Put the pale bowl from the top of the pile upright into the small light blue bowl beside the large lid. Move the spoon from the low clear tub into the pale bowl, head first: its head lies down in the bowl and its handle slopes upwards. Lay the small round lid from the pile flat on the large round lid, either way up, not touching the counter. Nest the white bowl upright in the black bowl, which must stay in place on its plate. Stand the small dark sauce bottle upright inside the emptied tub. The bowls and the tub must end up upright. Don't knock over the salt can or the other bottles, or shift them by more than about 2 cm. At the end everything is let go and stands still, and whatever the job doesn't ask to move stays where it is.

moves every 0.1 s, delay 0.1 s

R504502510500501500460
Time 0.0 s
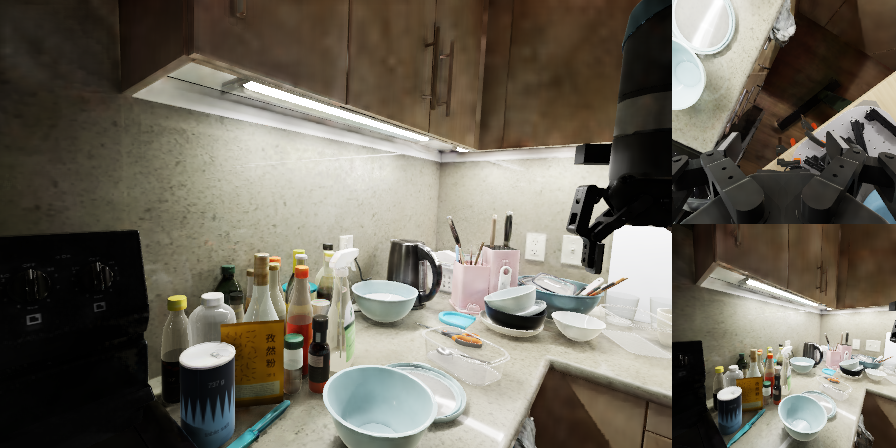C506 R587524347499600499598501478085

R507505519500503500460
R515510541501506499460
R522514559501509499490
R529518577501512498465
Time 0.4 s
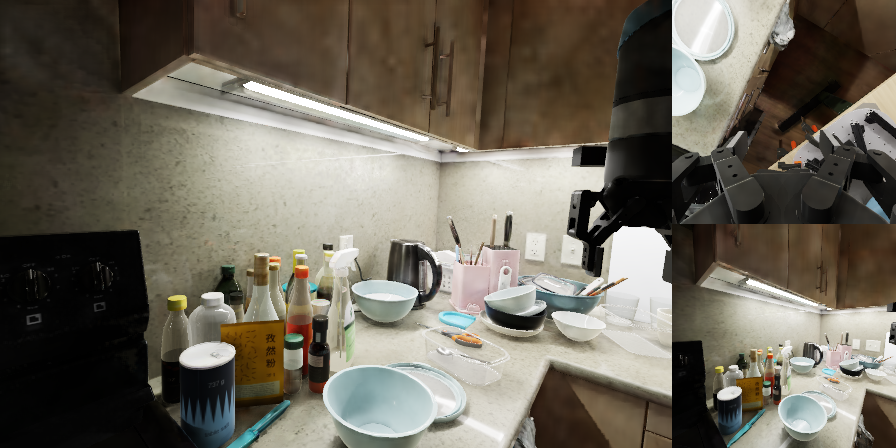C506 R589526353499600500597501475057

R535521590501514498481
R539524599501515498493
R541525604501516498493
R542526606501516498500
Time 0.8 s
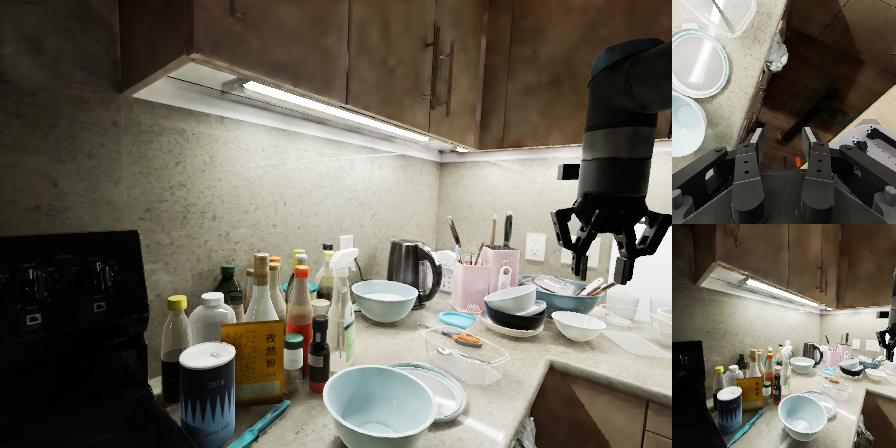C506 R596530375500600501594500465037

R542527607501516497500
R542527607502516497500
R542527607502516497500
R542527607502516498500
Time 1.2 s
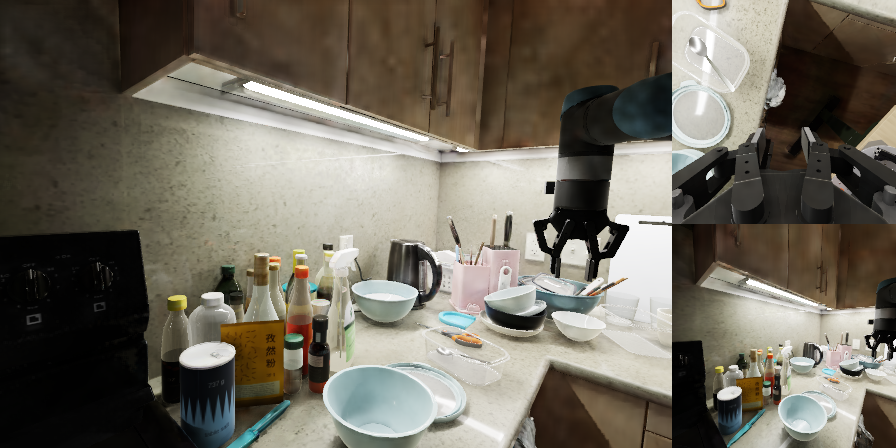C506 R606536401503600502588499453038

R542528607501516498500
R542528607501517498500
R542528607501517498500
R542528607501517498500
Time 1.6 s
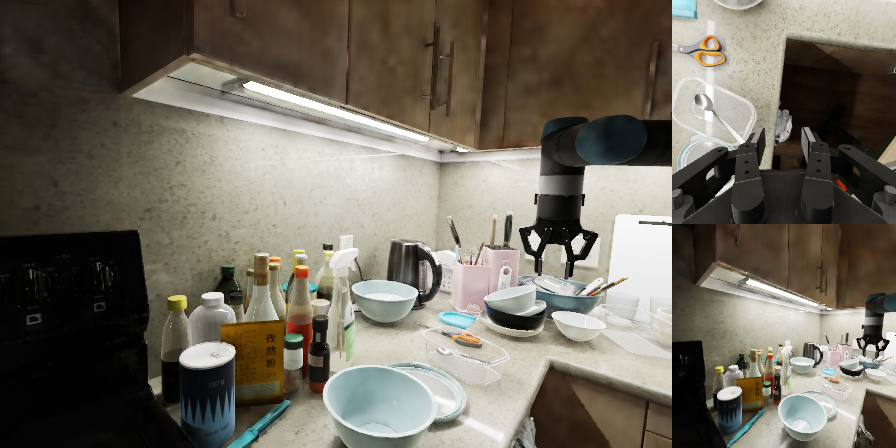C506 R615542427505600503581498441038

R543528606501516498500
R543529606501516497500
R542529606501516497500
R540528600501516497500
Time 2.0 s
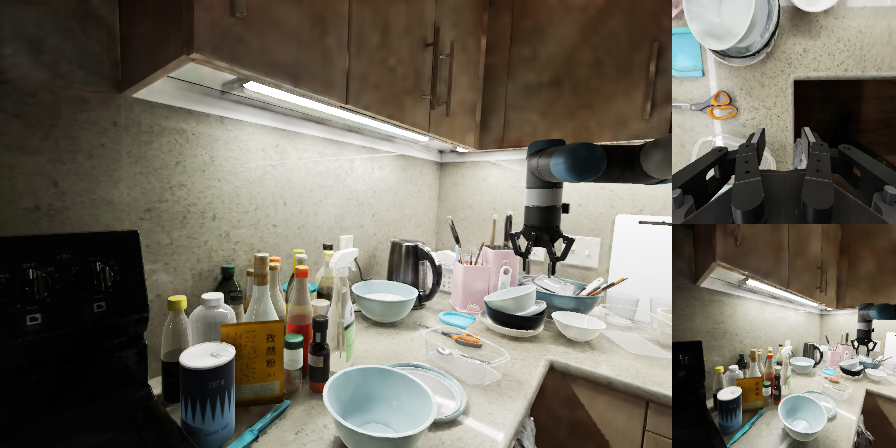C506 R625547453507600504572498431038

R538527595501515498500
R532523577501512498500
R526520561500510499500
R518515540500507499500
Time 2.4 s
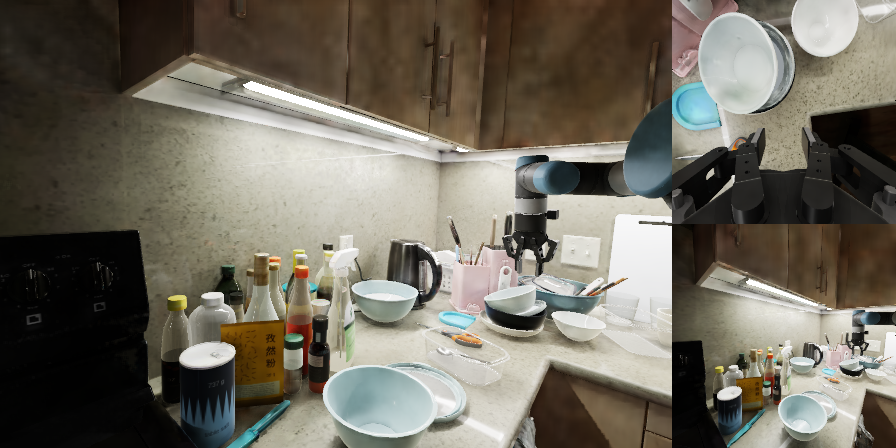C506 R633552475509599505564498423038

R511511524499504500500
R507508512
R504506505
R503505502
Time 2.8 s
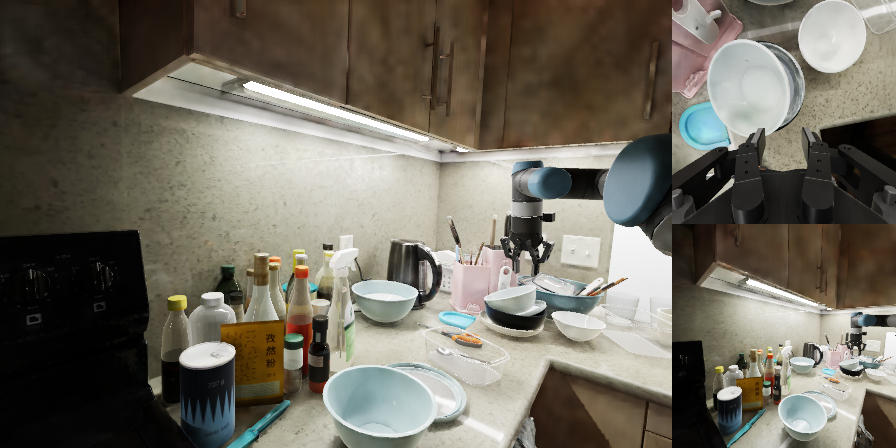C506 R635554481510599505561498421038

R502505500
R502504500
R501503499
R500502499
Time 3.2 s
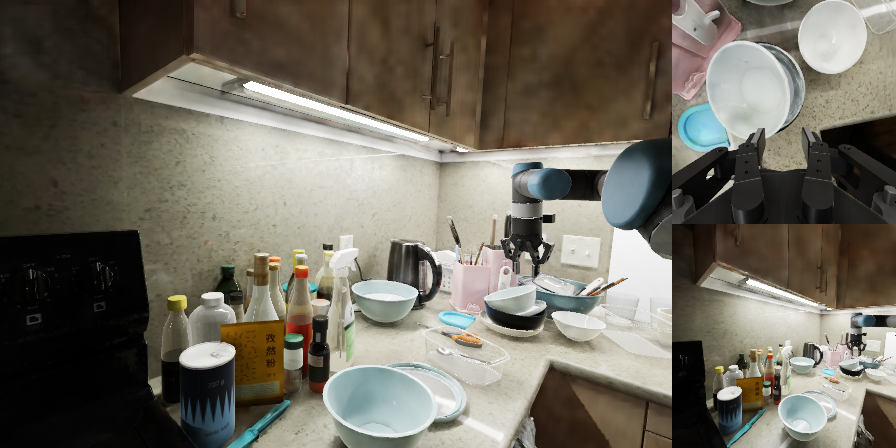C506 R636555481510599504561497421038

hold
hold
hold
hold
hold
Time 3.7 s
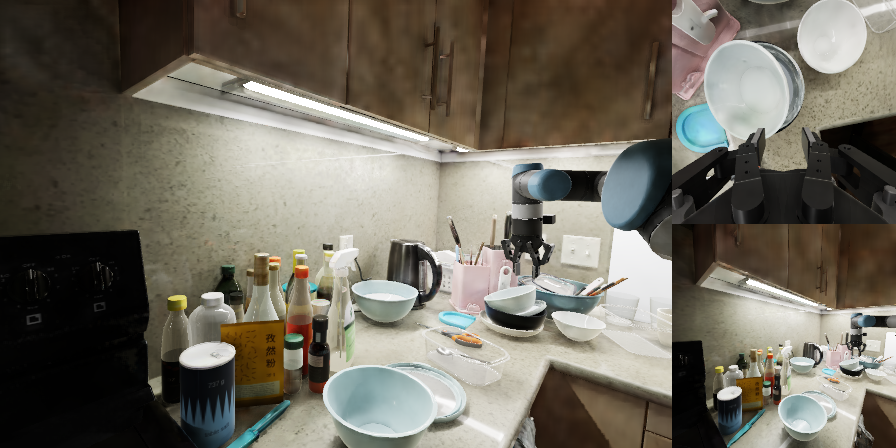C506 R636555481510599503561497421038

hold
R500498500
R500498500
R500497500
R506503504501498500500
R512508508501496501500
R523520515502492502500
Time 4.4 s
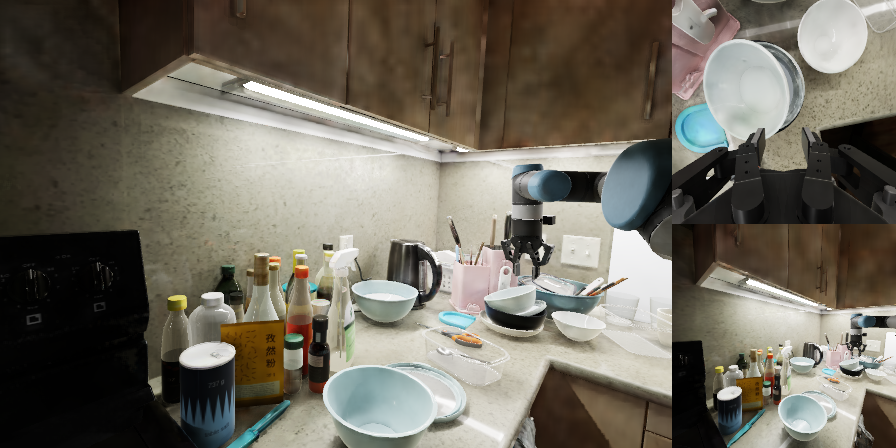C506 R636556482509599504562497421038

R534532520502488502500
R534541521502488502500
R532547520502489502500
R524544515501492502500
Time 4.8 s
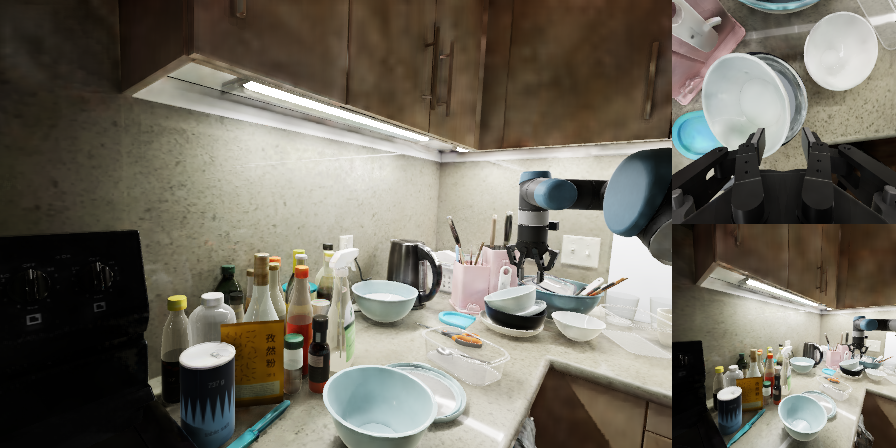C506 R643562486507600507568500427038

R516540510500495501500
R510533506
R506527503
R504521501
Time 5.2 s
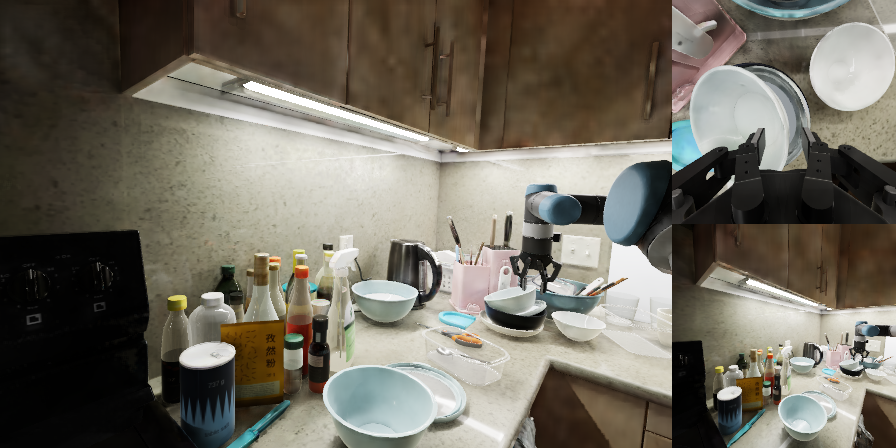C506 R647570488506599508571501430038

R502515501
R502512500
R502509500
R501508500499500500462
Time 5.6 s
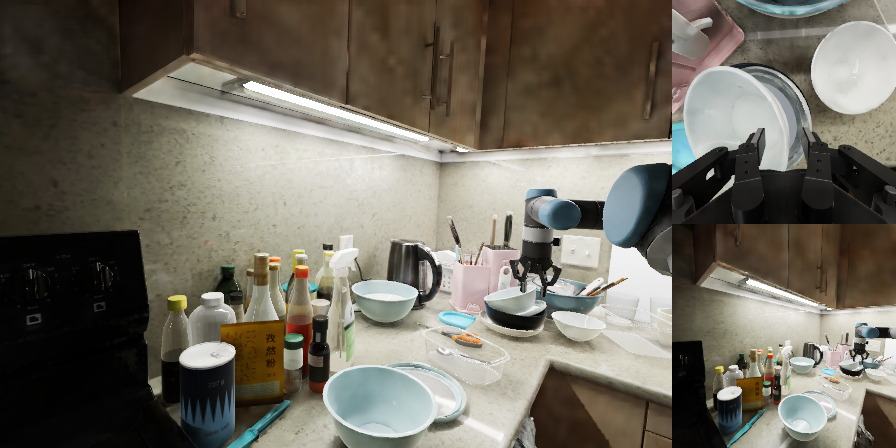C506 R647572489506599508571501430038

R501508500499500500462
R501507500500500500462
R501505500
R501503500500500500474
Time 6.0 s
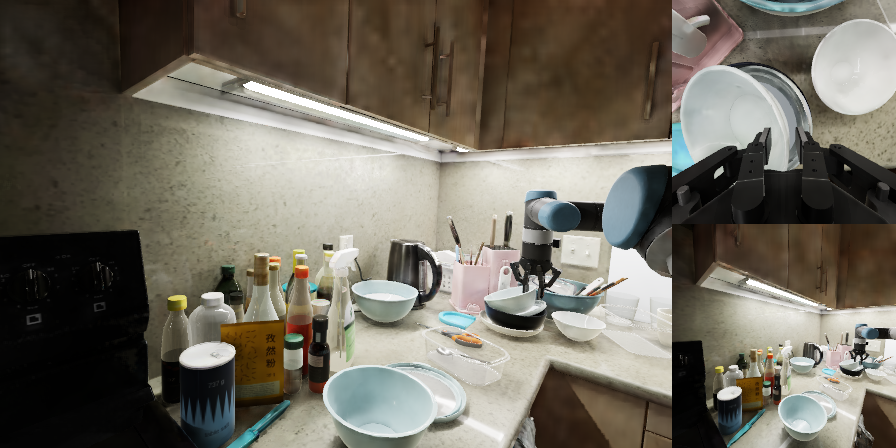C506 R647573489506600507571501430010

R501501500500500500490
R500500500500500500494
R500499500500500500494
R500499500500500500494
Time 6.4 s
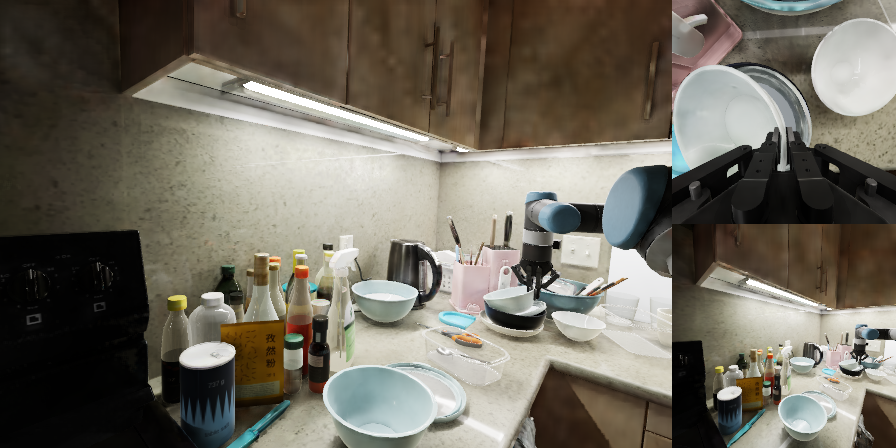C506 R648574489506600507572501430006

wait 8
R500489499
R500480497
R499460494
R498441492
R491434485
R485433478501499501494
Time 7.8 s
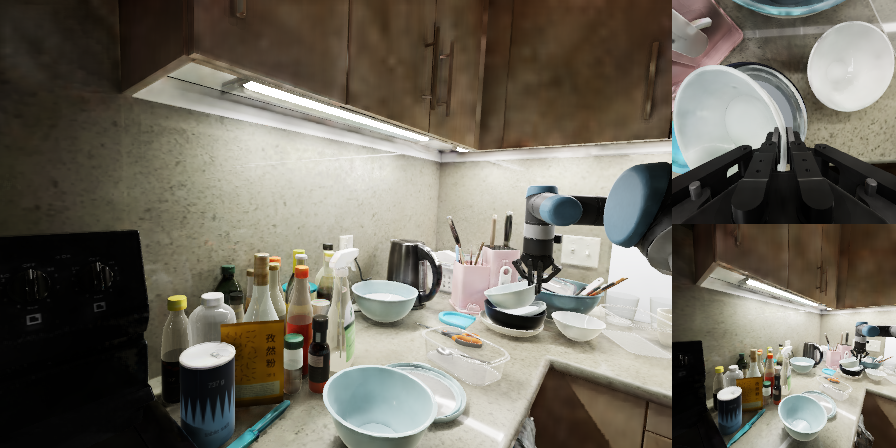C506 R647566487506600506572500430006

R469448465
R455462453502497502494
R439478441502496503494
R429488433502496504494
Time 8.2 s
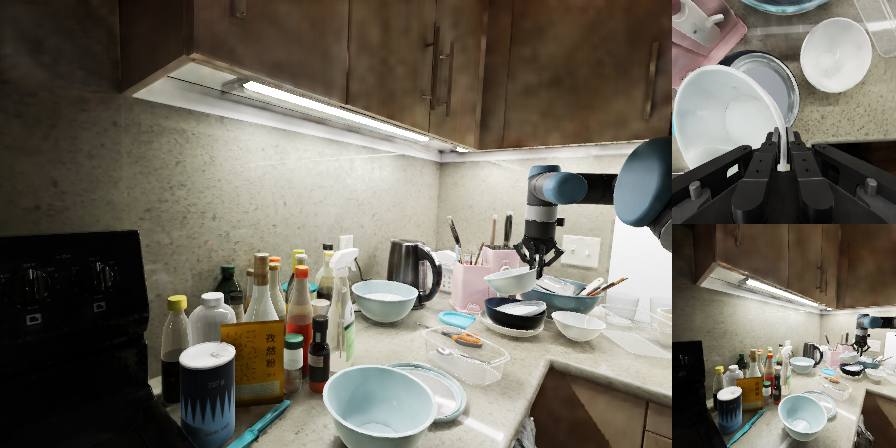C506 R640555479505600507572501431006

R422495427502495504494
R418498424501495504494
R417500422501495504494
R416501421501495504494
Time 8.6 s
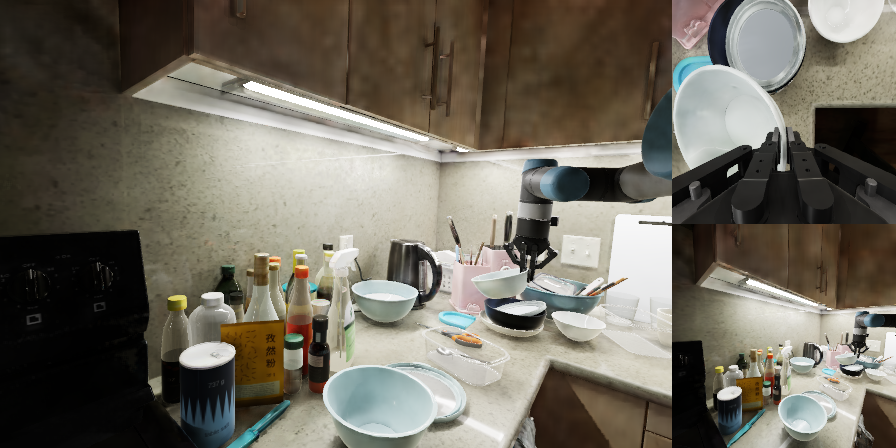C506 R622555461501600507575504434006

R416501420502495504494
R416502420502495504494
R416502420502495504494
R416502420502495504494
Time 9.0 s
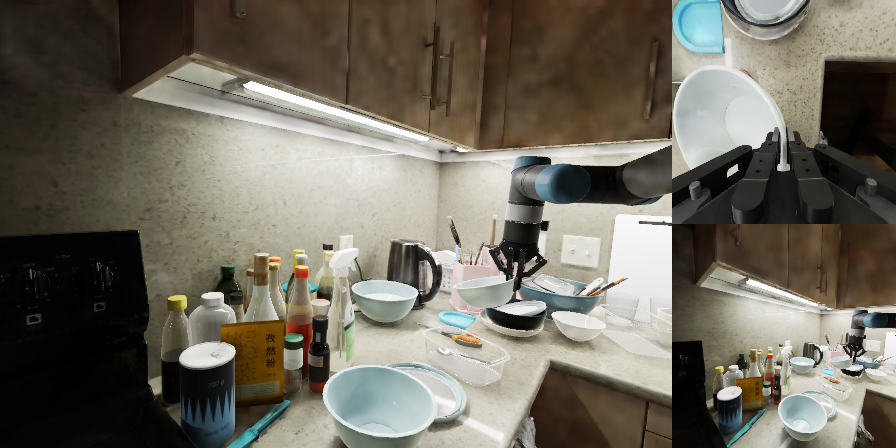C506 R603556443498600508577507437006

R417503420502495505494
R417503420501495505494
R417503420501495505494
R417503420501495504494
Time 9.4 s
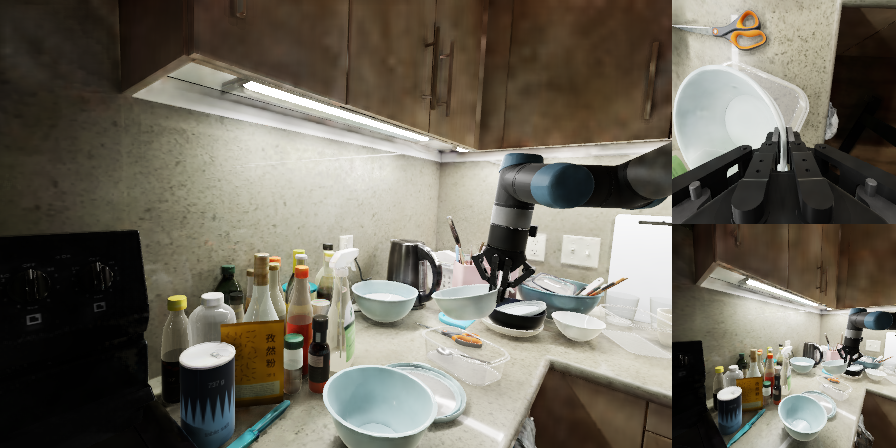C506 R583557424493599509579510440006

R417503420501495504494
R417503420502495504494
R418504420502495504494
R418504420502496504494
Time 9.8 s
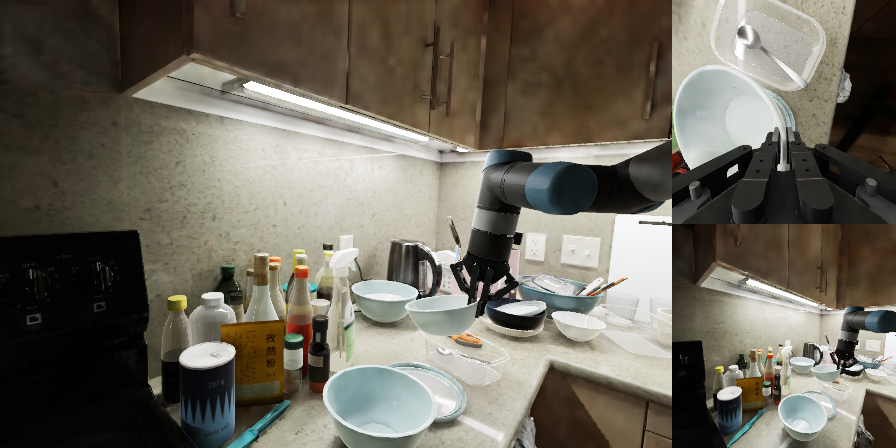C506 R564559405490599509581513443006

R418508420501496504494
R419512420501496504494
R424516425501497503494
R430519430501498502494
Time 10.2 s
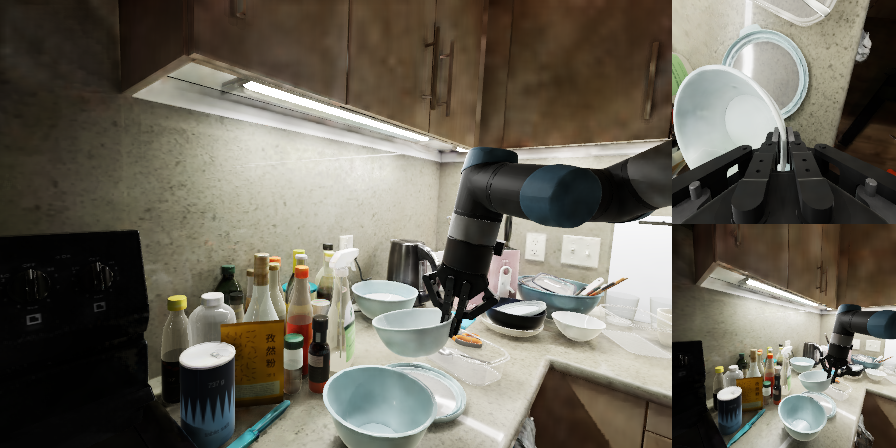C506 R545561387487599509583516446006

R443518443
R455516454
R470511469
R482507480
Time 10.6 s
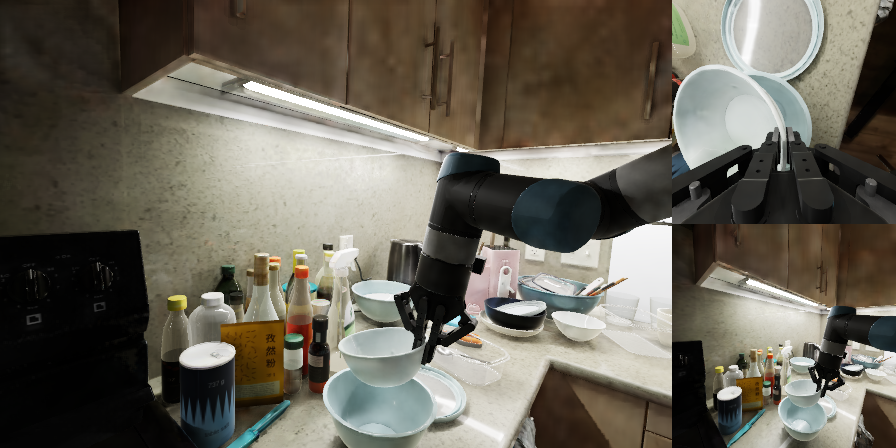C506 R531566374486599509583517447006

R490504488
R495502493
R497502495
R498501496
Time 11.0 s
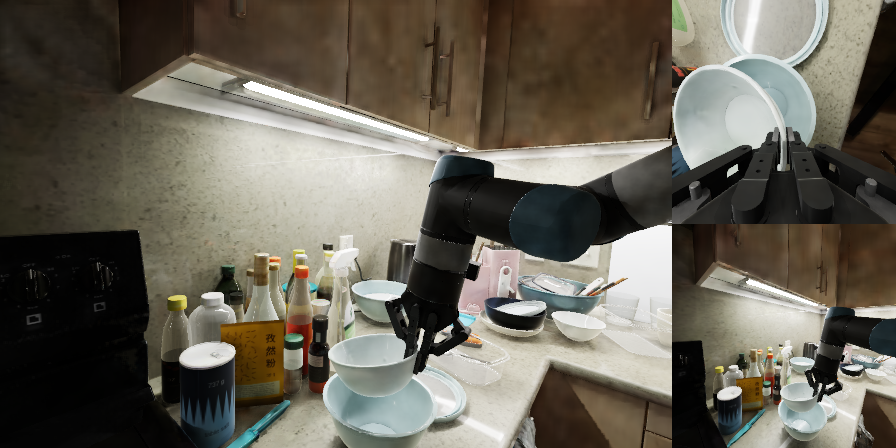C506 R529566372486599509583517447006

R499501497
R499500498
hold
hold
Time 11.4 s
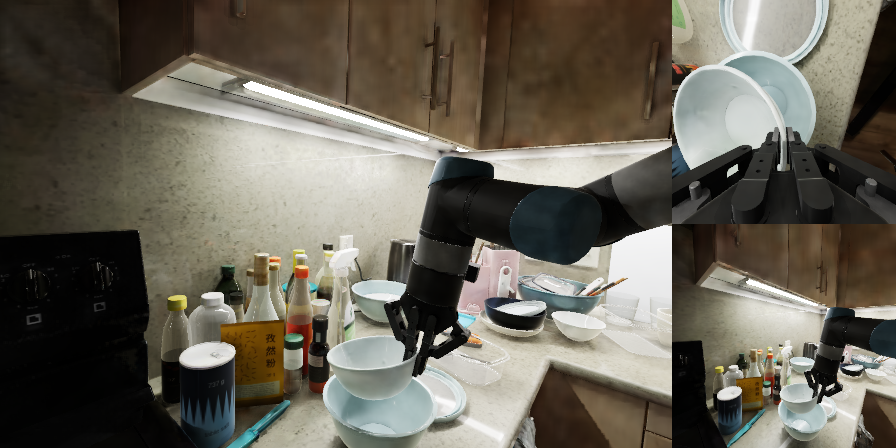C506 R529567371486599509583517447006

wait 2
R504507501502500500494
R507516500503500500494
R509531500504500499494
R511544500505500499494
R509551500504500499494
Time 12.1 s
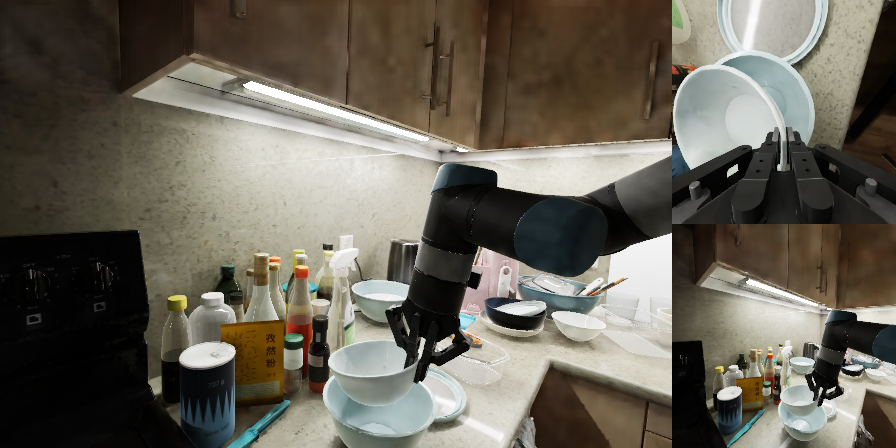C506 R530571371486598512583518448006

R507555500
R505548500
R504541501
R503532501
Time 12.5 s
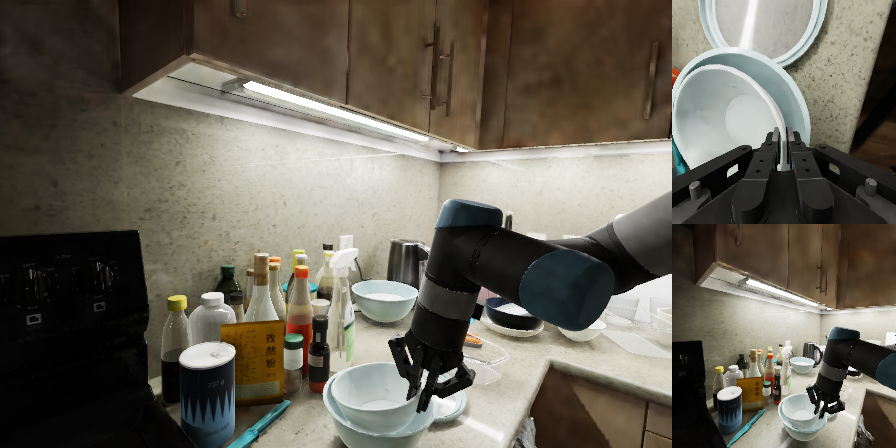C506 R531583370486598515583519448006

R502525501
R502517501
R502511501
R502508500
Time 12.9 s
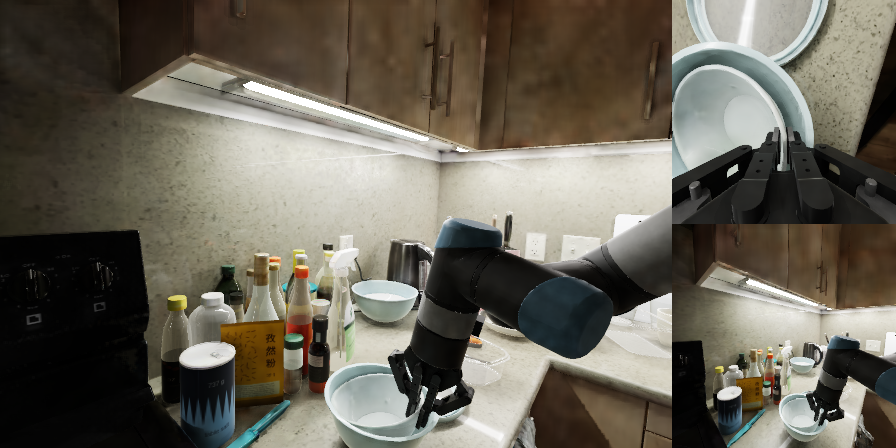C506 R531587371486598516583520448006

R503508499
R503508499
R503508499
R503507499
R503507499
R503507499498500499514
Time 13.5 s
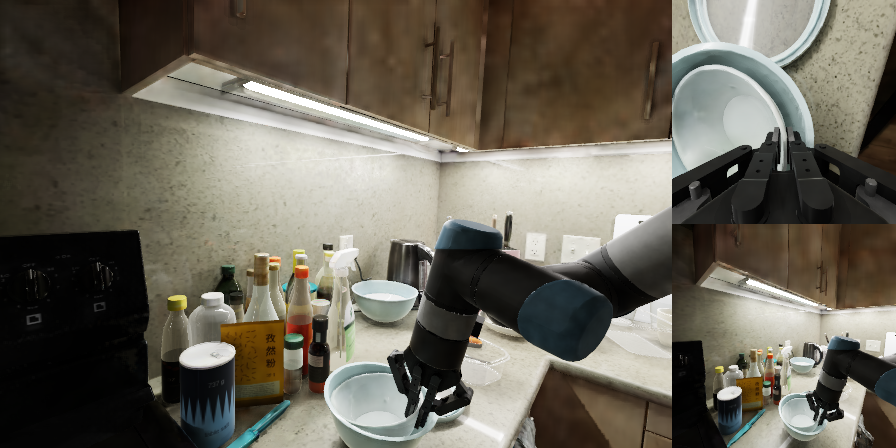C506 R531587371486598516583521449006

R502507499498500499510
R501507500498500499510
R501507500498500499510
R502496499
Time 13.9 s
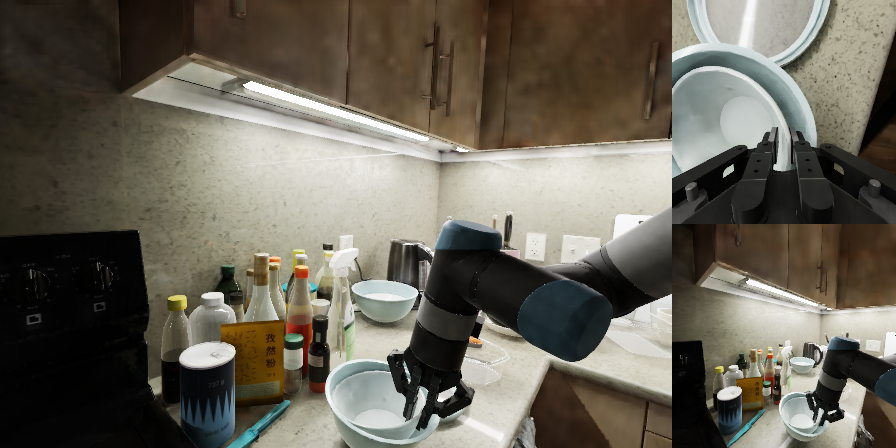C506 R531588371486598515583520448017

R503483498
R508466498499500500512
R513451499499500500512
R526453511500500501512
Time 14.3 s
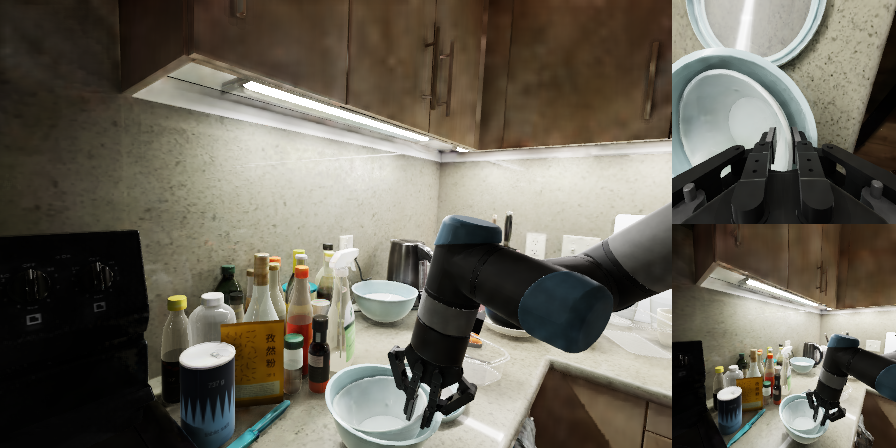C506 R532583370487598514583519448016

R536458523501500502512
R553470541501500503500
R565481555502499504500
R576488566502499505500
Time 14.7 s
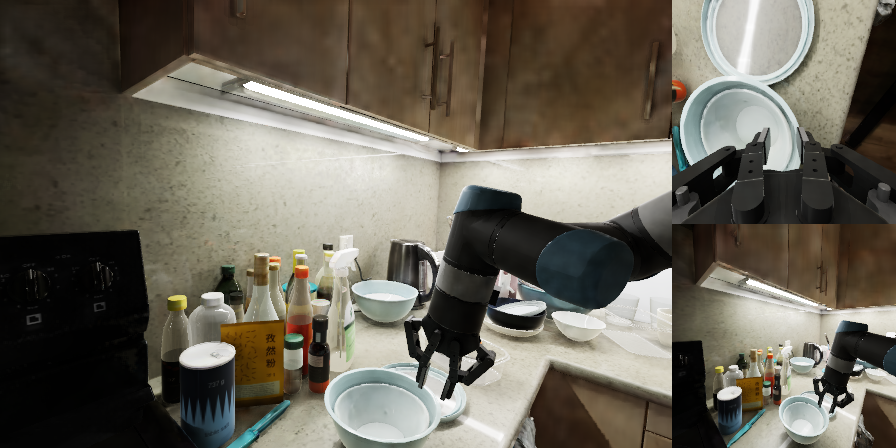C506 R541574376485598515583520449028

R582492573502499505500
R586494576502499505500
R588496578502499506500
R589498579502500506500
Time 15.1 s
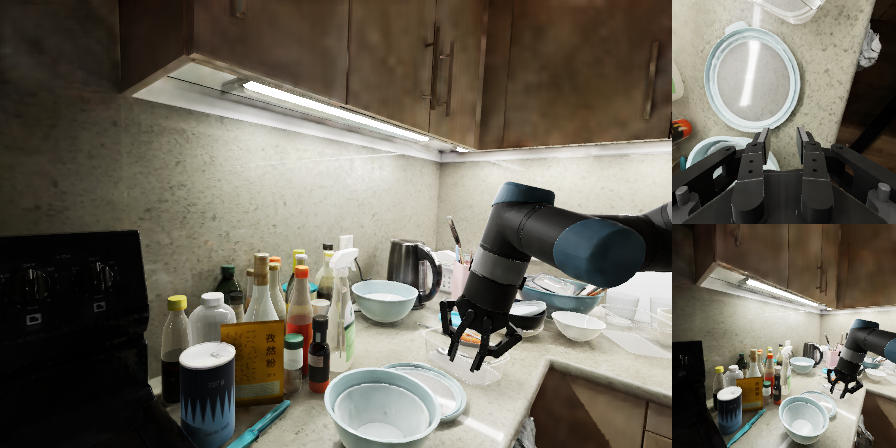C506 R561573394481597516583525450028

R589498579502500506500
R589499579502500506500
R590499579502499505500
R590499579502499505500
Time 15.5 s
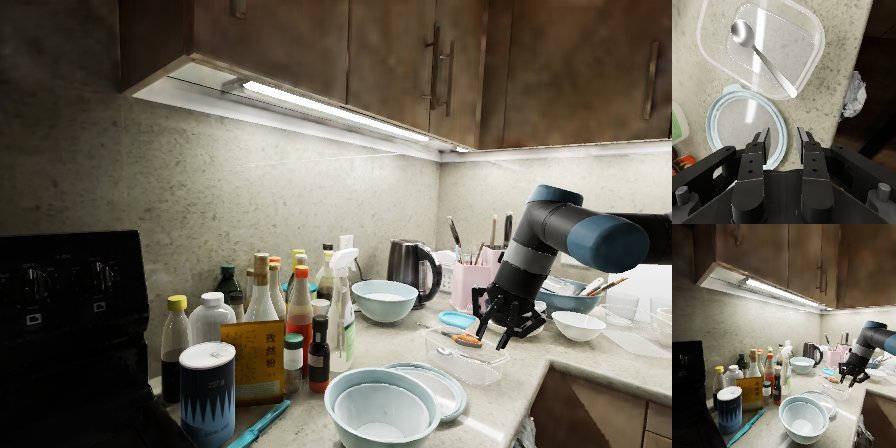C506 R581572413476595518582530451028

R590500578502499505500
R590500578502499506500
R590500578502500506500
R590500578502500506500
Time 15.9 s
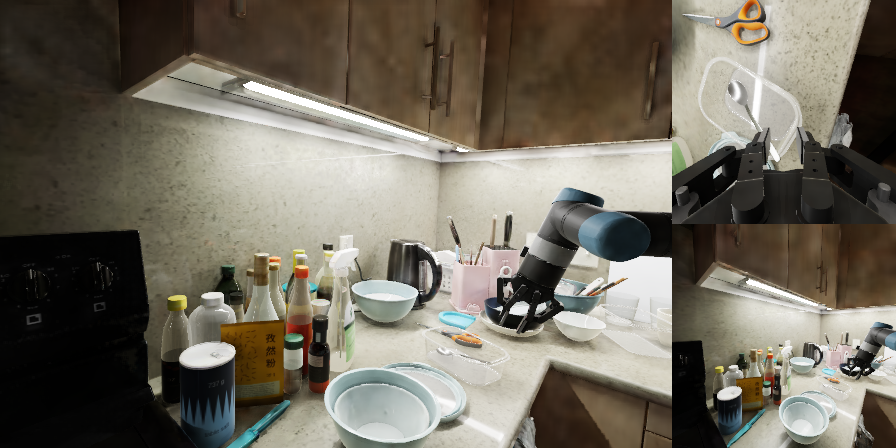C506 R602571431472594519581534452028

R591500578502500506500
R591500578502499506500
R591500578502499506500
R591500578502499506500
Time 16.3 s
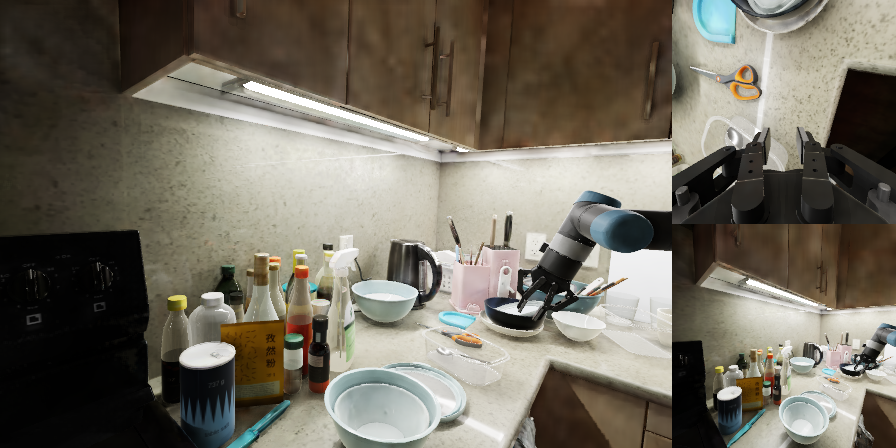C506 R623571450467592521579539453028

R591501577502499505500
R586501573502500505500
R582502569502500505500
R568502557502500504500
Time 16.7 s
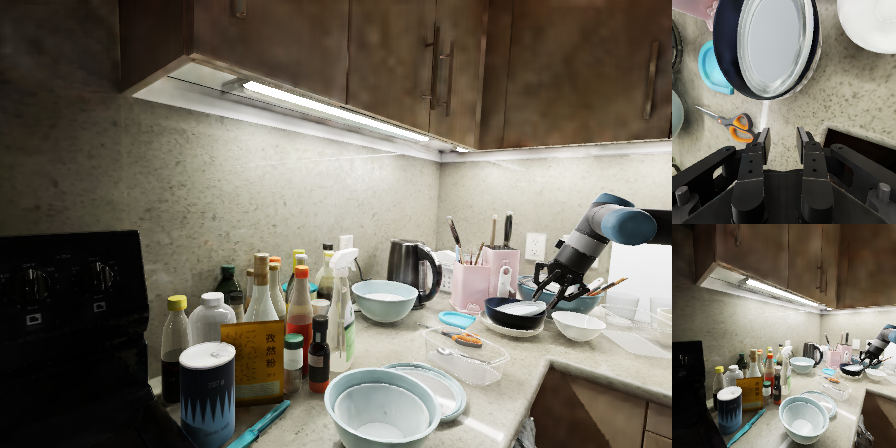C506 R643570469464590522578543454028

R555502545501500504500
R538503530
R524503518
R514503509
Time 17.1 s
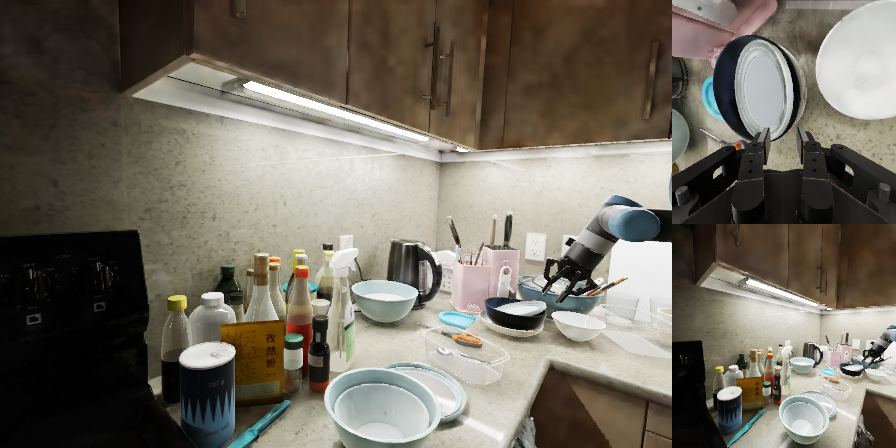C506 R655570479461589523577545455028

R508503505
R506503502
R504503501
R503502500
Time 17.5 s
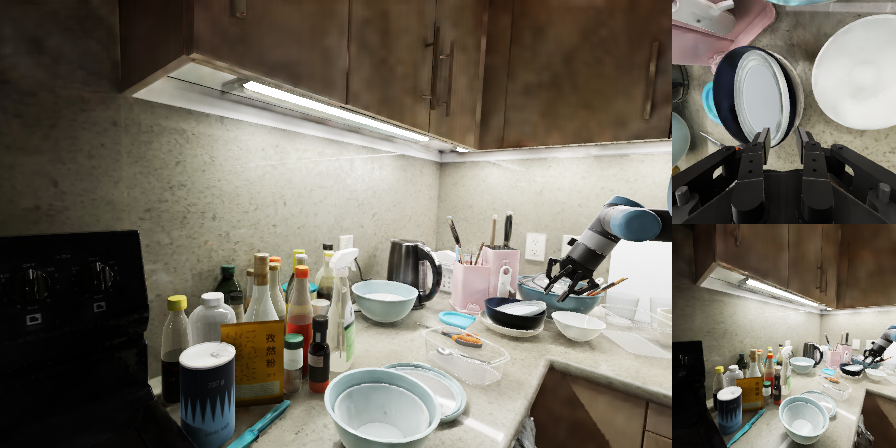C506 R657570481460589523577546455028

hold
hold
hold
hold
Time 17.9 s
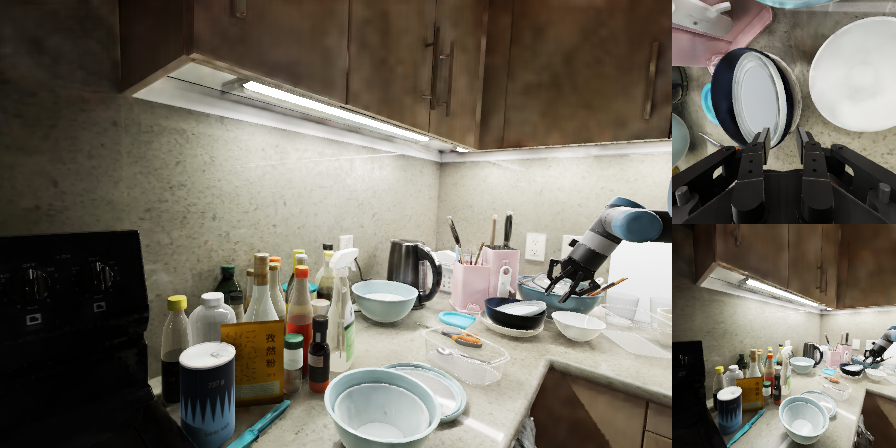C506 R657571480460589523576546455028

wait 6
R499498500
R499498500
R499498500
hold
hold
hold
hold
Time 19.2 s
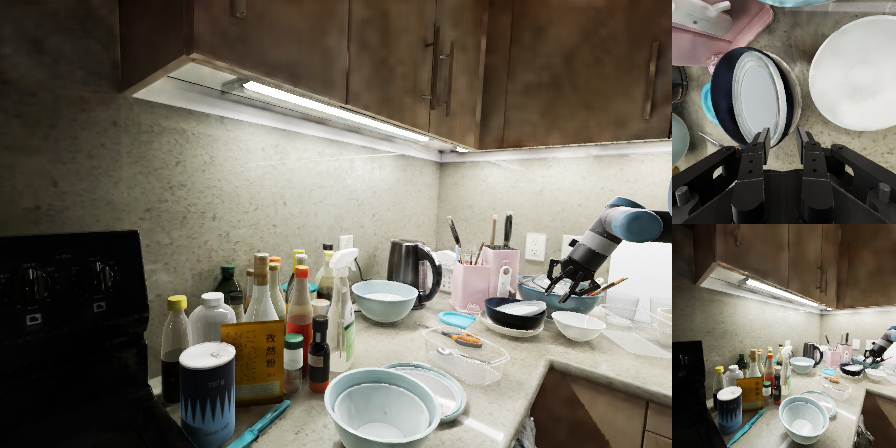C506 R657571480460589523577546455028

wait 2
R499502503498501495500
R498503506495501491500
R495504512490503483500
R493507517485504476500
R492511519482505473500
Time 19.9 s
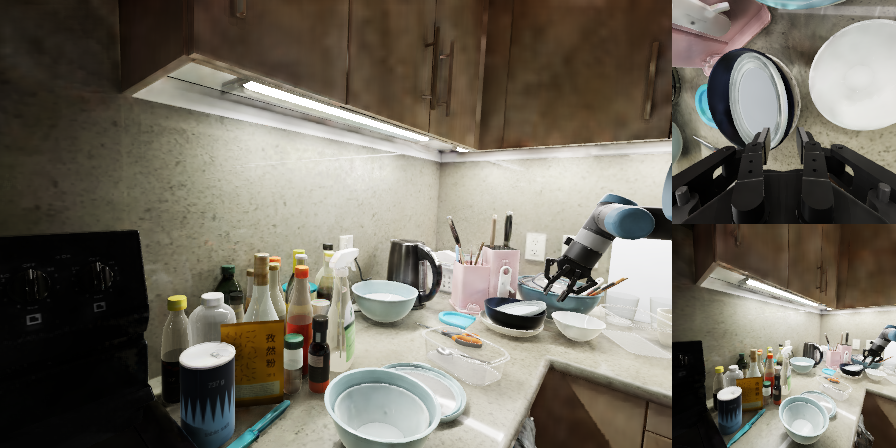C506 R656570482469593519580536452028

R492513520481505471500
R493522516484504476500
R494531513487503480500
R496534509491502487500
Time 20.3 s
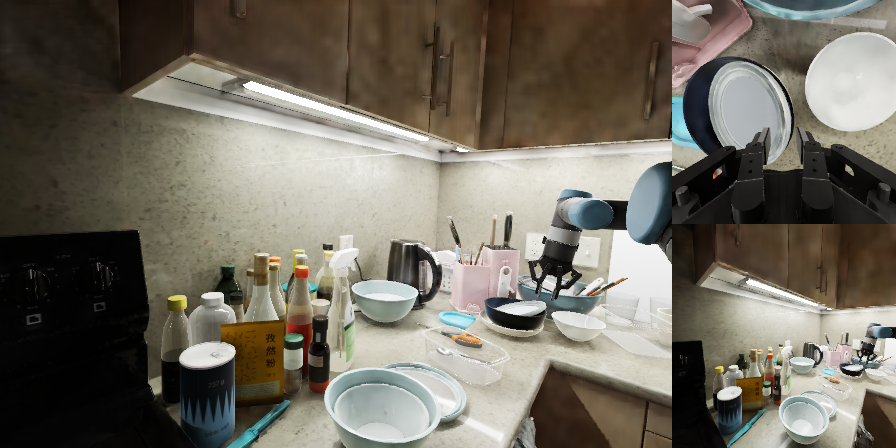C506 R654573486492599506583510445028

R498534505494501492500
R499530503497501496500
R500526501
R500519501
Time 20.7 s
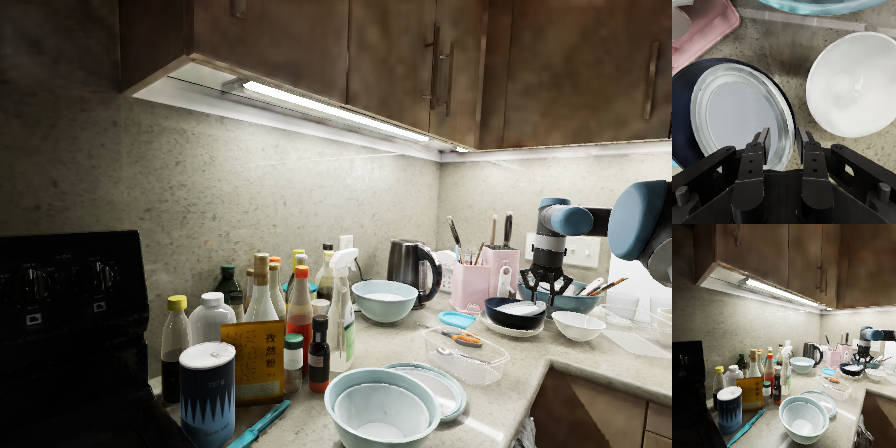C506 R654579488499600502583502444028

R500515500
R500512500
R500510500
R500510500499500500472
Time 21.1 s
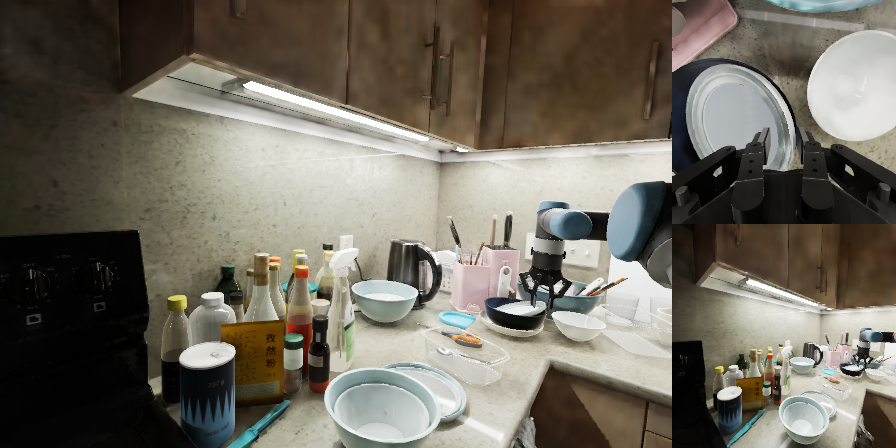C506 R654581488499600502583502444028

R500509500499500500472
R500508500499500500472
R500506499
R500505499499500500477
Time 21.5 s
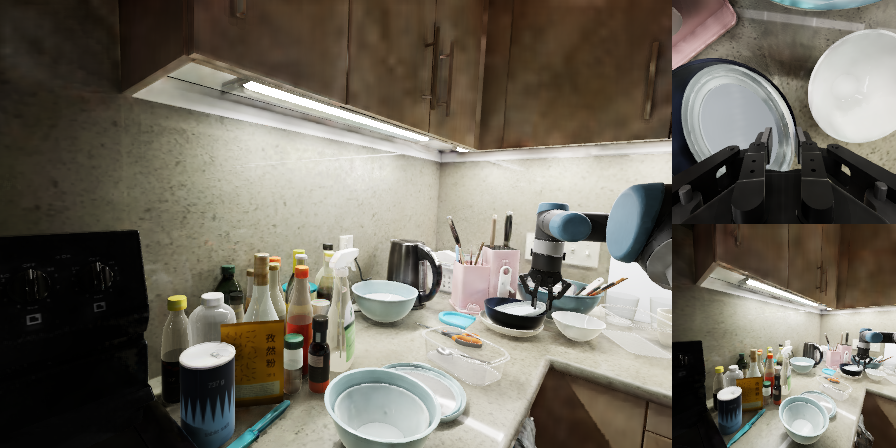C506 R654582488499600502583502444023

R500505499499500501477
R500505499499500501477
R500505499
R500505499
R500505499
R500505499
R500505498
R500505498
R500505498
R500504498
R500504498
R500504498
R500504498
R500504498
R500504498499500500514
R500504498499500500505
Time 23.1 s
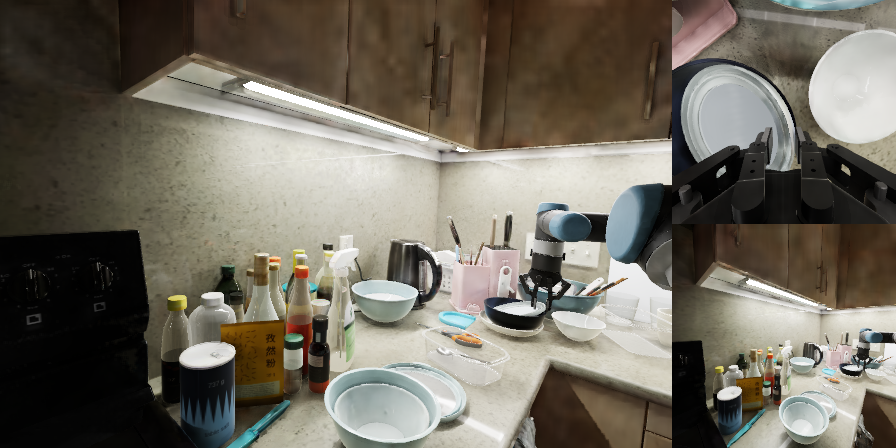C506 R654582488499600502583502444022

R500504498499500500505
R500504498499500500505
R500494498
R500483499
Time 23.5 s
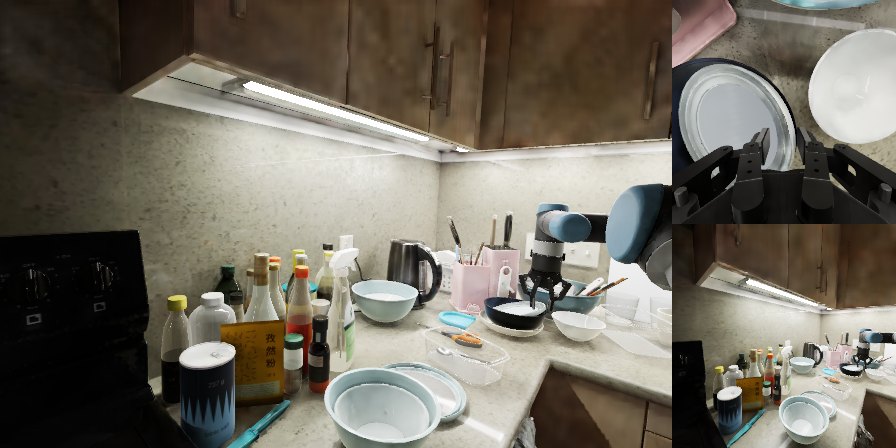C506 R654582488499600502583502444028

R501469497501500503500
R502457495503500506500
R503459489509500513500
R505461484515500520500
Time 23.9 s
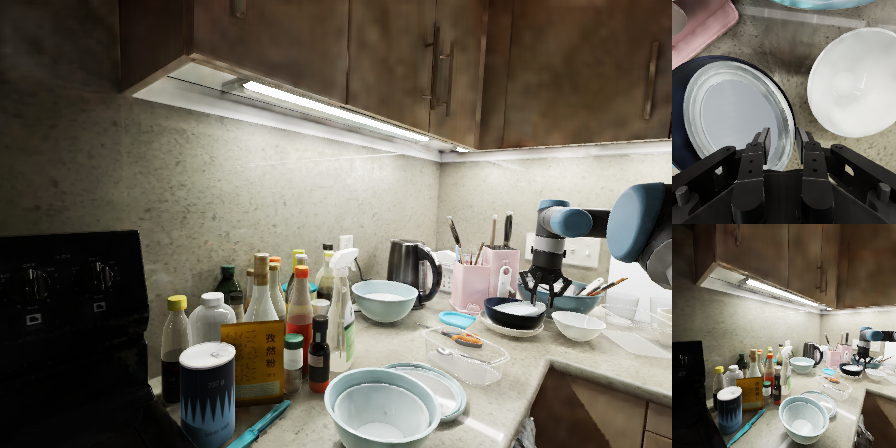C506 R653577487496600502583505444028

R507469478520500527500
R508475474524500532500
R508479475523500530500
R507482478520501526500
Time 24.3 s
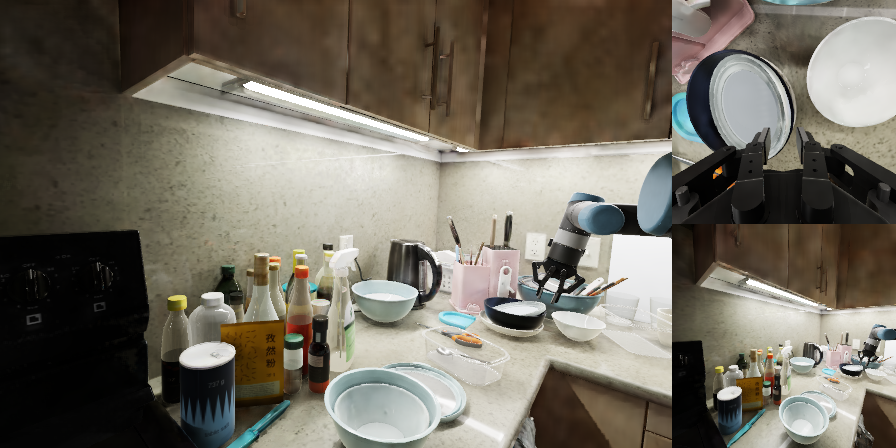C506 R654573482473595517578532446028

R506484484515501518500
R505486490510501511500
R504488494506500506500
R504489497504500502500
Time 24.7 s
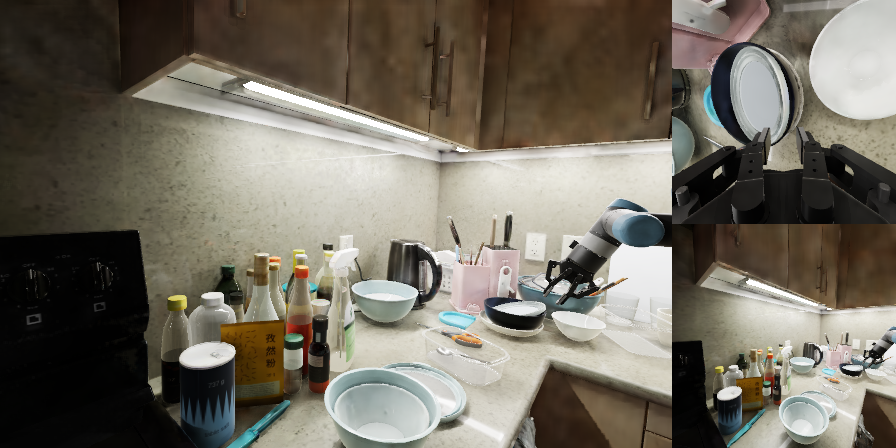C506 R655571478459587527572549450028

R503490499
R503491500
R502493500
R502496501
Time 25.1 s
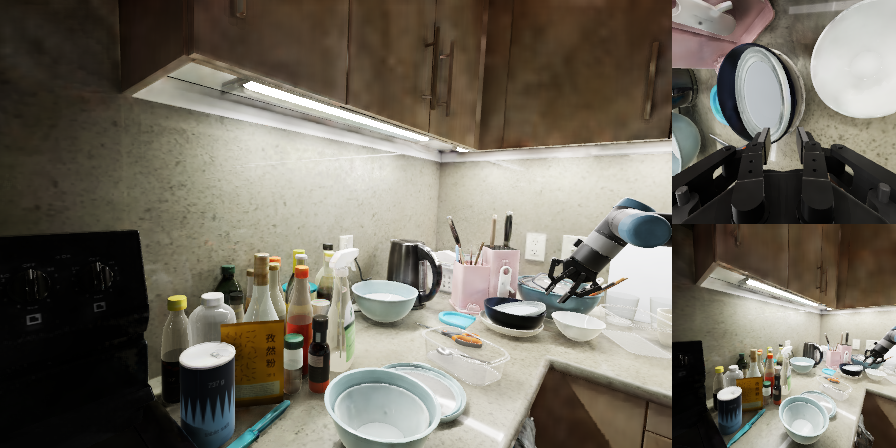C506 R655569478458586529571551452028

hold
hold
hold
hold
R499502500
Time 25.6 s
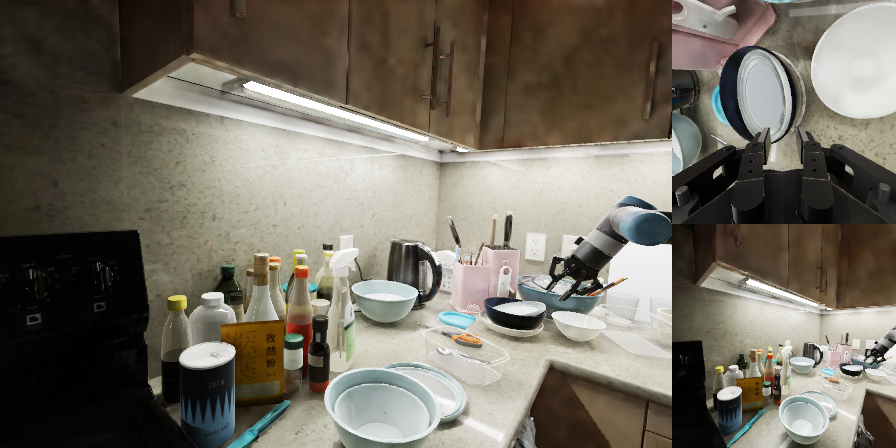C506 R656568478459586529572550452028

R499503500
R498503500
R498503500
R498503500
R498503500
R499502500
hold
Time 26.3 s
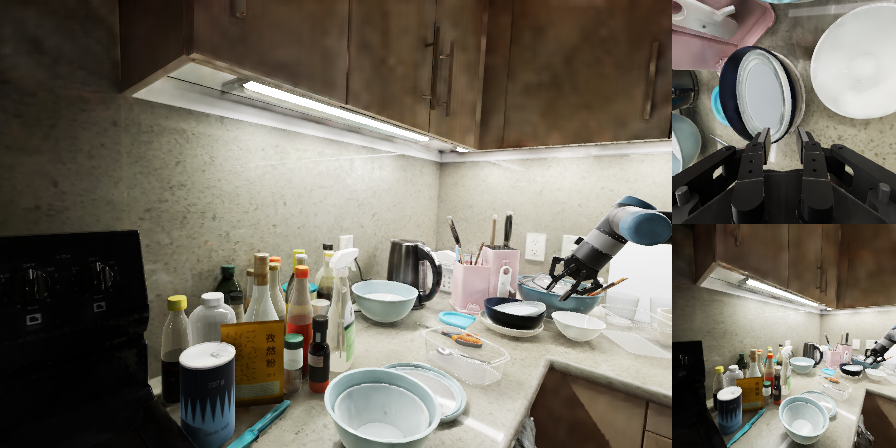C506 R656568478459587529572550451028

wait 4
R498500501497502496500
R496501503494504492500
R493502506488508483500
R491503509483511476500
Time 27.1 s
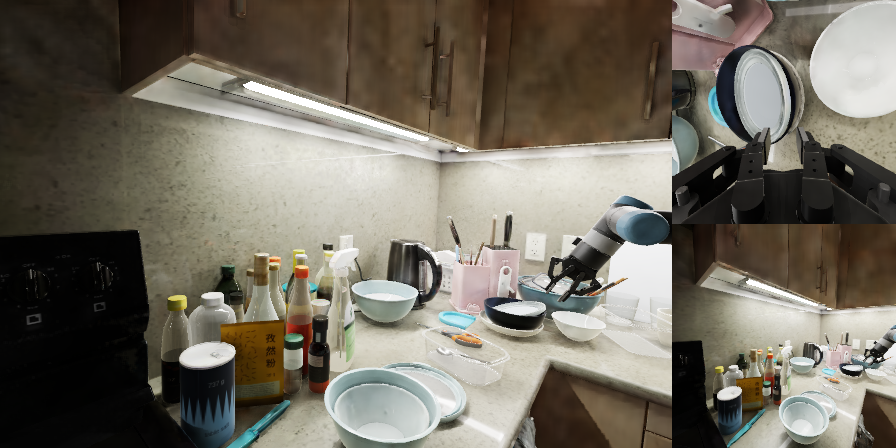C506 R655569478463589527573545448028

R489504512479514470500
R488503513477516466500
R488504513477516465500
R488504513478515466500
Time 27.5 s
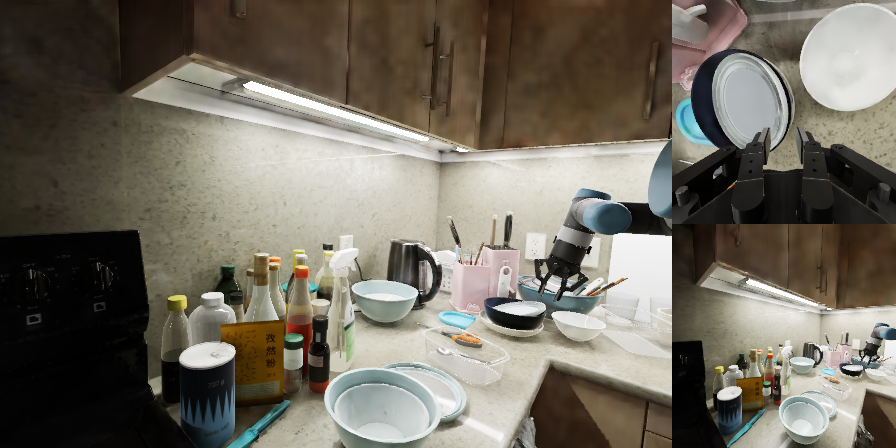C506 R652571481489599512574516434028

R492512510482512472500
R495520507486510477500
R499524504491506485500
R502526501494504491500
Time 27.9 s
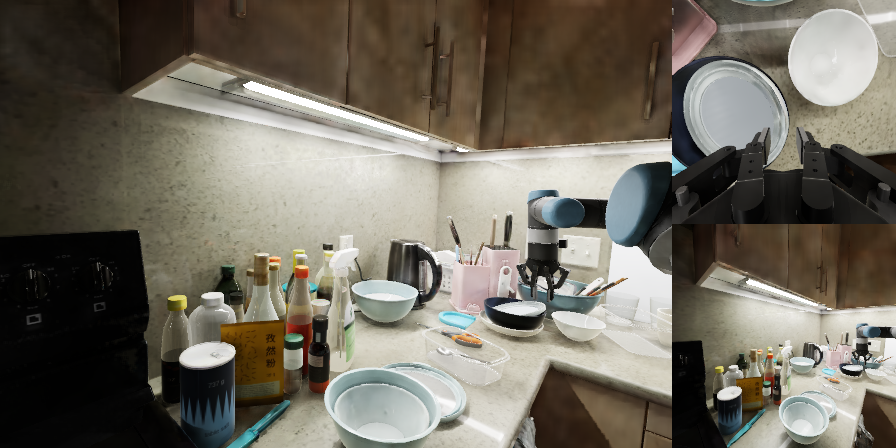C506 R650574483512599497567490427028

R503523500497502495500
R503519500499501497500
R503513500
R502508500
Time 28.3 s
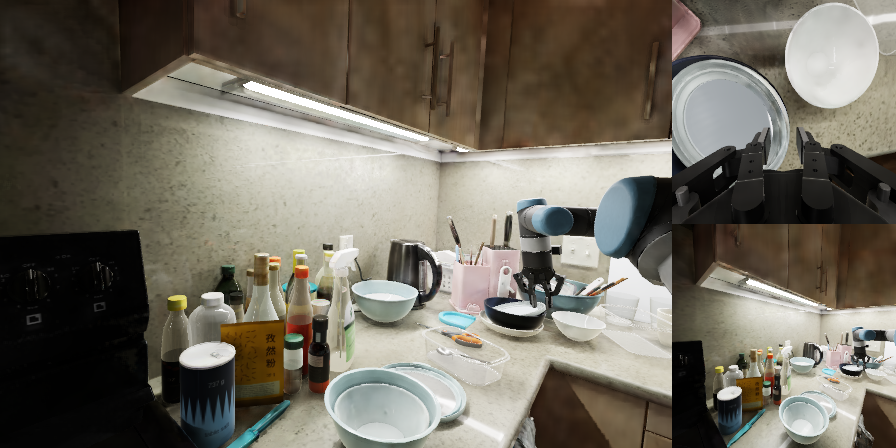C506 R651579483516599495566485426028

R501505500
R501503500
R501502500500500500472
R501501500499500500472
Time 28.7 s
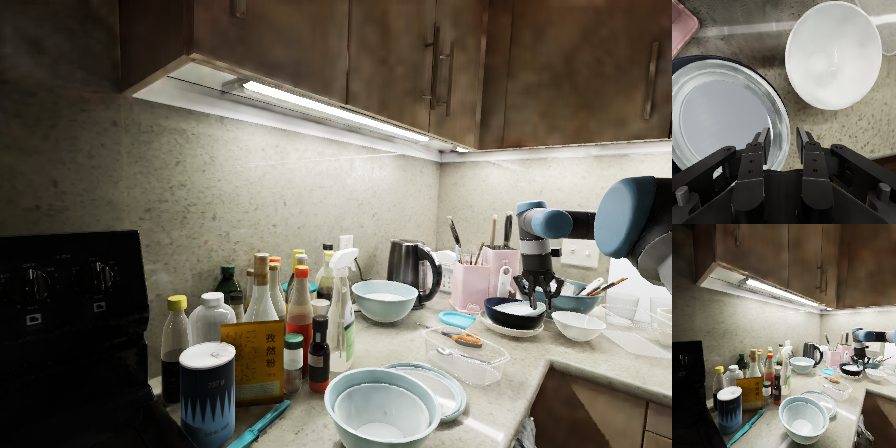C506 R651580483516599495566485426028

R501501499499500500472
hold
R501499500500500500484
R501499500500500500488
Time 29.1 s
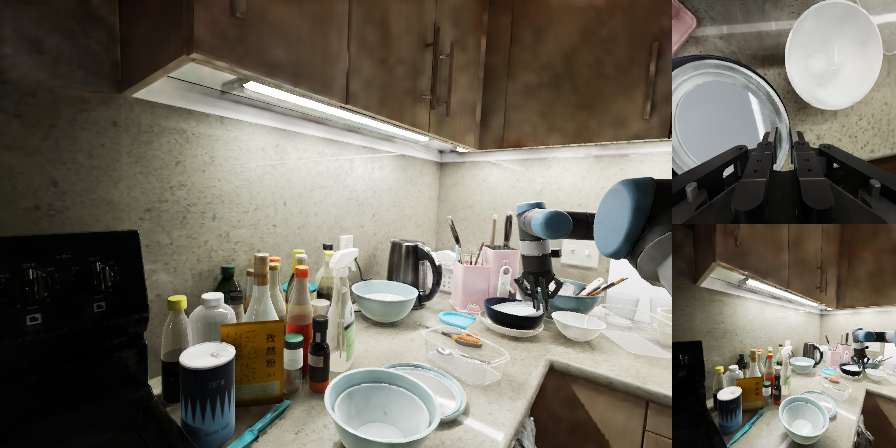C506 R651581483516598494566485426012

R501499500500500500488
R501499500500500500488
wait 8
R500490499
R500480498
R499461496
R498444494
R491439488
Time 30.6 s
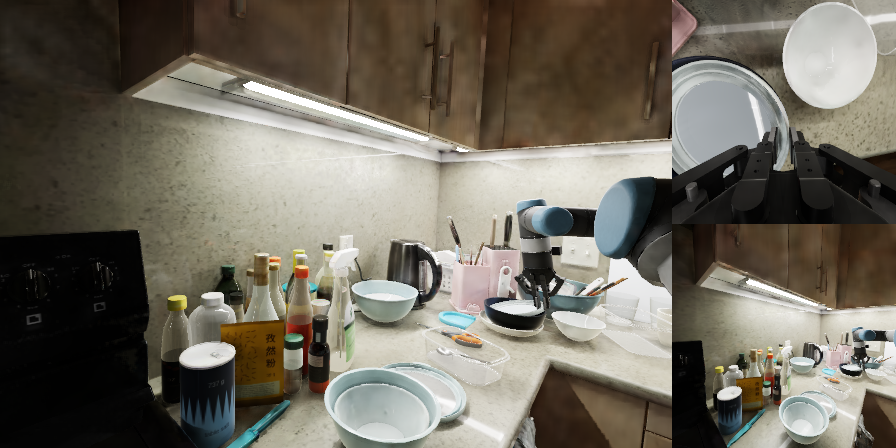C506 R651576483516598494566484426012

R484439483
R468454471501499501490
R454469460502499502490
R438484448502498503490
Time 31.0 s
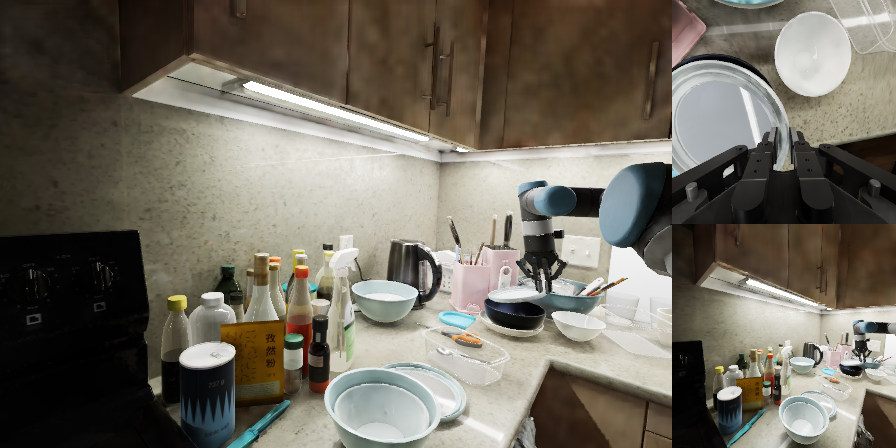C506 R647564478516599494566485426012

R426494440502497504490
R419500434501497504490
R415504430501497505490
R413505429501497505490
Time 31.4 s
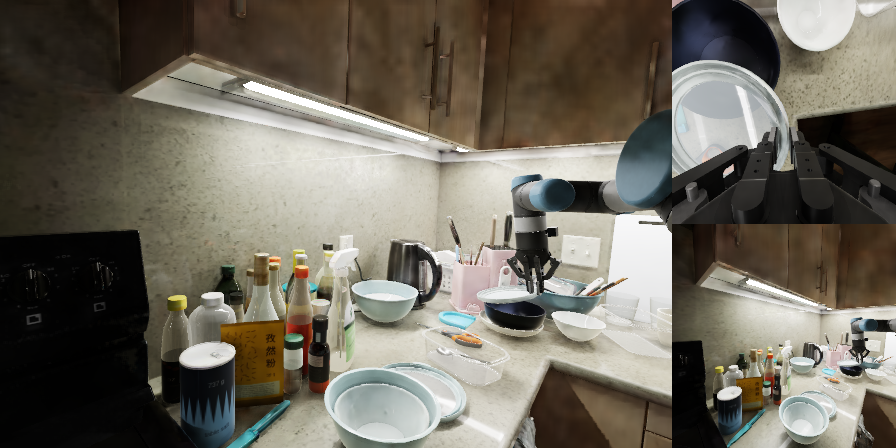C506 R630564464513599495568487428012

R412506428501497505490
R412506427502497505490
R412507427502497505490
R412507427502497504490
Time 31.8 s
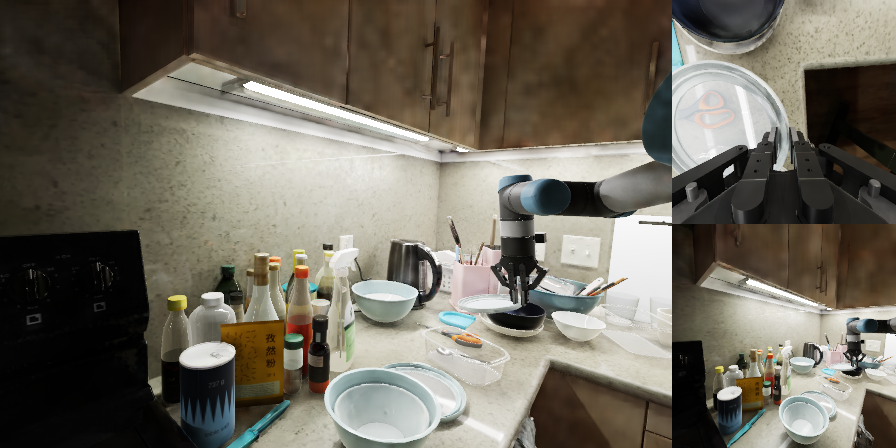C506 R610566447509599496570491429012

R412507427501496504490
R412509427501496504490
R412510427501497504490
R413516427501497504490
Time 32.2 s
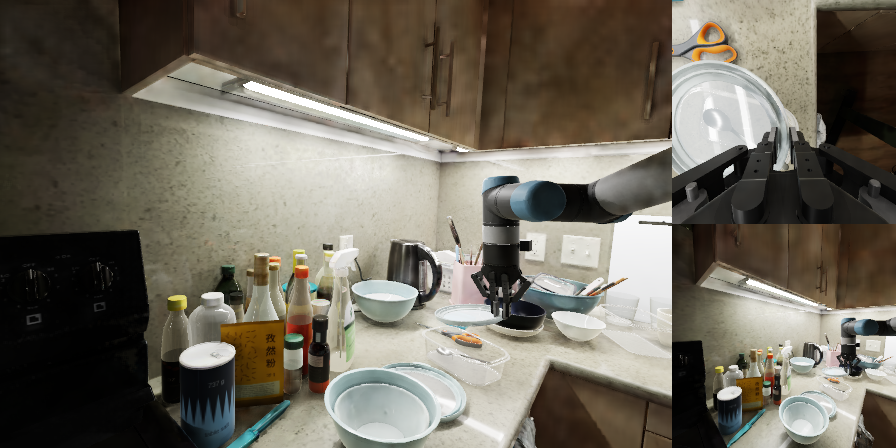C506 R590569430506600496572493431012

R415522428501498504490
R422528434501498503490
R429532439
R442529451
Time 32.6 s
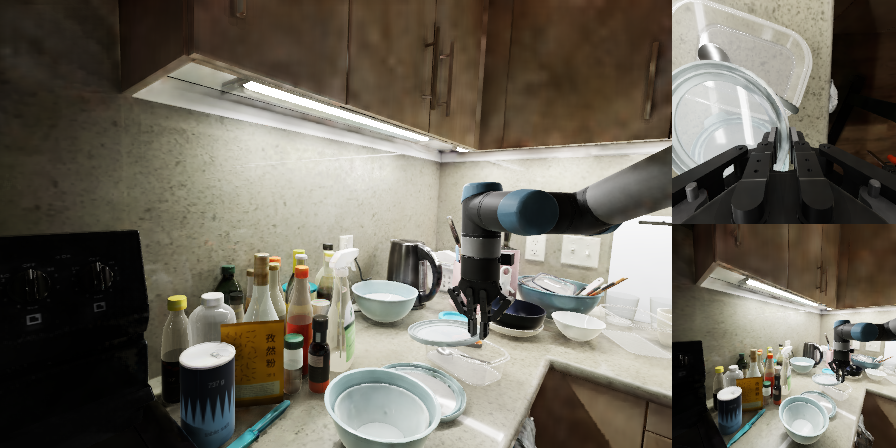C506 R570575414503600497573496432012

R454525461
R469517473
R480509483
R489504489
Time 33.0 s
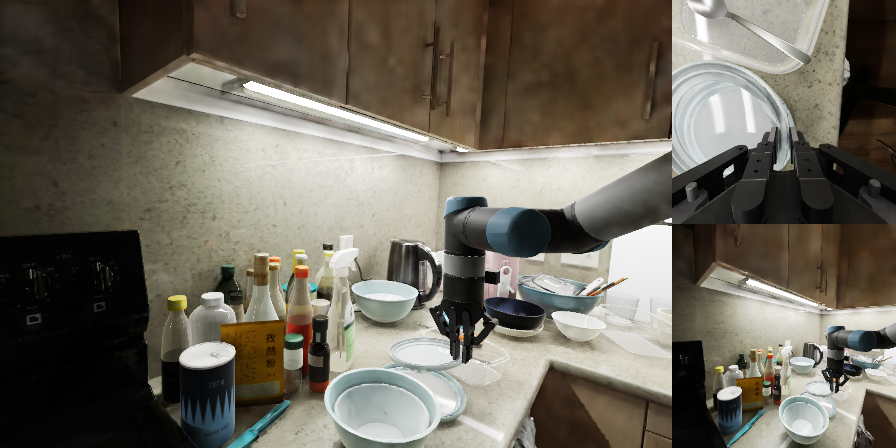C506 R561581405503600497574496433012

R493501493
R496500495
R496499497
R497498498
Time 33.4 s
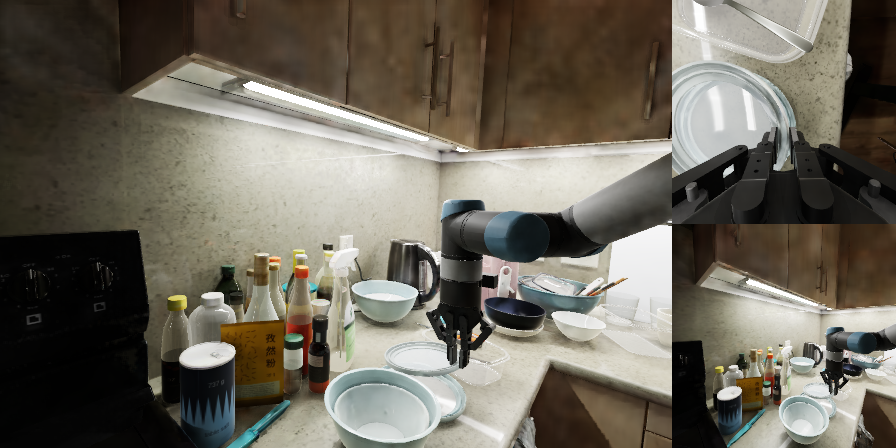C506 R559581404503600497574496433012

R498498498
R499498499
hold
hold
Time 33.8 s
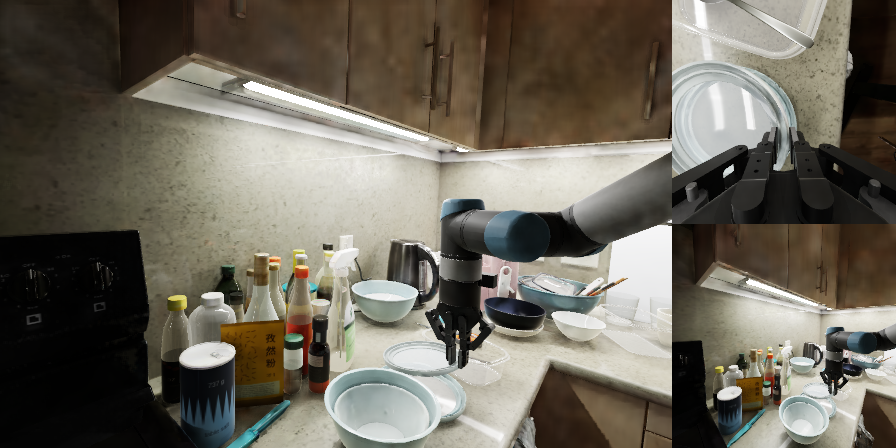C506 R559581404503600498574497433012

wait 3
R499508498
R498516496
R496525493
R495533491
R494534491
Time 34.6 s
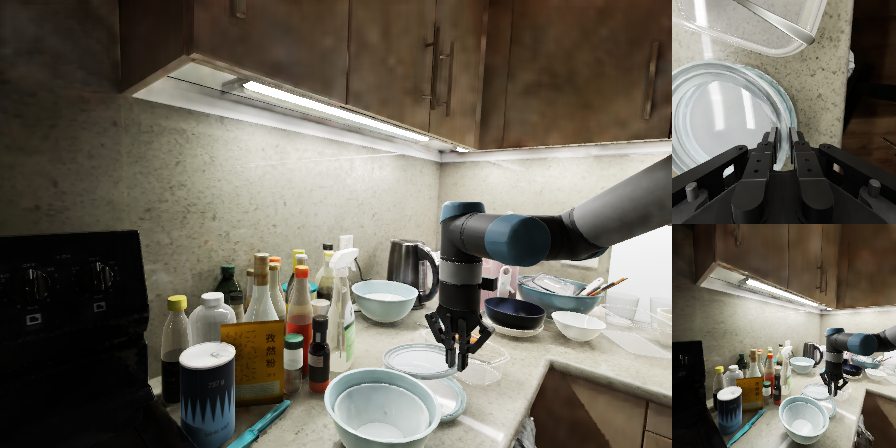C506 R558584403502600498574497433012

R495532491
R495526493
R496521494
R497515496
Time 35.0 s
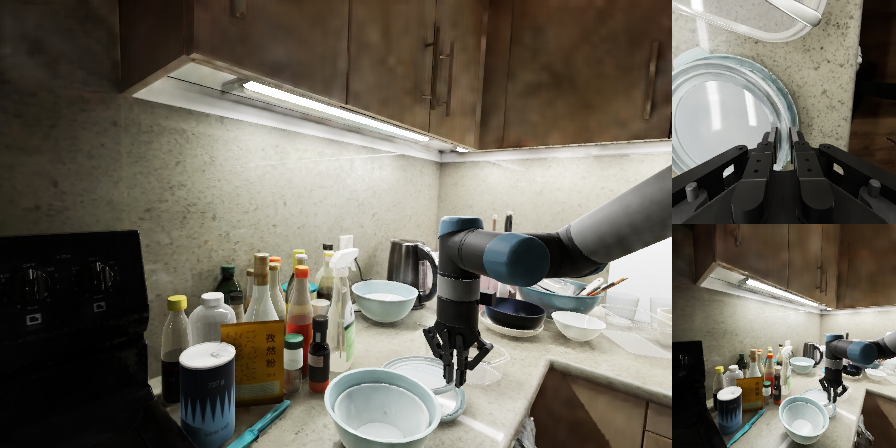C506 R557590401502600498574497433012

R498511497
R499508498
R500506498
R500505499
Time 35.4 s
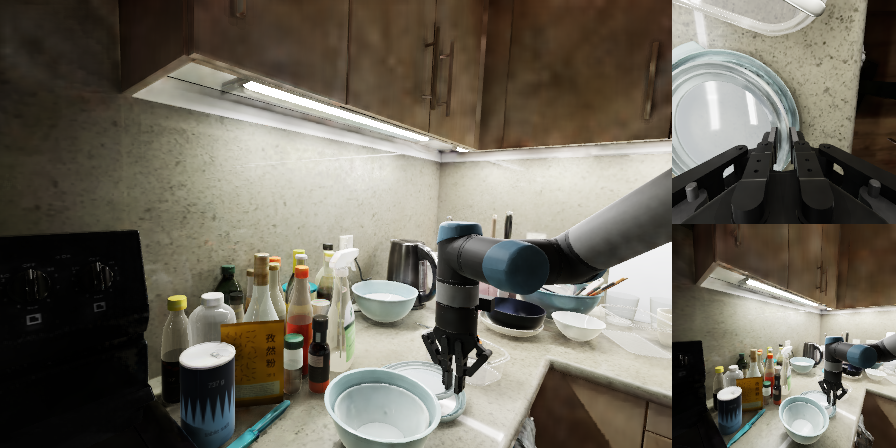C506 R557592400502600498574497433012

R500503499
hold
hold
hold
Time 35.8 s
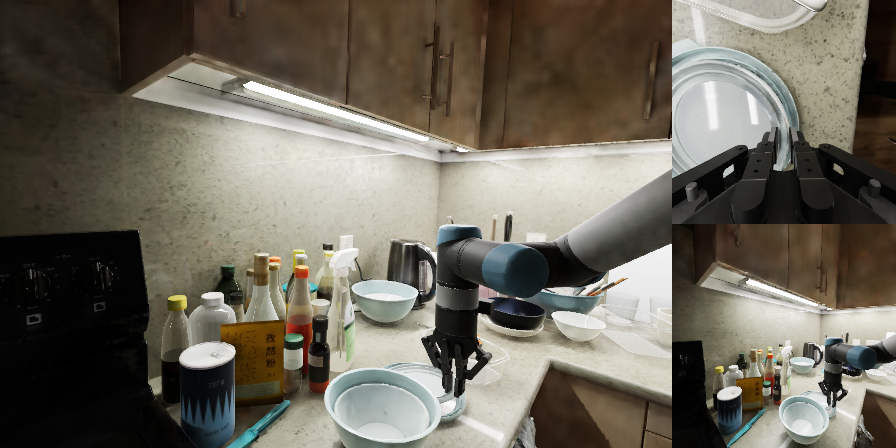C506 R557593400503600497574496433012

hold
hold
R499499502499501500514
R498499503499501500512
R497499503500500500512
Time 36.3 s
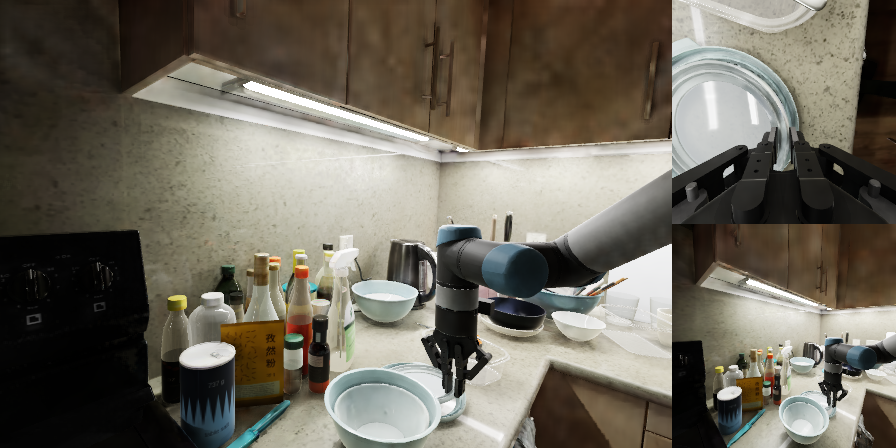C506 R557593400503600497574496432012

R497499504500500500512
R497490504500500500507
R498480503
R498460503
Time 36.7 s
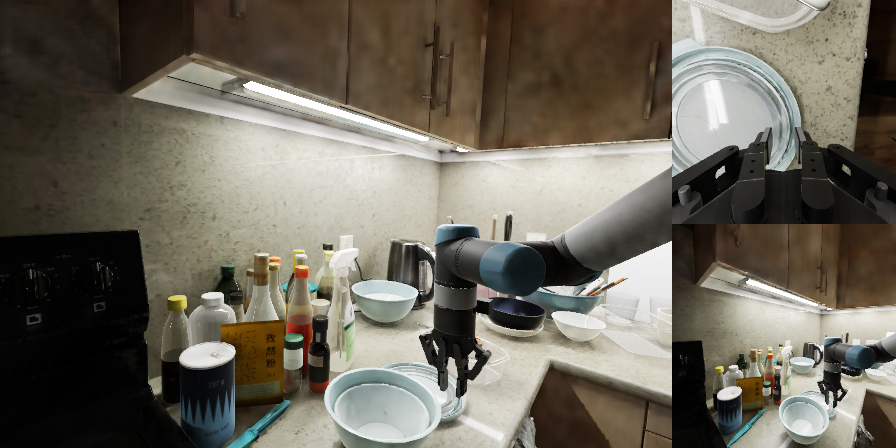C506 R556593400503600496574496432024

R499442503
R502433506502496500500
R506429509503492500500
R513443516506482500500
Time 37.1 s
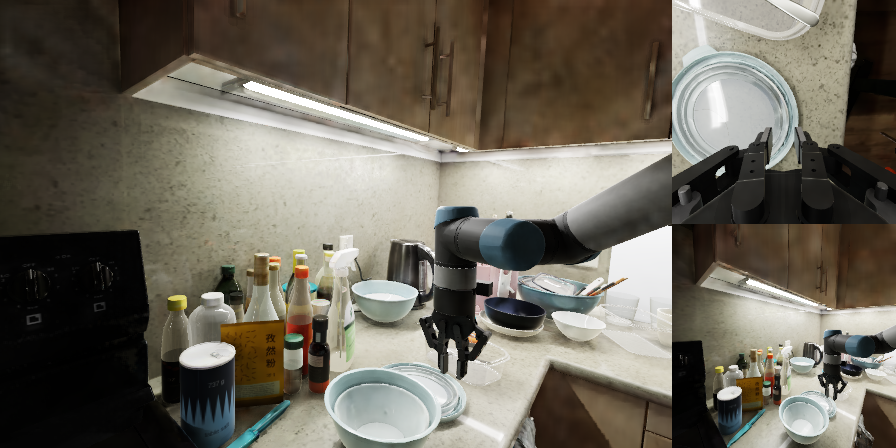C506 R556580401503600496575495434024

R521457523508474500500
R531475532511463499500
R539488540513455499500
R544497545515448499500
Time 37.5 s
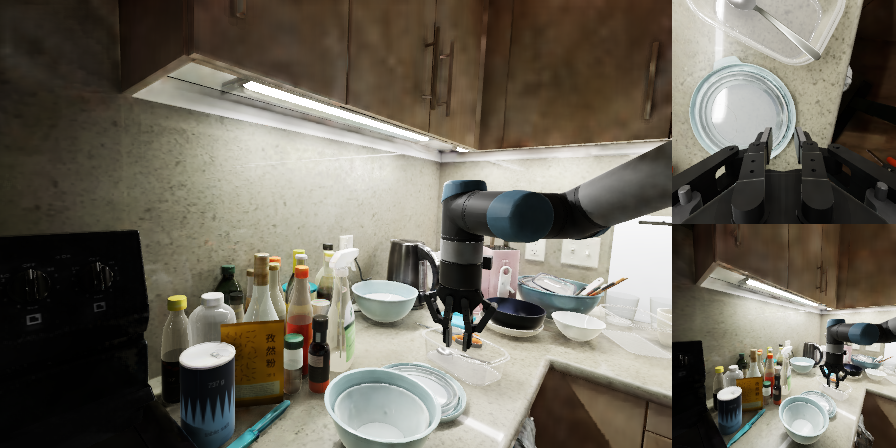C506 R561572407503600504588499453024

R548503548515444499500
R547505546515445499500
R545506544514448499500
R537506536512457499500
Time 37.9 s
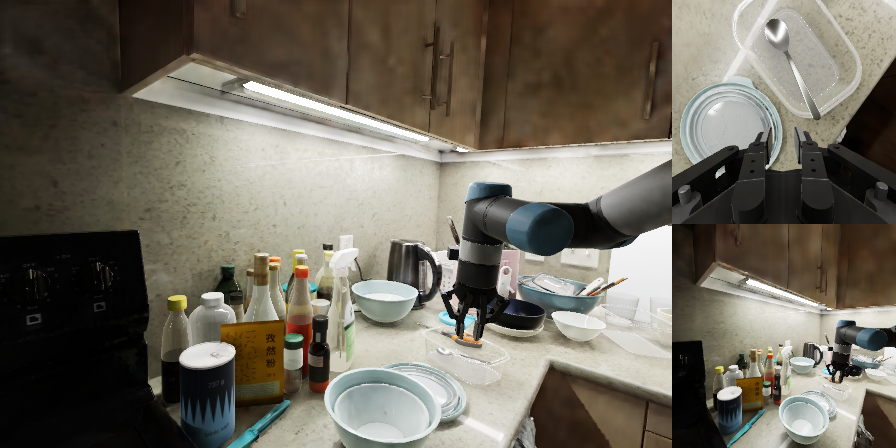C506 R571573418498599516600502497024

R531506529510466499500
R521504519507477499500
R514503512504486499500
R509502507502493499500
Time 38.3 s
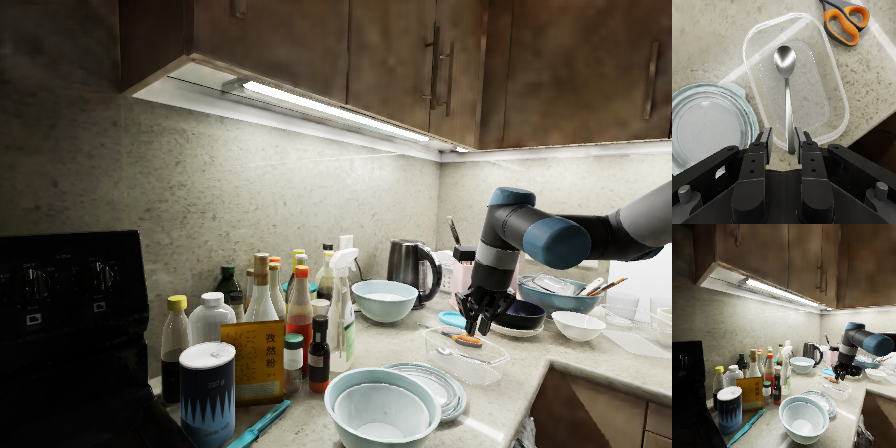C506 R577574424494597523597501524024

R506501504501497499500
R504501502
R503500502
R503500501
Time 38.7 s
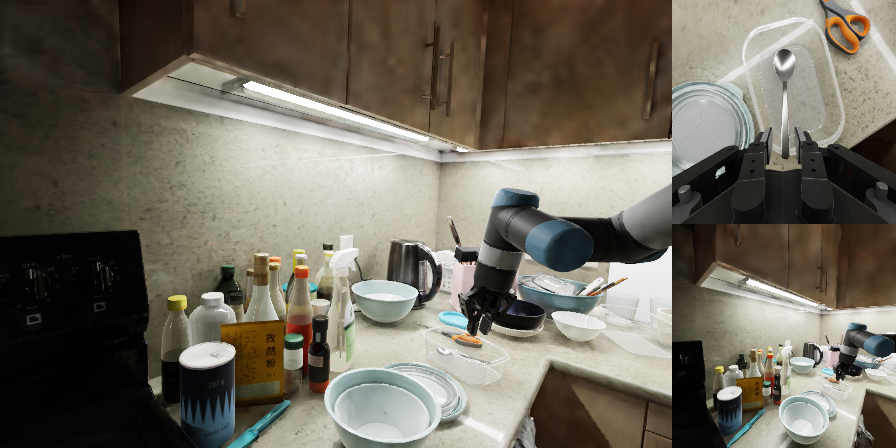C506 R578574425493597523596500527024

R502500501
hold
hold
hold
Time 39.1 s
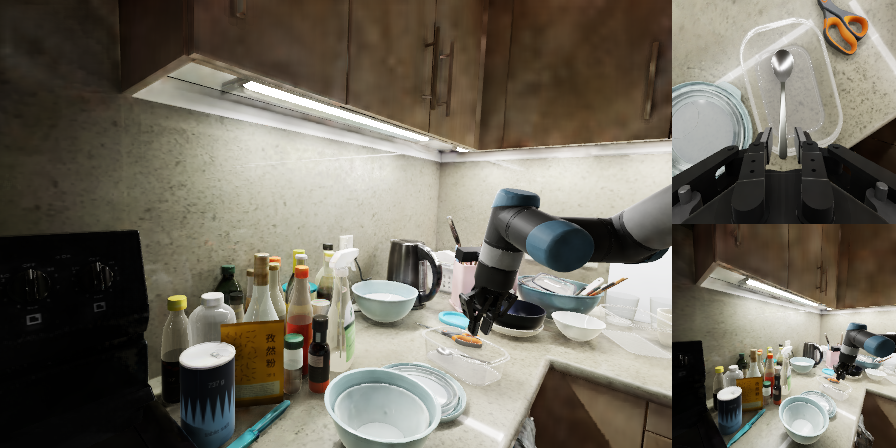C506 R579574425494597523596500527024

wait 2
R498507504
R497514509500501501500
R494527518
R492538526500503501500
R491543526
R491545524
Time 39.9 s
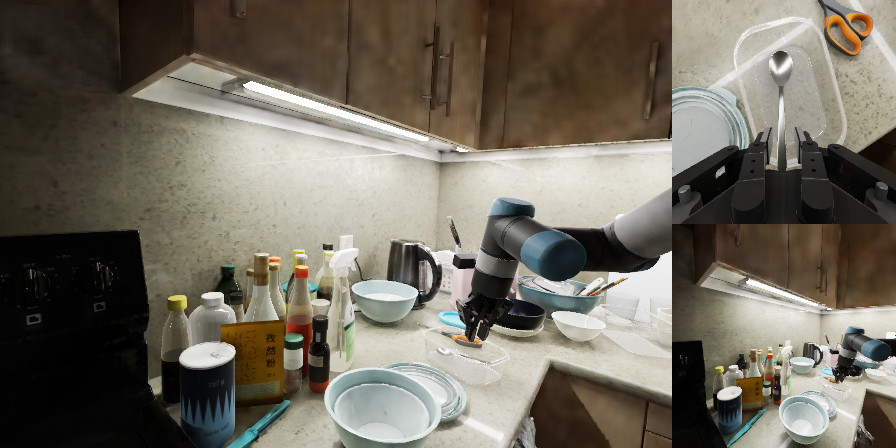C506 R578582430494597523597500525024

R492539519
R493533514
R494525509
R495518506
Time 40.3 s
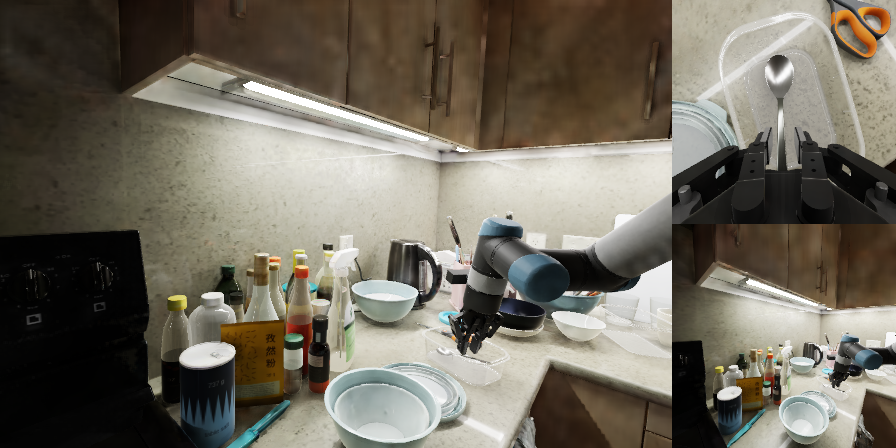C506 R577591434494597523597501524024

R496511504
R497506503
R497503502
R497501501
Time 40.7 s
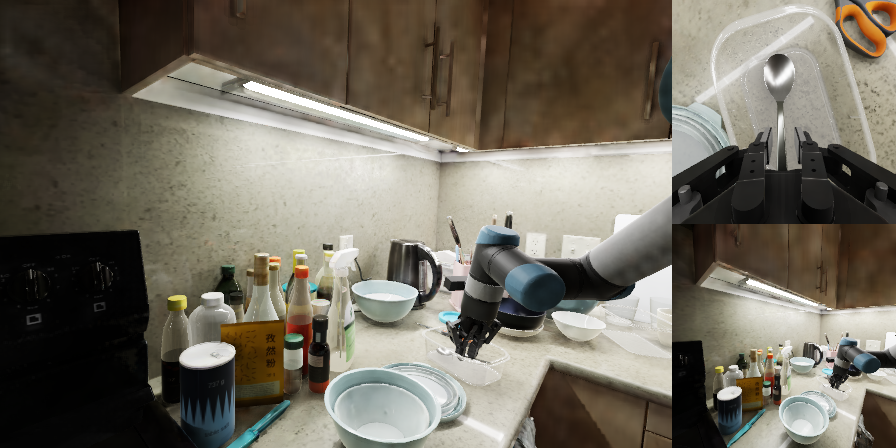C506 R576594435494597523597501524024

R497500501501500500476
R498499500500500500476
R499499500500500500476
hold
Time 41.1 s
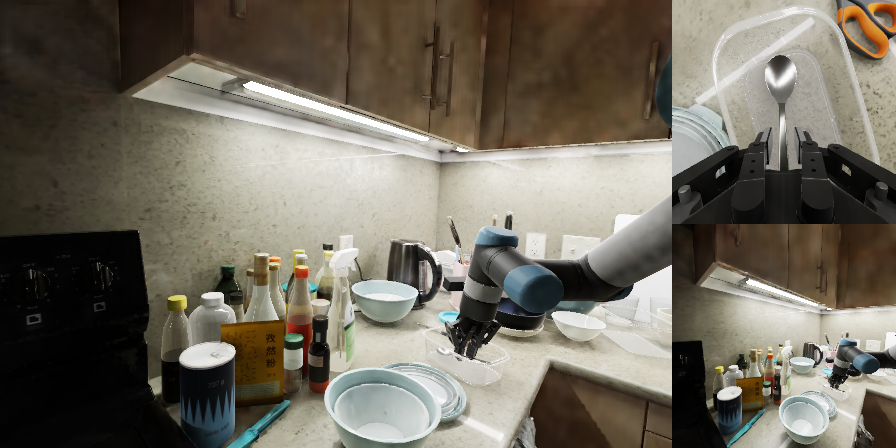C506 R576594435494597523597501524012

R500500499500500500488
R500500499500500500491
R500500499500500500491
R500500499500500500491
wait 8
R501489500
R501479500
R500457499
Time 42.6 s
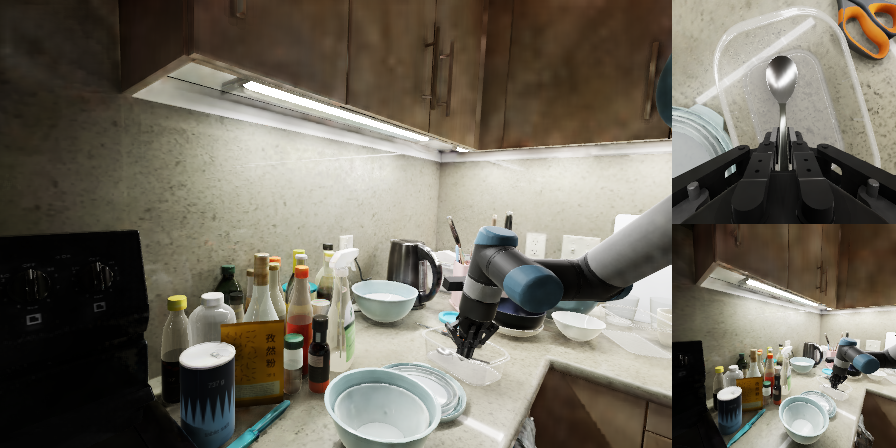C506 R576593435494597523597501524009

R500437500
R494428493500499499491
R489425486499498499491
R476434470497496498491
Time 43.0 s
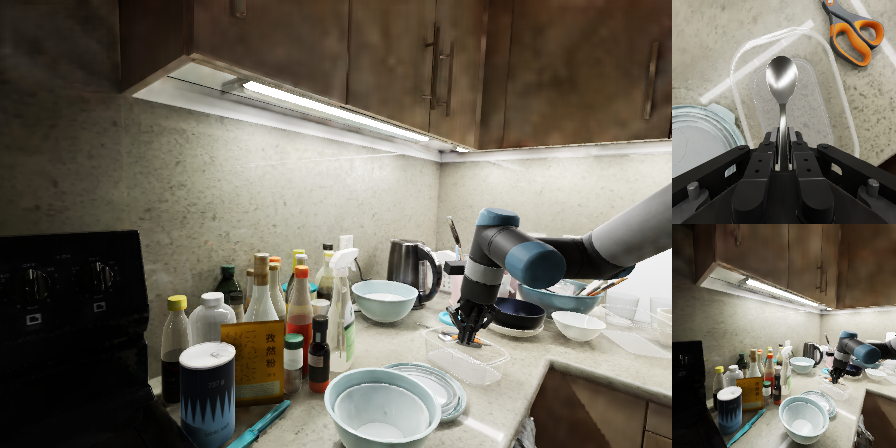C506 R575580434494597522597500524009

R466445456495494498491
R454455440494492498491
R445462428492491497491
R439469419491490497491
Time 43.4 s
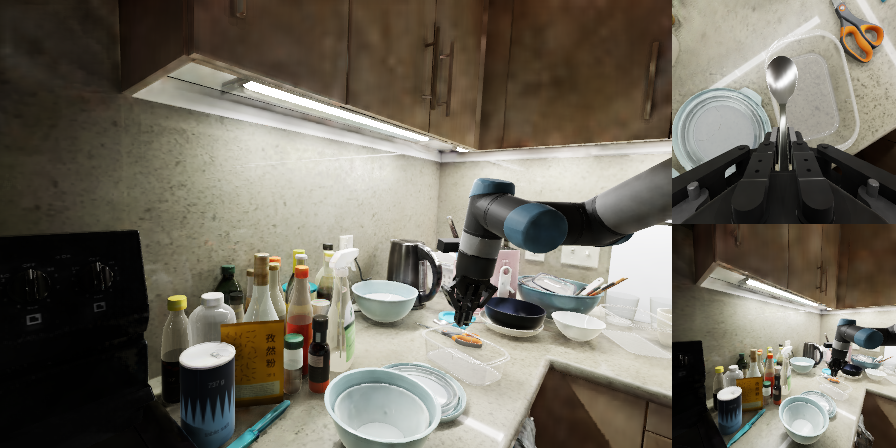C506 R566568422495598518596500529009

R435475414491489496491
R434482411490489496491
R433487409490488496491
R433495409491489497491
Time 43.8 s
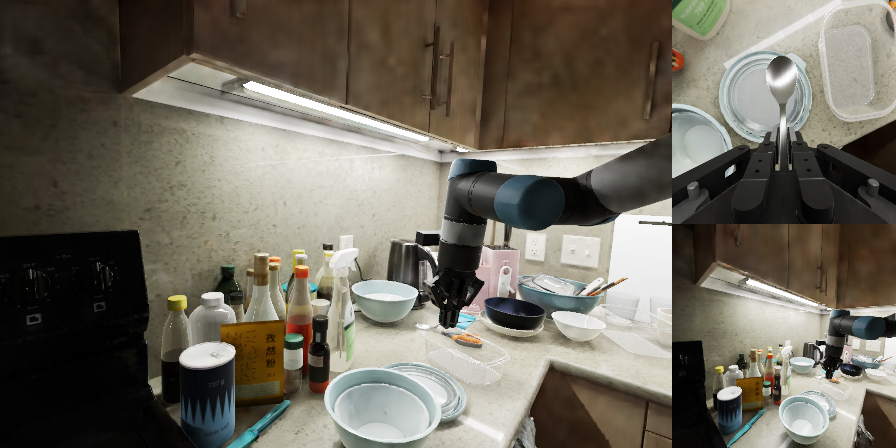C506 R550562402497600509592500538009

R433501408492490497491
R437507414494493498491
R440511419496495498491
R451511434497497499491
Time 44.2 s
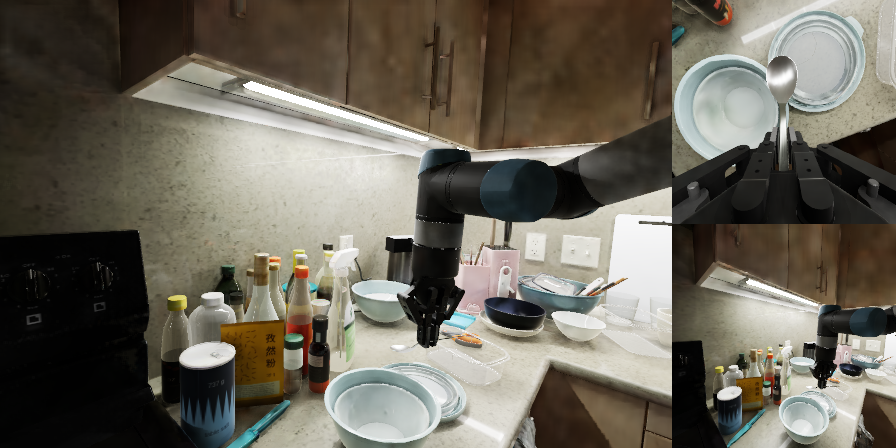C506 R534563380498600502589500545009

R461511447
R475507464
R485504478
R492501488
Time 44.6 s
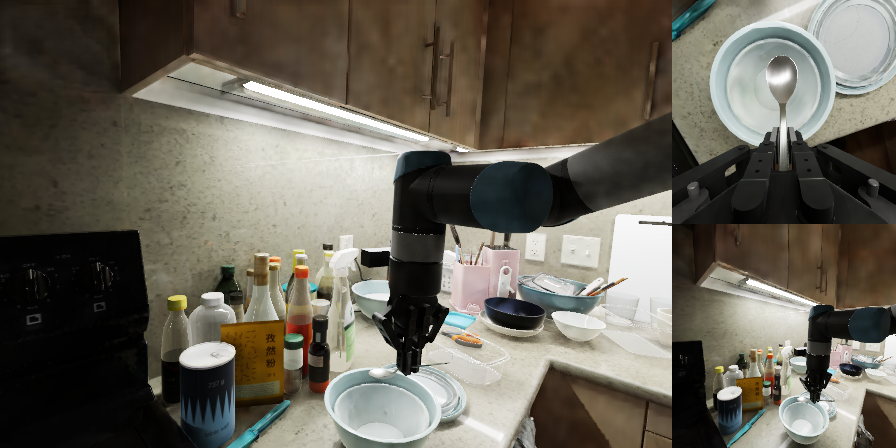C506 R526566368499600501589500546009

R496500495
R498499498
R499498499
hold
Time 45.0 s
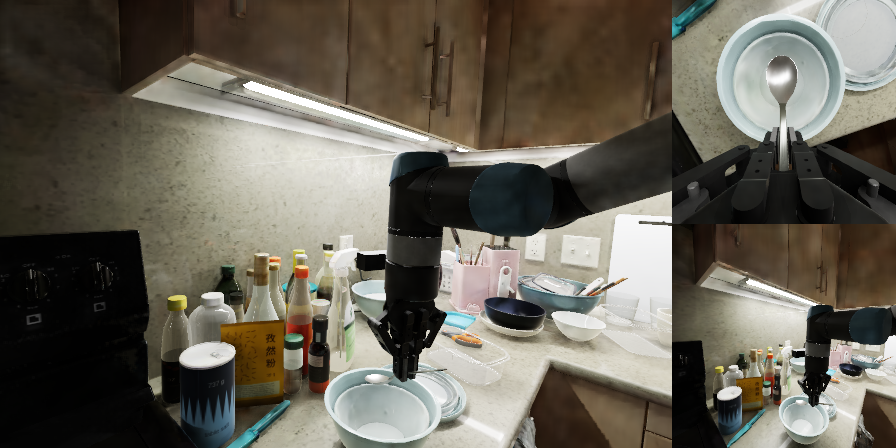C506 R525566367499600501589500546009

hold
hold
hold
hold
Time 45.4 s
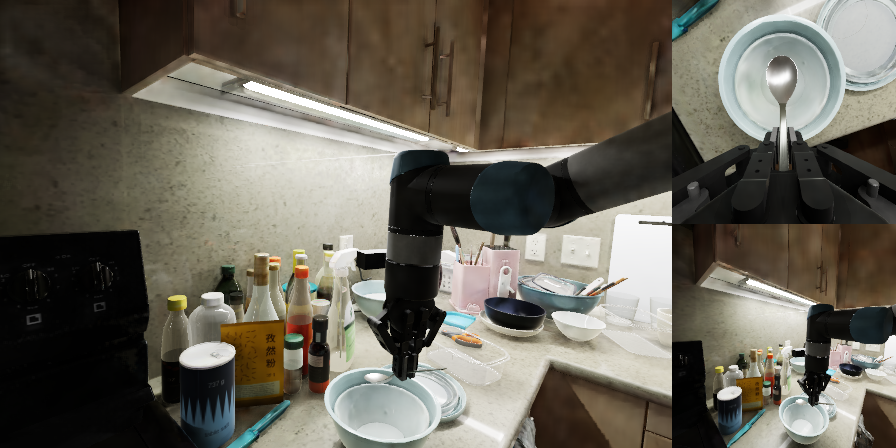C506 R525566367499600501589501546009

hold
R500509501
R499517500501501500491
R499532500
R499545500
R499551500
R499552500
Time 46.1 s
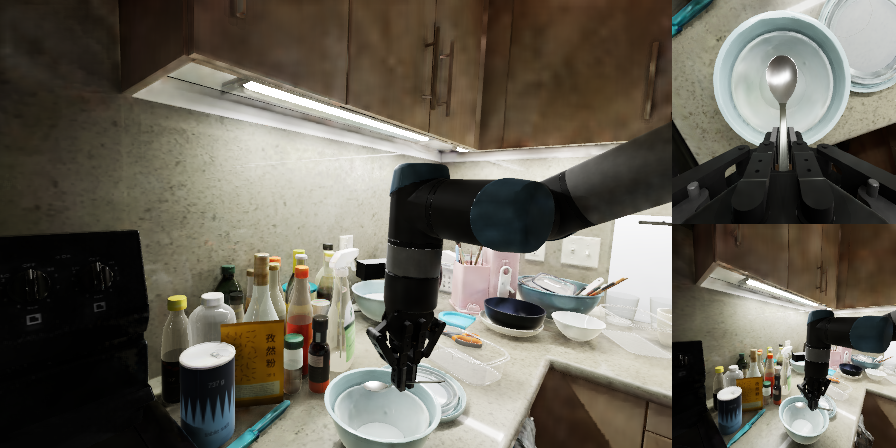C506 R524573367498600502589501546009

R500546499
R500539499
R500530499
R500524499
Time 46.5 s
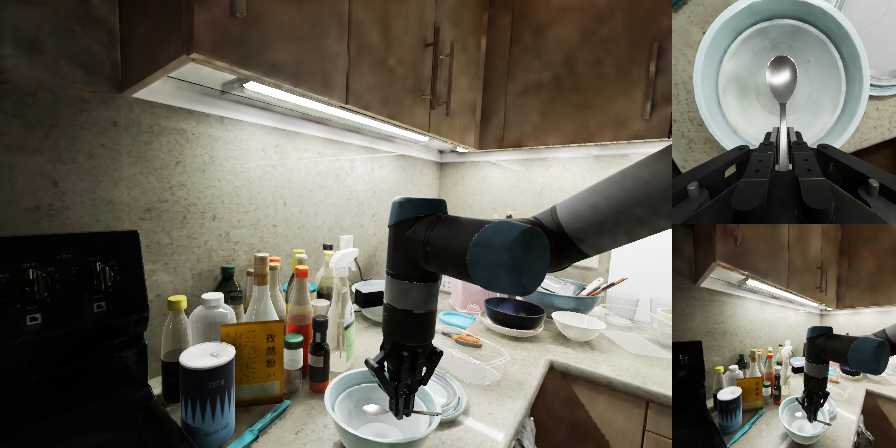C506 R524583367498600502589501546009

R500517499
R500512499
R500508499
R500506499
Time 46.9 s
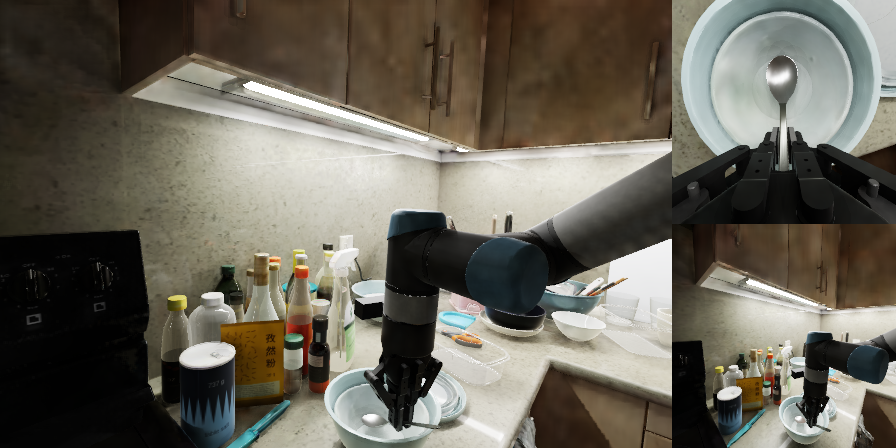C506 R524586367498600502589501546009

R500504499
R500502499
R500501500
hold
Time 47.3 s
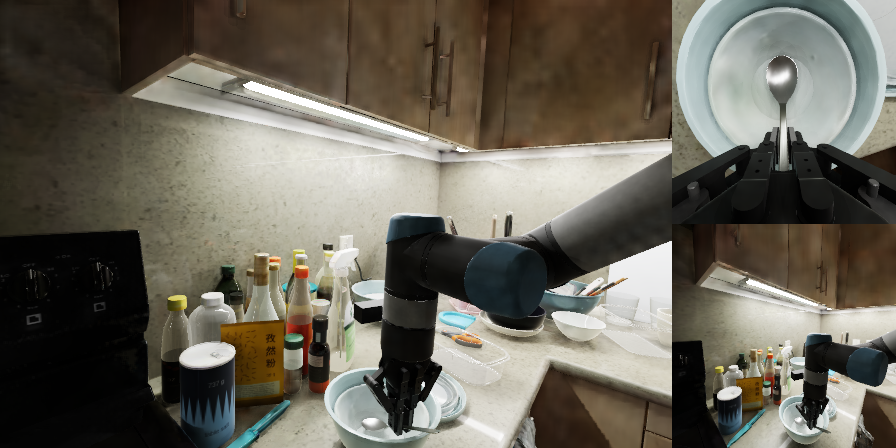C506 R524587367499600502589500546009

hold
hold
hold
R500498500501501500515
R500498500501501500515
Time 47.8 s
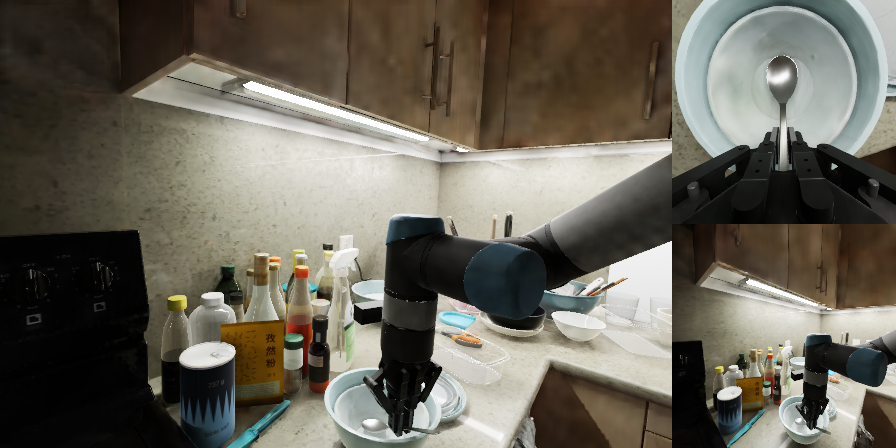C506 R524587367499600502589500545009

R500498500501501500515
R500498500500500500515
R500488500500500500509
R500479499
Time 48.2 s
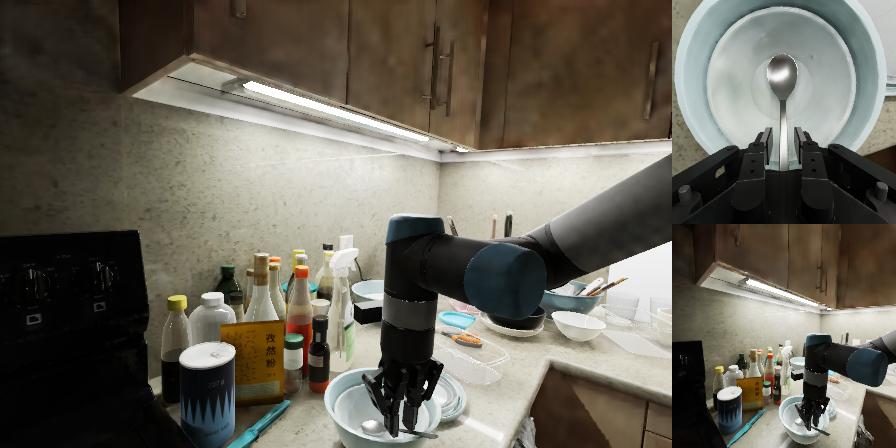C506 R524587367499600502589500545024

R499462502501499501500
R497448505502498501500
R490445518505493505534
R483447531509489508534
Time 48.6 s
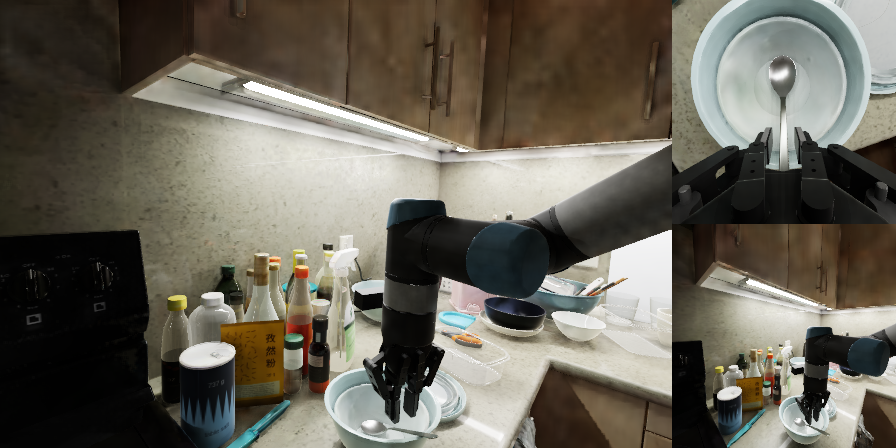C506 R524578367499600503589500546024

R471454551514482513534
R463460568518476516534
R456464582522472519522
R452468590524469521507
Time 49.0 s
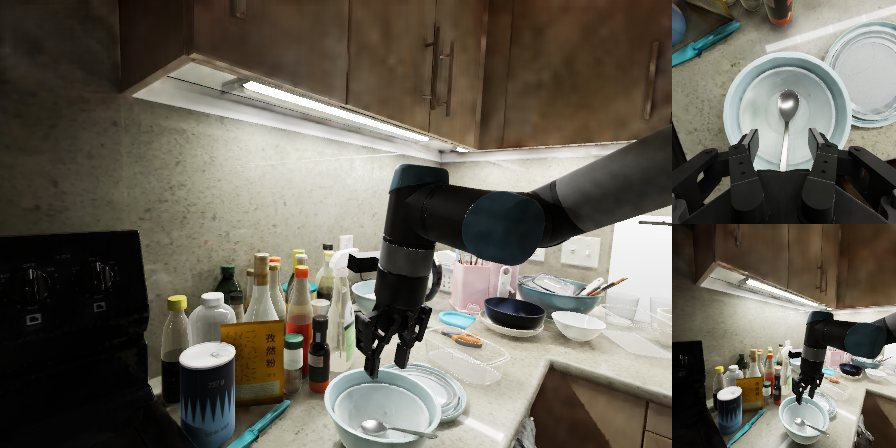C506 R517567379486598513580503559058

R453472588523470521500
R455475584522471520500
R464480570518476516500
R471484557515481513500
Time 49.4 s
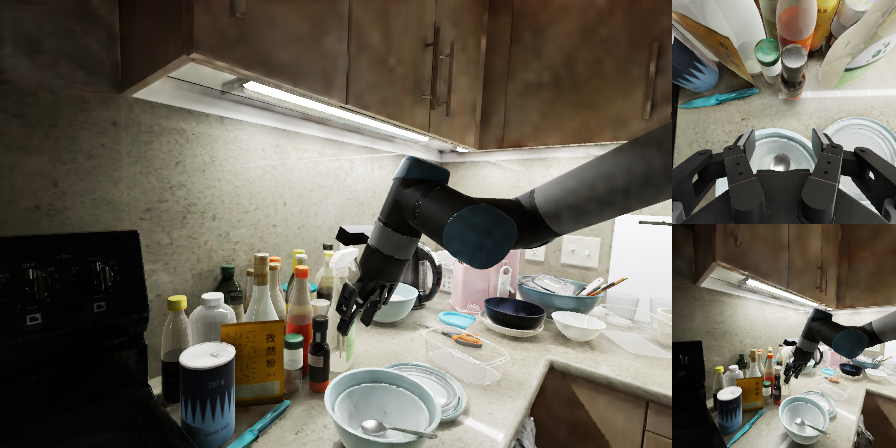C506 R505560399465590525563503578058

R482490539510488508500
R489495525506493505500
R495498514503496503500
R498500508
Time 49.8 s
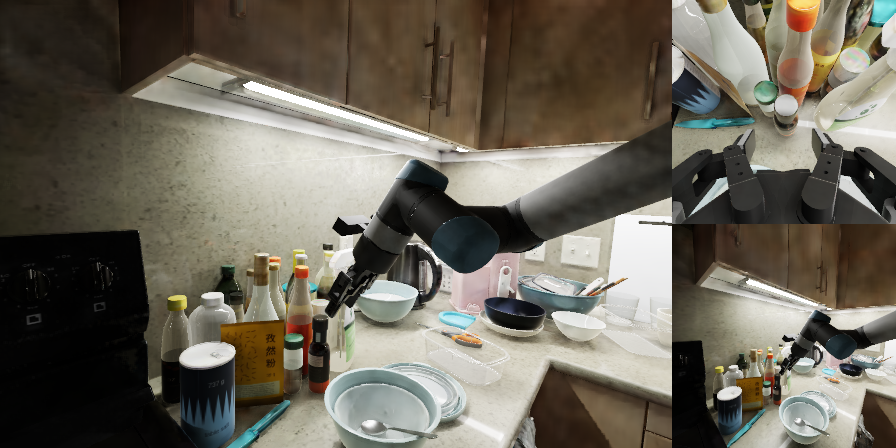C506 R500558408456585528554500584058

R500501506
R501501504
R501502504
R501501503
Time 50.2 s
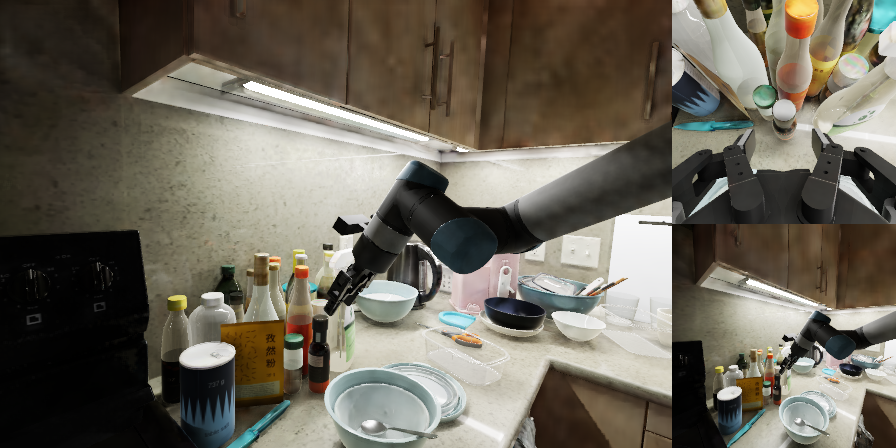C506 R500557409455585528553500585058

hold
hold
hold
hold
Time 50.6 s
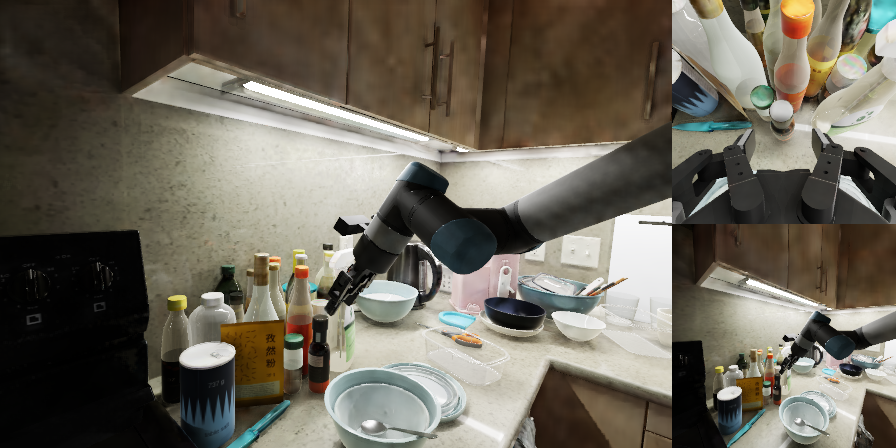C506 R500558409455585528553500585058

hold
R493506502
R486511506
R478521511
R472529515
R474530514
R477529512
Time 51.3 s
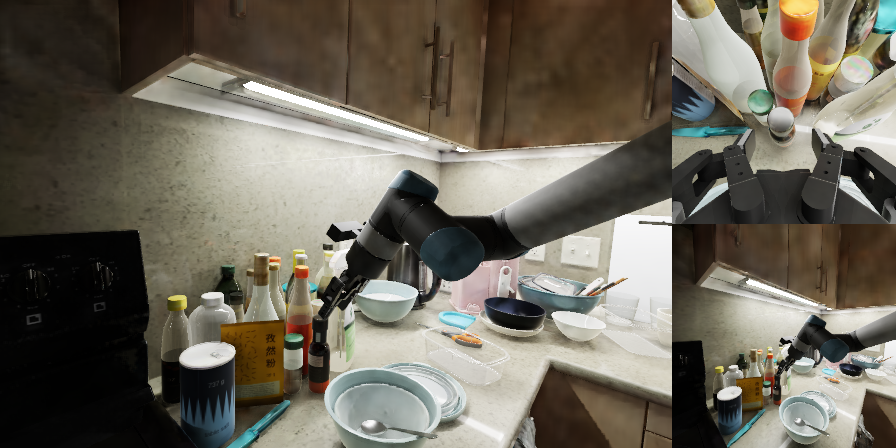C506 R495563412455585528554500584058

R482524508
R486519506
R490512503
R493507501
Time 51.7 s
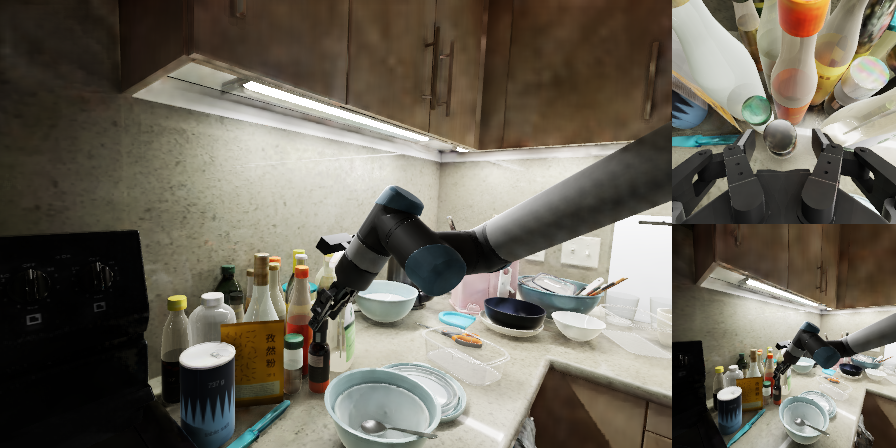C506 R492569415455585528554500584058

R496504500
R497502499
R497501499501500500460
R498500498501500500460
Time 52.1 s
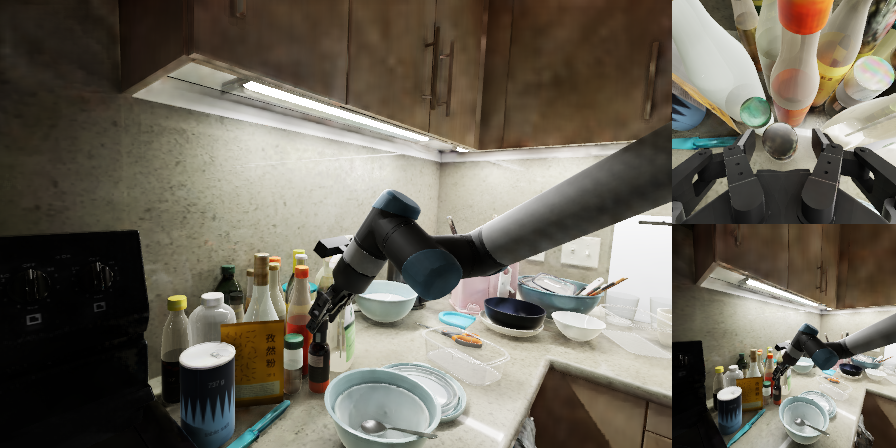C506 R491569415455585528554500584058

R498500499500500500460
hold
R500501499500500500460
R501501499500500500466
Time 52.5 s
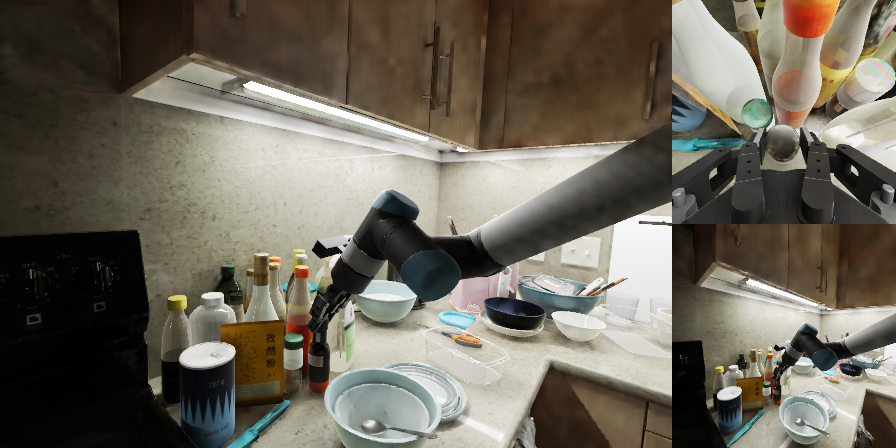C506 R490569415455585529554500584034

R501501499500500500466
R501501499500500500466
hold
hold
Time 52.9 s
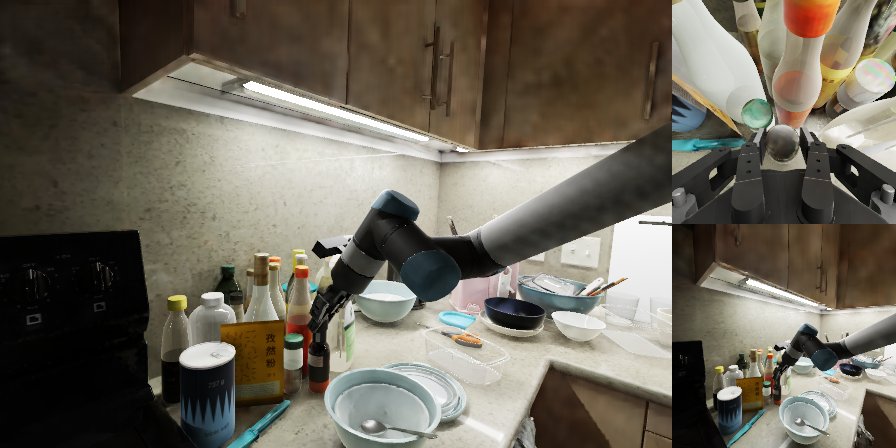C506 R490569415455584529554500584034

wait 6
R504491498
R507481496
R513459492
R519439489
R531429490500502500490
R541425491500503500490
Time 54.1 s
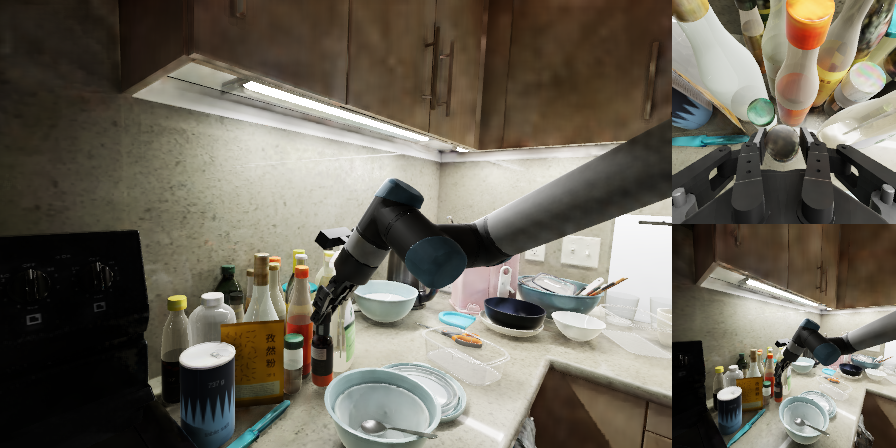C506 R493561413455585528554500584034

R560438499501508500490
R575452507501511500490
R591468515501515500490
R602479520501517500490
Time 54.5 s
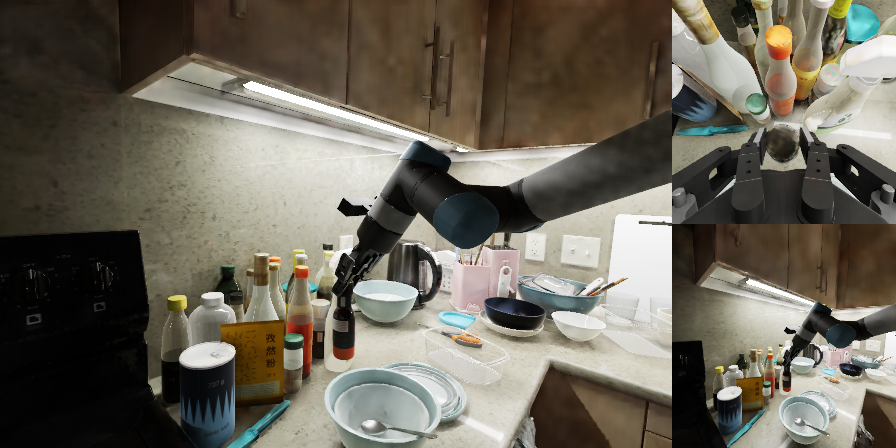C506 R507547413458585531559500581034

R610486523501519500490
R614490525501520500490
R616492525501521501490
R616493526501521501490
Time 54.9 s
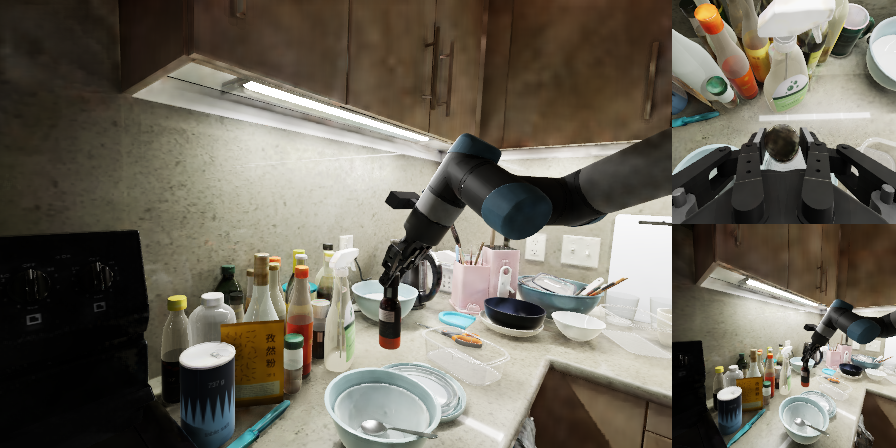C506 R533545419463585537571500571034

R616494526501519501490
R616496526501517500490
R610498524501513500490
R604500522501510500490
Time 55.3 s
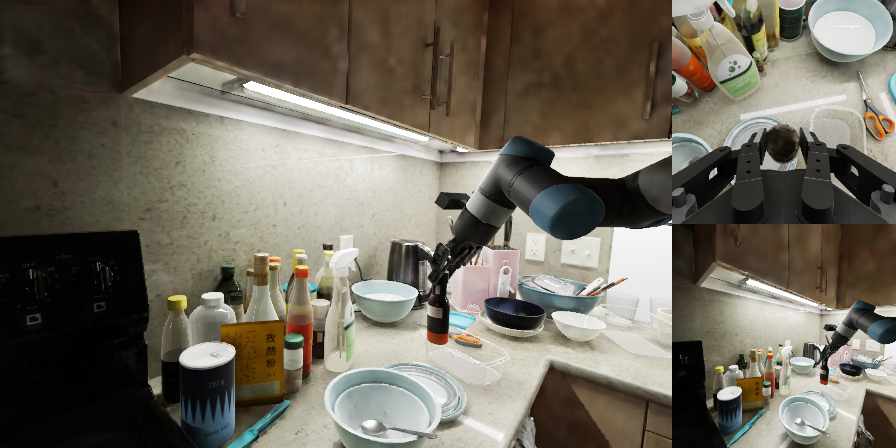C506 R561545425469585542581500559034

R586501518501507500490
R570501514501504500490
R547500509
R529498505
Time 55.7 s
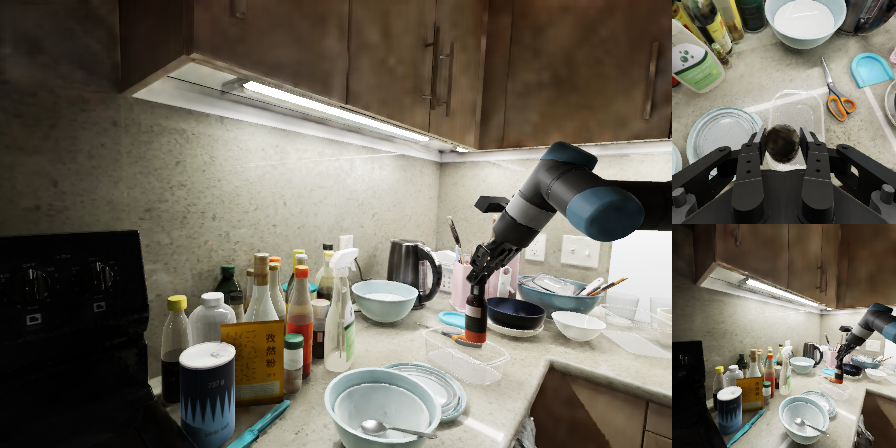C506 R580546430471585544584500554034

R517497503
R509496501
R505496500
R503496500
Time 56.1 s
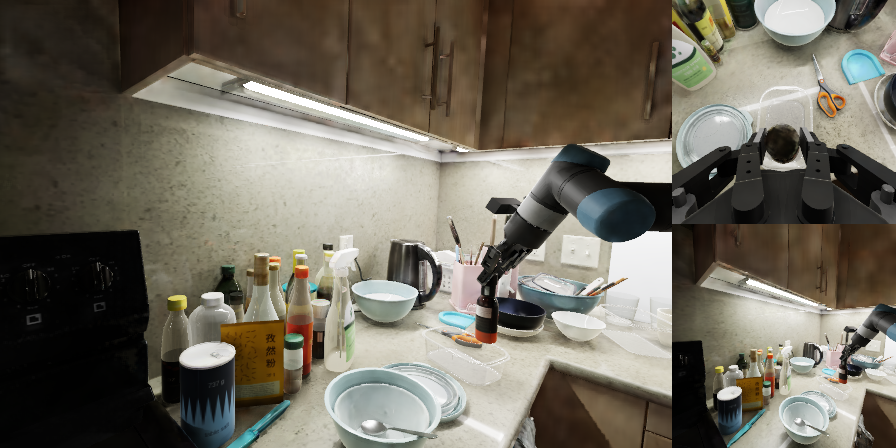C506 R584547430472585544584500554034

R501497500
R500498500
hold
hold
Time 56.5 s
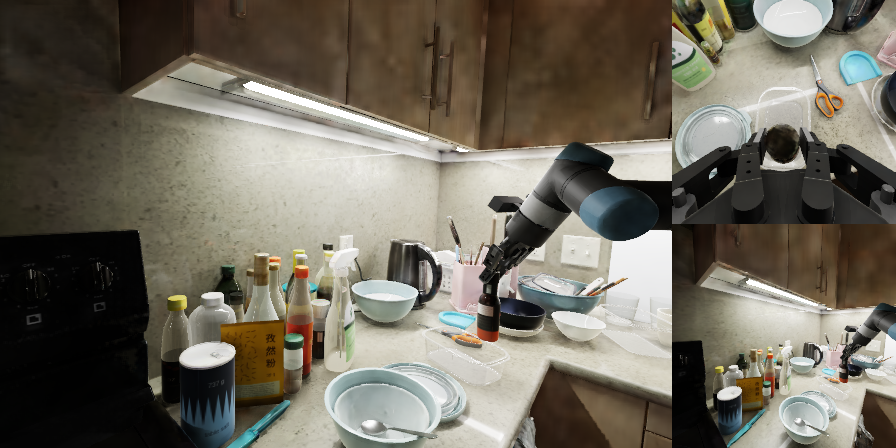C506 R585546430472585545584500554034

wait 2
R493503509
R487506518
R480518531
R474530540
R477545536
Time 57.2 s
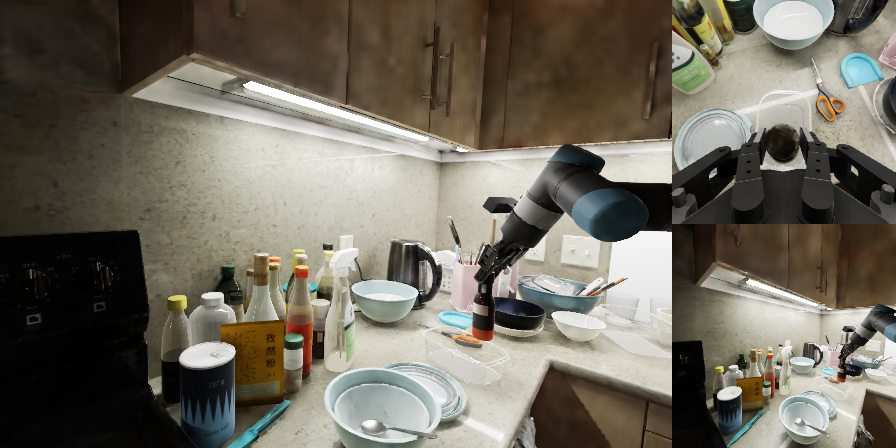C506 R581548435472585545584500554034

R482557529
R488556518
R493552511
R496541505
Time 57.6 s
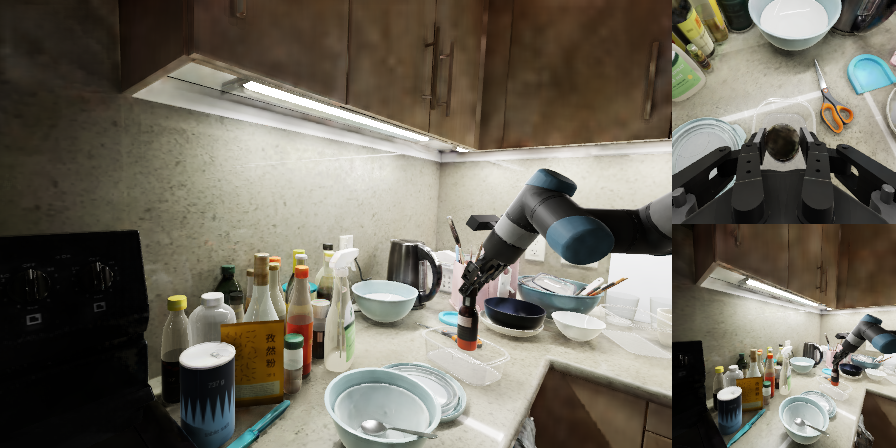C506 R578560441471585545584500554034

R497533502
R498523501
R498515500
R498510500
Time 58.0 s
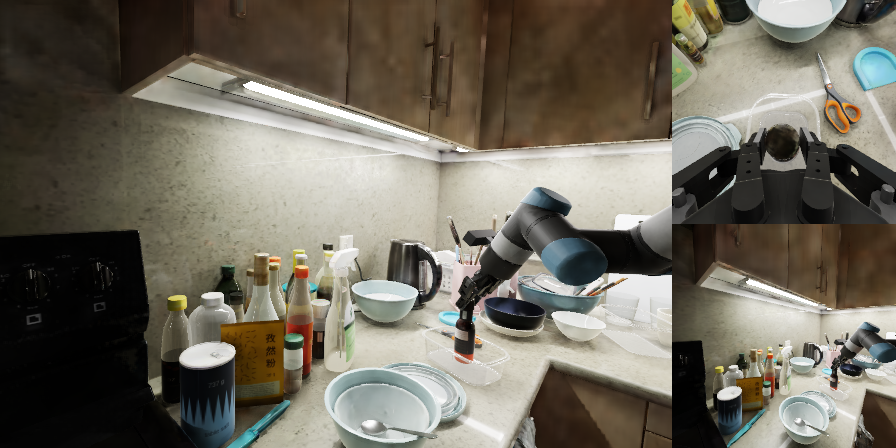C506 R577566442471585545584500554034

R499507500
R499506500
R499505500
R499504500
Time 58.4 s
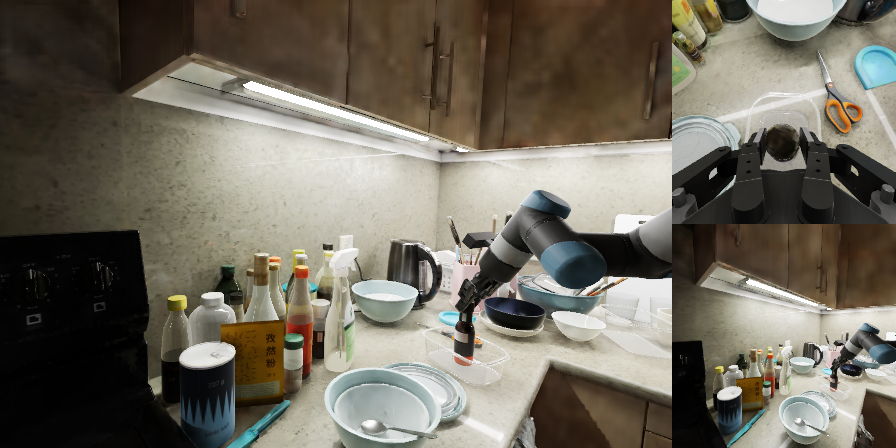C506 R577567442472585545584500554034

R499503500
R499502500
hold
hold
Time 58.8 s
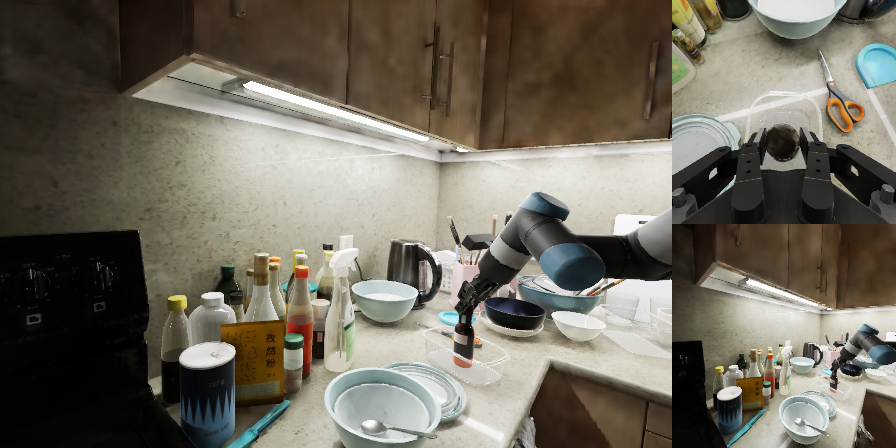C506 R577568442472585545584500554034

hold
hold
R500499500500500500528
R500499500500500500528
R500499500500500500528
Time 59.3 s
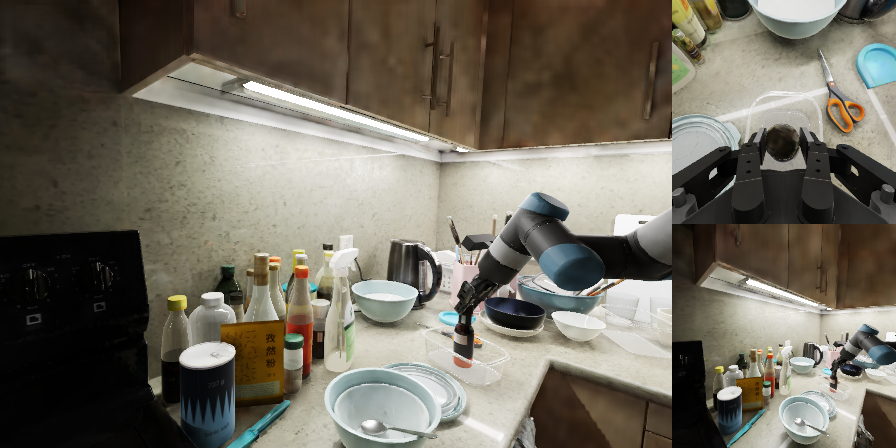C506 R577568442472585545584500554034

R500499499500500500528
R500498499500500500525
R501498499500500500510
R503490495
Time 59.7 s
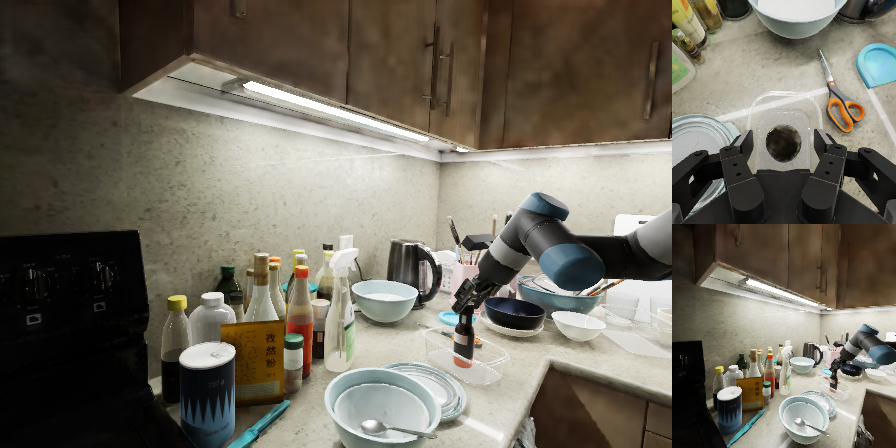C506 R577568442472585545584500554062

R506481490
R514466484
R521455478
R534457483499501496474
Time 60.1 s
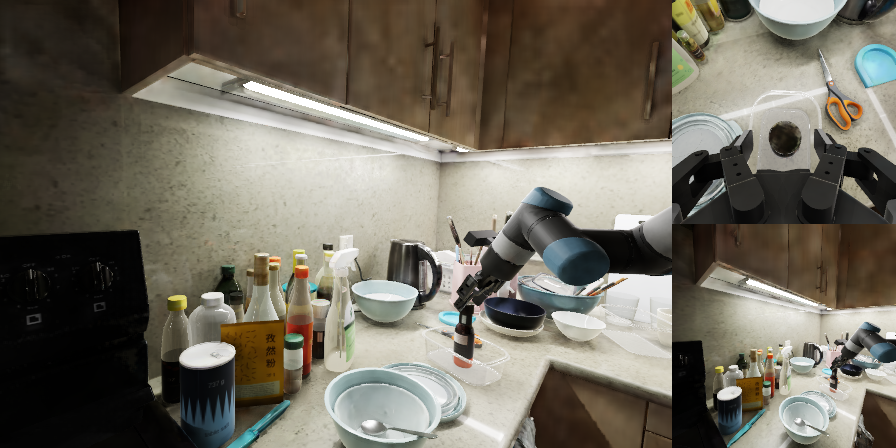C506 R578563439472585544584500554062

R544462490498501494474
R562477504496501488474
R578489517495501484490
R591500527494501480486
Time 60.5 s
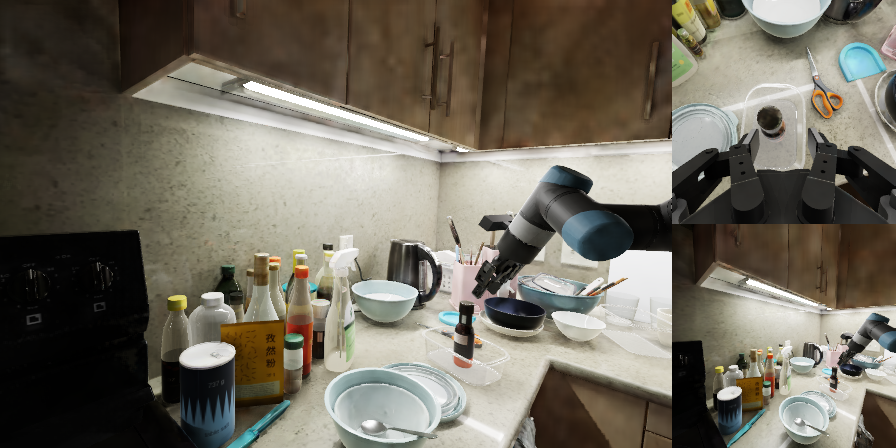C506 R589556438477588542584496554036

R600507533494501478500
R605514536493502477500
R607519538493502477500
R608523539492502477500
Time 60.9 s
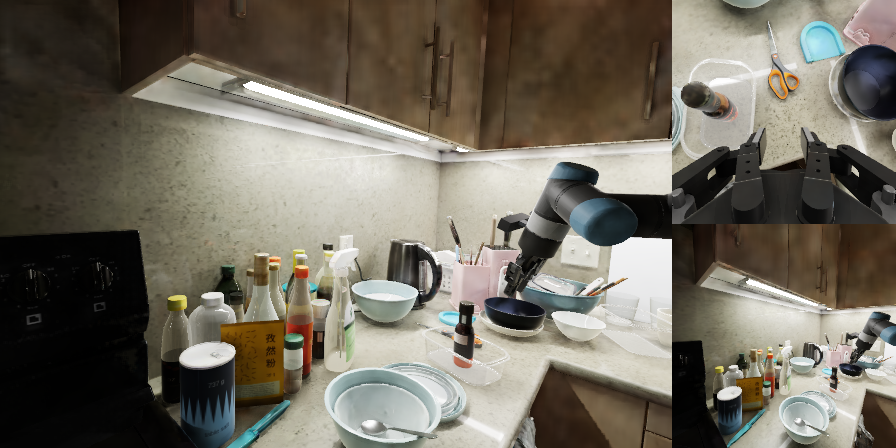C506 R613558446494592538583483553036

R608526539492502476500
R608530538492502476500
R608532538492501476500
R601533535493501478500
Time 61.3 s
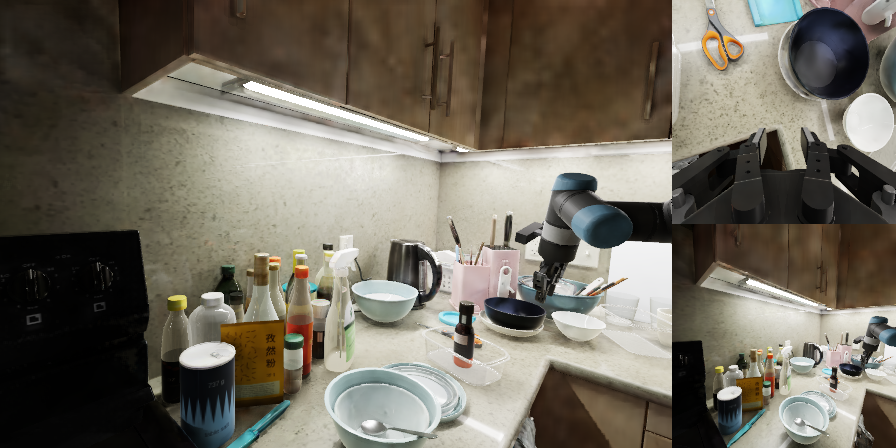C506 R638564455514594532579470554036

R595533533493501480500
R578528527495501483500
R563523522496501487500
R543516515497501491500
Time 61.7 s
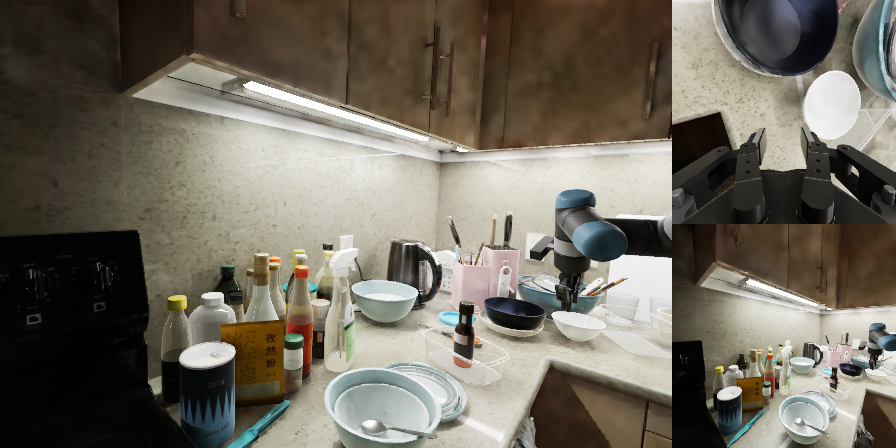C506 R658571463529592527574461555036

R528510509498501494500
R517506505499501497500
R510503503
R507502502
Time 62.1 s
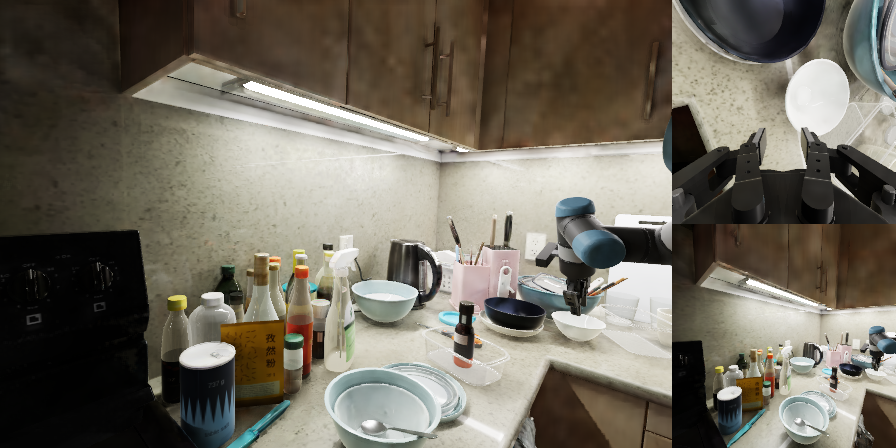C506 R664573465533591526572458555036

R505501501
R504501501
R503501500
hold
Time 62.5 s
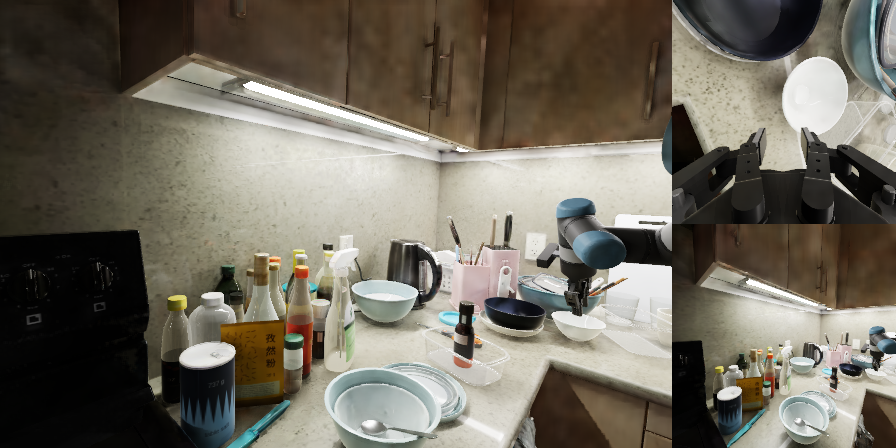C506 R665573465533591525572458555036

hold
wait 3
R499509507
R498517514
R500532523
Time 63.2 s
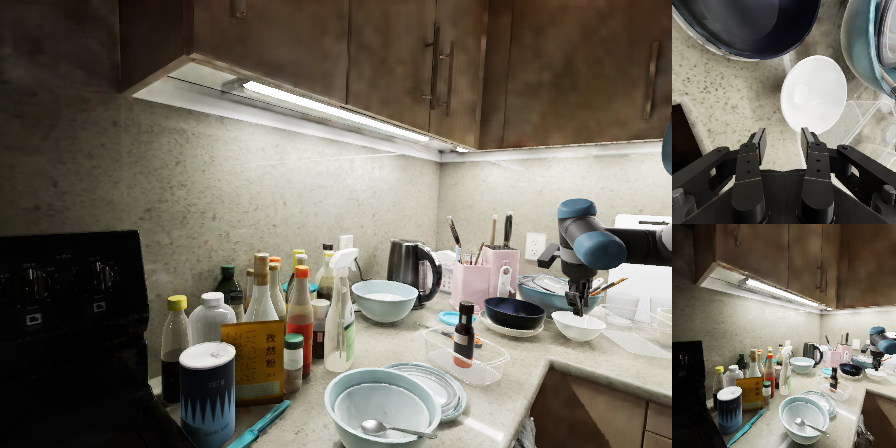C506 R666575466533591525572458555036

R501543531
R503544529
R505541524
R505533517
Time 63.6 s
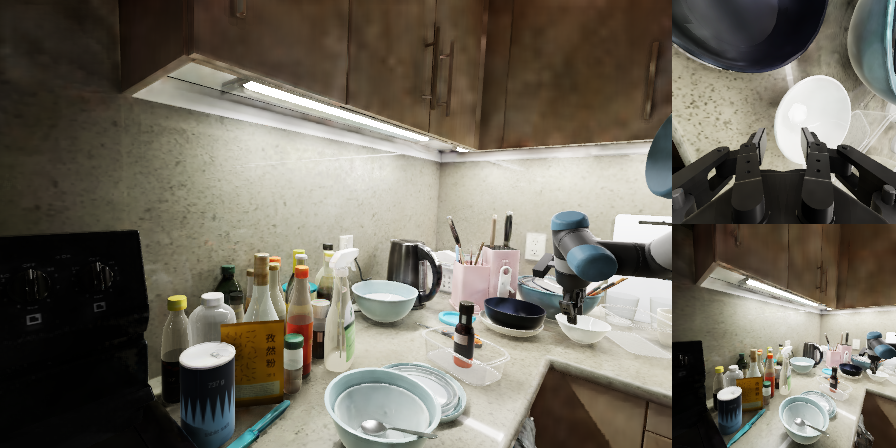C506 R667584472533591525572458555036

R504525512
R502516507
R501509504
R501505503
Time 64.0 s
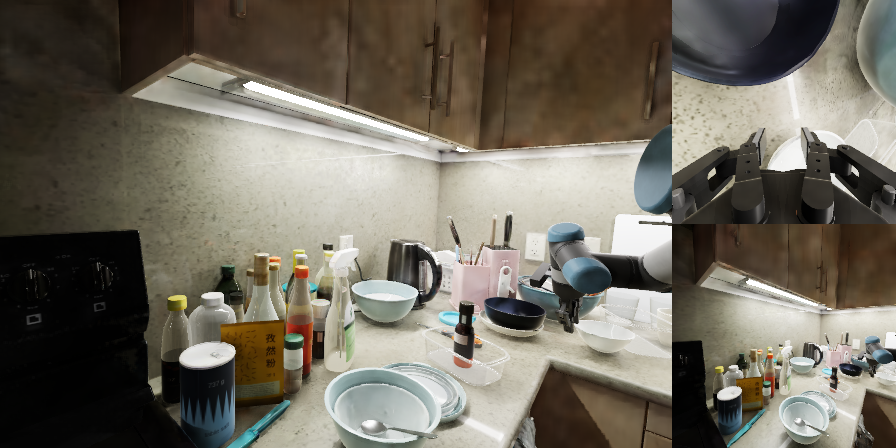C506 R668590475533591525572458555036

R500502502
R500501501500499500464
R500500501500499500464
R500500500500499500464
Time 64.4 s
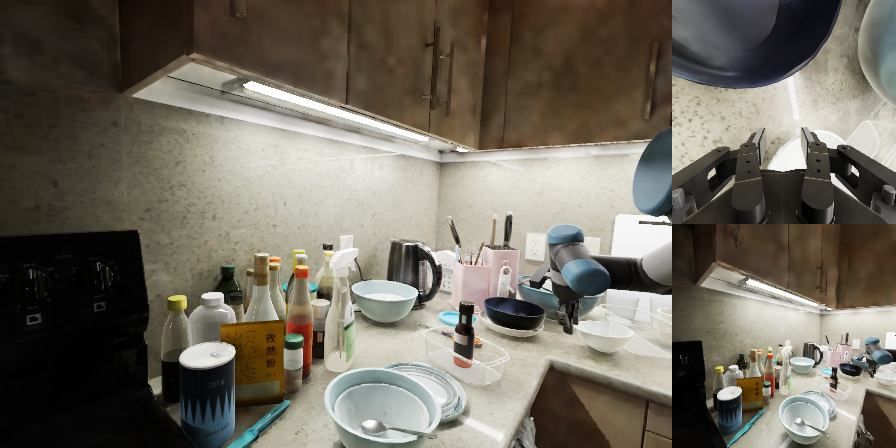C506 R668590475533591526572458555036

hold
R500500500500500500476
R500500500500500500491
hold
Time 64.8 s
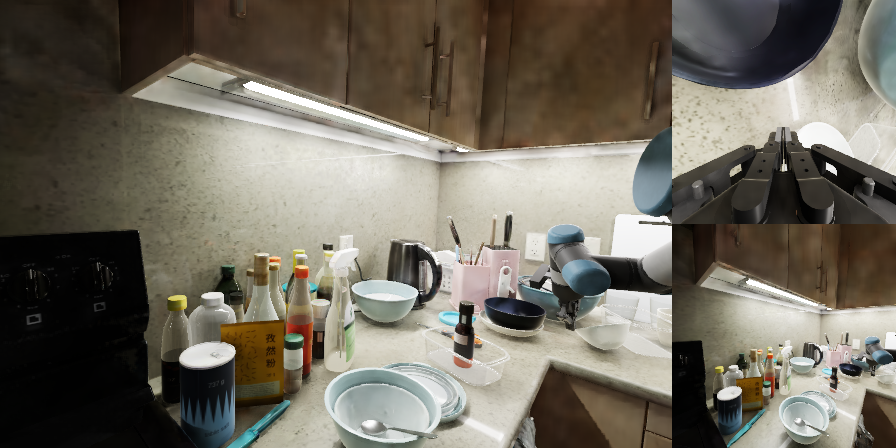C506 R668590475533591526572458556001

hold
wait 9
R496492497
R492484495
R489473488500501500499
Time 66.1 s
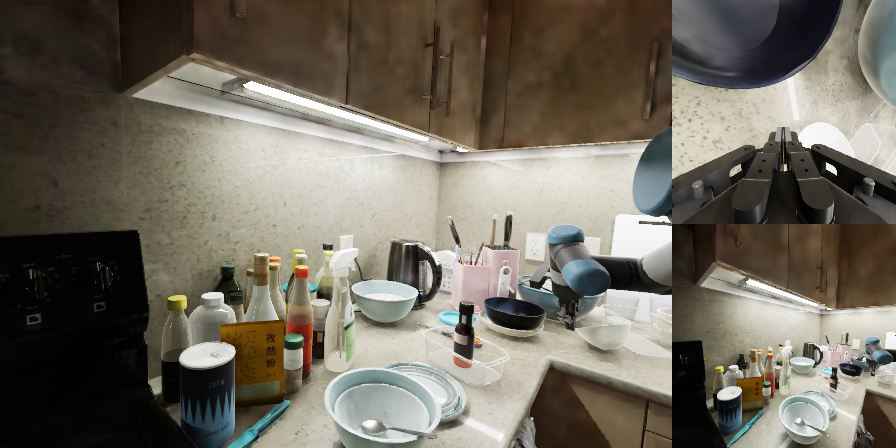C506 R667590475533591526572458556001

R486462481500502500499
R493460467500506500499
R501461454500509500499
R510464444500512500535
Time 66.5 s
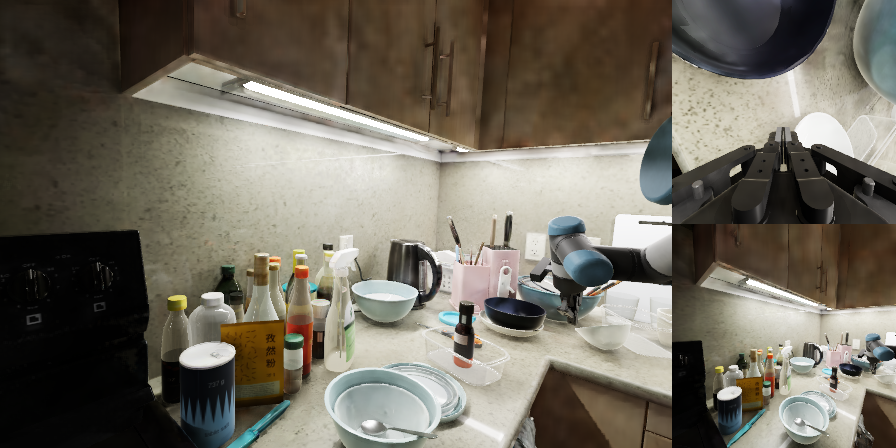C506 R666583470534591524574459553001

R517467437501513499535
R518473443501512499535
R516477451501511499535
R512483466501507500524
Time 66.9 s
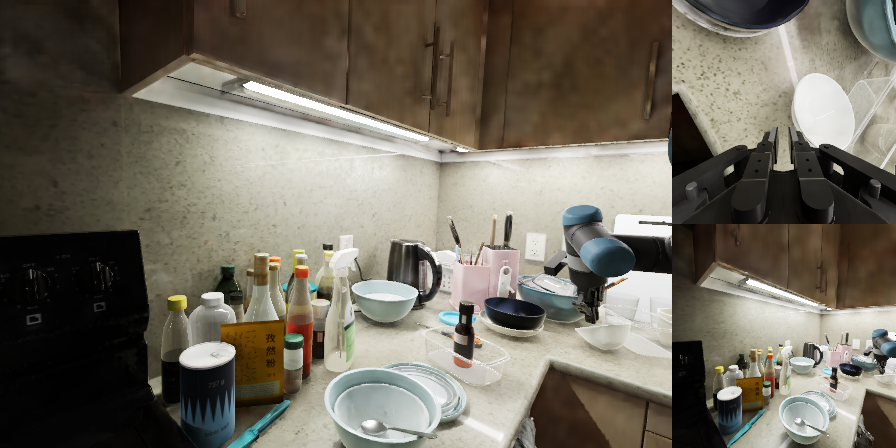C506 R669577456536591520579458546027

R507488479501505500509
R504491488
R502494494
R501495497
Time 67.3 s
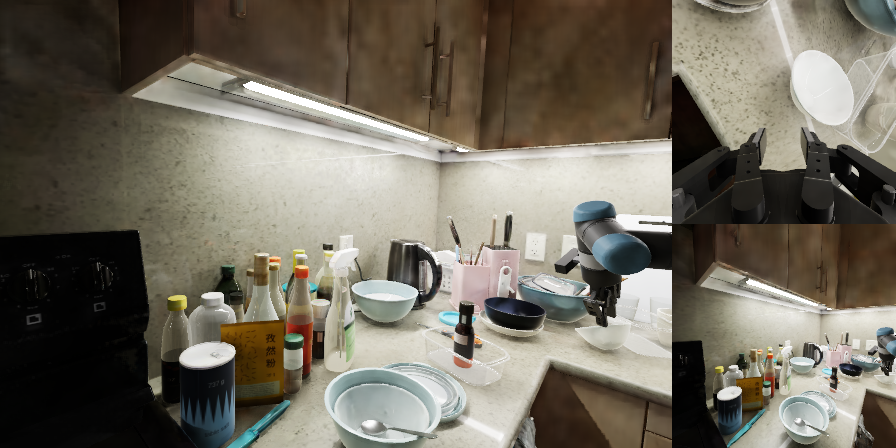C506 R671575451537591519581458542036

R501495498
R500496498
R500497499
R500498500
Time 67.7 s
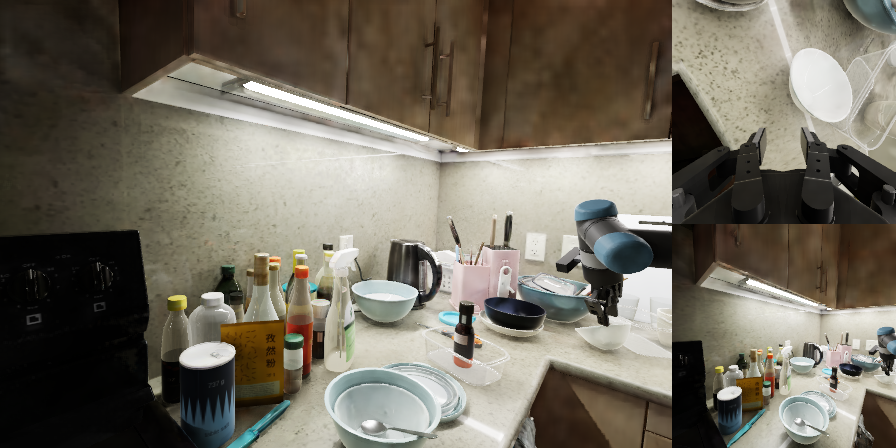C506 R671574450537591520581458542036

hold
hold
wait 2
R500502507494498499500
R500504513489497498500
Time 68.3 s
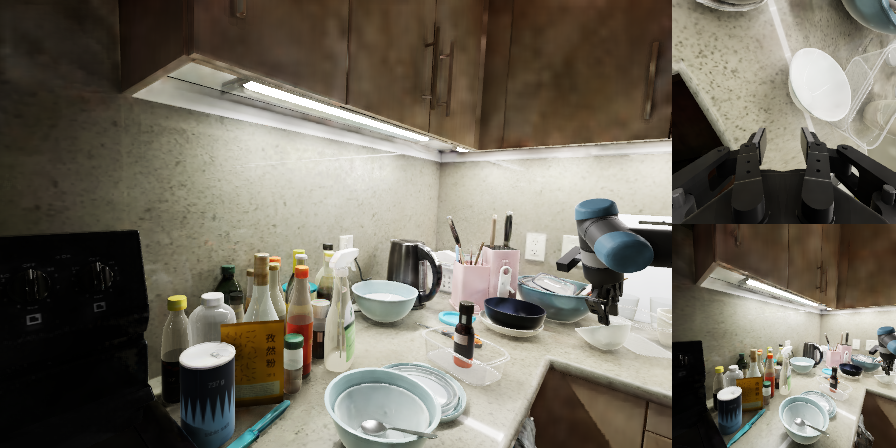C506 R671573450537591519581458542036

R500509526478494497500
R499513537469492495500
R499516542464491495500
R499518544461490494500
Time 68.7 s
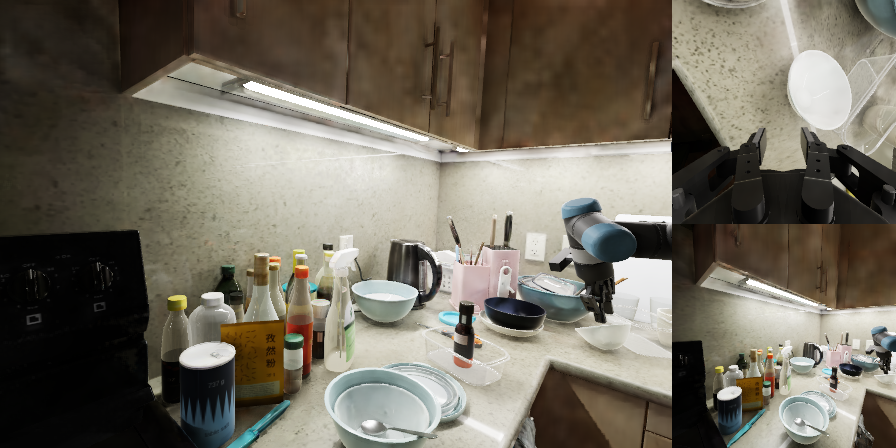C506 R672575457540592504577464552036

R504526535467491495500
R508533525473492496500
R510535513482495498500
R510535505489497499500
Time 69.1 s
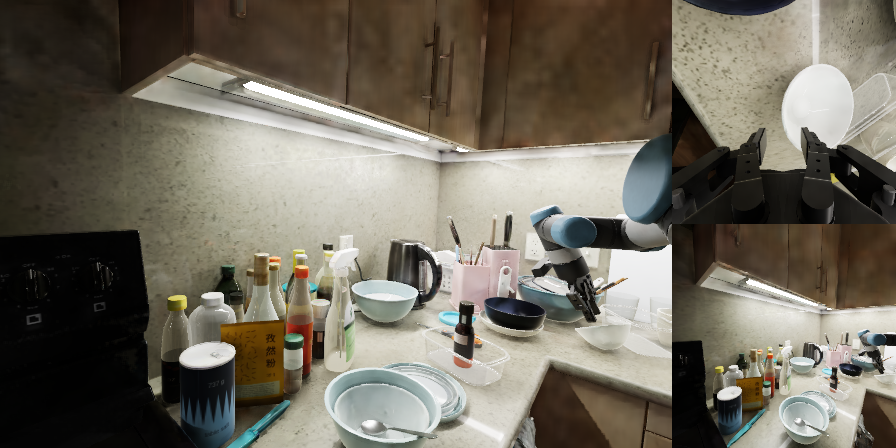C506 R674580465544588483572477565036

R508530501494498500500
R507525499497499500500
R505519499
R503514499
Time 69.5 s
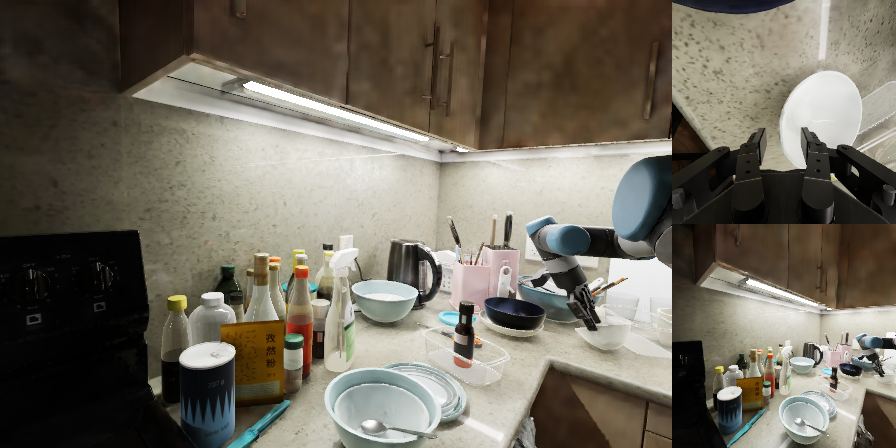C506 R676585465544587480571479567036

R502511499
R501509499
R500507499499500500464
R500505499499500500464
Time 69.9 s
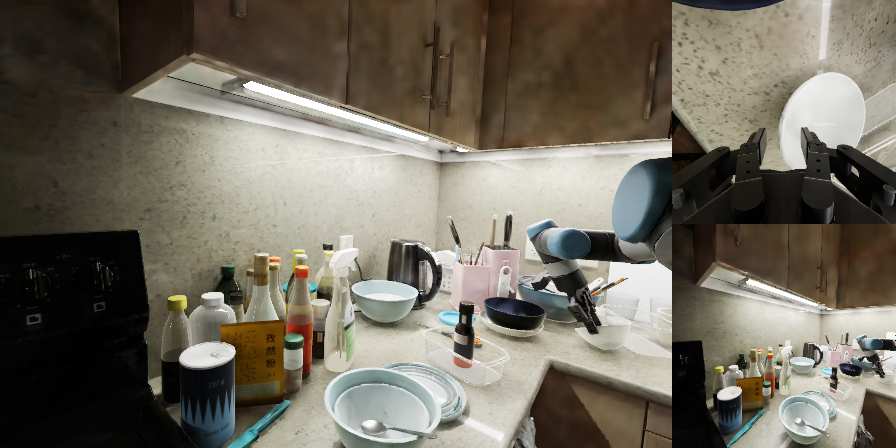C506 R676587465545587479571479567036

R500503499500500500464
hold
R500499500500500500476
R500498500500500500491
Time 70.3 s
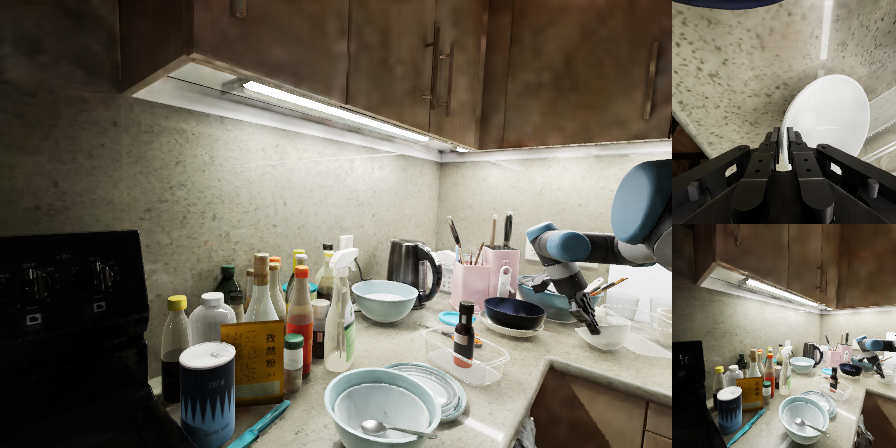C506 R676588465545587479571480567005

R500498500500500500495
R499498500500500500495
R499498500500500500495
R499498500
R499498500
R499498500
R499498501
R499498501
R499498501
R499498501
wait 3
R494490501
R488482500
R477461499
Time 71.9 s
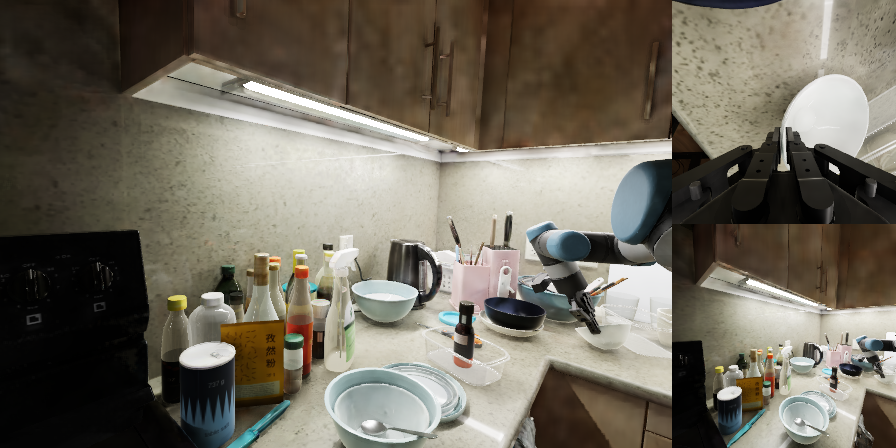C506 R676588465545587479571480567005

R468442499
R463428500502500501495
R461421501503500501495
R460430508509502502495
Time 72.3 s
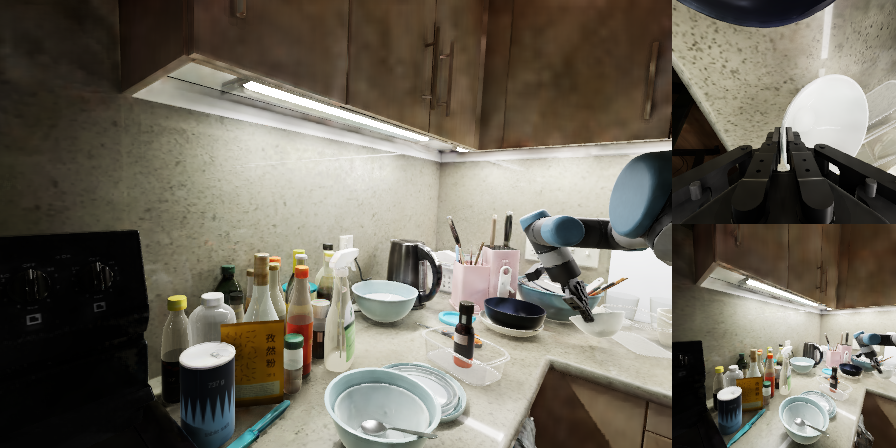C506 R669575465544587479571480567005

R459442515514503503495
R449459530525506506495
R439472542534509508495
R433488549536509509495
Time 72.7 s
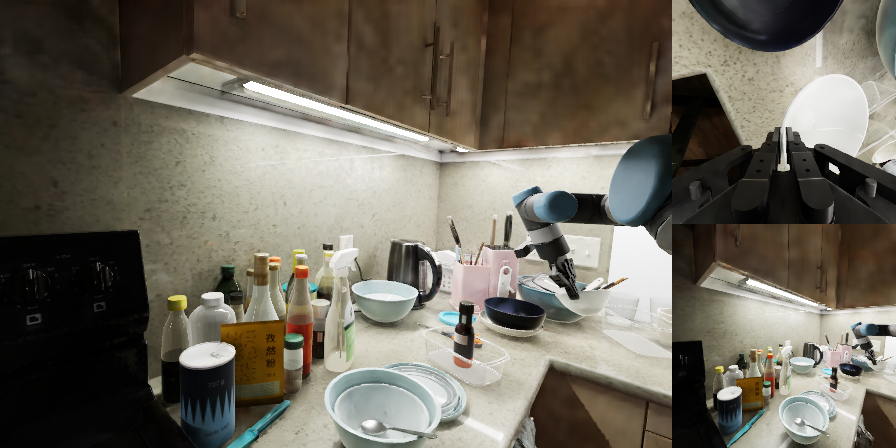C506 R658564469540591489575474561005

R430501552536509509495
R428506553528507507495
R427508553520505505495
R437507546512503503495
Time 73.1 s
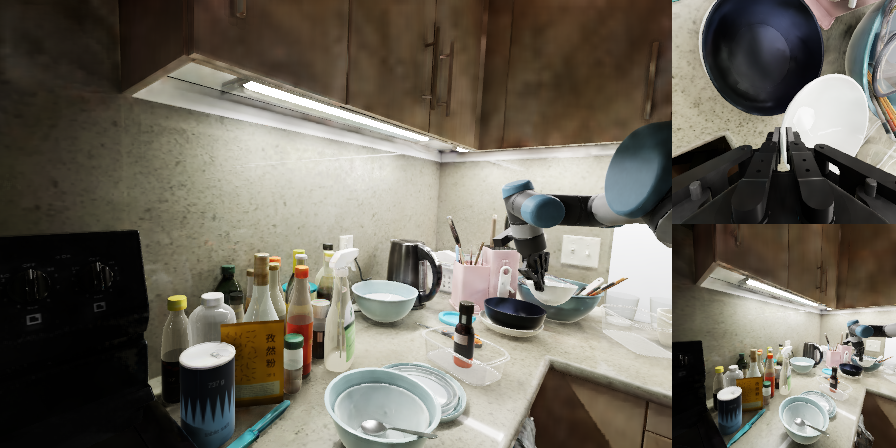C506 R641564482534593512581464547005

R447507538507502502495
R463505526504501501495
R477503516
R487502508
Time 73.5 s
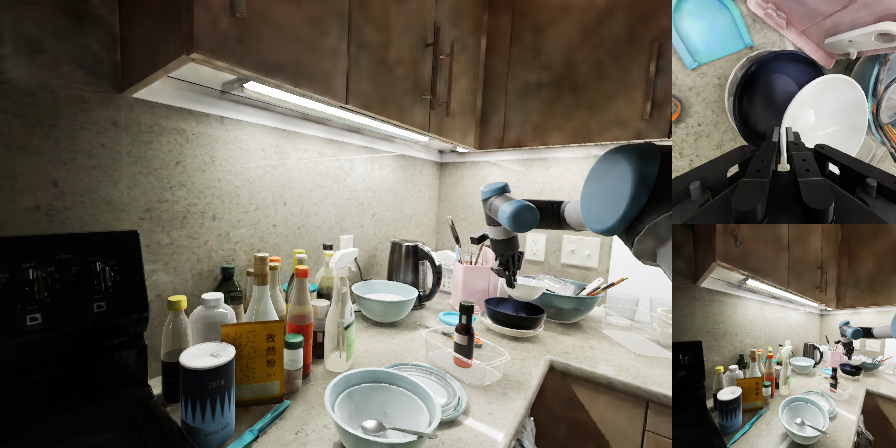C506 R630565491533593517582463544005

R493501504
R496501502
R498501501
hold
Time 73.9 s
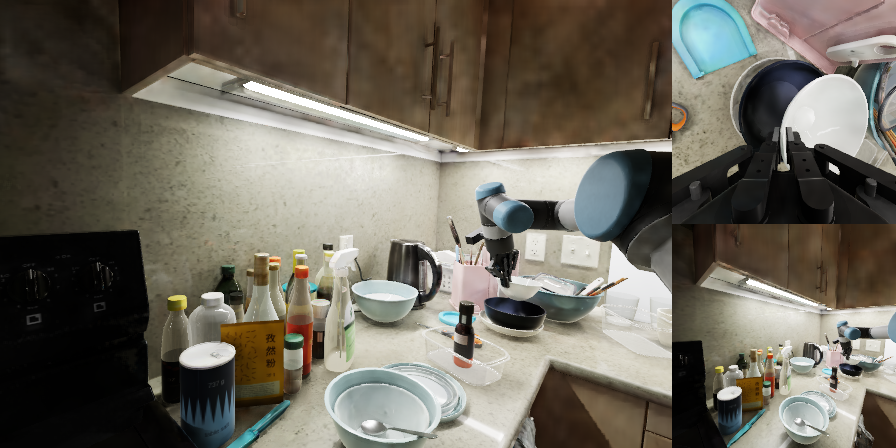C506 R628566492533593517582463543005

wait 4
R500511500
R499521500500500498495
R499538500
R499551500
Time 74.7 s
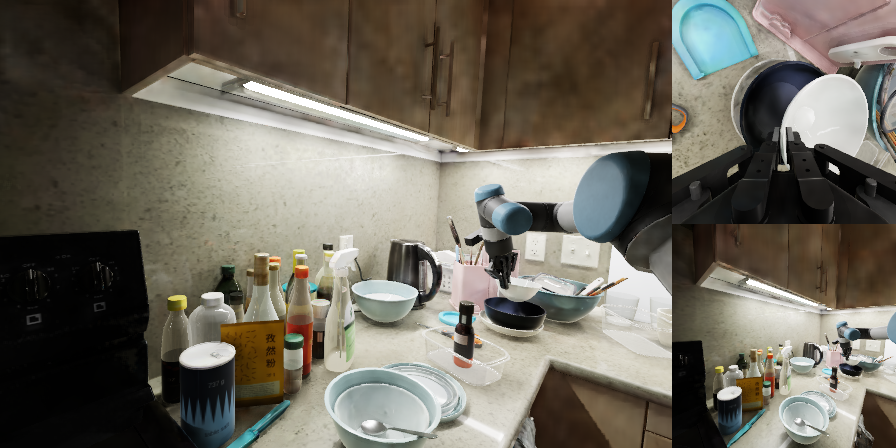C506 R628569492533593518582462543005

R499552499
R499548499
R499538499
R500529499
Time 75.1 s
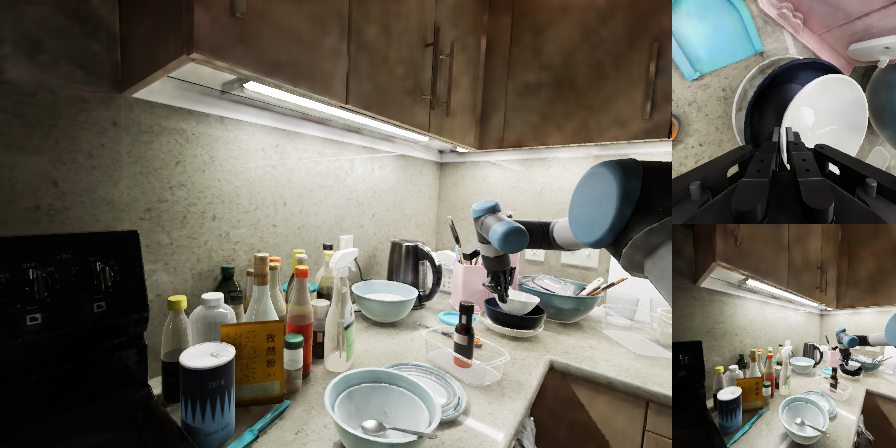C506 R628580492534592518581461544005

R500520499
R500513499
R500508499
R500505499
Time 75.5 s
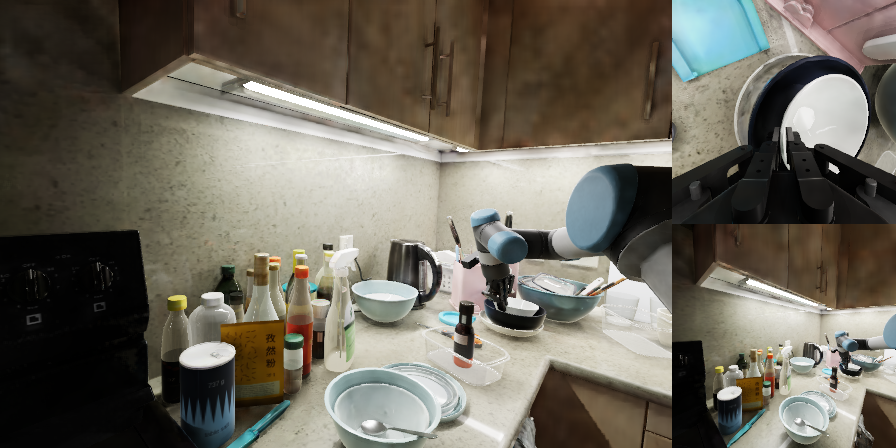C506 R627584492534592518581461544005

R500503499
R500502499
hold
hold
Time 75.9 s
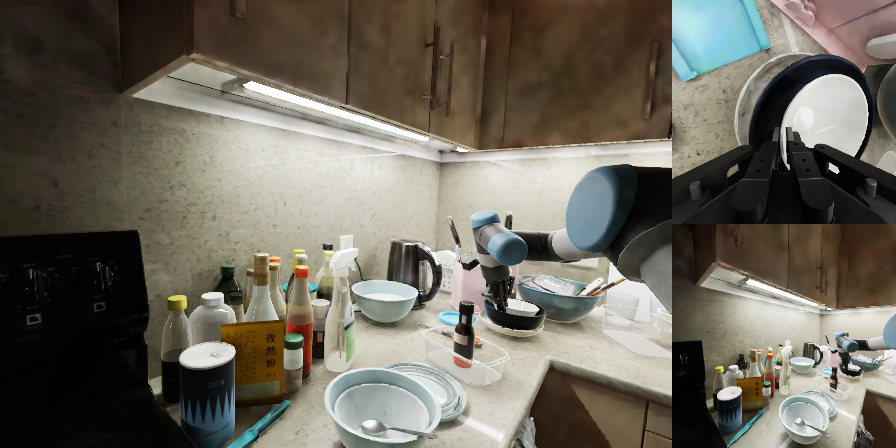C506 R628585492534592517581461544005

hold
hold
hold
R501499501500500500514
R502498501500500500513
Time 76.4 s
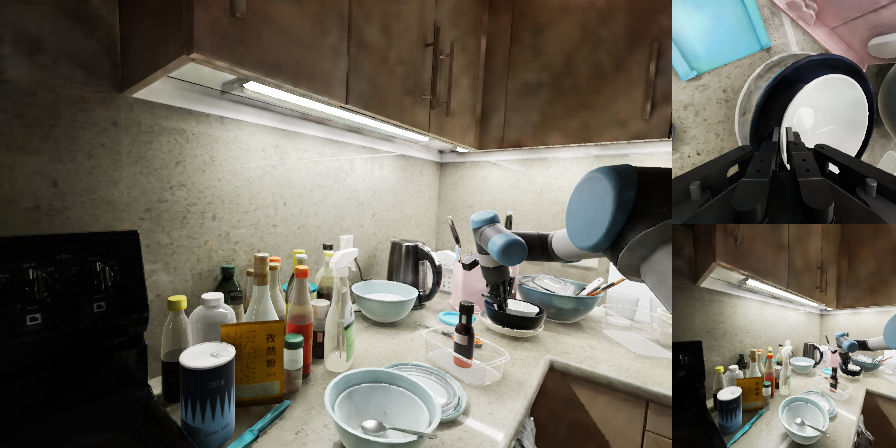C506 R628585492534592517581462544005

R503498501500500500513
R503498502500500500513
R499488500500500500505
R495479498
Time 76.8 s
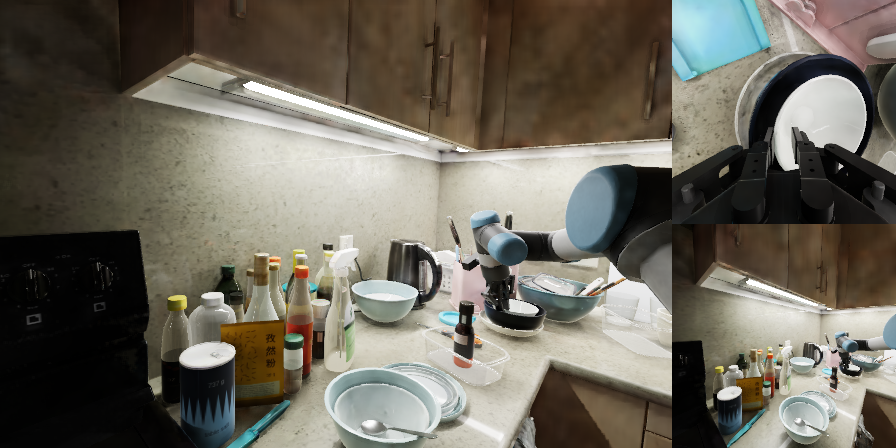C506 R628585492534592517581461544018

R489460489500500500532
R483443482500500500532
R484436466501500500532
R486435452501500500532
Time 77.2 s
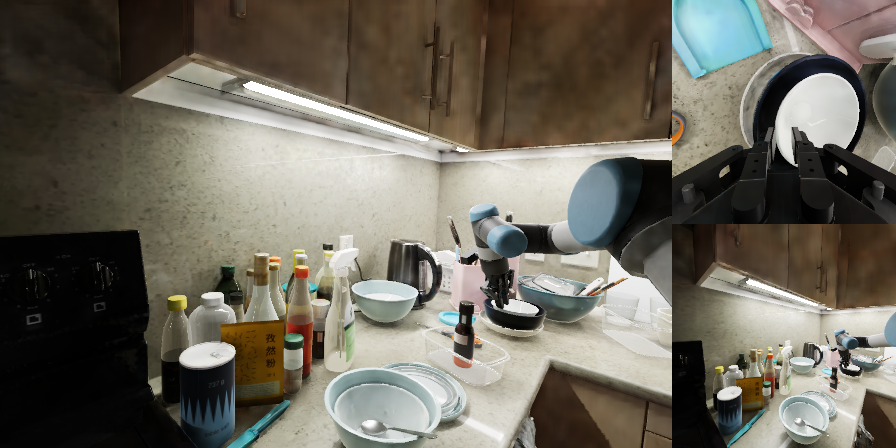C506 R625577489534592517581462544030

R491446450501500500520
R495457452500500500505
R497470465
R499480477
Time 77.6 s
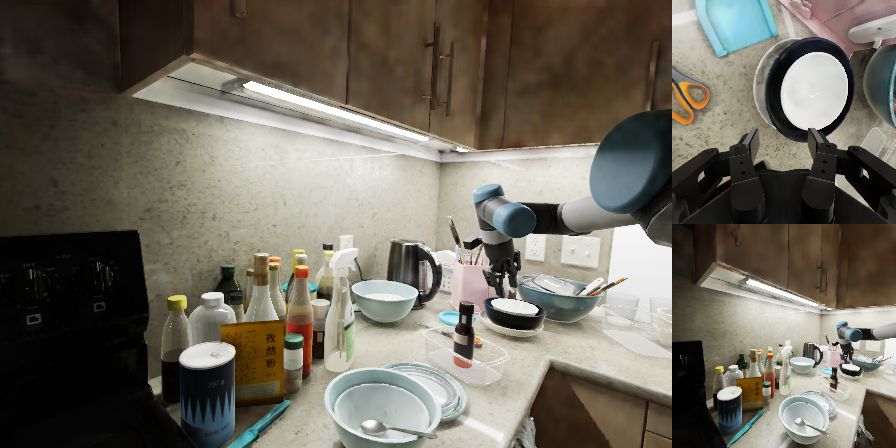C506 R623565478534592517581462544050

R499487487
R500491493
R500493497
R500494498
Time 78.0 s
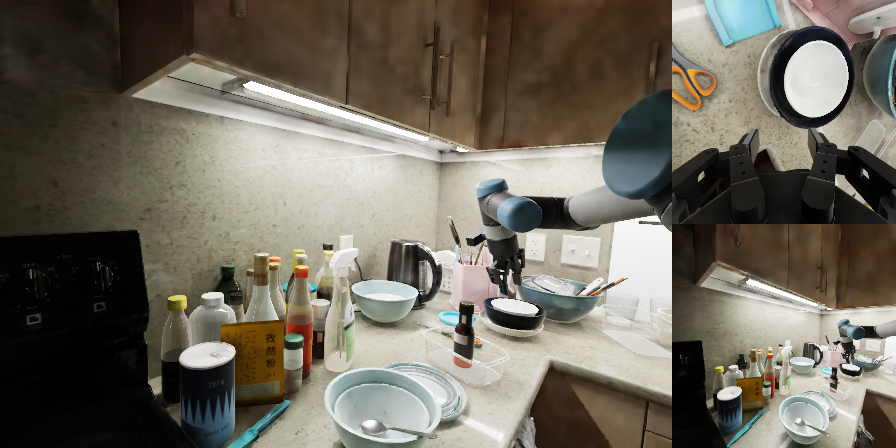C506 R623564474534592516581462544050

R500494499
R500496500
R500497500
hold
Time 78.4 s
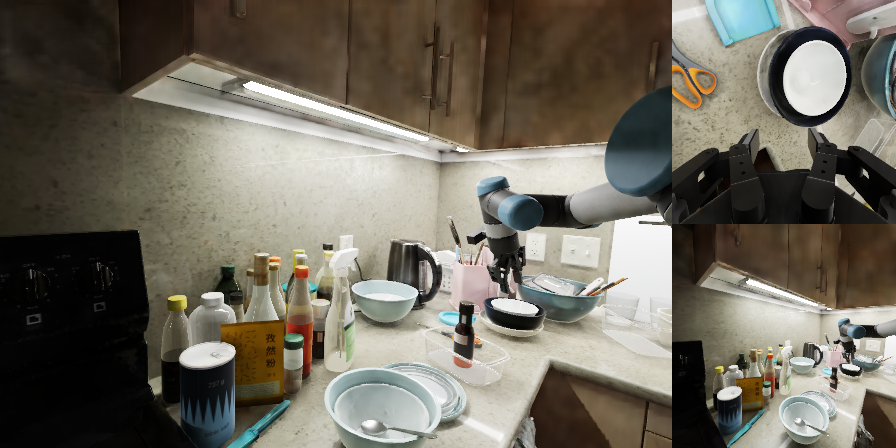C506 R623562474534592517581462544050

hold
hold
hold
hold
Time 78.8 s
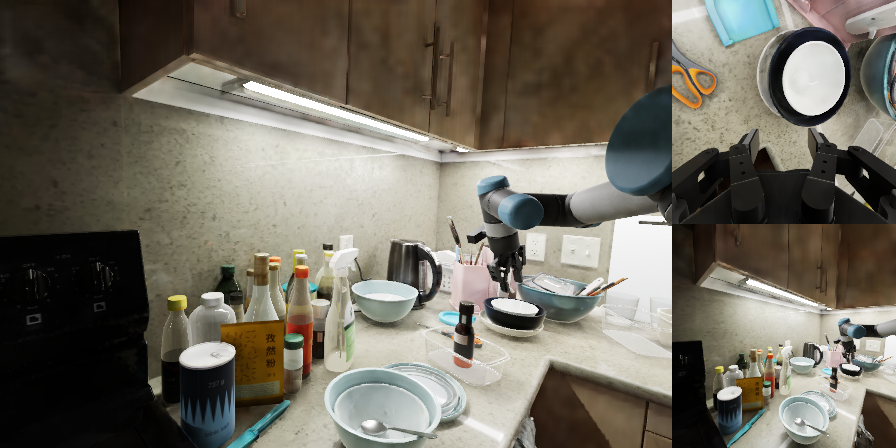C506 R623562474534592517581462544050

hold
hold
hold
hold
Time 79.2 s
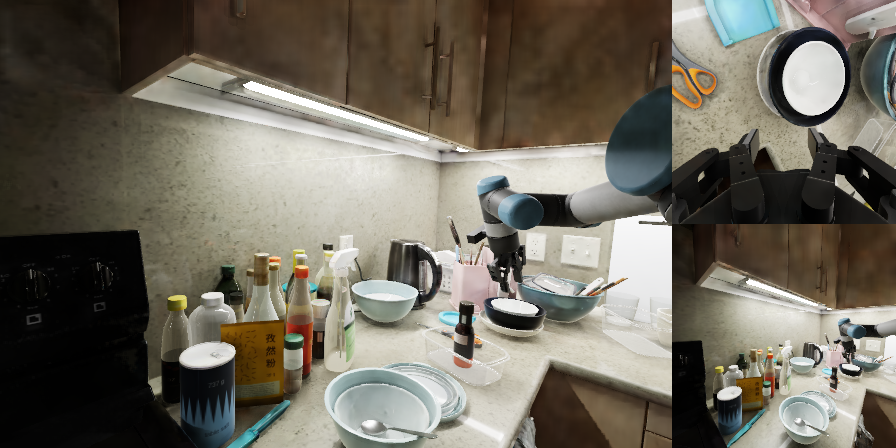C506 R623562474534592517581462544050

hold
hold
hold
hold
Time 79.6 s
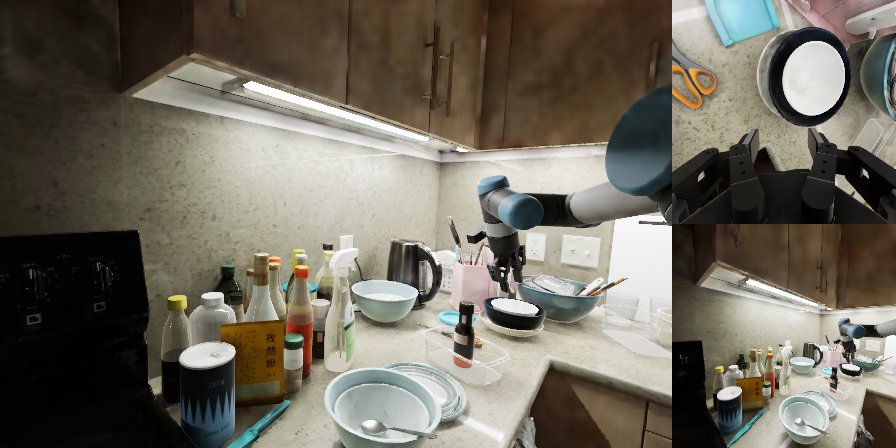C506 R623562474534592517581462544050

hold
hold
hold
hold
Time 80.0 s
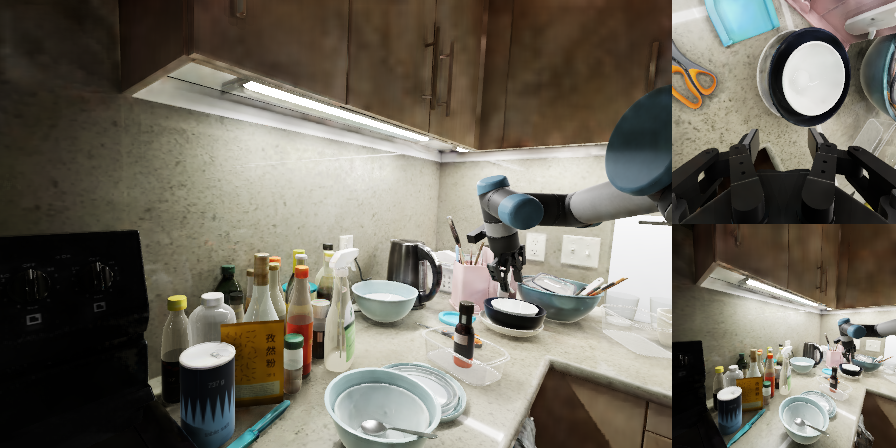C506 R623562474534592517581462544050

done
